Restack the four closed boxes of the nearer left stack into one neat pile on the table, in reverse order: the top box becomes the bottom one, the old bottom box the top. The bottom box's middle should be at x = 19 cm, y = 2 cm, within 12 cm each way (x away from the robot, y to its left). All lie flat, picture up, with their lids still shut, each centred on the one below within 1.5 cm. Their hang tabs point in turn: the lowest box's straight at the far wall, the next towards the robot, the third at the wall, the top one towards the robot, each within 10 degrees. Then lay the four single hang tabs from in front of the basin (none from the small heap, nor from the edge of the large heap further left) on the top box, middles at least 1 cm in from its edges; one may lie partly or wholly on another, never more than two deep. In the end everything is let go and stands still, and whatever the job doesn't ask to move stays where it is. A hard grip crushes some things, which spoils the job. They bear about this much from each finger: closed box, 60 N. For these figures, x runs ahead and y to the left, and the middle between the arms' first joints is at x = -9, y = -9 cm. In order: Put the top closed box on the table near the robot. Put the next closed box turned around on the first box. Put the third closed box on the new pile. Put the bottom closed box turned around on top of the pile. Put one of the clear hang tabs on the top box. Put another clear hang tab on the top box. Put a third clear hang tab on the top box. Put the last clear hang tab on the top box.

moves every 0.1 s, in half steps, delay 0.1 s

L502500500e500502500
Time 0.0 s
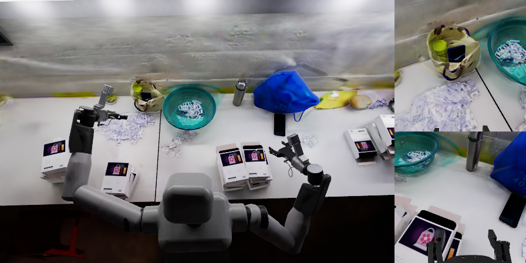C561 R605764375468557575591499540071e604770262 L394762420523581553593498463071e379724306

L508502501500500498500e500504500
L520506502500502496500e500508500
L532510501501504492500e502514500
L540510500503504490500e502520498
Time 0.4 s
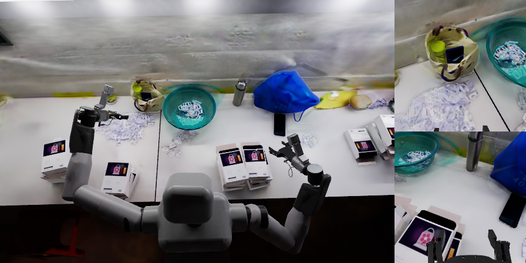C561 R605764375468557575591499540071e604770262 L396762421525581554593496462071e379725306

L546512499503504488500e502524498
L553514497503504486500e502528498
L557516496502504484500e504532496
L559516494502504482500e505536494
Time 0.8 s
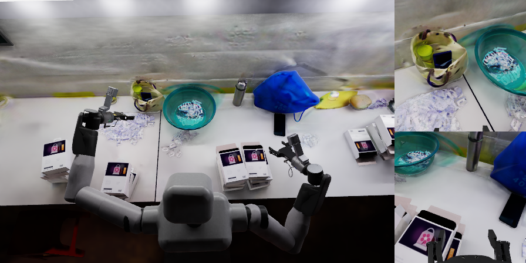C561 R605764375468557575591499540071e604770262 L405764421533577555591489460071e380730305

L559514490502502480500e505540490
L556512485502500478500e504542484
L552512481502500478500e504544480
L547512477502498478500e505546474
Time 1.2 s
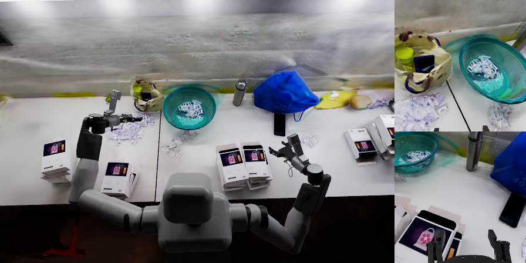C561 R605764375468557575591499540071e604770262 L417765419544570556588477459071e381738303

L541508474502496476500e505548470
L531506469500494476500e506546464
L519506466500492476500e506546458
L510506463500490478500e507544452
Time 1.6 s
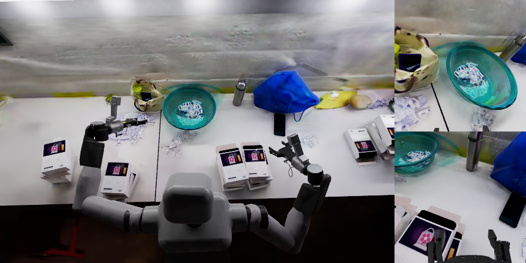C561 R605764375468557575591499540071e604770262 L424766414553561559585464462071e381747297

L498506458498486480500e507540446
L488502455498484482500e506536442
L479502450498484484500e506532436
L471504445495482485500e507526432
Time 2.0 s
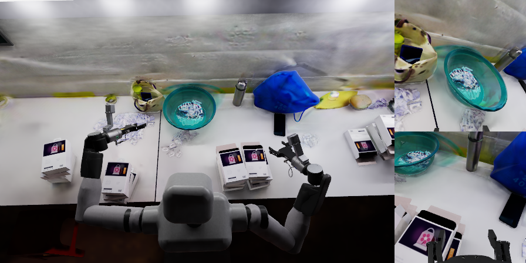C561 R605764375468557575591499540071e604770262 L423765406555553564582452470071e383754286

L462506442495482487500e507520426
L456506437495482491500e508512424
L452504433493480493500e508506422
L451502431492480497500e508498422
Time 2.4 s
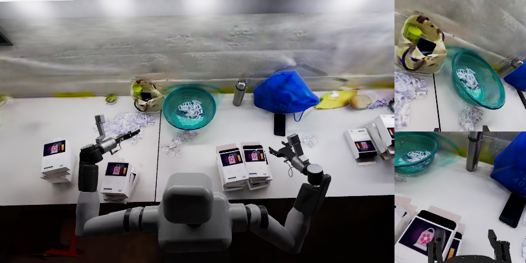C561 R605764375468557575591499540071e604770262 L415765394551551570581444482071e384757273

L449502429492480501500e508490422
L451502427489482505500e508482422
L455500427489482507500e507476426
L459498428489484509500e509470429
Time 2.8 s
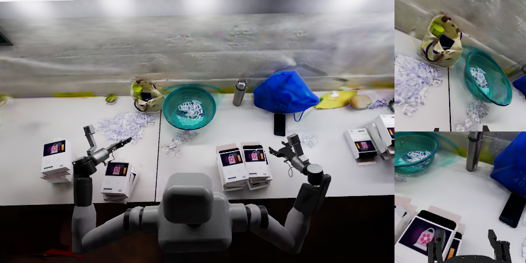C561 R605764375468557575591499540071e604770262 L406764381541555573583444496071e385755258

L463498430489486511500e509464433
L467496432488488515500e508458439
L472496435486490517500e508456444
L478494438486490517500e507454450
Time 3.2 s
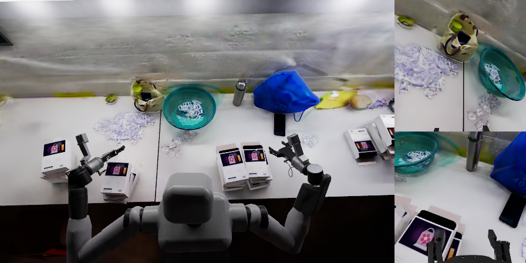C561 R605764375468557575591499540071e604770262 L399763367529564572587451508071e387748245

L484494442486492517500e509452455
L487496448486494517500e508452461
L491496453488496517500e507454467
L494496457488498515500e507456471
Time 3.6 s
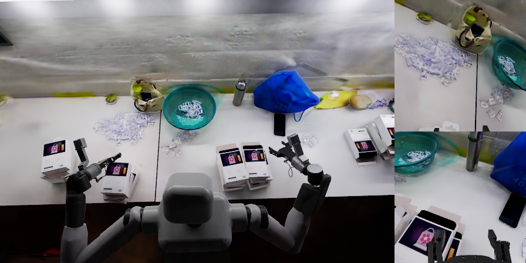C561 R605764375468557575591499540071e604770262 L396762356518572567591462517071e388739237

L496496463489498513500e506460477
L497498470489498513500e504464482
L499498474491500511500e503470486
L500498480493500509500e505476488
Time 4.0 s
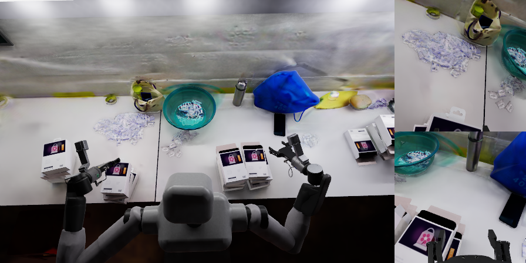C561 R605764375468557575591499540071e604770262 L395761350510578561594472520071e389732233

L500500484495500508500e503482490
L501500490e503488494
L500500496e500494498
hold
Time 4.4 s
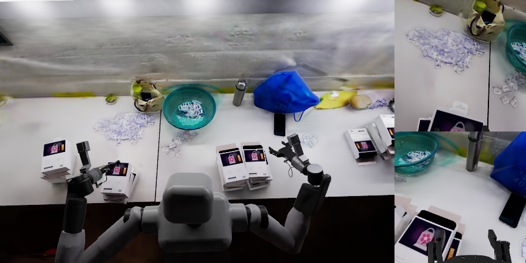C561 R605764375468557575591499540071e604770262 L395760347507580559595476521071e390729232

hold
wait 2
L503510528500496498500
L506520557500494496500
L512528565498496496500
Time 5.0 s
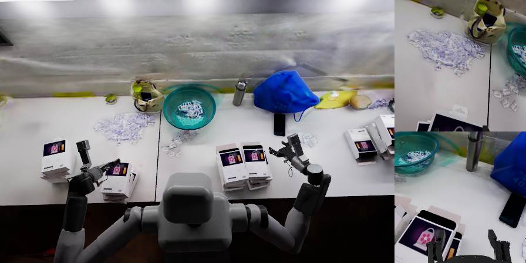C561 R605764375468557575591499540071e604770262 L395761351506580560594475523071e388728234

L510534563496496496500
L510540561498496496500e465510567
L509540553498496496500e474518558
L508544525
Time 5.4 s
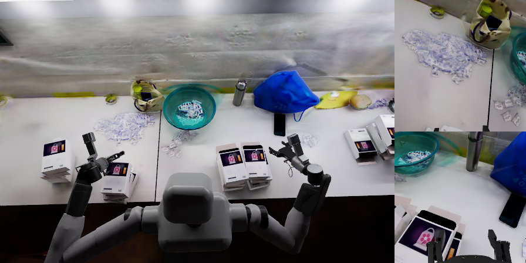C561 R605764375468557575591499540071e604770262 L397768363506580560593473526071e381727245

L502554498
L497540468
L497518453e529534455
L491504449e535538449
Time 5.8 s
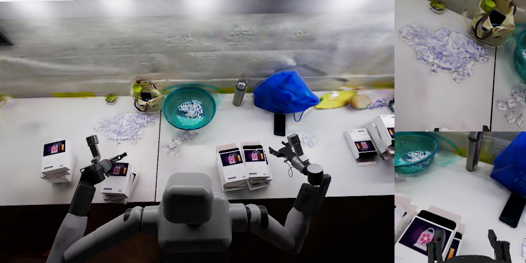C561 R605764375468557575591499540071e604770262 L397775362507580560592472527071e382730244

L491502449
L491502449
L491502449
L495502469
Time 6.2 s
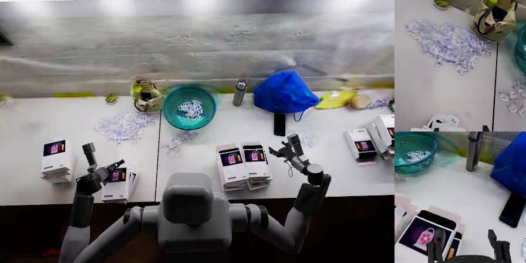C561 R605764375468557575591499540071e604770262 L395775352507580560592472526071e389735235

L497504488
L496466500502500498500
L491428505504498498500
L463426508519490496500e512496485
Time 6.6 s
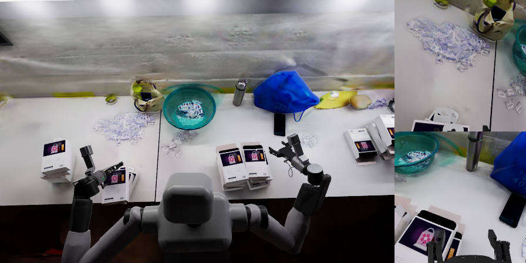C561 R605764375468557575591499540071e604770262 L395771350508579561592470527071e392736231

L445448505529486489500e537526468
L439470490530480481500
L443476484530480481500
L453490467528478479500
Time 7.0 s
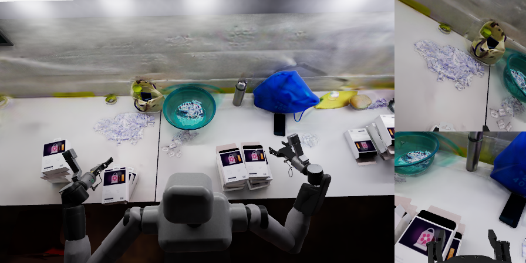C561 R605764375468557575591499540071e604770262 L385761350507566575586458529071e399740226

L461500452527476475500e588524446
L470514439521476474500e592500441
L473530427512476477500
L483524444508482481500
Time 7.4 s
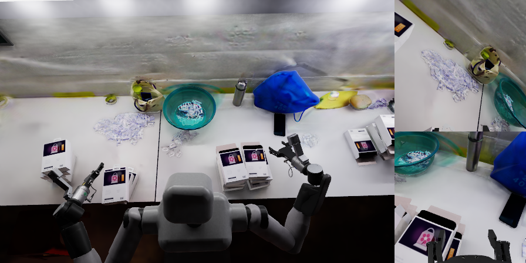C561 R605764375468557575591499540071e604770262 L378761340504551586573440532071e415746217

L491524447508484481500e567488471
L494526439510484481500e574478467
L489536431506482480500
L495534433508482477500
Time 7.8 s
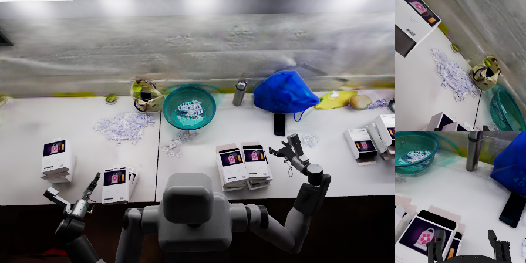C561 R605764375468557575591499540071e604770262 L376765329501545589561429535071e430746211

L499534432511482475500
L500528442508484479500e562476486
L506528444510482477500e560466486
L512534437513482471500
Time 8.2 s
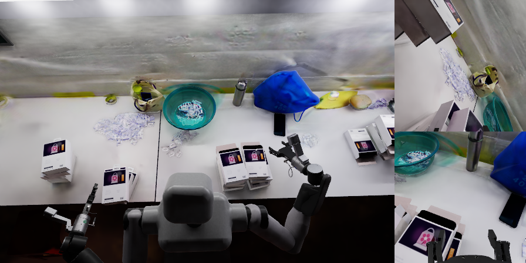C561 R605764375468557575591499540071e604770262 L376770317497538592546418535071e444745209

L507528452508486479500
L514526461510488479500e541478496
L526524460517486474500e545470496
L518524466508488479500
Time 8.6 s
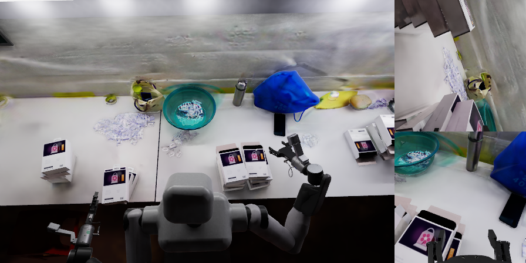C561 R605764375468557575591499540071e604770262 L379775308494530595529409531071e453741208

L519518474510492481500
L524514478514492481500
L524520476512490479500e511450491
L518516484503496486500
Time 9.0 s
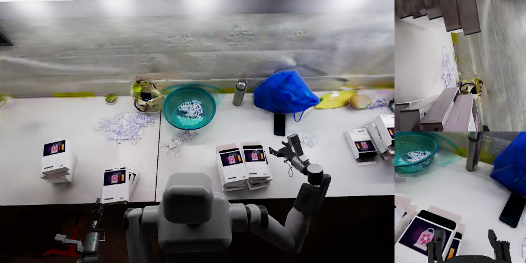C561 R605764375468557575591499540071e604770262 L383778303491522597514404524071e459736207

L515512487503496488500
L515506491507496489500
L517510492507496489500
L513508493507496491500
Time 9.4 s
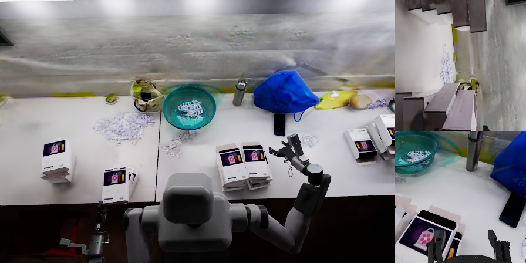C561 R605764375468557575591499540071e604770262 L387779301490519598506402520071e459730206

L513508491505498490500
L513508491505498490500
L513508493505496490500
L509506495503498494500
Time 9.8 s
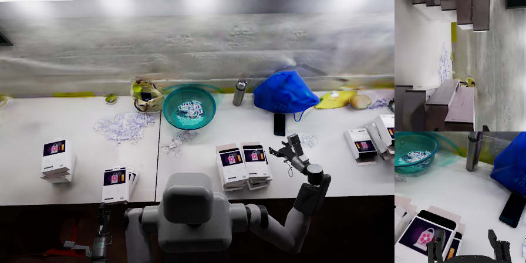C561 R605764375468557575591499540071e604770262 L389780300489516598500401516071e459728206

L504504496
hold
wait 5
L499500514
L497502530
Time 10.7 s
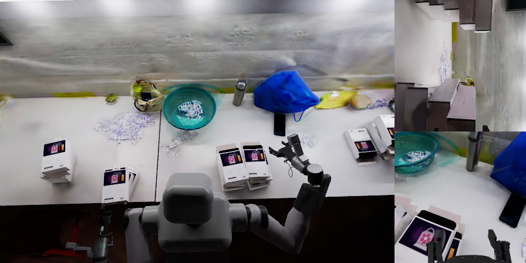C561 R605764375468557575591499540071e604770262 L390781300489516598498401516071e459727206

L498500540
L498500542504502500500
L497498526504500500484
L499496512502500500484
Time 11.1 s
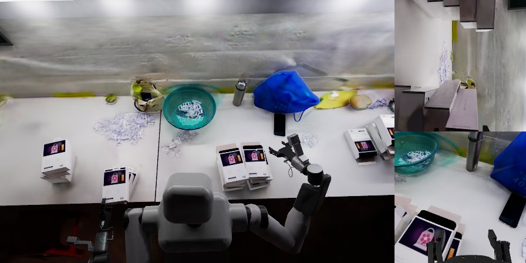C561 R605764375468557575591499540071e604770262 L389782306489515598498401515069e456729206

L500496502500500500476
L500498502500500500484
L500500500500500500490
L500500500500500500490
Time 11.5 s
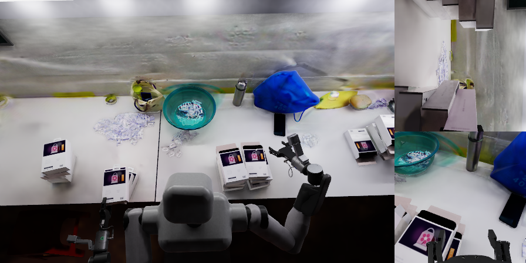C561 R605764375468557575591499540071e604770262 L389782307490515598498401515052e456730206

L500472500500500500490
L500444500
L523434508504506502490
L545442517504512502481e522470502
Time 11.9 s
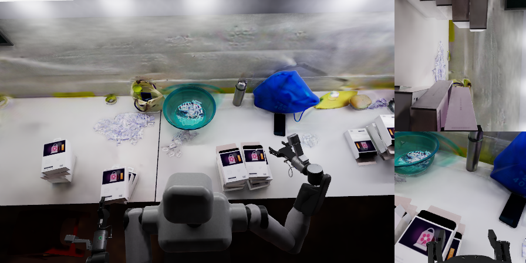C561 R605764375468557575591499540071e604770262 L390775307490515598498401514049e457726205

L562466524506514501482e514480501
L566490527506514501482
L570502527506514499490
L566510527506510499490
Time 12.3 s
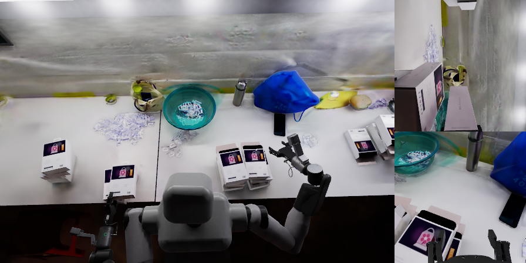C561 R605764375468557575591499540071e604770262 L402771311500512599500401512049e459722206

L563518528504506498490
L563522528502506496490
L563524528
L560530526500500498490
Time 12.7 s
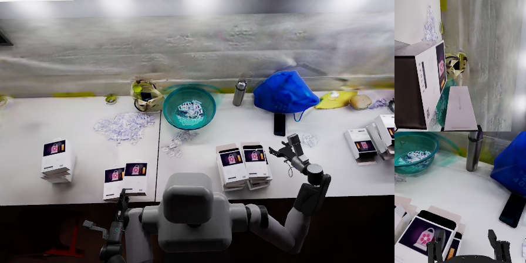C561 R605764375468557575591499540071e604770262 L415776317506511599501401511049e460722206

L560532526
L558536524496500498490
L556540524494500497490
L552540525494498497490e480506496
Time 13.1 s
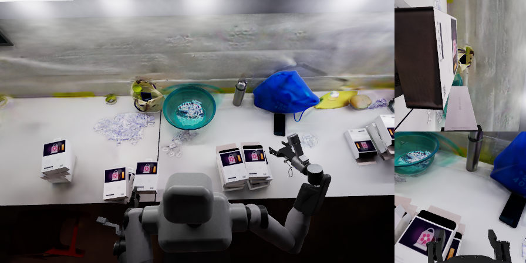C561 R605764375468557575591499540071e604770262 L426784321507514599501401514049e460723206

L550544523492496497490e476506496
L552548519488498499490
L547544517488498499490
L529524513e470508497
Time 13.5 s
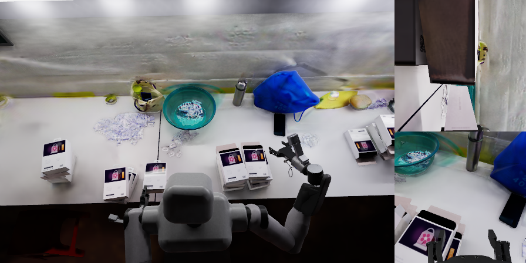C561 R605764375468557575591499540071e604770262 L436795325505523597501403523049e457725205

L521520510496496498490e452504493
L525528507492500499490
L523526506492498499490
L517518508e464510498
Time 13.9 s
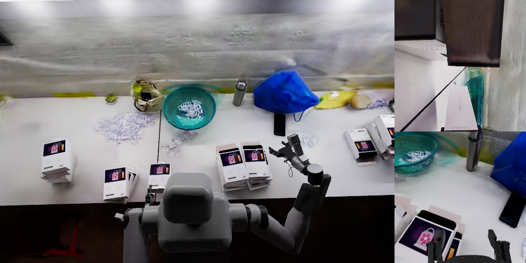C561 R605764375468557575591499540071e604770262 L440800326503528596500404528049e452726205

L514514505498498498490e450508497
L518512504496502498490
L512510505
L510508505498498500490e458508502
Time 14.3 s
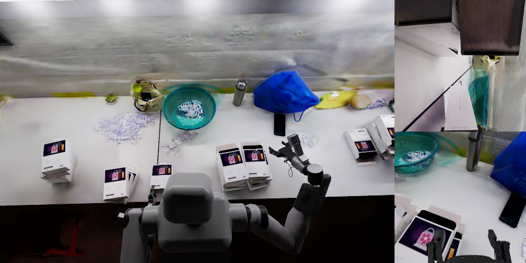C561 R605764375468557575591499540071e604770262 L443804327502531595499405531049e446728205

L508510505e445508503
L516508506498502500490
L510504505
L504498502e478502502
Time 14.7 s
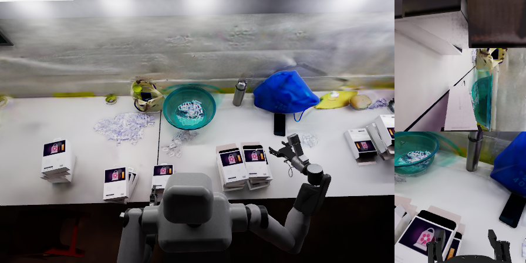C561 R605764375468557575591499540071e604770262 L444806327501533594500406533049e440729205

Le478500502
L502498502
hold
hold
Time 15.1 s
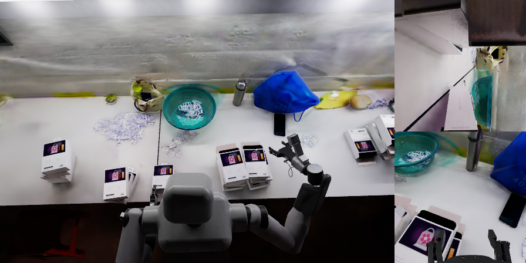C561 R605764375468557575591499540071e604770262 L444806327501533594500406533049e438730205

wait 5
L502512498494504497490
L502522498492508497490
L502524498492510499490
L501526494490508501490
L501524490492504501522e480500504
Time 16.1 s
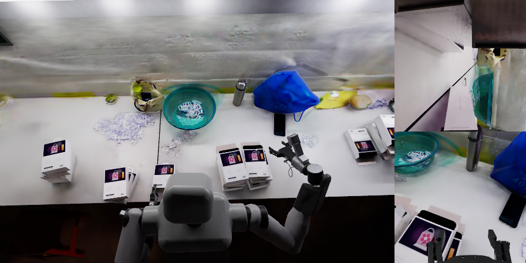C561 R605764375468557575591499540071e604770262 L444807329505534594499406534049e435731206

L501520488494502501522e486498503
L501516490496500500518
L501512494
L501516494
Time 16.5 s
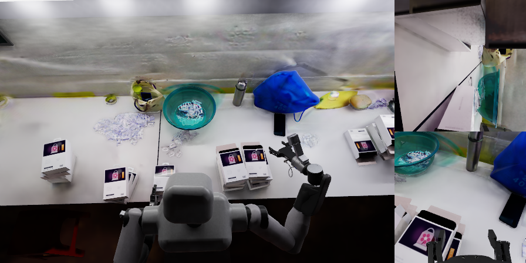C561 R605764375468557575591499540071e604770262 L445810327506538592500407538070e433731206

L500516496
L498512496
L498506498
L500504498
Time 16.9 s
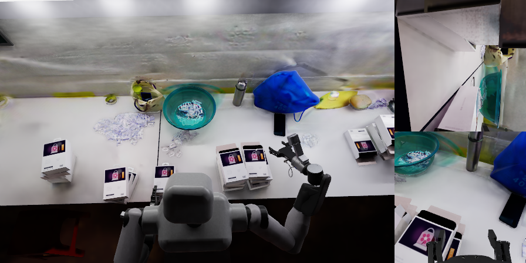C561 R605764375468557575591499540071e604770262 L445812326506538592500407538070e433732206

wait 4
L498500480
L498498462
L497502449
L495502449
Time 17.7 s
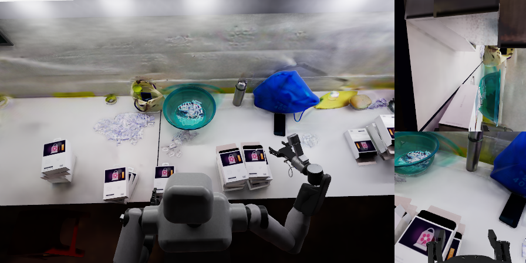C561 R605764375468557575591499540071e604770262 L444812322506537593499407537070e436729206

L472490457495510510500
L449476465494520520500
L431476471494510523500e644488506
L426474473494510523500e558490508
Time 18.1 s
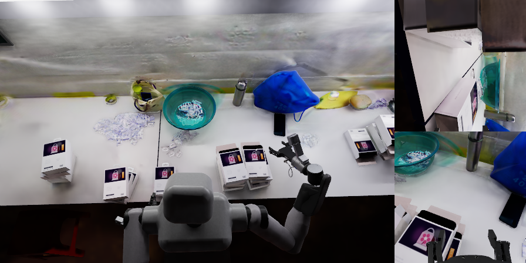C561 R605764375468557575591499540071e604770262 L441809315513539591509408538070e454724205

L442468476496520522500
L448474481498516520500
L446470479498518520500
L440460472498526524500
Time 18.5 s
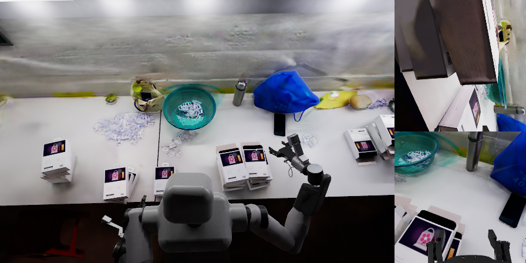C561 R605764375468557575591499540071e604770262 L430803311518543589525411538070e459723206

L429452471497530528500
L428450473497530528500
L432442475497530528500
L434434477497530526500e460508496
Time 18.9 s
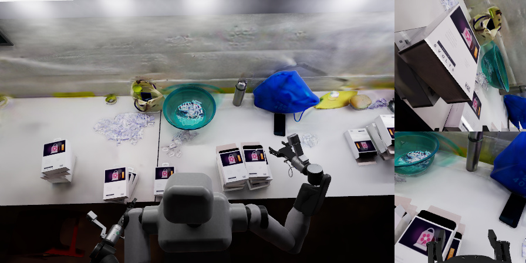C561 R605764375468557575591499540071e604770262 L418793306528547584547417531070e453722205

L439430492497532526500e446508497
L439430508499530526500
L450448533497528528500
L459466548495526530500e421538510
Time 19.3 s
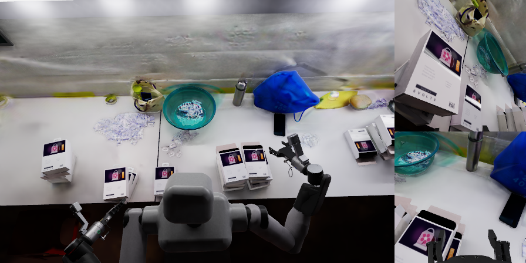C561 R605764375468557575591499540071e604770262 L406780305536554576566428520070e443723204

L478480538496518520500e453552509
L481484550500514518500
L478490562498516524500
L484490557498516520500
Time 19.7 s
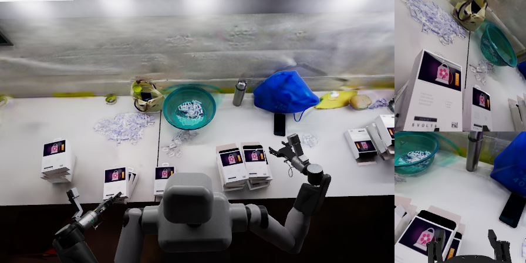C561 R605764375468557575591499540071e604770262 L400777314536562570578439514070e430730207

L486494557496514520500
L483500565494514521500
L487498567496516522500
L489500567496516520500e415492546
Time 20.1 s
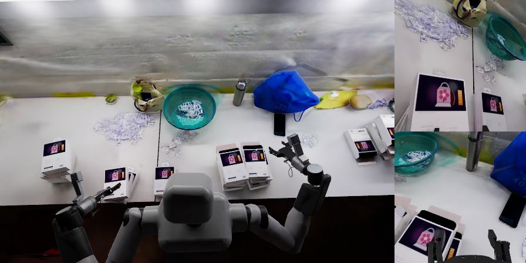C561 R605764375468557575591499540071e604770262 L397777325532570564587452508070e415734213

L485502571496516520500e410480553
L487506567494518520500
L487508567492518519500
L487508569492516519500
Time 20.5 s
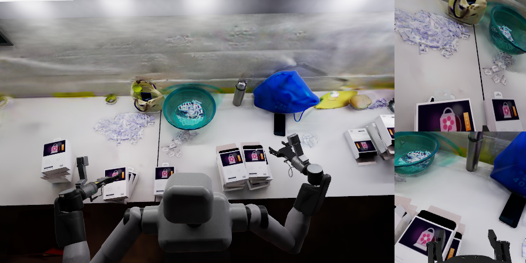C561 R605764375468557575591499540071e604770262 L394778339528576558594465500070e399733223

L489504565494516518500
L496502542495510512500e459478546
L493504531495508510500e468478539
L491504531495508510500
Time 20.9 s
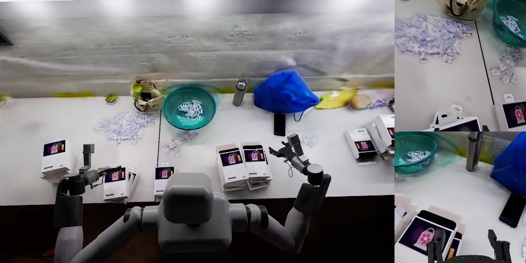C561 R605764375468557575591499540071e604770262 L392779349525581552597475493070e387730235

L493502533497508508500
L495504526497508506500
L496504520497506506500
L496504518497504506500
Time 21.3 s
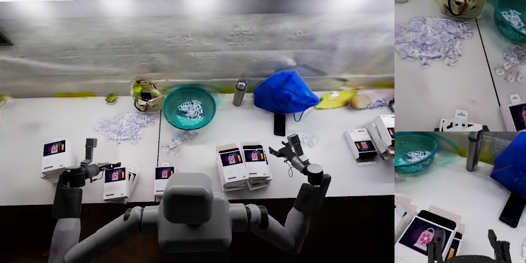C561 R605764375468557575591499540071e604770262 L390779355523584550597480489070e382728242

L496504516498504504500
L497504514496504504500
L499504514496504504500
L499502514
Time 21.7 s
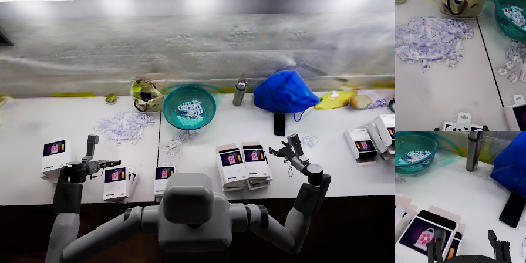C561 R605764375468557575591499540071e604770262 L390780358522585547597482486070e380727246

L497502508
hold
hold
hold
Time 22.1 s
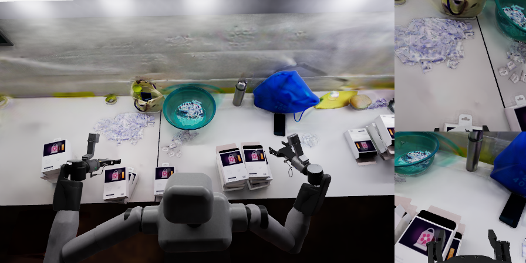C561 R605764375468557575591499540071e604770262 L389780359522586547597483486070e379726248

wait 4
L530498497502504496500
L561496494507506493500
L579494494509506489500
L551496495505504492500
L549504497505504492500
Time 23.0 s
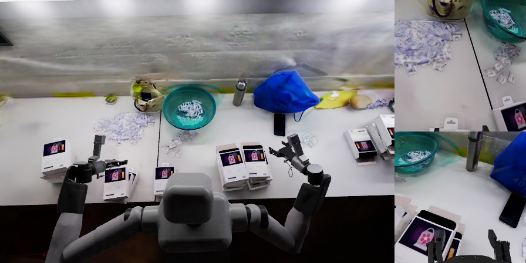C561 R605764375468557575591499540071e604770262 L400780358528583549596479482070e381728246

L563510496505506490500
L569512493505506488500
L542530486503506494500
L518550480502506498500
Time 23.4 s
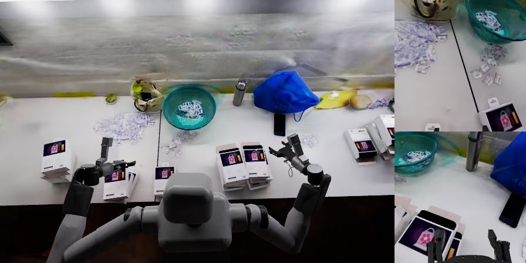C561 R605764375468557575591499540071e604770262 L410782358534579550594474478070e382729244

L518538462498510498500e519512472
L523514450498514498500e524516464
L525498452500516498500
L523498452500516498500
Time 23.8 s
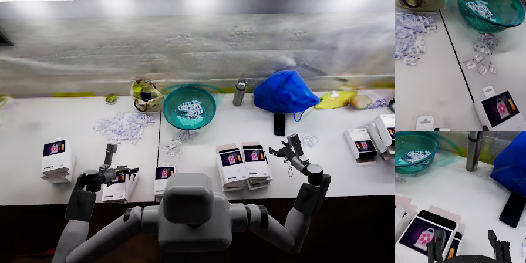C561 R605764375468557575591499540071e604770262 L414788350538579547592474470070e385730238

L521498450500514500500
L521498448500514500500e530508461
L523498448500516500500e532514463
L523498452500514498500
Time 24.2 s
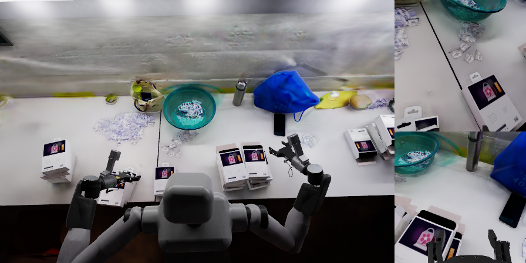C561 R605764375468557575591499540071e604770262 L418788340543580542588474459070e390728231

L523498452500516498500
L521500450500516500500
L511500469500508500500e522510480
L505500488e513520491
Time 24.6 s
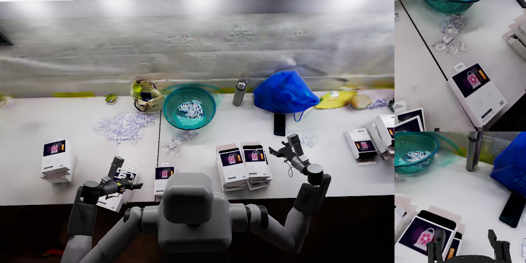C561 R605764375468557575591499540071e604770262 L422788331548579538583474450070e394727226

L501460506500496496500
L497424508503494494500
L476428498509484489500e539526472
L458452478512474483500e569528449
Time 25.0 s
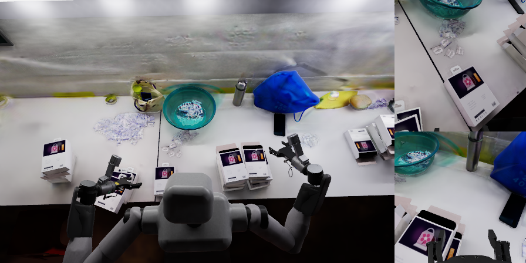C561 R605764375468557575591499540071e604770262 L422779330550577539583471452070e398730223

L447466469512468477500
L447470469514466477500
L447472467514466477500
L449470465514468477500
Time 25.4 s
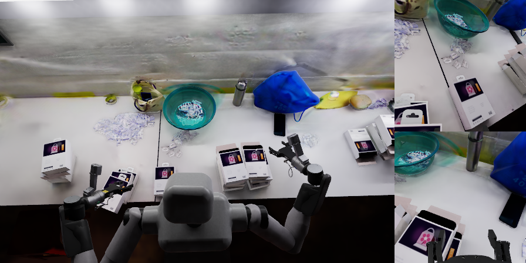C561 R605764375468557575591499540071e604770262 L413772324551566556586461467070e412734214

L447470465514468477500
L447470465516468478500
L447474465518470478500
L449474465518470478500
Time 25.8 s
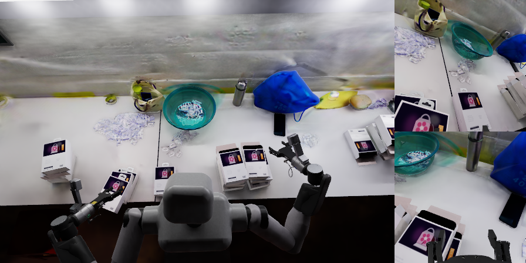C561 R605764375468557575591499540071e604770262 L403767317547551572584450480070e426736209

L453482465518468478500
L457486466518468480500
L465494466516466480500e565508494
L469498467516466481500e565504496
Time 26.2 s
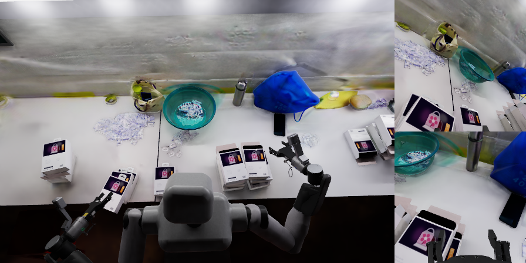C561 R605764375468557575591499540071e604770262 L394763311536535586579439491070e438740208

L473510465516466481500
L477514468516466481500
L483520470516466483500
L487522471516466483500e573504509
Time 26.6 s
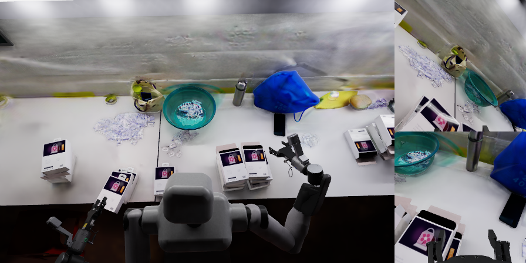C561 R605764375468557575591499540071e604770262 L389765304518522596572430502070e451741208

L491528471518464484500e542422484
L495536469516464483500
L500550464510466481500
L499546466512468483500
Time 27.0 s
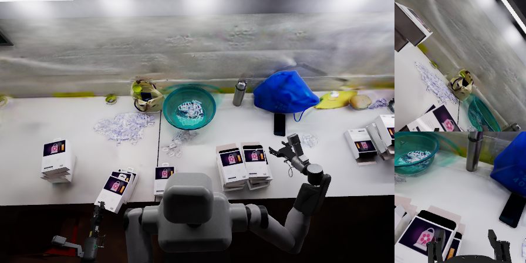C561 R605764375468557575591499540071e604770262 L386770299495508600563423509070e459731206

L499544468514468485500
L499542470516466485500
L499542470518466486500
L499542470519466488500
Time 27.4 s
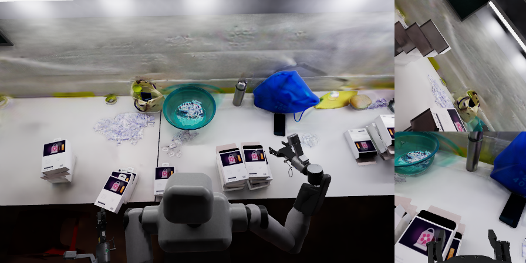C561 R605764375468557575591499540071e604770262 L385778293472498596553416514070e459724206

L501538472519466488500
L506538479518466486500
L512534483516468483500e492500499
L515530487514468481500e492500499
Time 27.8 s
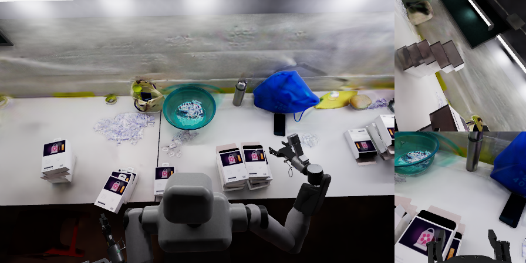C561 R605764375468557575591499540071e604770262 L385785287449491585541410515070e460726206

L522526496512470477500
L526522501513472475500
L528514503511472473500e498486498
L530512505509472471500e492480497
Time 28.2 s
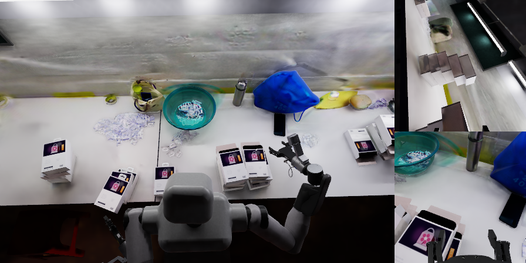C561 R605764375468557575591499540071e604770262 L389791285430494571524404515070e461725206

L531508511509478473500
L527506511508482477500
L520502506508484481500e496498500
L512500503505490488500e468500495
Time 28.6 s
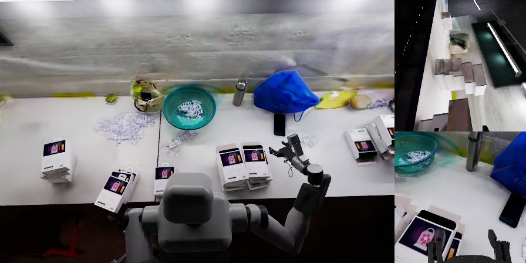C561 R605764375468557575591499540071e604770262 L394793287420504560504401512070e460723206

L511498507505494490500
L513500507505492488500
L515500508505490488500
L514502505505488488500e480508498
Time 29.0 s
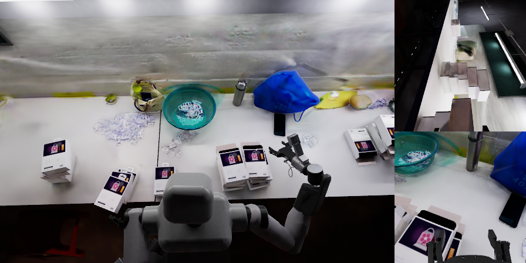C561 R605764375468557575591499540071e604770262 L397793287417508554496400509070e455723205

L510502503505490488500e474510497
L507498511505498494500
L502496504
hold
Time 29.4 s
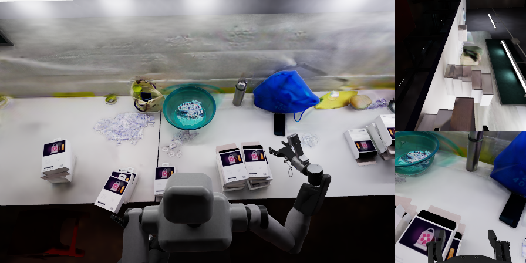C561 R605764375468557575591499540071e604770262 L398794288414512550490401506070e452724205

hold
L496498516
L493498529502496500500
L492498539
L492498539504496502500e481550506
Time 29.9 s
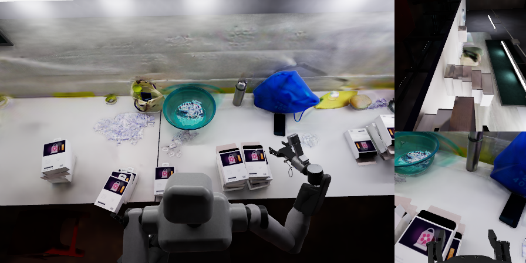C561 R605764375468557575591499540071e604770262 L397794291414512549490401506070e452727205

L492500539e479552508
L494500542
L495498526502498500485
L499494512502498500485
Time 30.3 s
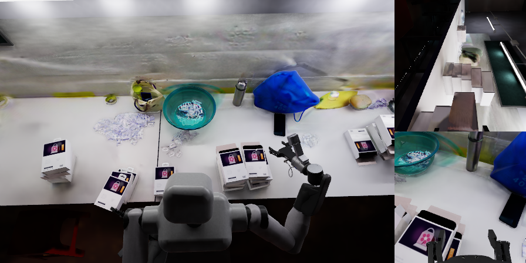C561 R605764375468557575591499540071e604770262 L396794298413511548491401505068e449735206

L500498504502500500476
L500500500500500500484
L500500500500500500490
L500500500500500500491
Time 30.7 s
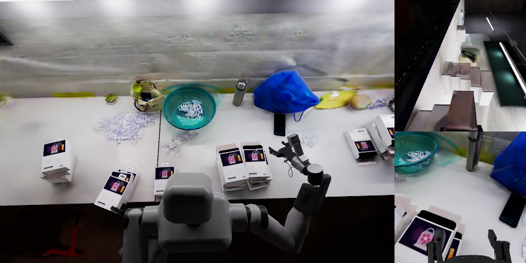C561 R605764375468557575591499540071e604770262 L396794299413510548491401505051e449737206

L499472506507502511479
L499442512512506519479
L517448530512520519480
L536470544511532513490
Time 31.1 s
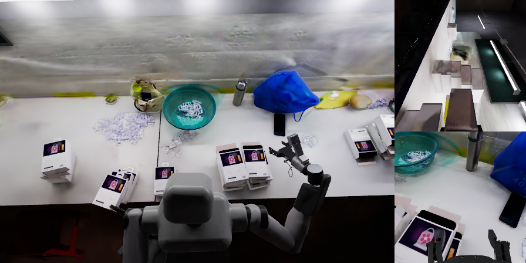C561 R605764375468557575591499540071e604770262 L397787301414501551499400500050e448736206

L547488549509540509490
L552490547507540509490
L552492547507540507490
L551492549510540505490
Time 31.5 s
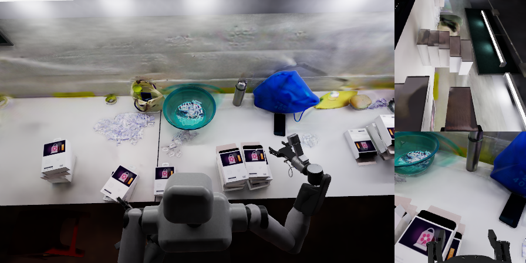C561 R605764375468557575591499540071e604770262 L406784310430492571505400493050e439735206

L549492549510542505490
L549490549508542505490
L545492549506542505490e448502513
L543494549506540503490e450502515
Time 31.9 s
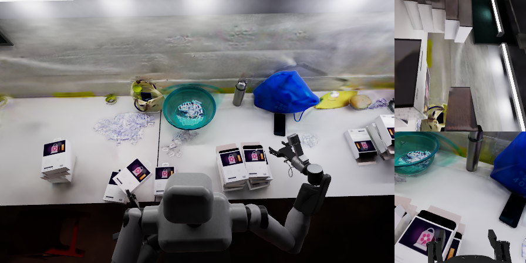C561 R605764375468557575591499540071e604770262 L416783320454486588504401487050e427736209

L540496546504540500490
L540496546502542500490
L538496546498542502490
L534498544496542502490
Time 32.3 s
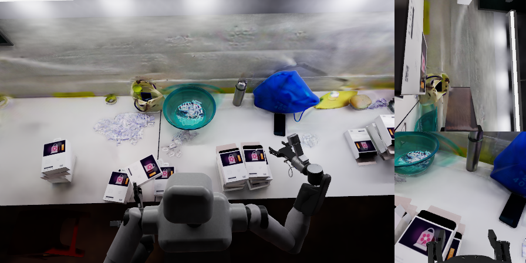C561 R605764375468557575591499540071e604770262 L424784329480486597500401485050e415735213

L532496541494542499490
L530500539494540499490
L530498539494540501490e448482535
L528500539492540503490e454484534
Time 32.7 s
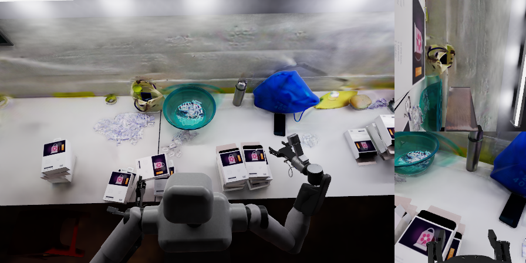C561 R605764375468557575591499540071e604770262 L430784337508491599496400491050e401732221

L526500539491540505490
L528500539494540503490
L526502537493542505490e466502537
L524502537491540505490e477510530
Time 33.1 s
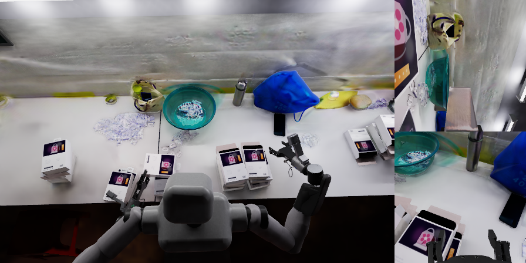C561 R605764375468557575591499540071e604770262 L436786344536498593496400500050e392729229

L519498536493538505490
L519498532495540506490
L519502528493540507490e471516545
L518502526493538509490e478520544
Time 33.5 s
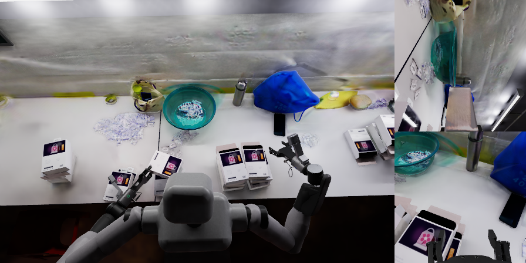C561 R605764375468557575591499540071e604770262 L441787350561506579500400507050e385730238

L512496525495536508490
L510500521495538510490
L510504517493540511490
L509504515493540509490e467486585
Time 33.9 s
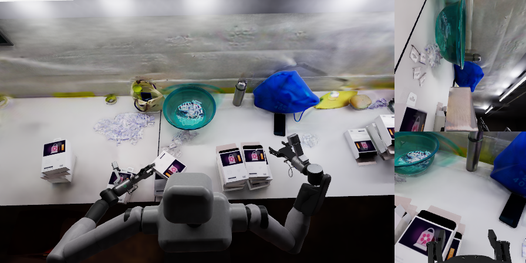C561 R605764375468557575591499540071e604770262 L444789353579514559509401512050e379731250

L507504513495540512490e471478592
L507504511495538512490
L509504509495538512490
L507508507495540514490
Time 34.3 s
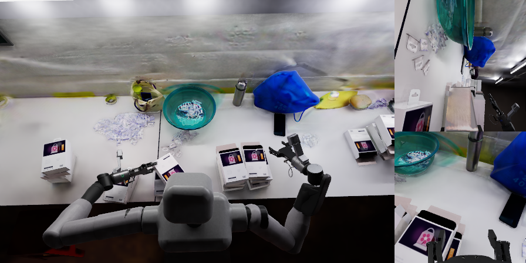C561 R605764375468557575591499540071e604770262 L445790355591522535519403513050e374725269

L507510507495540514490
L508510505497540514490
L508514501496540516490
L508510505496538516490
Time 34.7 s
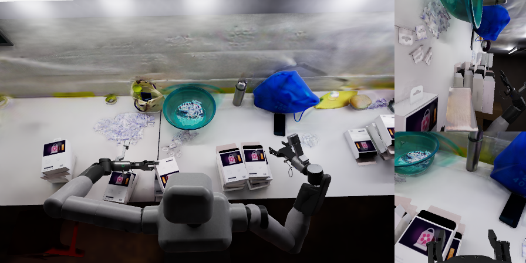C561 R605764375468557575591499540071e604770262 L447791356594532508531405508050e375714293

L509508509499538514490
L507508509499538514490
L506506505499522508490e518504542
L506500505500506502490e501510506
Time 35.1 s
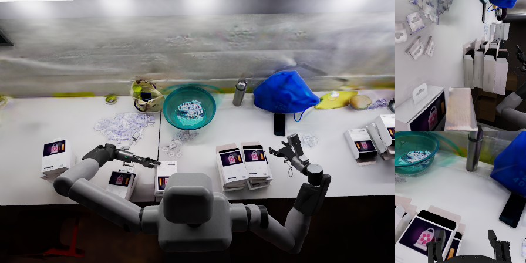C561 R605764375468557575591499540071e604770262 L448793357590541484541409499050e381709309

hold
hold
hold
hold
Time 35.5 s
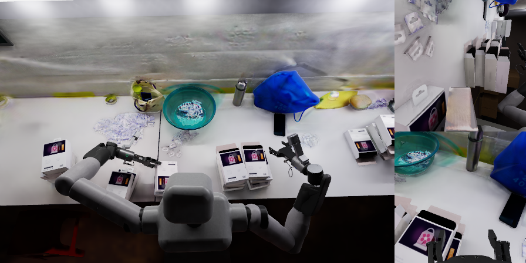C561 R605764375468557575591499540071e604770262 L448793357589541483542409499050e381710309

L494512497496498504490
L490522495493498507490
L489524493495498508490
L490520495497498506490
L492514495497500506522
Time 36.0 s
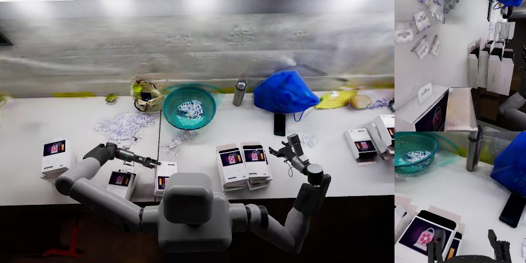C561 R605764375468557575591499540071e604770262 L447795357589543484544410502050e381711309

L493512493498500504522
L492512495500500502518e496508496
L494512497
L494514499
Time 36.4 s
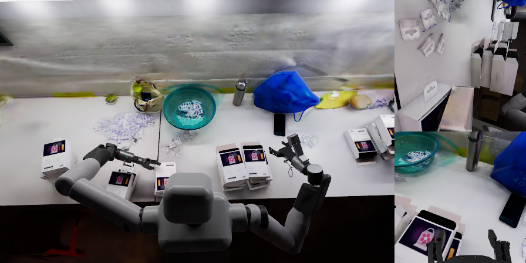C561 R605764375468557575591499540071e604770262 L446798356588544484545411503070e381712309

L492516499
L492516499
L496512500
L498506500
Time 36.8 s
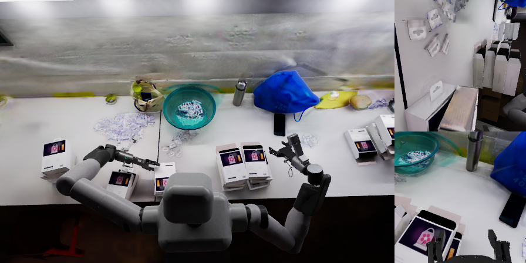C561 R605764375468557575591499540071e604770262 L445800356588544484545411503070e381713310

hold
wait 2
L480500504
L459498508
L447500511
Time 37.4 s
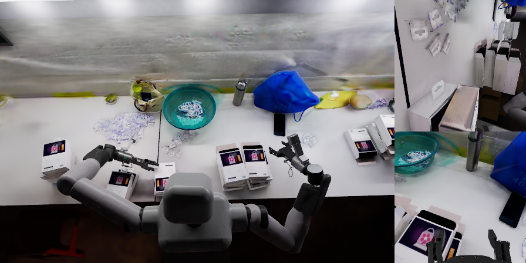C561 R605764375468557575591499540071e604770262 L442800356588544484545411502070e381713310

L447500511
L470488503500484498500
L490478495503468492500
L500466484505462488500
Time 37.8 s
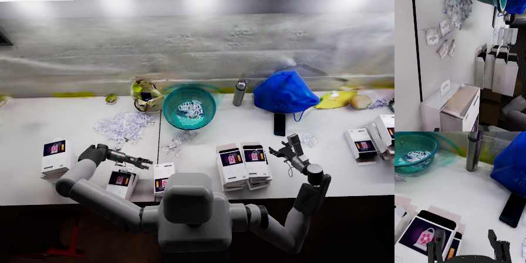C561 R605764375468557575591499540071e604770262 L435798358590544491544410505070e380714305

L502464484507462489500
L504462484509462489500
L504464480509462489500
L503466474509462487500
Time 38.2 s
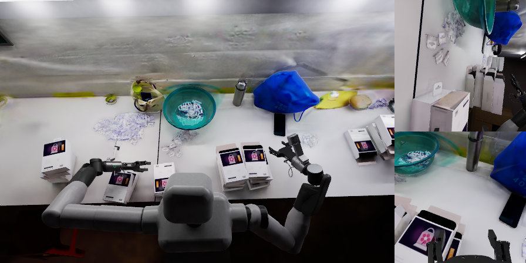C561 R605764375468557575591499540071e604770262 L434793355591539517537408513070e374720278

L499468470507460487500
L492476457505460488500
L487484444503460490500e562516359
L484494436499460492500e573496371
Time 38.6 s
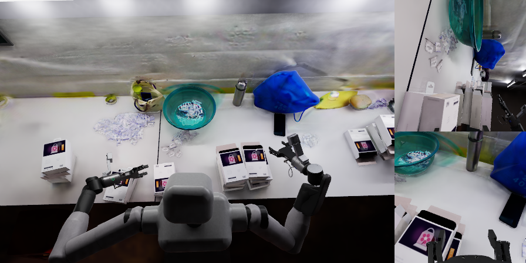C561 R605764375468557575591499540071e604770262 L433788348585530543526405517070e381734247

L481504426497464492500
L487504448499476494500
L485506450497476494500
L484506440497474494500
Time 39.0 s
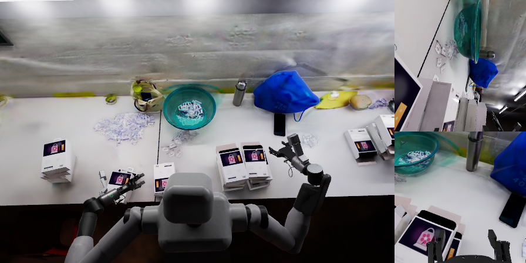C561 R605764375468557575591499540071e604770262 L430788336575527560517404522070e396733226

L480512436495474493500e592498429
L478512440497474494500e592502441
L474512439501472492500
L474514437499474492500
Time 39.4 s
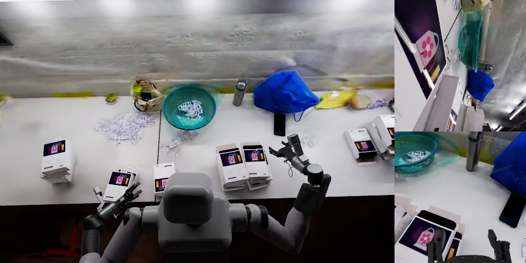C561 R605764375468557575591499540071e604770262 L426790324565525572508404526070e411732214

L466520440499472492500
L457524443503470492500
L459524450503472494500
L454526459506474497500
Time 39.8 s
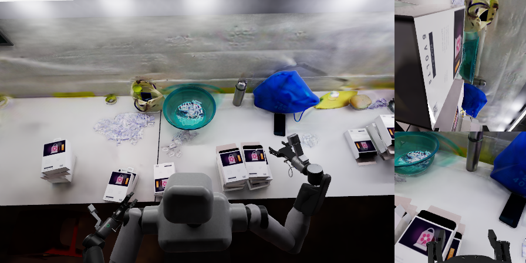C561 R605764375468557575591499540071e604770262 L419793313551521583498403525070e425731208

L445528464510472499500
L451526471508476499500
L448528481510476503500
L443528488514476505500e521546506
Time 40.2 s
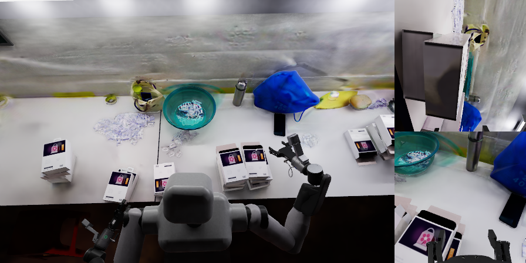C561 R605764375468557575591499540071e604770262 L408798306536515592495402518070e431734207

L447526491512478503500
L470516497508488503500
L476514500506490505500
L474514503506490505500
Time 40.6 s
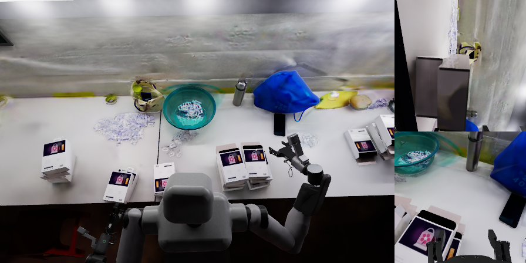C561 R605764375468557575591499540071e604770262 L400802304524509596496401511070e434741208

L474514503506490503500
L480510502506492503500
L484510502506494503500
L488508503504494502500
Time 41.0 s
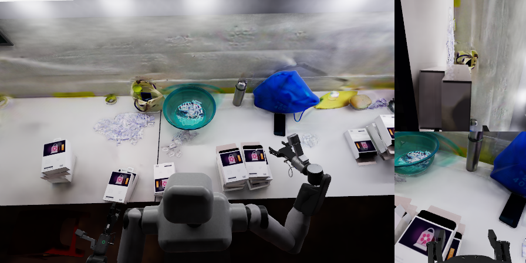C561 R605764375468557575591499540071e604770262 L395804305518506598498400507070e434744210

L490508503
L488508501504496502500
L486508501504494502500
L492506503
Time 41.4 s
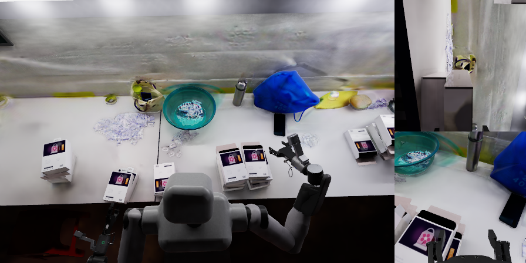C561 R605764375468557575591499540071e604770262 L392805305515504599500400504070e434747210

L496504502
L500502502
hold
hold
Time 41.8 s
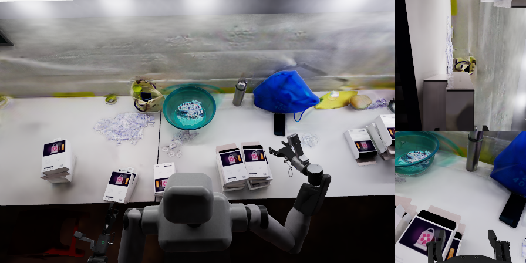C561 R605764375468557575591499540071e604770262 L391806305514504599500400504070e434748211

hold
L502502516
L505502531502502500500
L508500539
L506500539
L504498524500502500485
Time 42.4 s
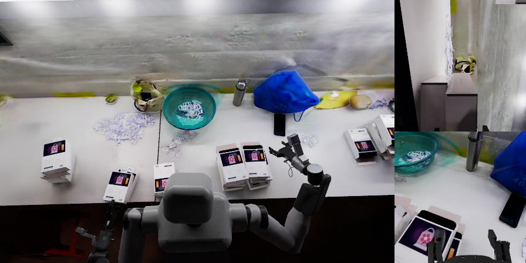C561 R605764375468557575591499540071e604770262 L392806310514503599500400503070e434750212

L503498510500502500485
L502498502500502500476
L502498500500502500484
L502500500500500500490
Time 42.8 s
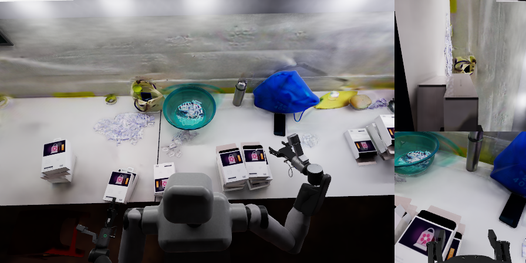C561 R605764375468557575591499540071e604770262 L392806312515503599500400503051e434751212

L500500500500500500492
L506472501500500500492e503476488
L510444501500498500492e514460479
L531442507504490500490
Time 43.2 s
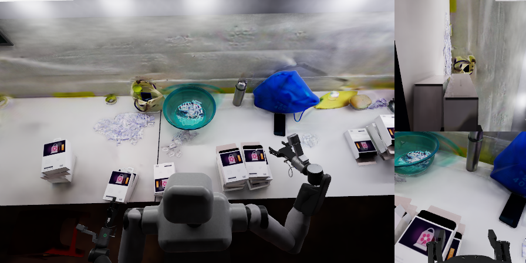C561 R605764375468557575591499540071e604770262 L393803313515503599500400504050e435749211

L553456511504484498490
L565462515506482497490
L565466515506484499490e562460486
L567474517504484498490e545454488
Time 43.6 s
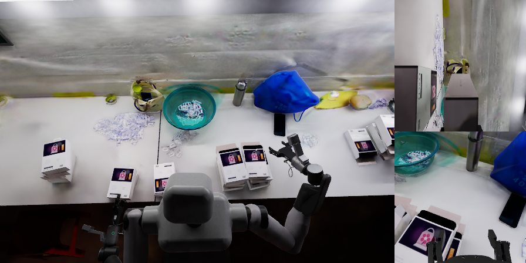C561 R605764375468557575591499540071e604770262 L403794315505501600500400501050e448743208

L573480515502486498490
L549486511502490498490
L545484513502492498490e511468493
L557482516502492500490e503460492
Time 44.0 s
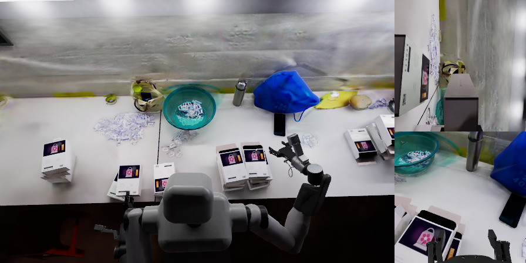C561 R605764375468557575591499540071e604770262 L414791318496499600500400499050e457736207

L576480520502494498490
L549484513
L545486511500494498490e494474495
L557488514e485468492
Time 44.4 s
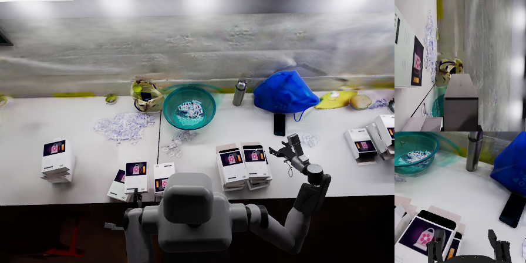C561 R605764375468557575591499540071e604770262 L425788321491498600500400498050e459731206

L579484518498498498490
L549488511
L546494503500500498490e476484496
L560500498498504502490e459484492
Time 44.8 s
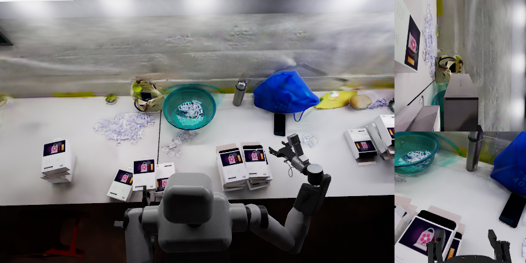C561 R605764375468557575591499540071e604770262 L436786324489499599500400499050e459726206

L576500500498506498490
L552498499498502498490
L539502494498504498490e460496496
L533506489498506500490e440498494
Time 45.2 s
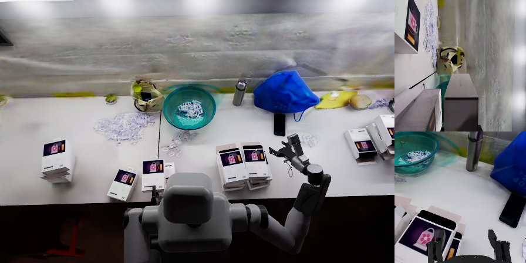C561 R605764375468557575591499540071e604770262 L447786323492501600500400501050e455724205

L539508488496510498490
L531506491498506498490
L523506492498504500490e456506500
L519504494e442510500
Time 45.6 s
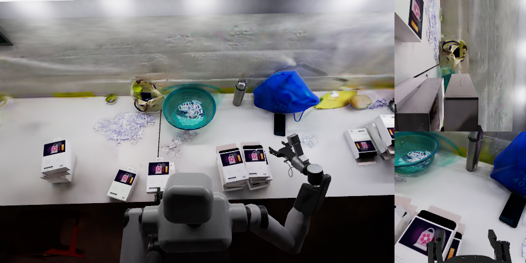C561 R605764375468557575591499540071e604770262 L453788321496503600500400503050e448723204

L520502496500506500490
L519504496
L515504495498504500490e457512506
L515502495e447514507
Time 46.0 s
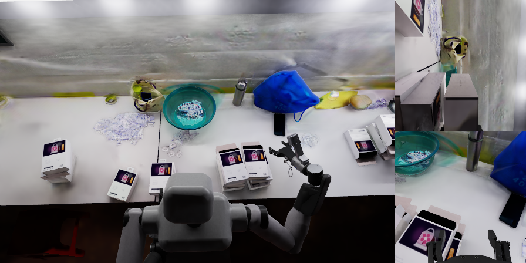C561 R605764375468557575591499540071e604770262 L456789320498504600500400504050e440725205

L514498499
L508498501
Le488506503
Le488506503
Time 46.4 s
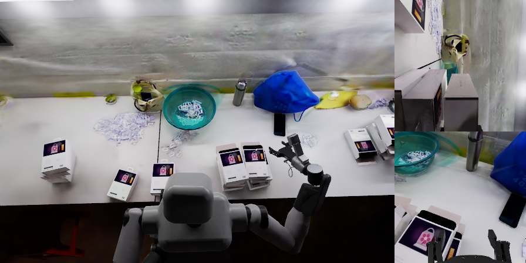C561 R605764375468557575591499540071e604770262 L458789320499505600500400505050e434726205

hold
hold
hold
L500518500
L498536500502500500490
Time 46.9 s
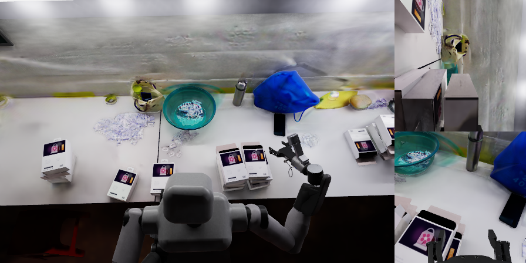C561 R605764375468557575591499540071e604770262 L458790320499505600500400505050e433727206

L498526502502500500521
L498506504502500500521e471520509
L498500502502500500517e463514510
hold
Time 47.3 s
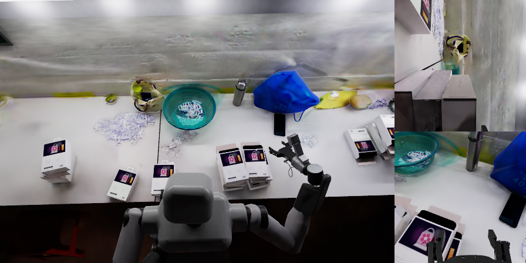C561 R605764375468557575591499540071e604770262 L458793320499503600500400503068e432731206

L503500470
L502500440
L495476451494498499500e453452507
L490448481494498499500e420454520
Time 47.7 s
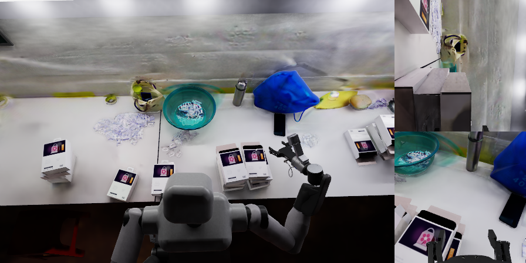C561 R605764375468557575591499540071e604770262 L458792314499502600500400502070e428729207

L499454514
L502486524
L499498528e462532520
L498498518e451532523
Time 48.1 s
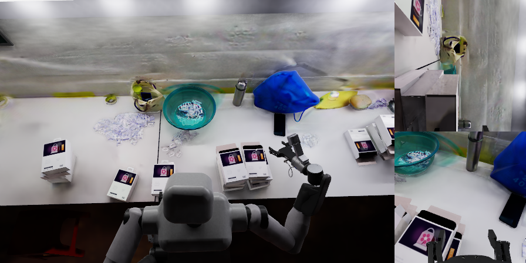C561 R605764375468557575591499540071e604770262 L457786316498504600499400504070e420725209

L505498515
L503500514
L500498516e466524521
L498498516e459526526
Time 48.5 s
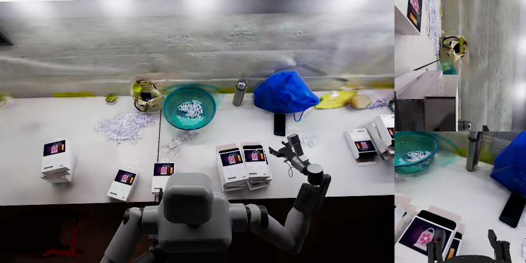C561 R605764375468557575591499540071e604770262 L457786319498504600499400504070e415730212

L502498516
L501500514
L499500510e474518520
Le474514520
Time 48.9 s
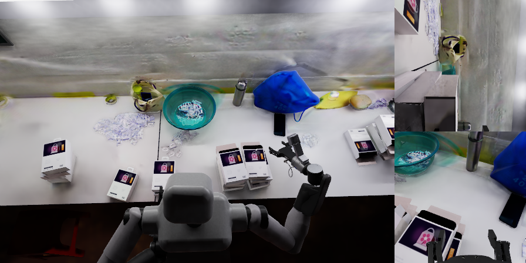C561 R605764375468557575591499540071e604770262 L457786322498504600499400504070e410734215

hold
hold
hold
hold
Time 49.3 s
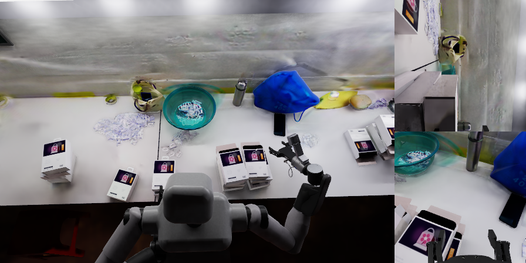C561 R605764375468557575591499540071e604770262 L457786322499504600499400504070e408735217

hold
hold
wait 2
L482502474501502508500
L467502450502502516500
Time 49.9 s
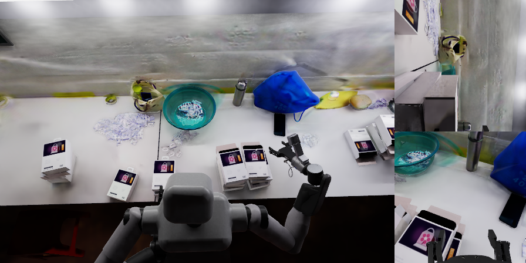C561 R605764375468557575591499540071e604770262 L456785321499503600500400503070e407735217

L476510459499502512500
L462512478500502518500e461484526
L441508488503502526500e450484535
L453508491504506524500
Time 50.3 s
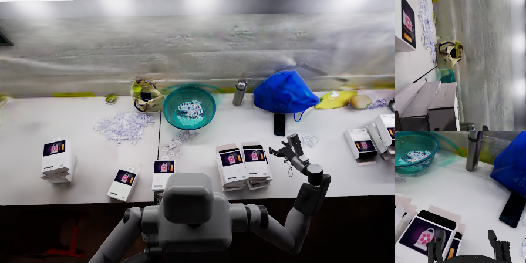C561 R605764375468557575591499540071e604770262 L448786315499501600512401501070e402729219

L451512505499506526500
L440516518497506532500
L452512517498506524500
L465516531494508520500
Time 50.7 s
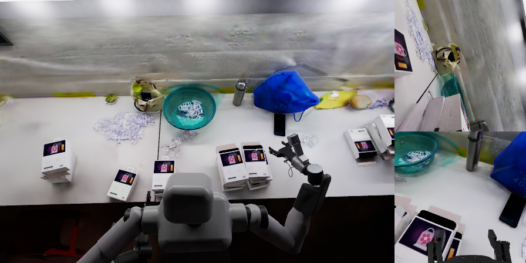C561 R605764375468557575591499540071e604770262 L438788317502501600530405500070e394726226

L465524549490510521500
L468516557492512521500
L476516560490512517500
L482520564488512517500
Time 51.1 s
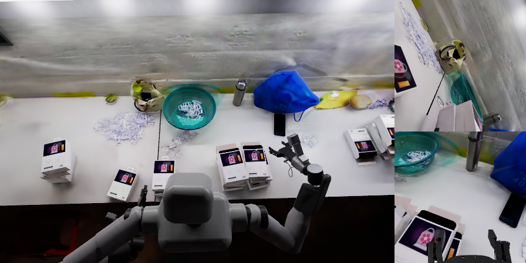C561 R605764375468557575591499540071e604770262 L431792326508509599543410504070e387724234

L483518569488514517500e478492536
L492508543493510509500e500494498
L484508543491508511500
L482520557484510517500
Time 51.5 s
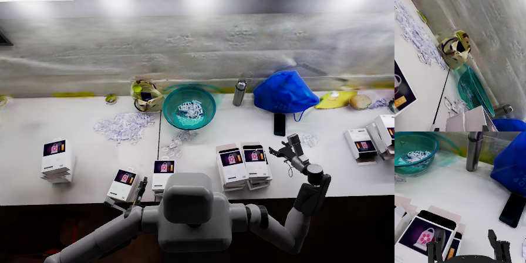C561 R605764375468557575591499540071e604770262 L429796337515518597551414507070e383723240

L476510560488508517500e502504498
L490508557486514519500e498504504
L484510555482514520500
L488500541488510515500
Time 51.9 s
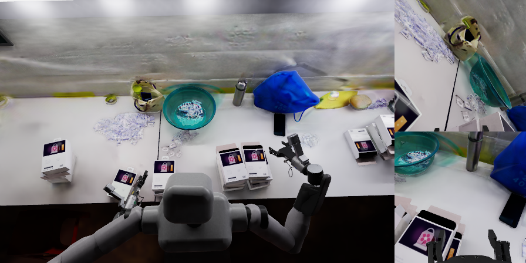C561 R605764375468557575591499540071e604770262 L426800348520532593562423513070e384723238

L493504533486512515500e502508496
L493510529480512518500e507514491
L487496531488508515500
L494494523486510515500
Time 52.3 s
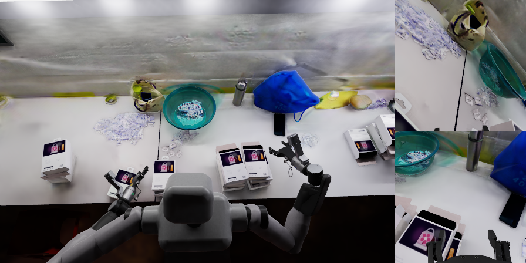C561 R605764375468557575591499540071e604770262 L425802354523545586571432516070e384724239

L494504520478512518500e500516502
L498498516487510513500e507526491
L494490518486508515500
L493498513478512520500
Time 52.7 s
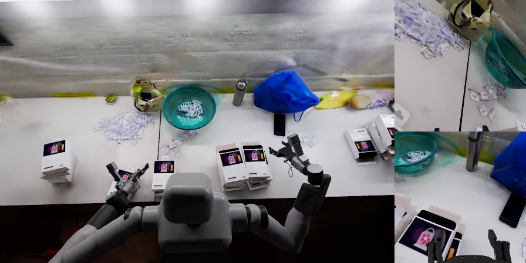C561 R605764375468557575591499540071e604770262 L424803357524558578579441519070e383727240

L498492518476518522500e484520535
L496494518476518522500e484526541
L496490522478516520500
L494492521476516522500
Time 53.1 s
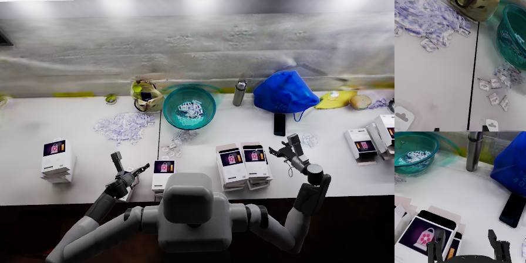C561 R605764375468557575591499540071e604770262 L424803359523575562588457520070e380729247

L494494516486512515500
L497492512499506506500e496504516
L496500502
L496500500
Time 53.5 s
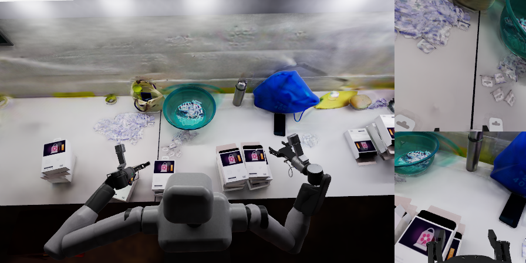C561 R605764375468557575591499540071e604770262 L424802361521581555592465517070e377728255

L496502500
L496502500
L496502500
hold
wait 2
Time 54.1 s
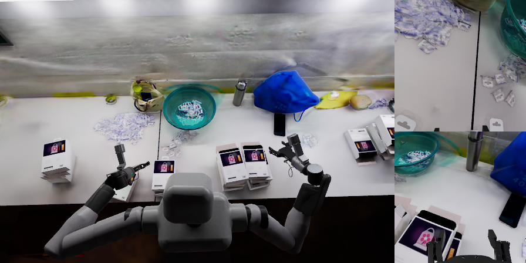C561 R605764375468557575591499540071e604770262 L423802361520581555592465517070e377729255

hold
L498530496500498500500
L497560494500496498500
L499556490
L491528473
L484506460
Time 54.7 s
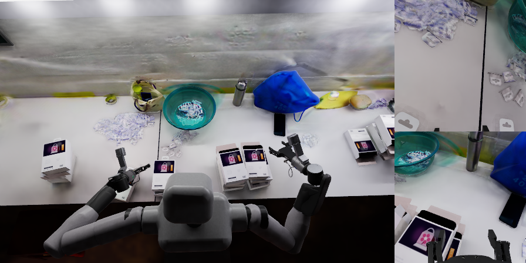C561 R605764375468557575591499540071e604770262 L422811360520581555592465519070e377728255

L479502450e541532414
L477502449e547532412
L477502449
L477498451
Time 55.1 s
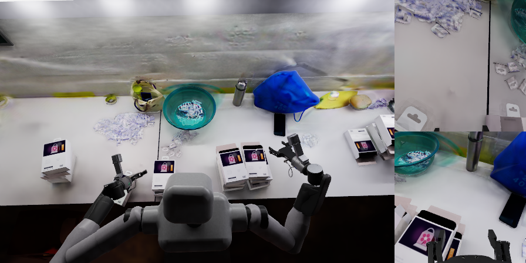C561 R605764375468557575591499540071e604770262 L418811350520581555592465518070e384732241

L485500470e533512455
L493500489e518514480
L495462506
L489426509502498498500
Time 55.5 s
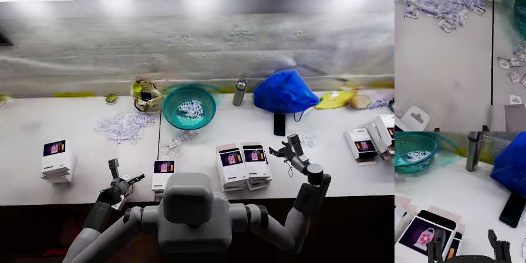C561 R605764375468557575591499540071e604770262 L416811345520581554591464519070e390734233

L465426513511494495500e538528466
L441448508513490493500e546536462
L427458509513486489500
L449472507509490493500
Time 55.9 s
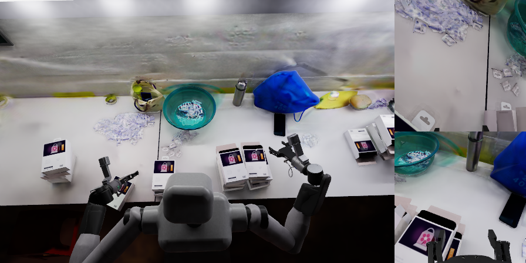C561 R605764375468557575591499540071e604770262 L409799346522577559589459521070e396738227

L450478493511482491500
L450476481518476484500
L445484464518468482500
L458492456518468482500e596528449
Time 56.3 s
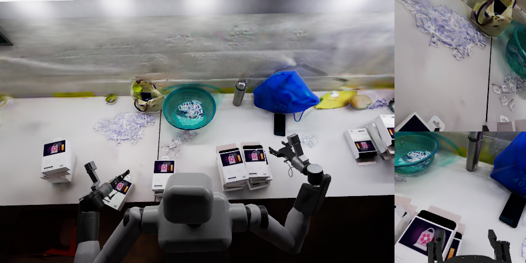C561 R605764375468557575591499540071e604770262 L399794344521569569581449527070e405740221

L473498451518468482500e609530453
L483500452518468480500
L489502451518468482500
L491504447518468484500
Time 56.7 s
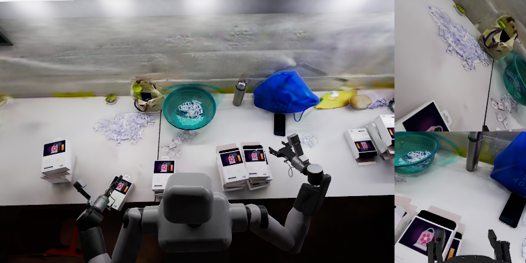C561 R605764375468557575591499540071e604770262 L394794335512558581567435536070e425744212

L491504445520468482500e612500481
L492506443520468482500e606494488
L490506443520468484500
L490508441520470484500
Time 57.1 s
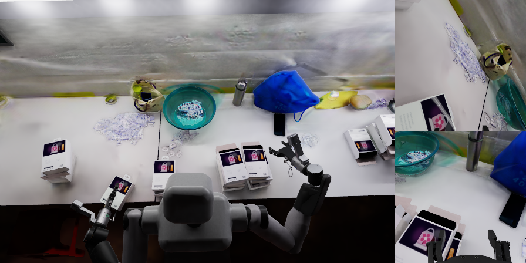C561 R605764375468557575591499540071e604770262 L392794324500544590550422538070e445743208

L490510441522468484500
L490510443522468484500e551462497
L493512447521468486500e517442488
L497520447518470486500
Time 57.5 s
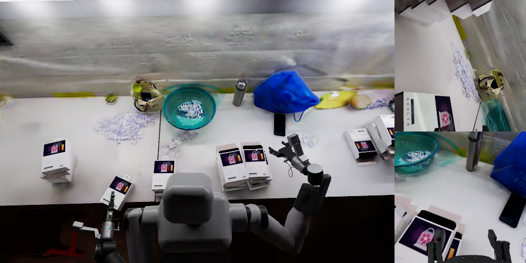C561 R605764375468557575591499540071e604770262 L390795313483529594533412533070e458739208

L503524452516470485500
L502524458517468488500e495466493
L507528467517466490500e490476495
L511532473515466489500
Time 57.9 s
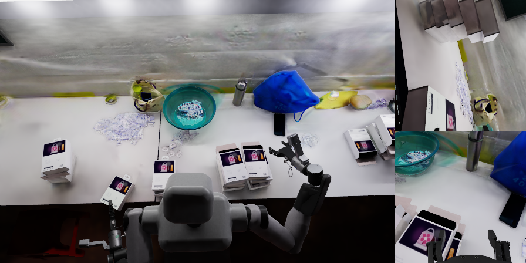C561 R605764375468557575591499540071e604770262 L389798304464519591519406527070e459731206

L512532479515466489500
L510532483515464491500e496516502
L513534489513464491500e490524503
L519536496513466491500
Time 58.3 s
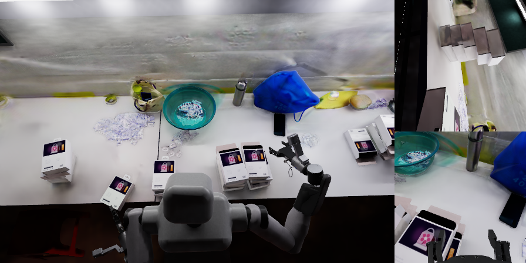C561 R605764375468557575591499540071e604770262 L390804299442513580507402521070e460733207

L516534498515466493500
L513534495515464495500e495554514
L514532497515466495500e488554515
L516528502513474495500
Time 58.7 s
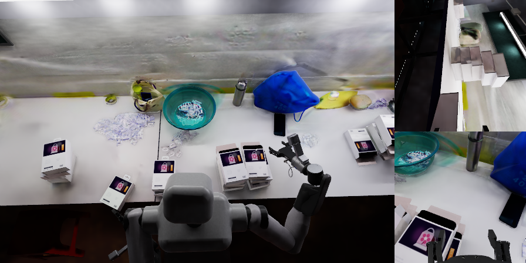C561 R605764375468557575591499540071e604770262 L392811297423508564500401512070e460741209

L512524503510480497500
L504514500504488498500e483526506
L504510500504490500500e477522506
L504508500506490501500
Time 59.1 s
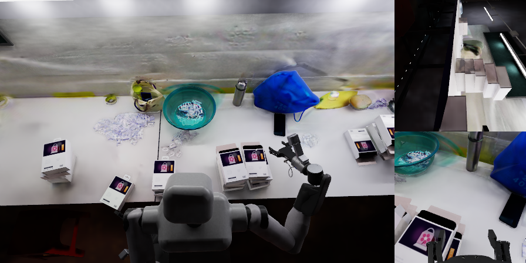C561 R605764375468557575591499540071e604770262 L394815296416507553497400507070e460748212

L506514503506486499500
L504514498506484501500
L504514498506484501500e491530513
L502510500504492498500e481520506
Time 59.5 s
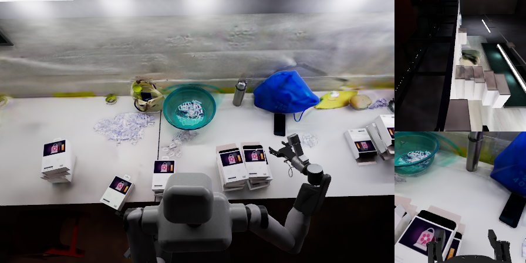C561 R605764375468557575591499540071e604770262 L395818295411504545496400502070e461753214

L501502508
hold
hold
hold
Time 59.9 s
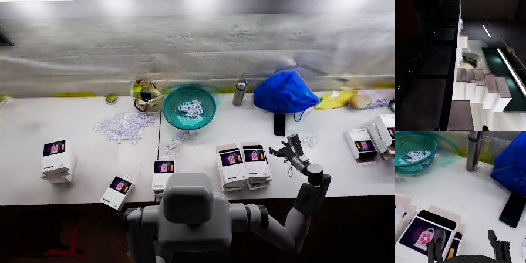C561 R605764375468557575591499540071e604770262 L395818295410505543496400501070e459755215

L496500516
L493500531
L490500541
L490498543502500502500
L490498541
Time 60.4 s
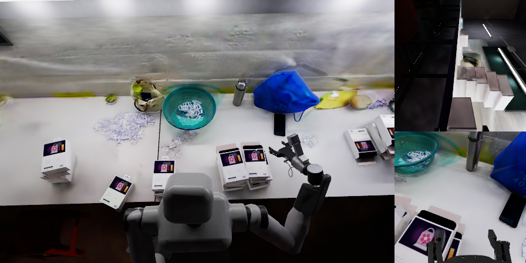C561 R605764375468557575591499540071e604770262 L394819301410505543496400501070e457759217

L488500539
L492498523500500502485e481518510
L495496510500500502485e483508504
L500498504500500500476
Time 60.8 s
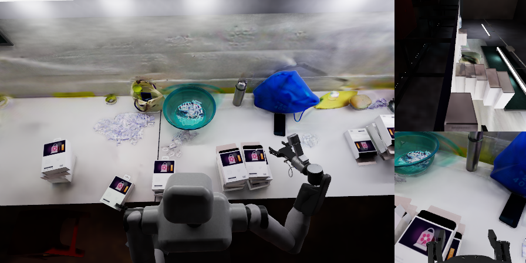C561 R605764375468557575591499540071e604770262 L392819307410504543496400501062e455763219

L500500502500500500484
L500500502500500500490
L500500500500500500492
L500472502500500500492
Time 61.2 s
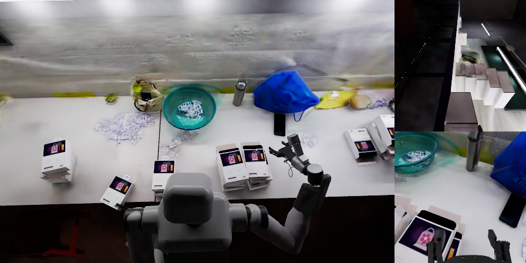C561 R605764375468557575591499540071e604770262 L392819307410504543496400501050e454763219

L502442504500502502492
L505420527504516504481
L512418545505528507490
L515420556507536509490
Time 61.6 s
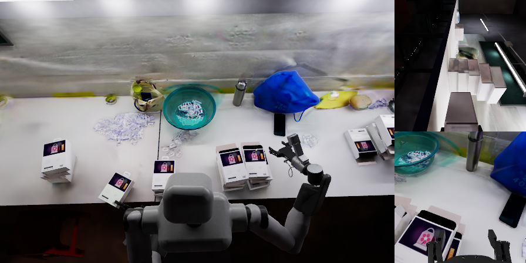C561 R605764375468557575591499540071e604770262 L393808310413502549498400500050e450758216

L516428560509538507490
L516432562509538507490
L516430562509538507490
L516434558510538505490
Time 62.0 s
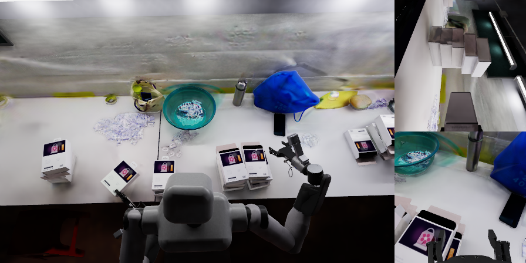C561 R605764375468557575591499540071e604770262 L396794322428495570501400494050e435751213

L519438556508540505490
L521446552508540505490
L521450550508540505490e453466503
L524460545506538505490e461470504
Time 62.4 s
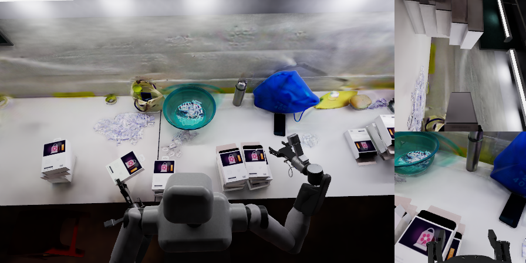C561 R605764375468557575591499540071e604770262 L401784334451490586501401488050e421744213

L522464540506538505490
L526474539504538502490
L528478537504538502490
L531486533502540504490e471488511
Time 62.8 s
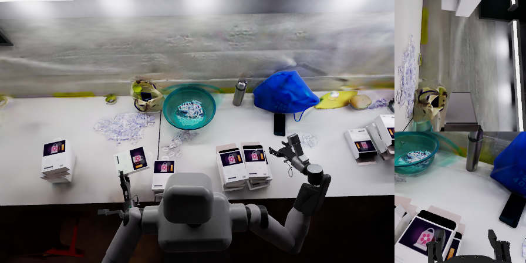C561 R605764375468557575591499540071e604770262 L406778342476486596498401485050e412738215

L529490531502540504490e479494512
L525492529502536504490
L527494531502538502490
L529494531502540502490
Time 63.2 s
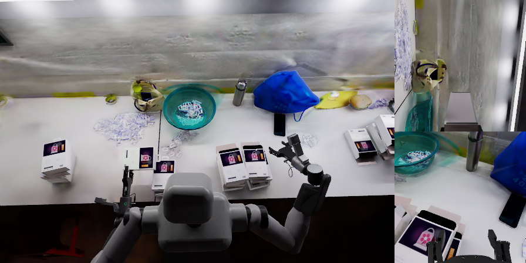C561 R605764375468557575591499540071e604770262 L413776348503485599495401485050e406737219

L529492531502538502490e473518525
L531492531504538502490e479526526
L525488531506536503490
L527490531504538502490
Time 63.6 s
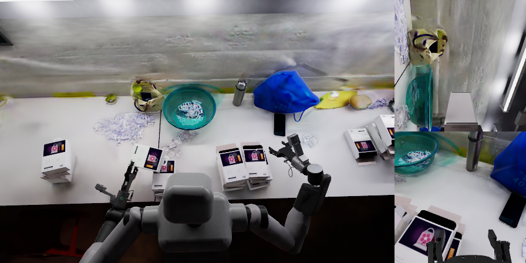C561 R605764375468557575591499540071e604770262 L420776354531485594491401487050e398739226

L529490531504538502490
L529492533504538502490e453514564
L529492533504540502490e457514570
L529490531502538502490
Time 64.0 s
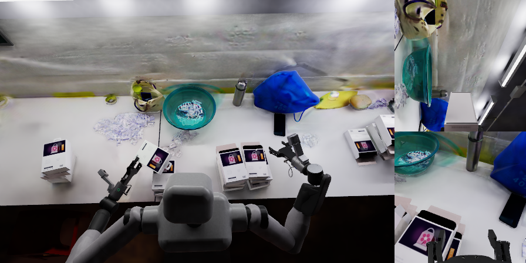C561 R605764375468557575591499540071e604770262 L426775359555484582488401488050e388740238

L529490529502538502490
L532490523500538502490
L530492521497538506490
L531490515497538510490
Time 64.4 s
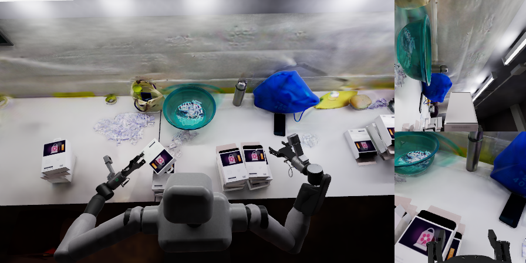C561 R605764375468557575591499540071e604770262 L433774364576485564487401493050e380739254

L529490511497538512490
L528488503495536514490
L524486498494534516490
L525484494494532520490
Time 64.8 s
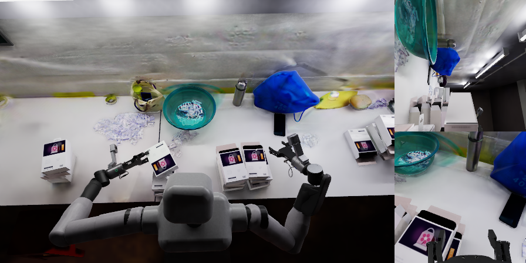C561 R605764375468557575591499540071e604770262 L439773364591494542494400500050e375733268

L523484492496530522490
L523480486498530524490
L524480484498530524490
L515482493501518514490
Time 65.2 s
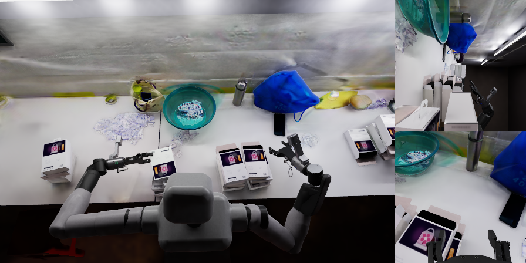C561 R605764375468557575591499540071e604770262 L444772361597512520511401505050e374731274

L515482495501514510490e496482522
L515490487499516514490e493458529
L513486487500518516490
L508484497501512508490
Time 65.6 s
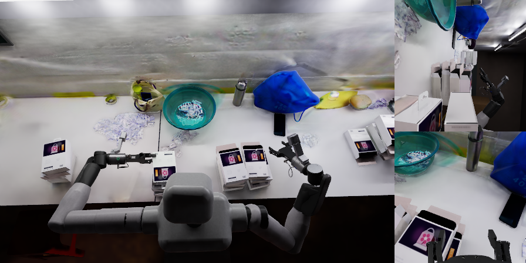C561 R605764375468557575591499540071e604770262 L447771359597522509522403504050e374728278

L508486497501510506490
L509488495501512508490
L511488493505512511490
L506486499499512508490
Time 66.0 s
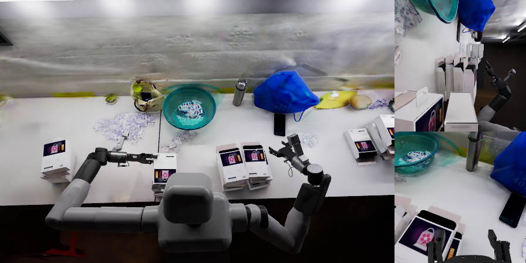C561 R605764375468557575591499540071e604770262 L448770357596528503528404502050e373723281

L506486499497512508490e503452534
L506486499497512510490e504450537
L502486500499510510490e503456528
L496486502501508508490e502464518
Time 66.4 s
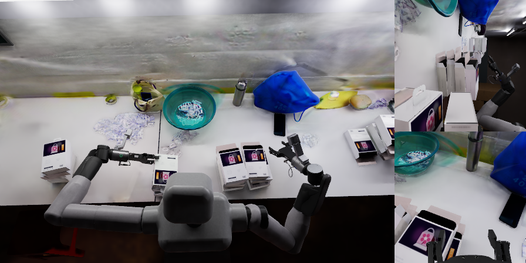C561 R605764375468557575591499540071e604770262 L450770356595530498530405501050e373720284

L494488503501504506490e501474510
L497490506
L500494502
hold
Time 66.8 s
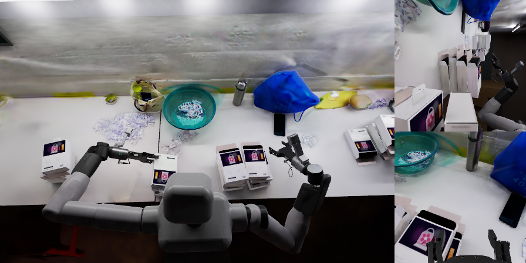C561 R605764375468557575591499540071e604770262 L450769356594534496534406500050e374716286

hold
hold
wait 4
L500512502500500502490
L500524502501500506490
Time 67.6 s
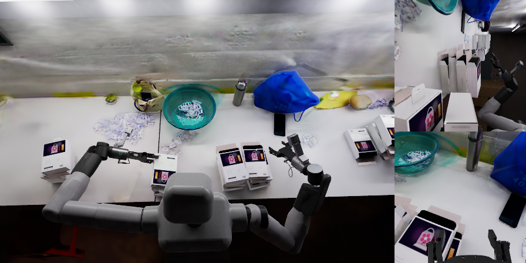C561 R605764375468557575591499540071e604770262 L450768356594534495534406500050e374716286

L500530502499500508490
L500522500
L500510500500500502521e498512498
L498504500500498502521e499514492
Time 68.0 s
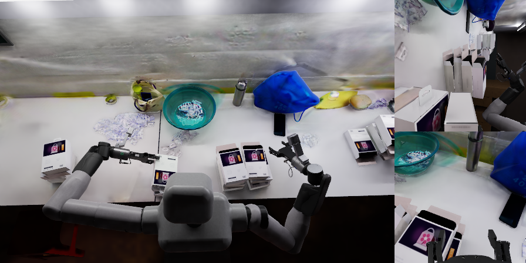C561 R605764375468557575591499540071e604770262 L450772357593537495537407500051e374715288

L494508499500498500518
L494514497
L492518499
L492518499
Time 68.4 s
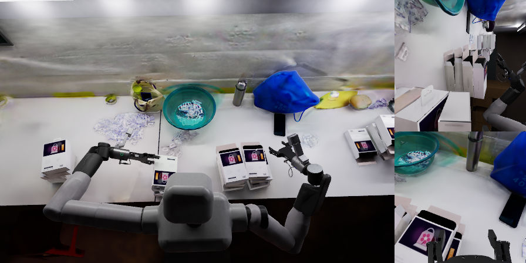C561 R605764375468557575591499540071e604770262 L449773357593537496537407499070e374717287

L492518499
L494512499
L498508500
L498506500
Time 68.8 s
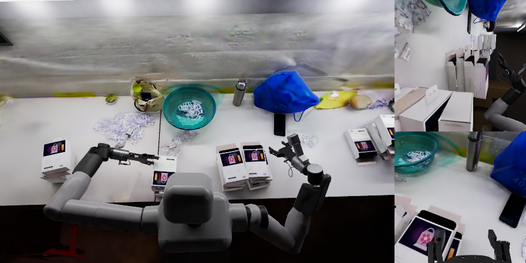C561 R605764375468557575591499540071e604770262 L448775357593537496537407499070e374717287

L498506500
L498506500
L498506500
L498504500
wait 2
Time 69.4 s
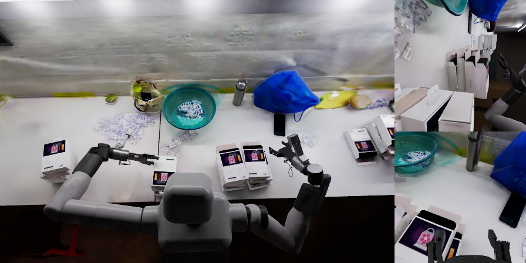C561 R605764375468557575591499540071e604770262 L448775357593537496537407500070e374717288

hold
L482500500
L462498502
L451494505
L451494505
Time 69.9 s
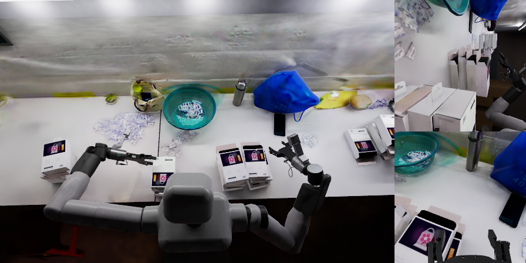C561 R605764375468557575591499540071e604770262 L444775357593537495537407499070e374717287

L460502514514504505480
L471510525529510511480
L479512532535512514486
L481512532535514514500
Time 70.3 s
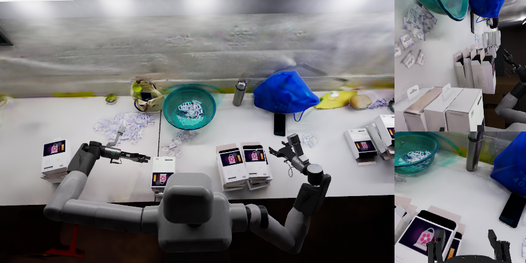C561 R605764375468557575591499540071e604770262 L436777360590543496542410486052e374717288

L483512532535514516500
L487514531533514515500
L493516531532516517500
L497520532530516521500
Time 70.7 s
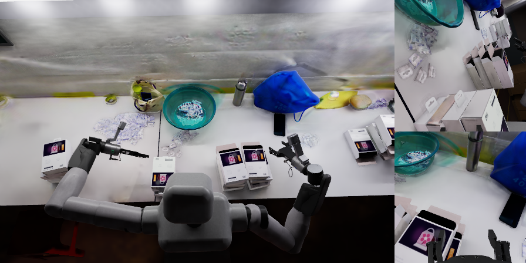C561 R605764375468557575591499540071e604770262 L433781366584553499549422461051e375716291

L503522534528516523500
L509522533528516523500
L517524534528516525500e504502519
L523526532525516527500
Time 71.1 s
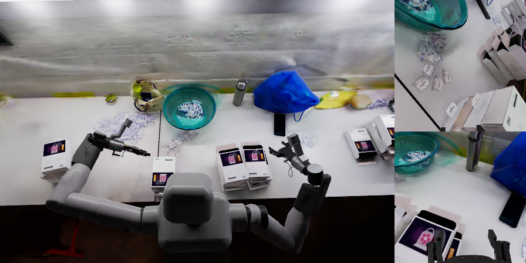C561 R605764375468557575591499540071e604770262 L432786372574567502555441441051e376714295

L529528531521518528500
L531532531517518530500
L535532532517520530500
L535534530515522530500
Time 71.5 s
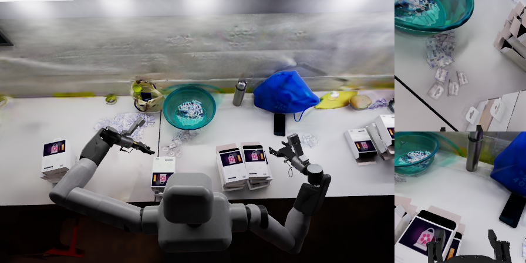C561 R605764375468557575591499540071e604770262 L437793380559581506558463427051e378713301

L533532527513524529500
L529532527511524531500e529500555
L528534525509526529500e532502558
L530534525507528527500
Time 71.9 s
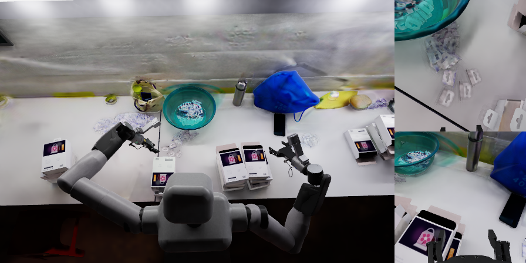C561 R605764375468557575591499540071e604770262 L442800385540591506551483416051e383712312

L524534524507528527500
L520534522505528527500
L513522513502518516500
L511518509501516512500
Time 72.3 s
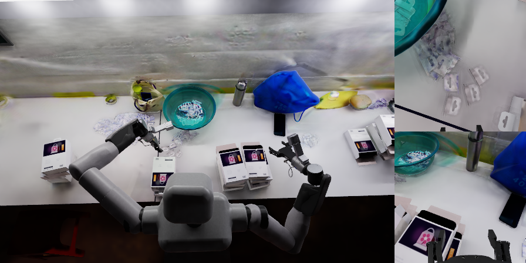C561 R605764375468557575591499540071e604770262 L446806390524597504536495407051e391710323

L507520511501518514500
L511520511500520516500
L507512507501512510500
L504510504499510506500
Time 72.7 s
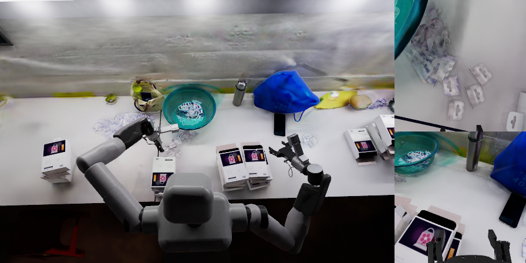C561 R605764375468557575591499540071e604770262 L448810392515599503525499403051e397710329

L501512506499510508500
L505514507499512510500
L506512505499512508500
L505512507501512508500
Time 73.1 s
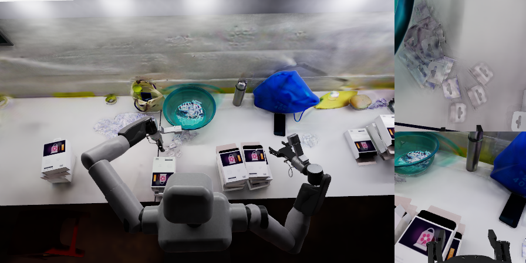C561 R605764375468557575591499540071e604770262 L449812394510599502518500402051e400709333

L504510504501508508500
L504506500
hold
hold
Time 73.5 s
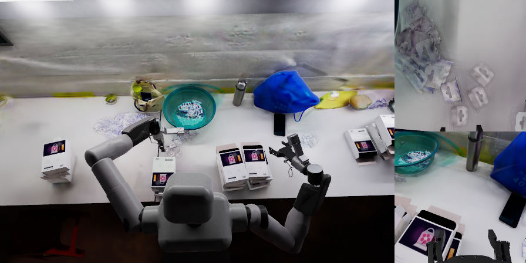C561 R605764375468557575591499540071e604770262 L450813394507600502513501401051e403709335

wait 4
L494524503
L489548507
L494554503
L502548500
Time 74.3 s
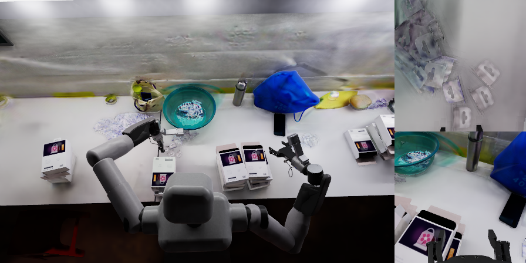C561 R605764375468557575591499540071e604770262 L448819395506600502514501401051e404712336

L506532501
L504522498
L504508500
L504506498
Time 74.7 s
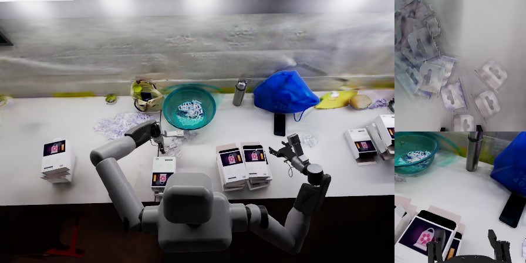C561 R605764375468557575591499540071e604770262 L448824396506600502514501401050e405715337

L502504496498500498473e496510498
L502504496498500498473
L500504496498500500482
L500504496498500500490
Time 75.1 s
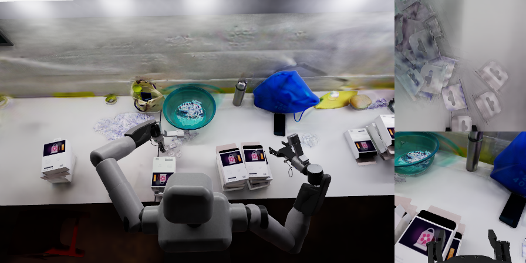C561 R605764375468557575591499540071e604770262 L449824396507600502513501401034e405716337

L500504496500500500490
L500504496500500500490
L503464492
L503422488498502498490
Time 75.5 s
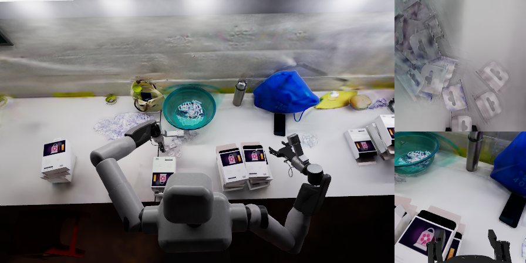C561 R605764375468557575591499540071e604770262 L449824395506600502514501401034e405715336

L513386491502504496490
L517378488503504494490
L522378480503506494490e468454463
L520376480505506494490e468460461
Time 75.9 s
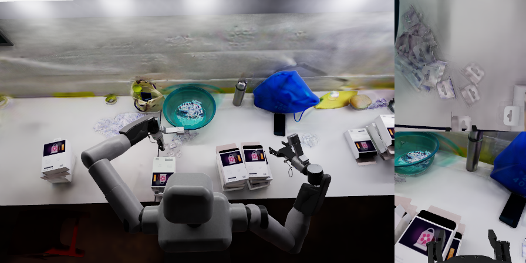C561 R605764375468557575591499540071e604770262 L451805391508600500511499401034e400706332

L525380470505506492490
L526382464505506492490
L525394446503506494490
L527404432502506496490
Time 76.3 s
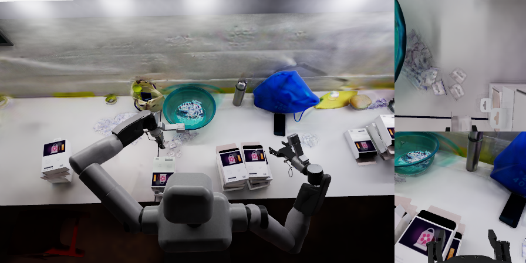C561 R605764375468557575591499540071e604770262 L455783383512599500508499400034e395698324

L523432430502506498490
L521454434504504498490
L517466433502504498490e486474462
L512474457e495472471
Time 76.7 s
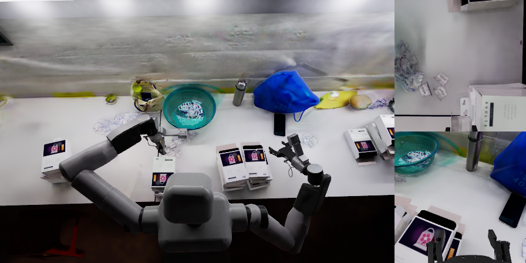C561 R605764375468557575591499540071e604770262 L459772369513599500505499400034e391693316

L506482458
L512486443502502502490
L515484429
L513484455
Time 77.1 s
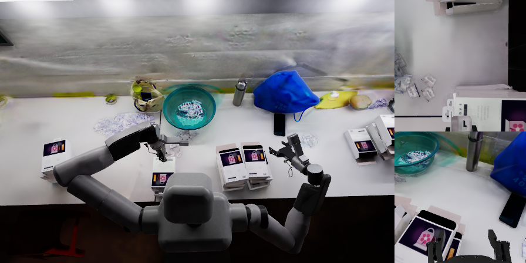C561 R605764375468557575591499540071e604770262 L461769358512599500504499400034e389690311

L510494459502504500490e494486477
L509500455e494484477
L507502452
L506500462
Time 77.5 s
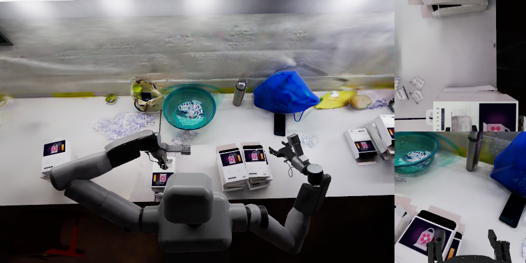C561 R605764375468557575591499540071e604770262 L463769348511599500503499400034e388688307

L506498479502504498490
L503504488e501488488
L501510490e503486490
L499512490
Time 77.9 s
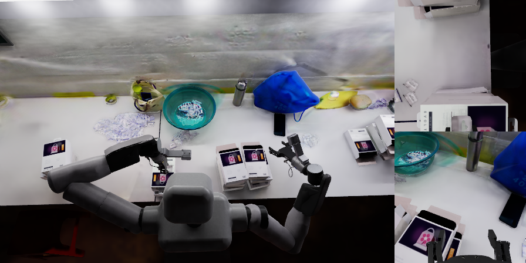C561 R605764375468557575591499540071e604770262 L464770344512599500501500400034e387688305

L501510490
L501508490
L501510490e502492496
L501510490e504490496
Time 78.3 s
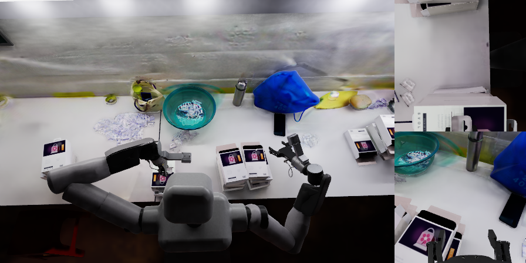C561 R605764375468557575591499540071e604770262 L464772342512599500501500400034e386688304

L501506494
hold
hold
hold
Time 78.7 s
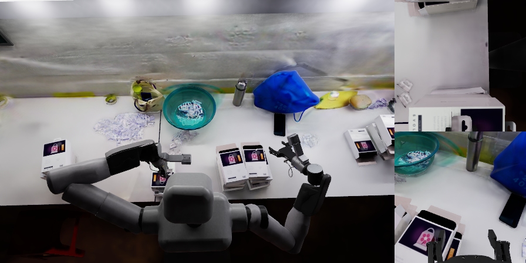C561 R605764375468557575591499540071e604770262 L463774341512599500501500400034e387687304

hold
L502498500502500500516
L502498500500500500516
L500500500500500500513
hold
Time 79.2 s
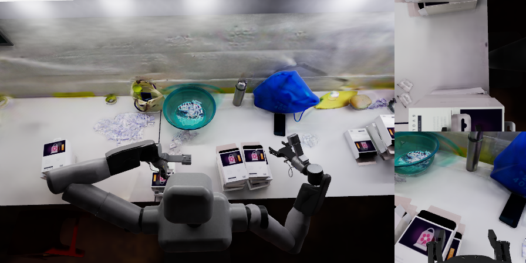C561 R605764375468557575591499540071e604770262 L464774340512599500501500400048e387687304

hold
hold
L500470524500494500500
L499440546500488500500
L499452572504484502500
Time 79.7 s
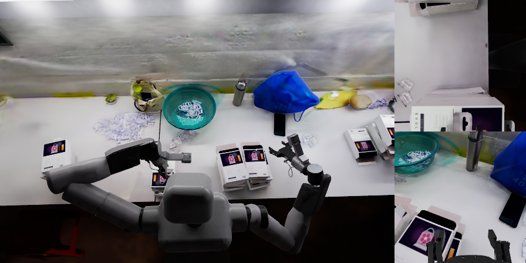C561 R605764375468557575591499540071e604770262 L464770343512599500504499400049e388686304

L498480578502482502500
L499498570500482502500
L499504570500482500500
L499508572500482500500
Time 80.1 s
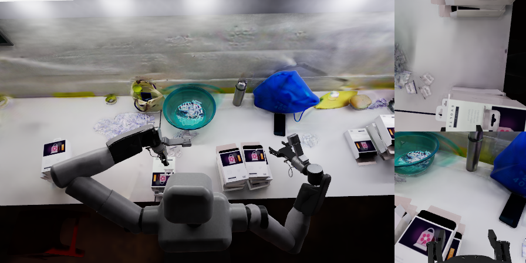C561 R605764375468557575591499540071e604770262 L463766357511599502516501401049e393682309

L497508570500480500500e533488533
L495518568500480502500e533492535
L491530567500480502500
L492536560498480500500
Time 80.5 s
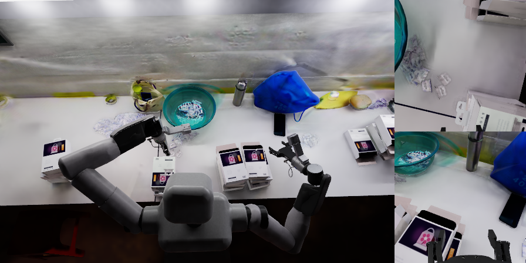C561 R605764375468557575591499540071e604770262 L463769371510599505529501404049e398682316

L491548547498480500500
L492558539500482500500
L493562529498484500500e511526529
L496566522498484500500e513524527
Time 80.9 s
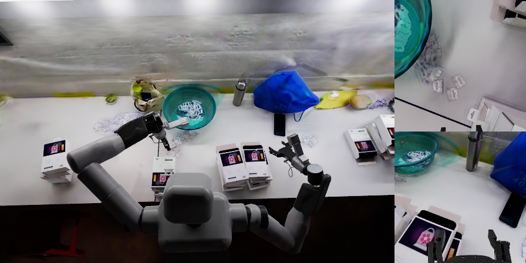C561 R605764375468557575591499540071e604770262 L461778381510599506541501409049e400687323

L494572518498486502500
L495574510498488502500
L497574508498488502500
L501572506496490502500
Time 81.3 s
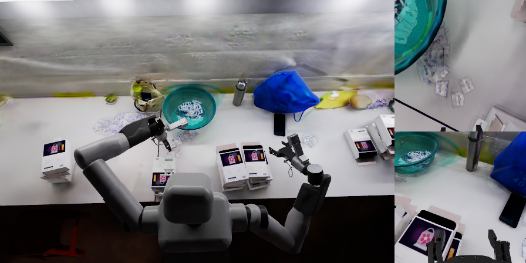C561 R605764375468557575591499540071e604770262 L460792385509599507550501414049e402693328

L504566504496492502500
L502542502498494502500
L502534500498496502500
L504534504500496502500
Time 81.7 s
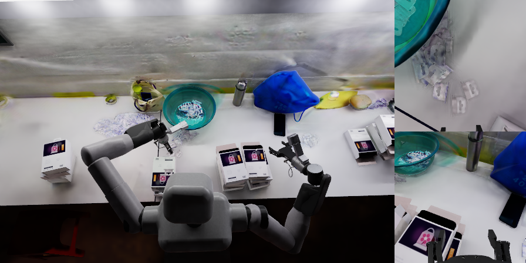C561 R605764375468557575591499540071e604770262 L460803386507600505555500417049e404699333

L504534502
L504528500498496500500
L502522500
L502518500e511502509
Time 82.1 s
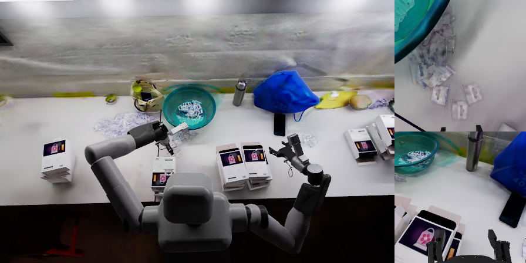C561 R605764375468557575591499540071e604770262 L460809386506600505557500418049e406702335

L502514502500498502500e513500507
L498514504
L500514502
L502514500500498500500
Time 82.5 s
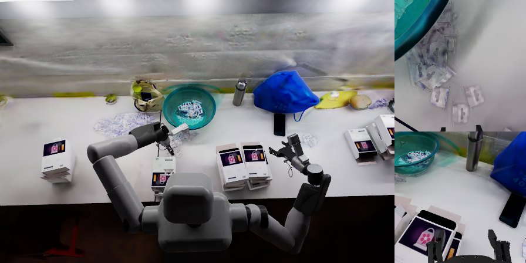C561 R605764375468557575591499540071e604770262 L460812386505600505558501419049e407703336

L500508500
hold
hold
hold
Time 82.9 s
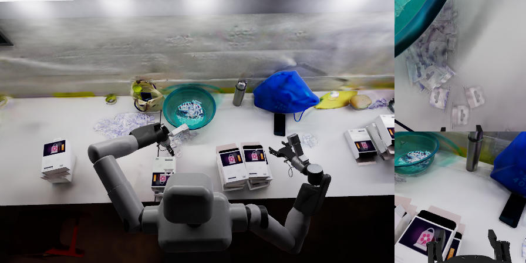C561 R605764375468557575591499540071e604770262 L460813386505600505559501419049e407705336

L496524498
L493548493
L491558491
L496550496
L500534500
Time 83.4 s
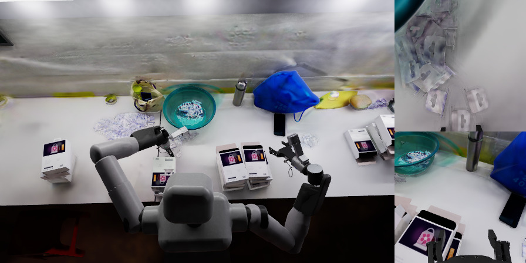C561 R605764375468557575591499540071e604770262 L459821386506600505559501419049e407708337

L500522500e500526504
L500510502e496520500
L500506498
L498506496498500502474
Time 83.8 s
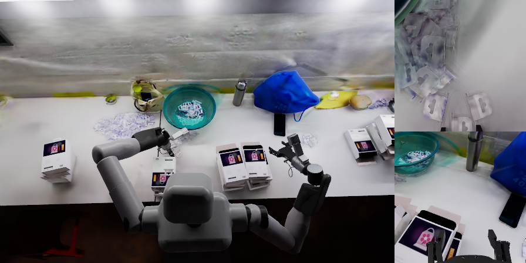C561 R605764375468557575591499540071e604770262 L460824386506600505559501419049e408712338

L496504496498500502474
L499504494498500500482
L499504494498500500489
L499504494498500500489
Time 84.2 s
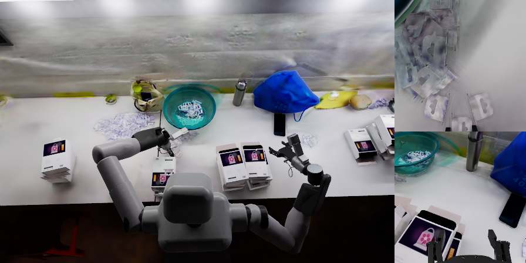C561 R605764375468557575591499540071e604770262 L460824387505600505559501419034e408711338

L499504494498500500489
L498464496
L496424496498502500490
L497386514504506498490
L496374520509510495490
L494370520509510495490
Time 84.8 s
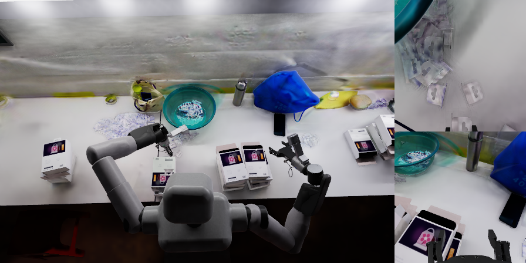C561 R605764375468557575591499540071e604770262 L459811384506600503556499417034e405704334

L492370517507510495490
L489372505506512497490
L485376492506512497490
L483390464506514497490
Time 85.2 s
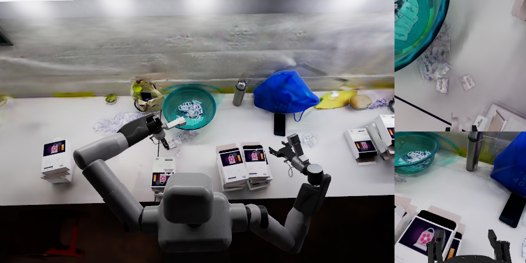C561 R605764375468557575591499540071e604770262 L457787384510599504549498413034e400692326

L482402442506516499490
L483434430504514500490
L486458436504510500490
L487472432502510500490
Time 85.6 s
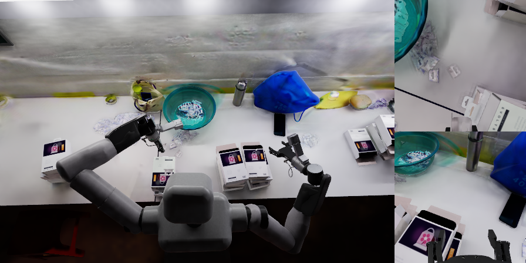C561 R605764375468557575591499540071e604770262 L454772372511599504540499408034e394684313

L492480459502506500490
L492484459502506502490
L489486445502508502490
L489482433502510500490
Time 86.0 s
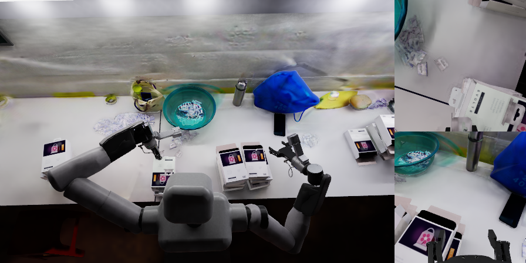C561 R605764375468557575591499540071e604770262 L452769361510599503535499406034e389684305

L492486457504506500490e472522463
L494494463504504500490e473530471
L496502457502506500490
L496502455
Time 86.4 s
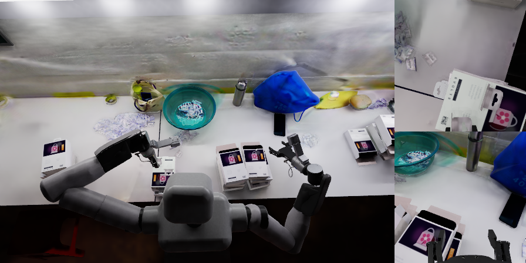C561 R605764375468557575591499540071e604770262 L450768350509600503531500405034e384688297

L495500465502504500490
L498498482e483528486
L497504492e486528495
L501510492
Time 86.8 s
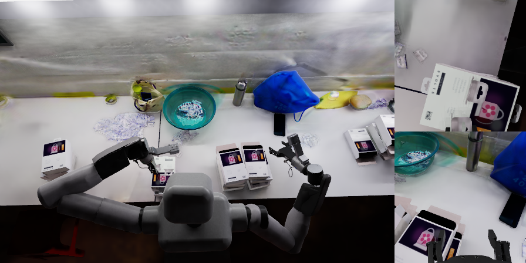C561 R605764375468557575591499540071e604770262 L449769344509600503528500404034e381692293

L499512492
L499510492
L499508494
L499508494
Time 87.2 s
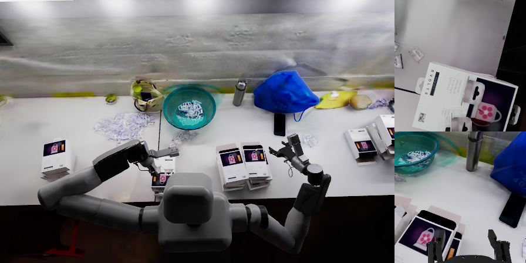C561 R605764375468557575591499540071e604770262 L449772342509600502528500404034e379694292

L499508494
L498506498
hold
L500498504
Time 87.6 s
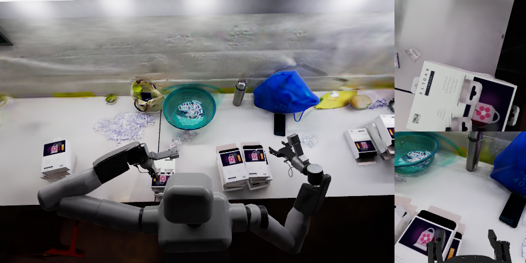C561 R605764375468557575591499540071e604770262 L449774340509600502528499404034e379695292

L500496504
L500496504
hold
hold
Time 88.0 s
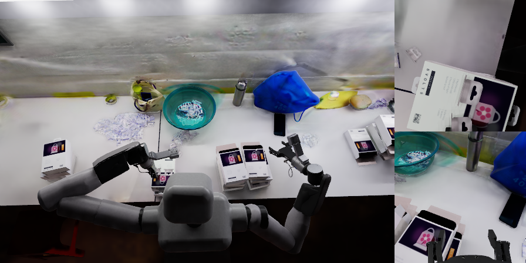C561 R605764375468557575591499540071e604770262 L449774340509600502528500404034e379695292

hold
L500498502500500500516
L500498502500500500516
L500500502500500500513
hold
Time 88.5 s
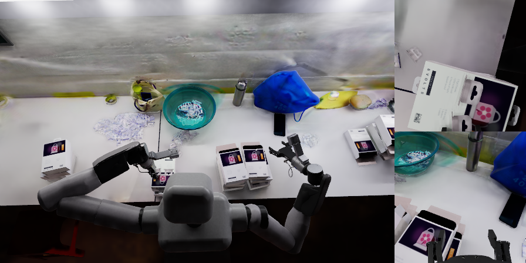C561 R605764375468557575591499540071e604770262 L449774340509600503528500404048e379695292

hold
hold
L510468523500496498500
L518436544502492496500
L522450566504488496500
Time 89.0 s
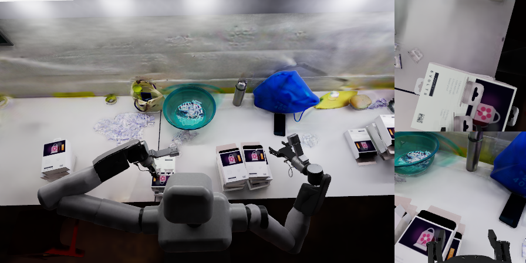C561 R605764375468557575591499540071e604770262 L450770343511599502530499405049e380693293

L523478571504486496500
L523496569500486496500
L523502569500486496500
L525508569500486498500
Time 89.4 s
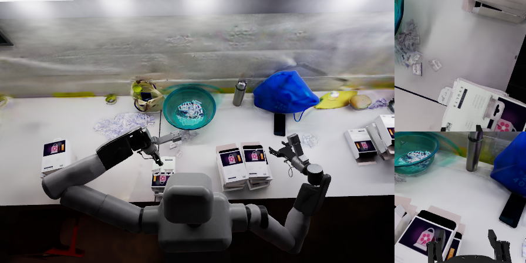C561 R605764375468557575591499540071e604770262 L455765357513599506539501408049e386687302

L525512567500486498500e543476553
L524524565498486500500e547474553
L518536562498484502500
L518542558498484502500
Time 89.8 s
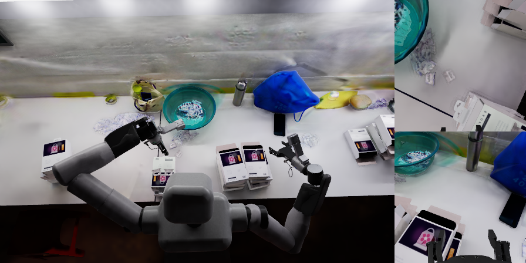C561 R605764375468557575591499540071e604770262 L460767371514599508548500413049e394684312

L519550548498486504500
L518558540497486506500e553496552
L517564536495486506500e555498552
L511570529495484506500
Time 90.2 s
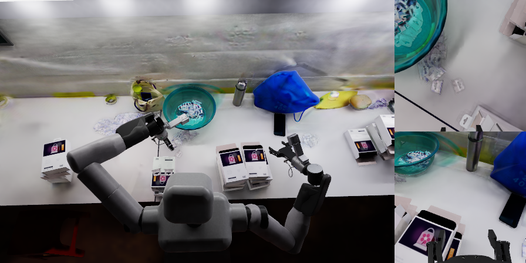C561 R605764375468557575591499540071e604770262 L464777381511599508558500418049e402684323

L514574520496484504500
L515576514495484506500
L515576510496484504500
L514578505496484504500
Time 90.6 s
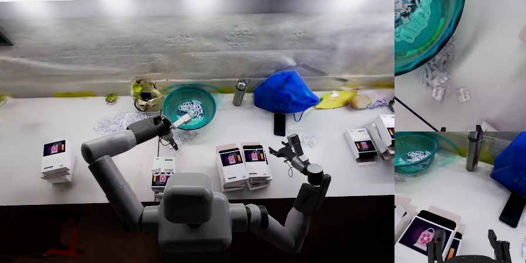C561 R605764375468557575591499540071e604770262 L468791385508599508567501425049e410688332

L512572501496486504500e519550534
L508548499496492504500e506542523
L511540495496492500500
L508536499498492500500
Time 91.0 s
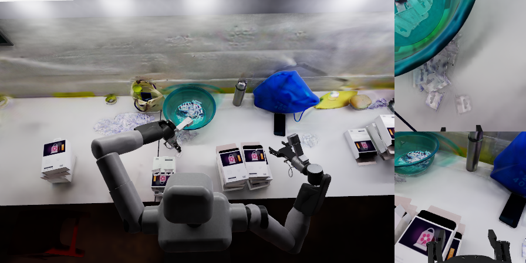C561 R605764375468557575591499540071e604770262 L470802386505600506573501431049e414695338

L507536495498494502500
L504530496498494502500
L504526496e495530508
L502522498500496500500e491532505
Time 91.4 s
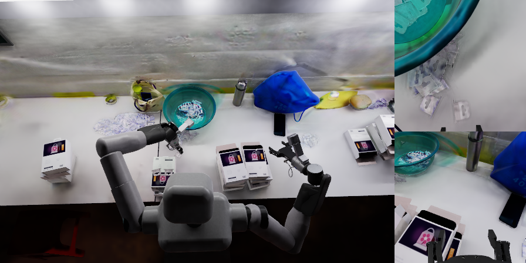C561 R605764375468557575591499540071e604770262 L472808386504600506576501434049e417699340

L502518496
L502514498498496500500
L502514500
L504516498498496500500
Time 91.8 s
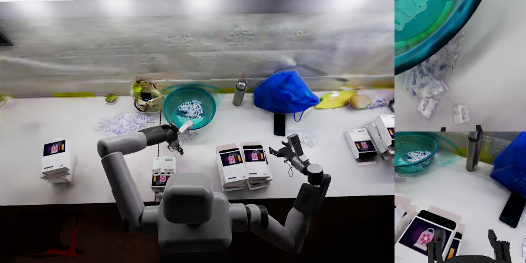C561 R605764375468557575591499540071e604770262 L472811386504600506577500436049e416703341

L500512498
L498506498e494514501
Le494512499
hold
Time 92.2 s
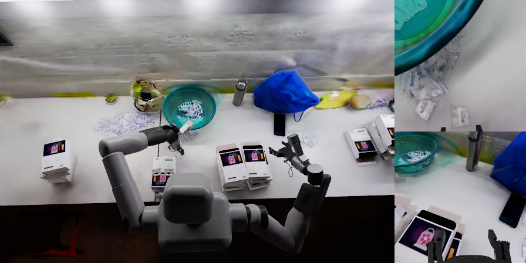C561 R605764375468557575591499540071e604770262 L473813386504600505578500437049e416704341

hold
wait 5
L500526500500494500500
L502550500500488500500
L502558496500492502500
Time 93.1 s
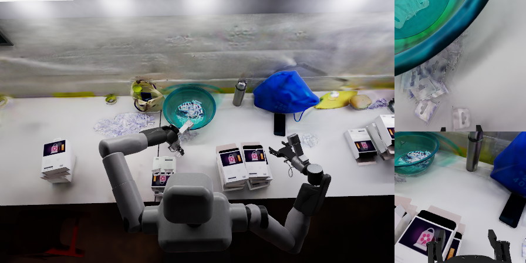C561 R605764375468557575591499540071e604770262 L473816386504600506580500440049e416707342

L504550498e501548508
L504534500e496542504
L504522498
L502508500
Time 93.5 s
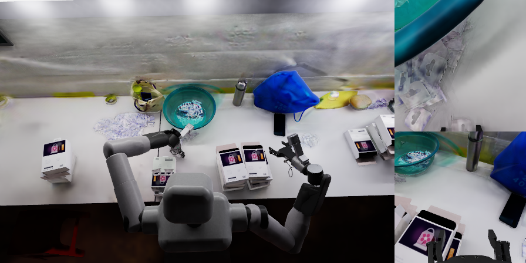C561 R605764375468557575591499540071e604770262 L473824386503600506581501441049e417714343

L500506498
L500506496498500500474
L500506496498500500474
L503506494498500498482
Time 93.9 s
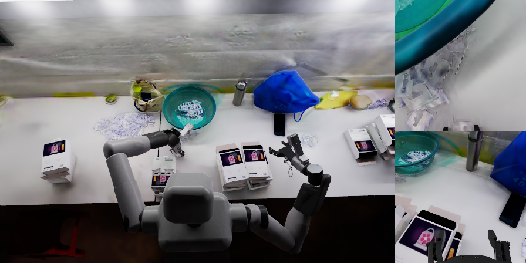C561 R605764375468557575591499540071e604770262 L473824387503600506581501441038e417714343

L503506492498500498490
L503506492498500500490
L503506492498500500490
L503464490500502498490
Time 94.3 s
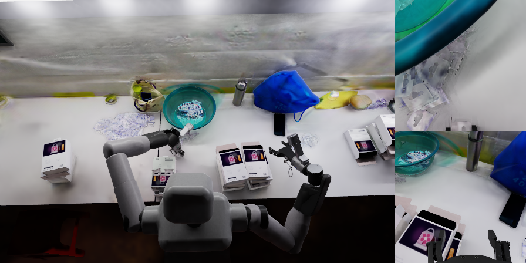C561 R605764375468557575591499540071e604770262 L473824387503600506581501442034e416713343

L501422488
L498386496507508495490
L500374498513512493490e442452458
L497374488513512491490e437456451
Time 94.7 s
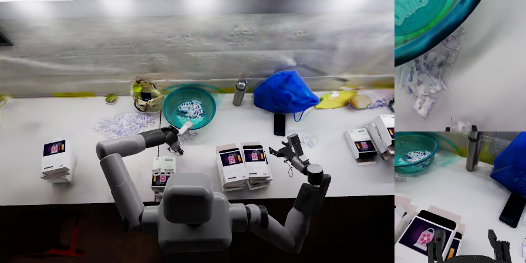C561 R605764375468557575591499540071e604770262 L472810384505600507579500439034e411706339

L502374484511512489490
L497376474509514491490
L493378465509514491490
L487392446507512495490
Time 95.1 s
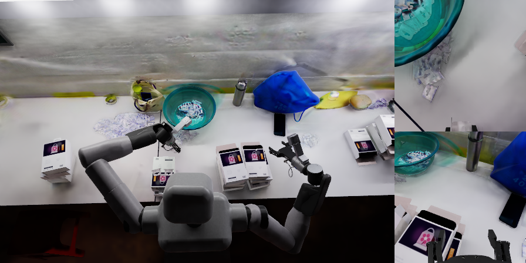C561 R605764375468557575591499540071e604770262 L471787379512599512573499431034e400698329

L485402432506510497490
L484432434504510500490
L485458446504506500490e481460446
L486476454502504500490e490460455
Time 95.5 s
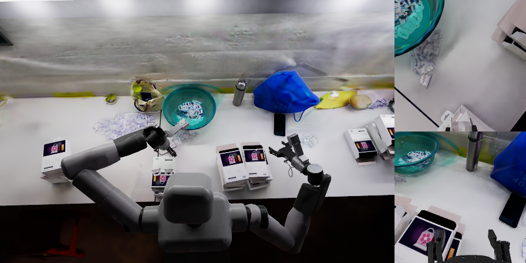C561 R605764375468557575591499540071e604770262 L469771366515598512568499427034e392691317

L487480465
L492486479
L497500486
L497510490500502500490e507478489
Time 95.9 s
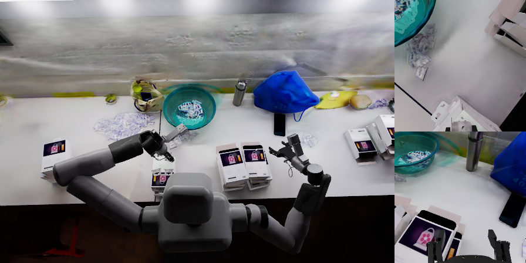C561 R605764375468557575591499540071e604770262 L467769359515598513567500426034e391686310

L497512488e511472489
L495508491
L497508494
L499510494
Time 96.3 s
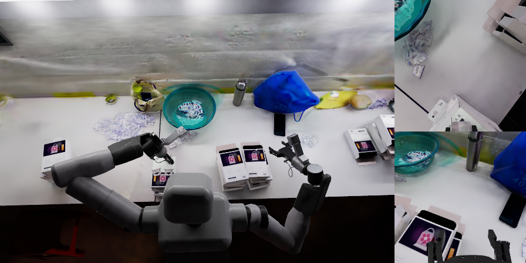C561 R605764375468557575591499540071e604770262 L466771357515598512566499425034e391683308

L499510494e507486495
L499508494e509482493
hold
hold
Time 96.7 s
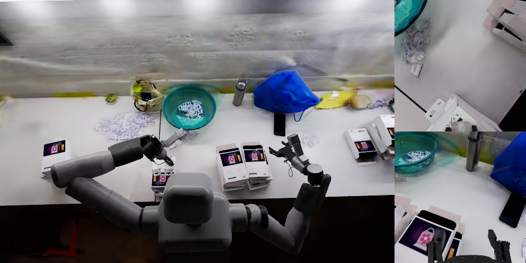C561 R605764375468557575591499540071e604770262 L466773355515598512566499425034e392682308

hold
hold
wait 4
L500500500500500500517
L500500500500500500517
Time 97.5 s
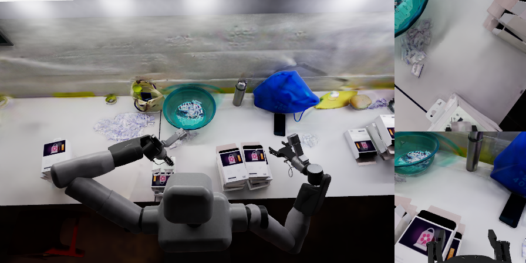C561 R605764375468557575591499540071e604770262 L466773355515598512566500425036e392681307

L500500500500500500513
hold
hold
hold
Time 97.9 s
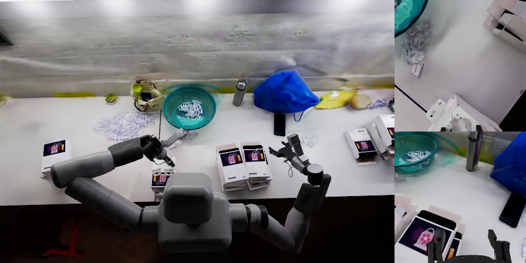C561 R605764375468557575591499540071e604770262 L466773355515598512566500425050e392681308

L502476524
L503452549502502498500
L505468573506502497500
L507500575504500496500e515512536
L506520565500500496500e518514540
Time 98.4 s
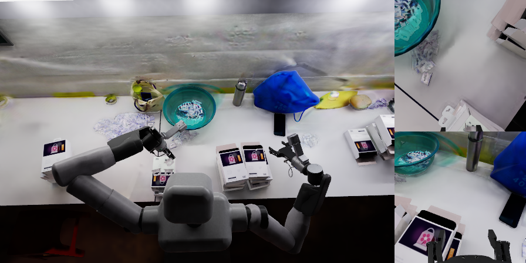C561 R605764375468557575591499540071e604770262 L467768365516598515565501424050e394682310

L504530563500502498500
L500540560
L500542556498502500500
L499550548496504502500
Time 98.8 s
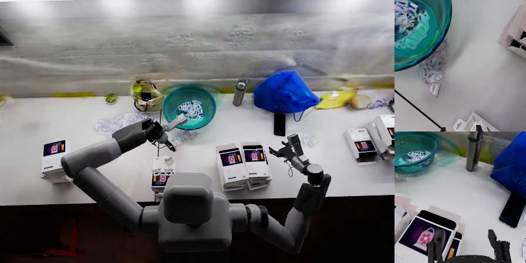C561 R605764375468557575591499540071e604770262 L467773378517597515564501423050e397685319

L498560540494506503500e532516545
L497564534493504505500e534516542
L491566531495506508500
L493570529493508505500
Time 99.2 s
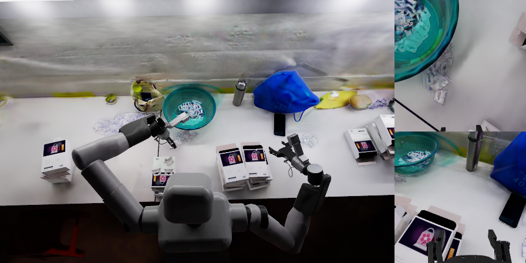C561 R605764375468557575591499540071e604770262 L466784386515598512560501420050e403689327

L491570527493508505500
L489568529495510508500
L489568529495514508500
L489564527495514508500
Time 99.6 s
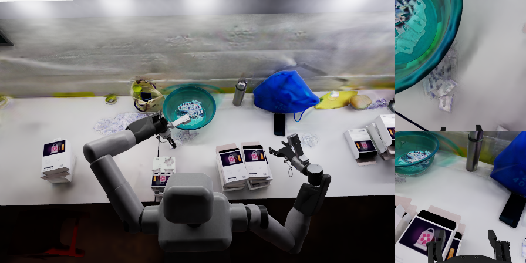C561 R605764375468557575591499540071e604770262 L465797392511599508553501415050e409694334

L490542517496508504500e512536521
L492534515498506504500e505536515
L494532516498508502500
L497532514498508502500
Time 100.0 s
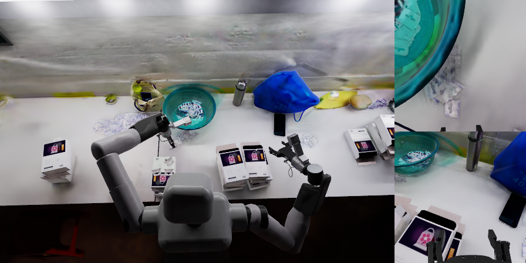C561 R605764375468557575591499540071e604770262 L463806396508600505546501411050e413700338

L495526512498506502500
L493520509498506502500
L493516507e497526506
L495516508500502502500e495530506
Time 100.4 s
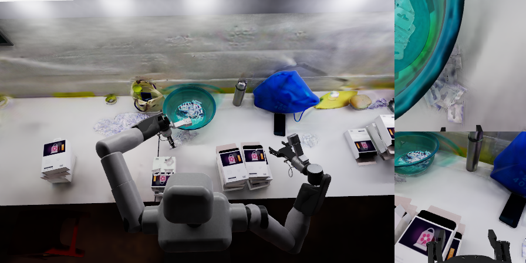C561 R605764375468557575591499540071e604770262 L462810399507600504541500409050e416702341

L499516506498502500500
L497514506498504502500
L497514508
L498510504e498516502
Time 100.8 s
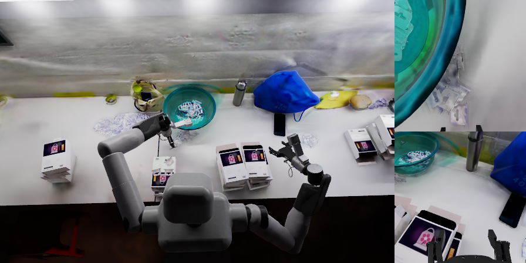C561 R605764375468557575591499540071e604770262 L462812400506600503539500408050e416706341

L498506502e494512499
hold
hold
hold
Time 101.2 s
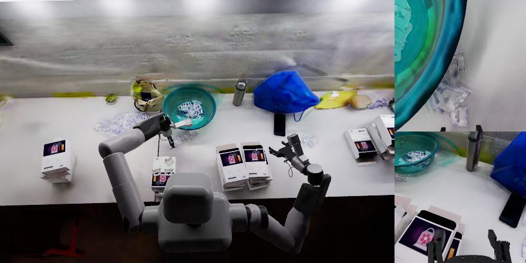C561 R605764375468557575591499540071e604770262 L462813400506600503539500408050e416708342

hold
L492524497500496500500
L486546495500494500500
L491554493
L498548498
L504534500e500532502
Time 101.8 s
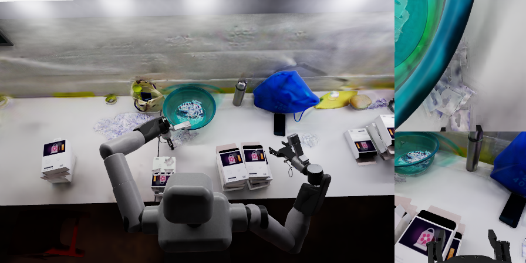C561 R605764375468557575591499540071e604770262 L460821400506600503541500409050e415712342

L504524498e498526502
L504510498
L498506498
L498506496500500500473
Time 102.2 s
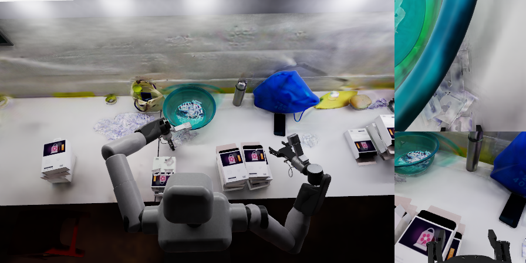C561 R605764375468557575591499540071e604770262 L461824400506600503541500409050e416716343

L498504498500500500473
L501504494498500500482
L501504494498500500489
L500504496500500500489
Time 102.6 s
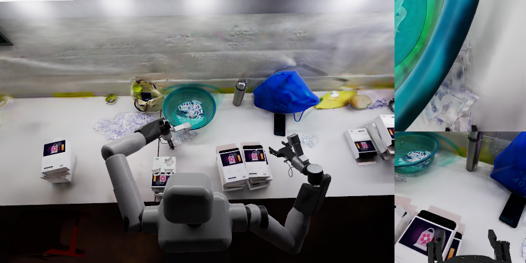C561 R605764375468557575591499540071e604770262 L461824401506600503542501409035e415716343

L500504496500500500489
L499464492
L497424488498502500490
L491390487502504498490
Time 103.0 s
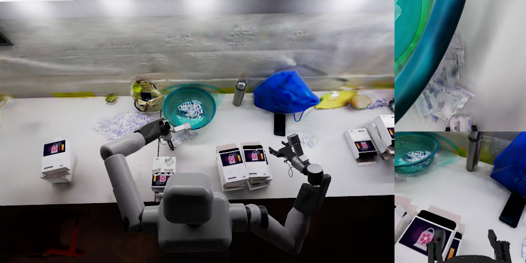C561 R605764375468557575591499540071e604770262 L461821398506600502541499409035e414714341

L486382482506506497490
L483384470504506496490
L481384468504506496490
L480386462504506496490
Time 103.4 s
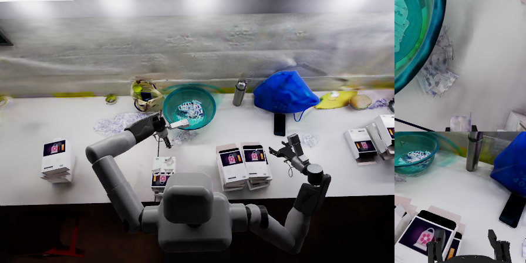C561 R605764375468557575591499540071e604770262 L458800392509600502537498407035e406701334

L478390456504506496490
L479400444504506496490
L477406433506504499490
L478428434
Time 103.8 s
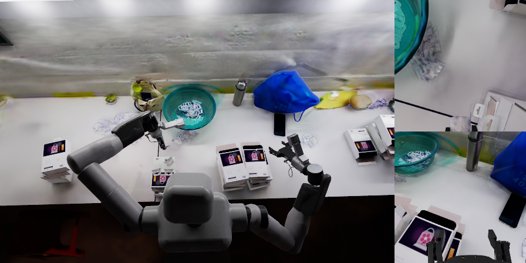C561 R605764375468557575591499540071e604770262 L455781381511599502533498406035e397691322

L482446440504502500490
L484458440
L489470465
L491482467502502498490
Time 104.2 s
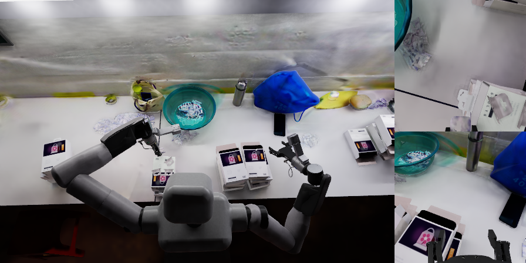C561 R605764375468557575591499540071e604770262 L451771368511599503532499405035e389688309

L488490461
L490490457
L493490467
L496492483
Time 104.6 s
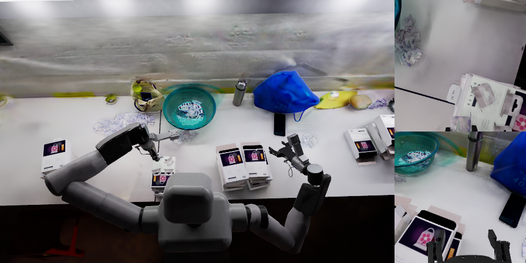C561 R605764375468557575591499540071e604770262 L450770360512599503531499405035e385689303

L497502490
L497510490
L499512490
L499510490
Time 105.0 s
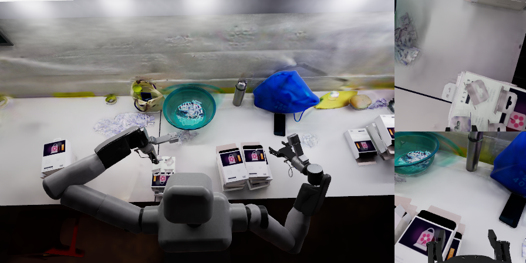C561 R605764375468557575591499540071e604770262 L449771357512599503531499405035e384690301

L499508492
L499508492
L499510492
L499508494
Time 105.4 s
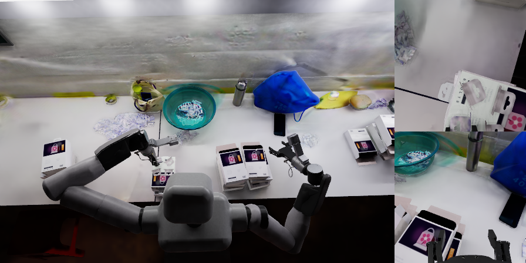C561 R605764375468557575591499540071e604770262 L449773355512599503531499405035e383692300

hold
hold
hold
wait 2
L500498502502500502516
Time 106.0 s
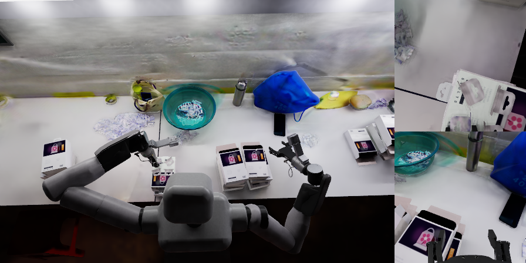C561 R605764375468557575591499540071e604770262 L449774354512599503531499405035e382693300

L500498502502502500516
L502498502500502500513
hold
hold
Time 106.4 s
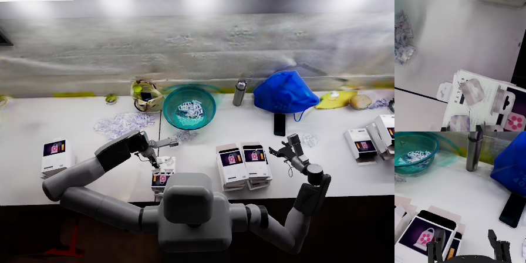C561 R605764375468557575591499540071e604770262 L449774355511599504531500405049e382692299

hold
L497460506500500500521
L495422512500500500521
L487402531504500500514
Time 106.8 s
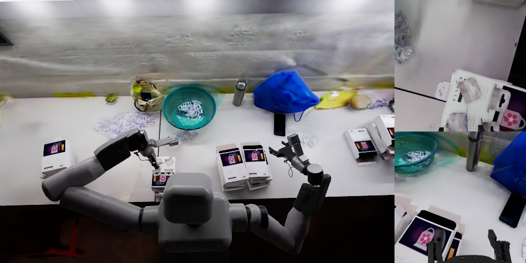C561 R605764375468557575591499540071e604770262 L449769354512599502531498405062e383690299

L482404540
L485442529
L493478513e502498500
Le496508504
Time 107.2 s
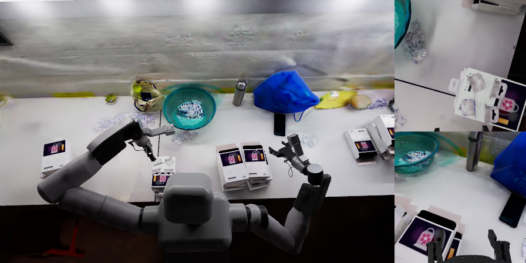C561 R605764375468557575591499540071e604770262 L446755360511599504531500405070e386683296

hold
hold
hold
hold
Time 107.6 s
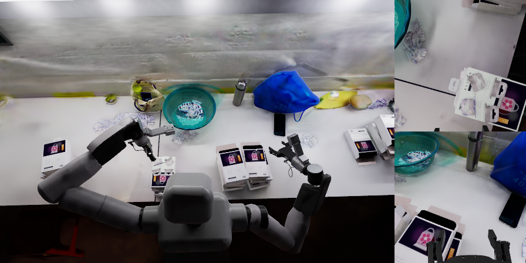C561 R605764375468557575591499540071e604770262 L446755360511599504531500405070e386684297

hold
hold
hold
hold
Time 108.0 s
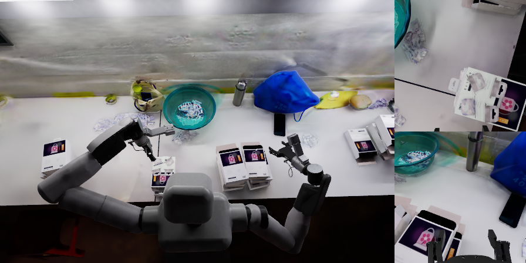C561 R605764375468557575591499540071e604770262 L446755360511599504531500405070e385684297

hold
hold
hold
hold
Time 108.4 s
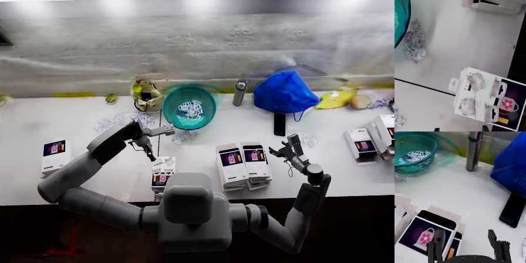C561 R605764375468557575591499540071e604770262 L446755360511599503531500405070e385684297

hold
hold
hold
hold
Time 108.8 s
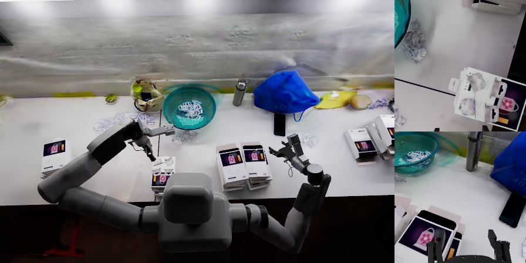C561 R605764375468557575591499540071e604770262 L446755360511599503531500405070e385684297

done
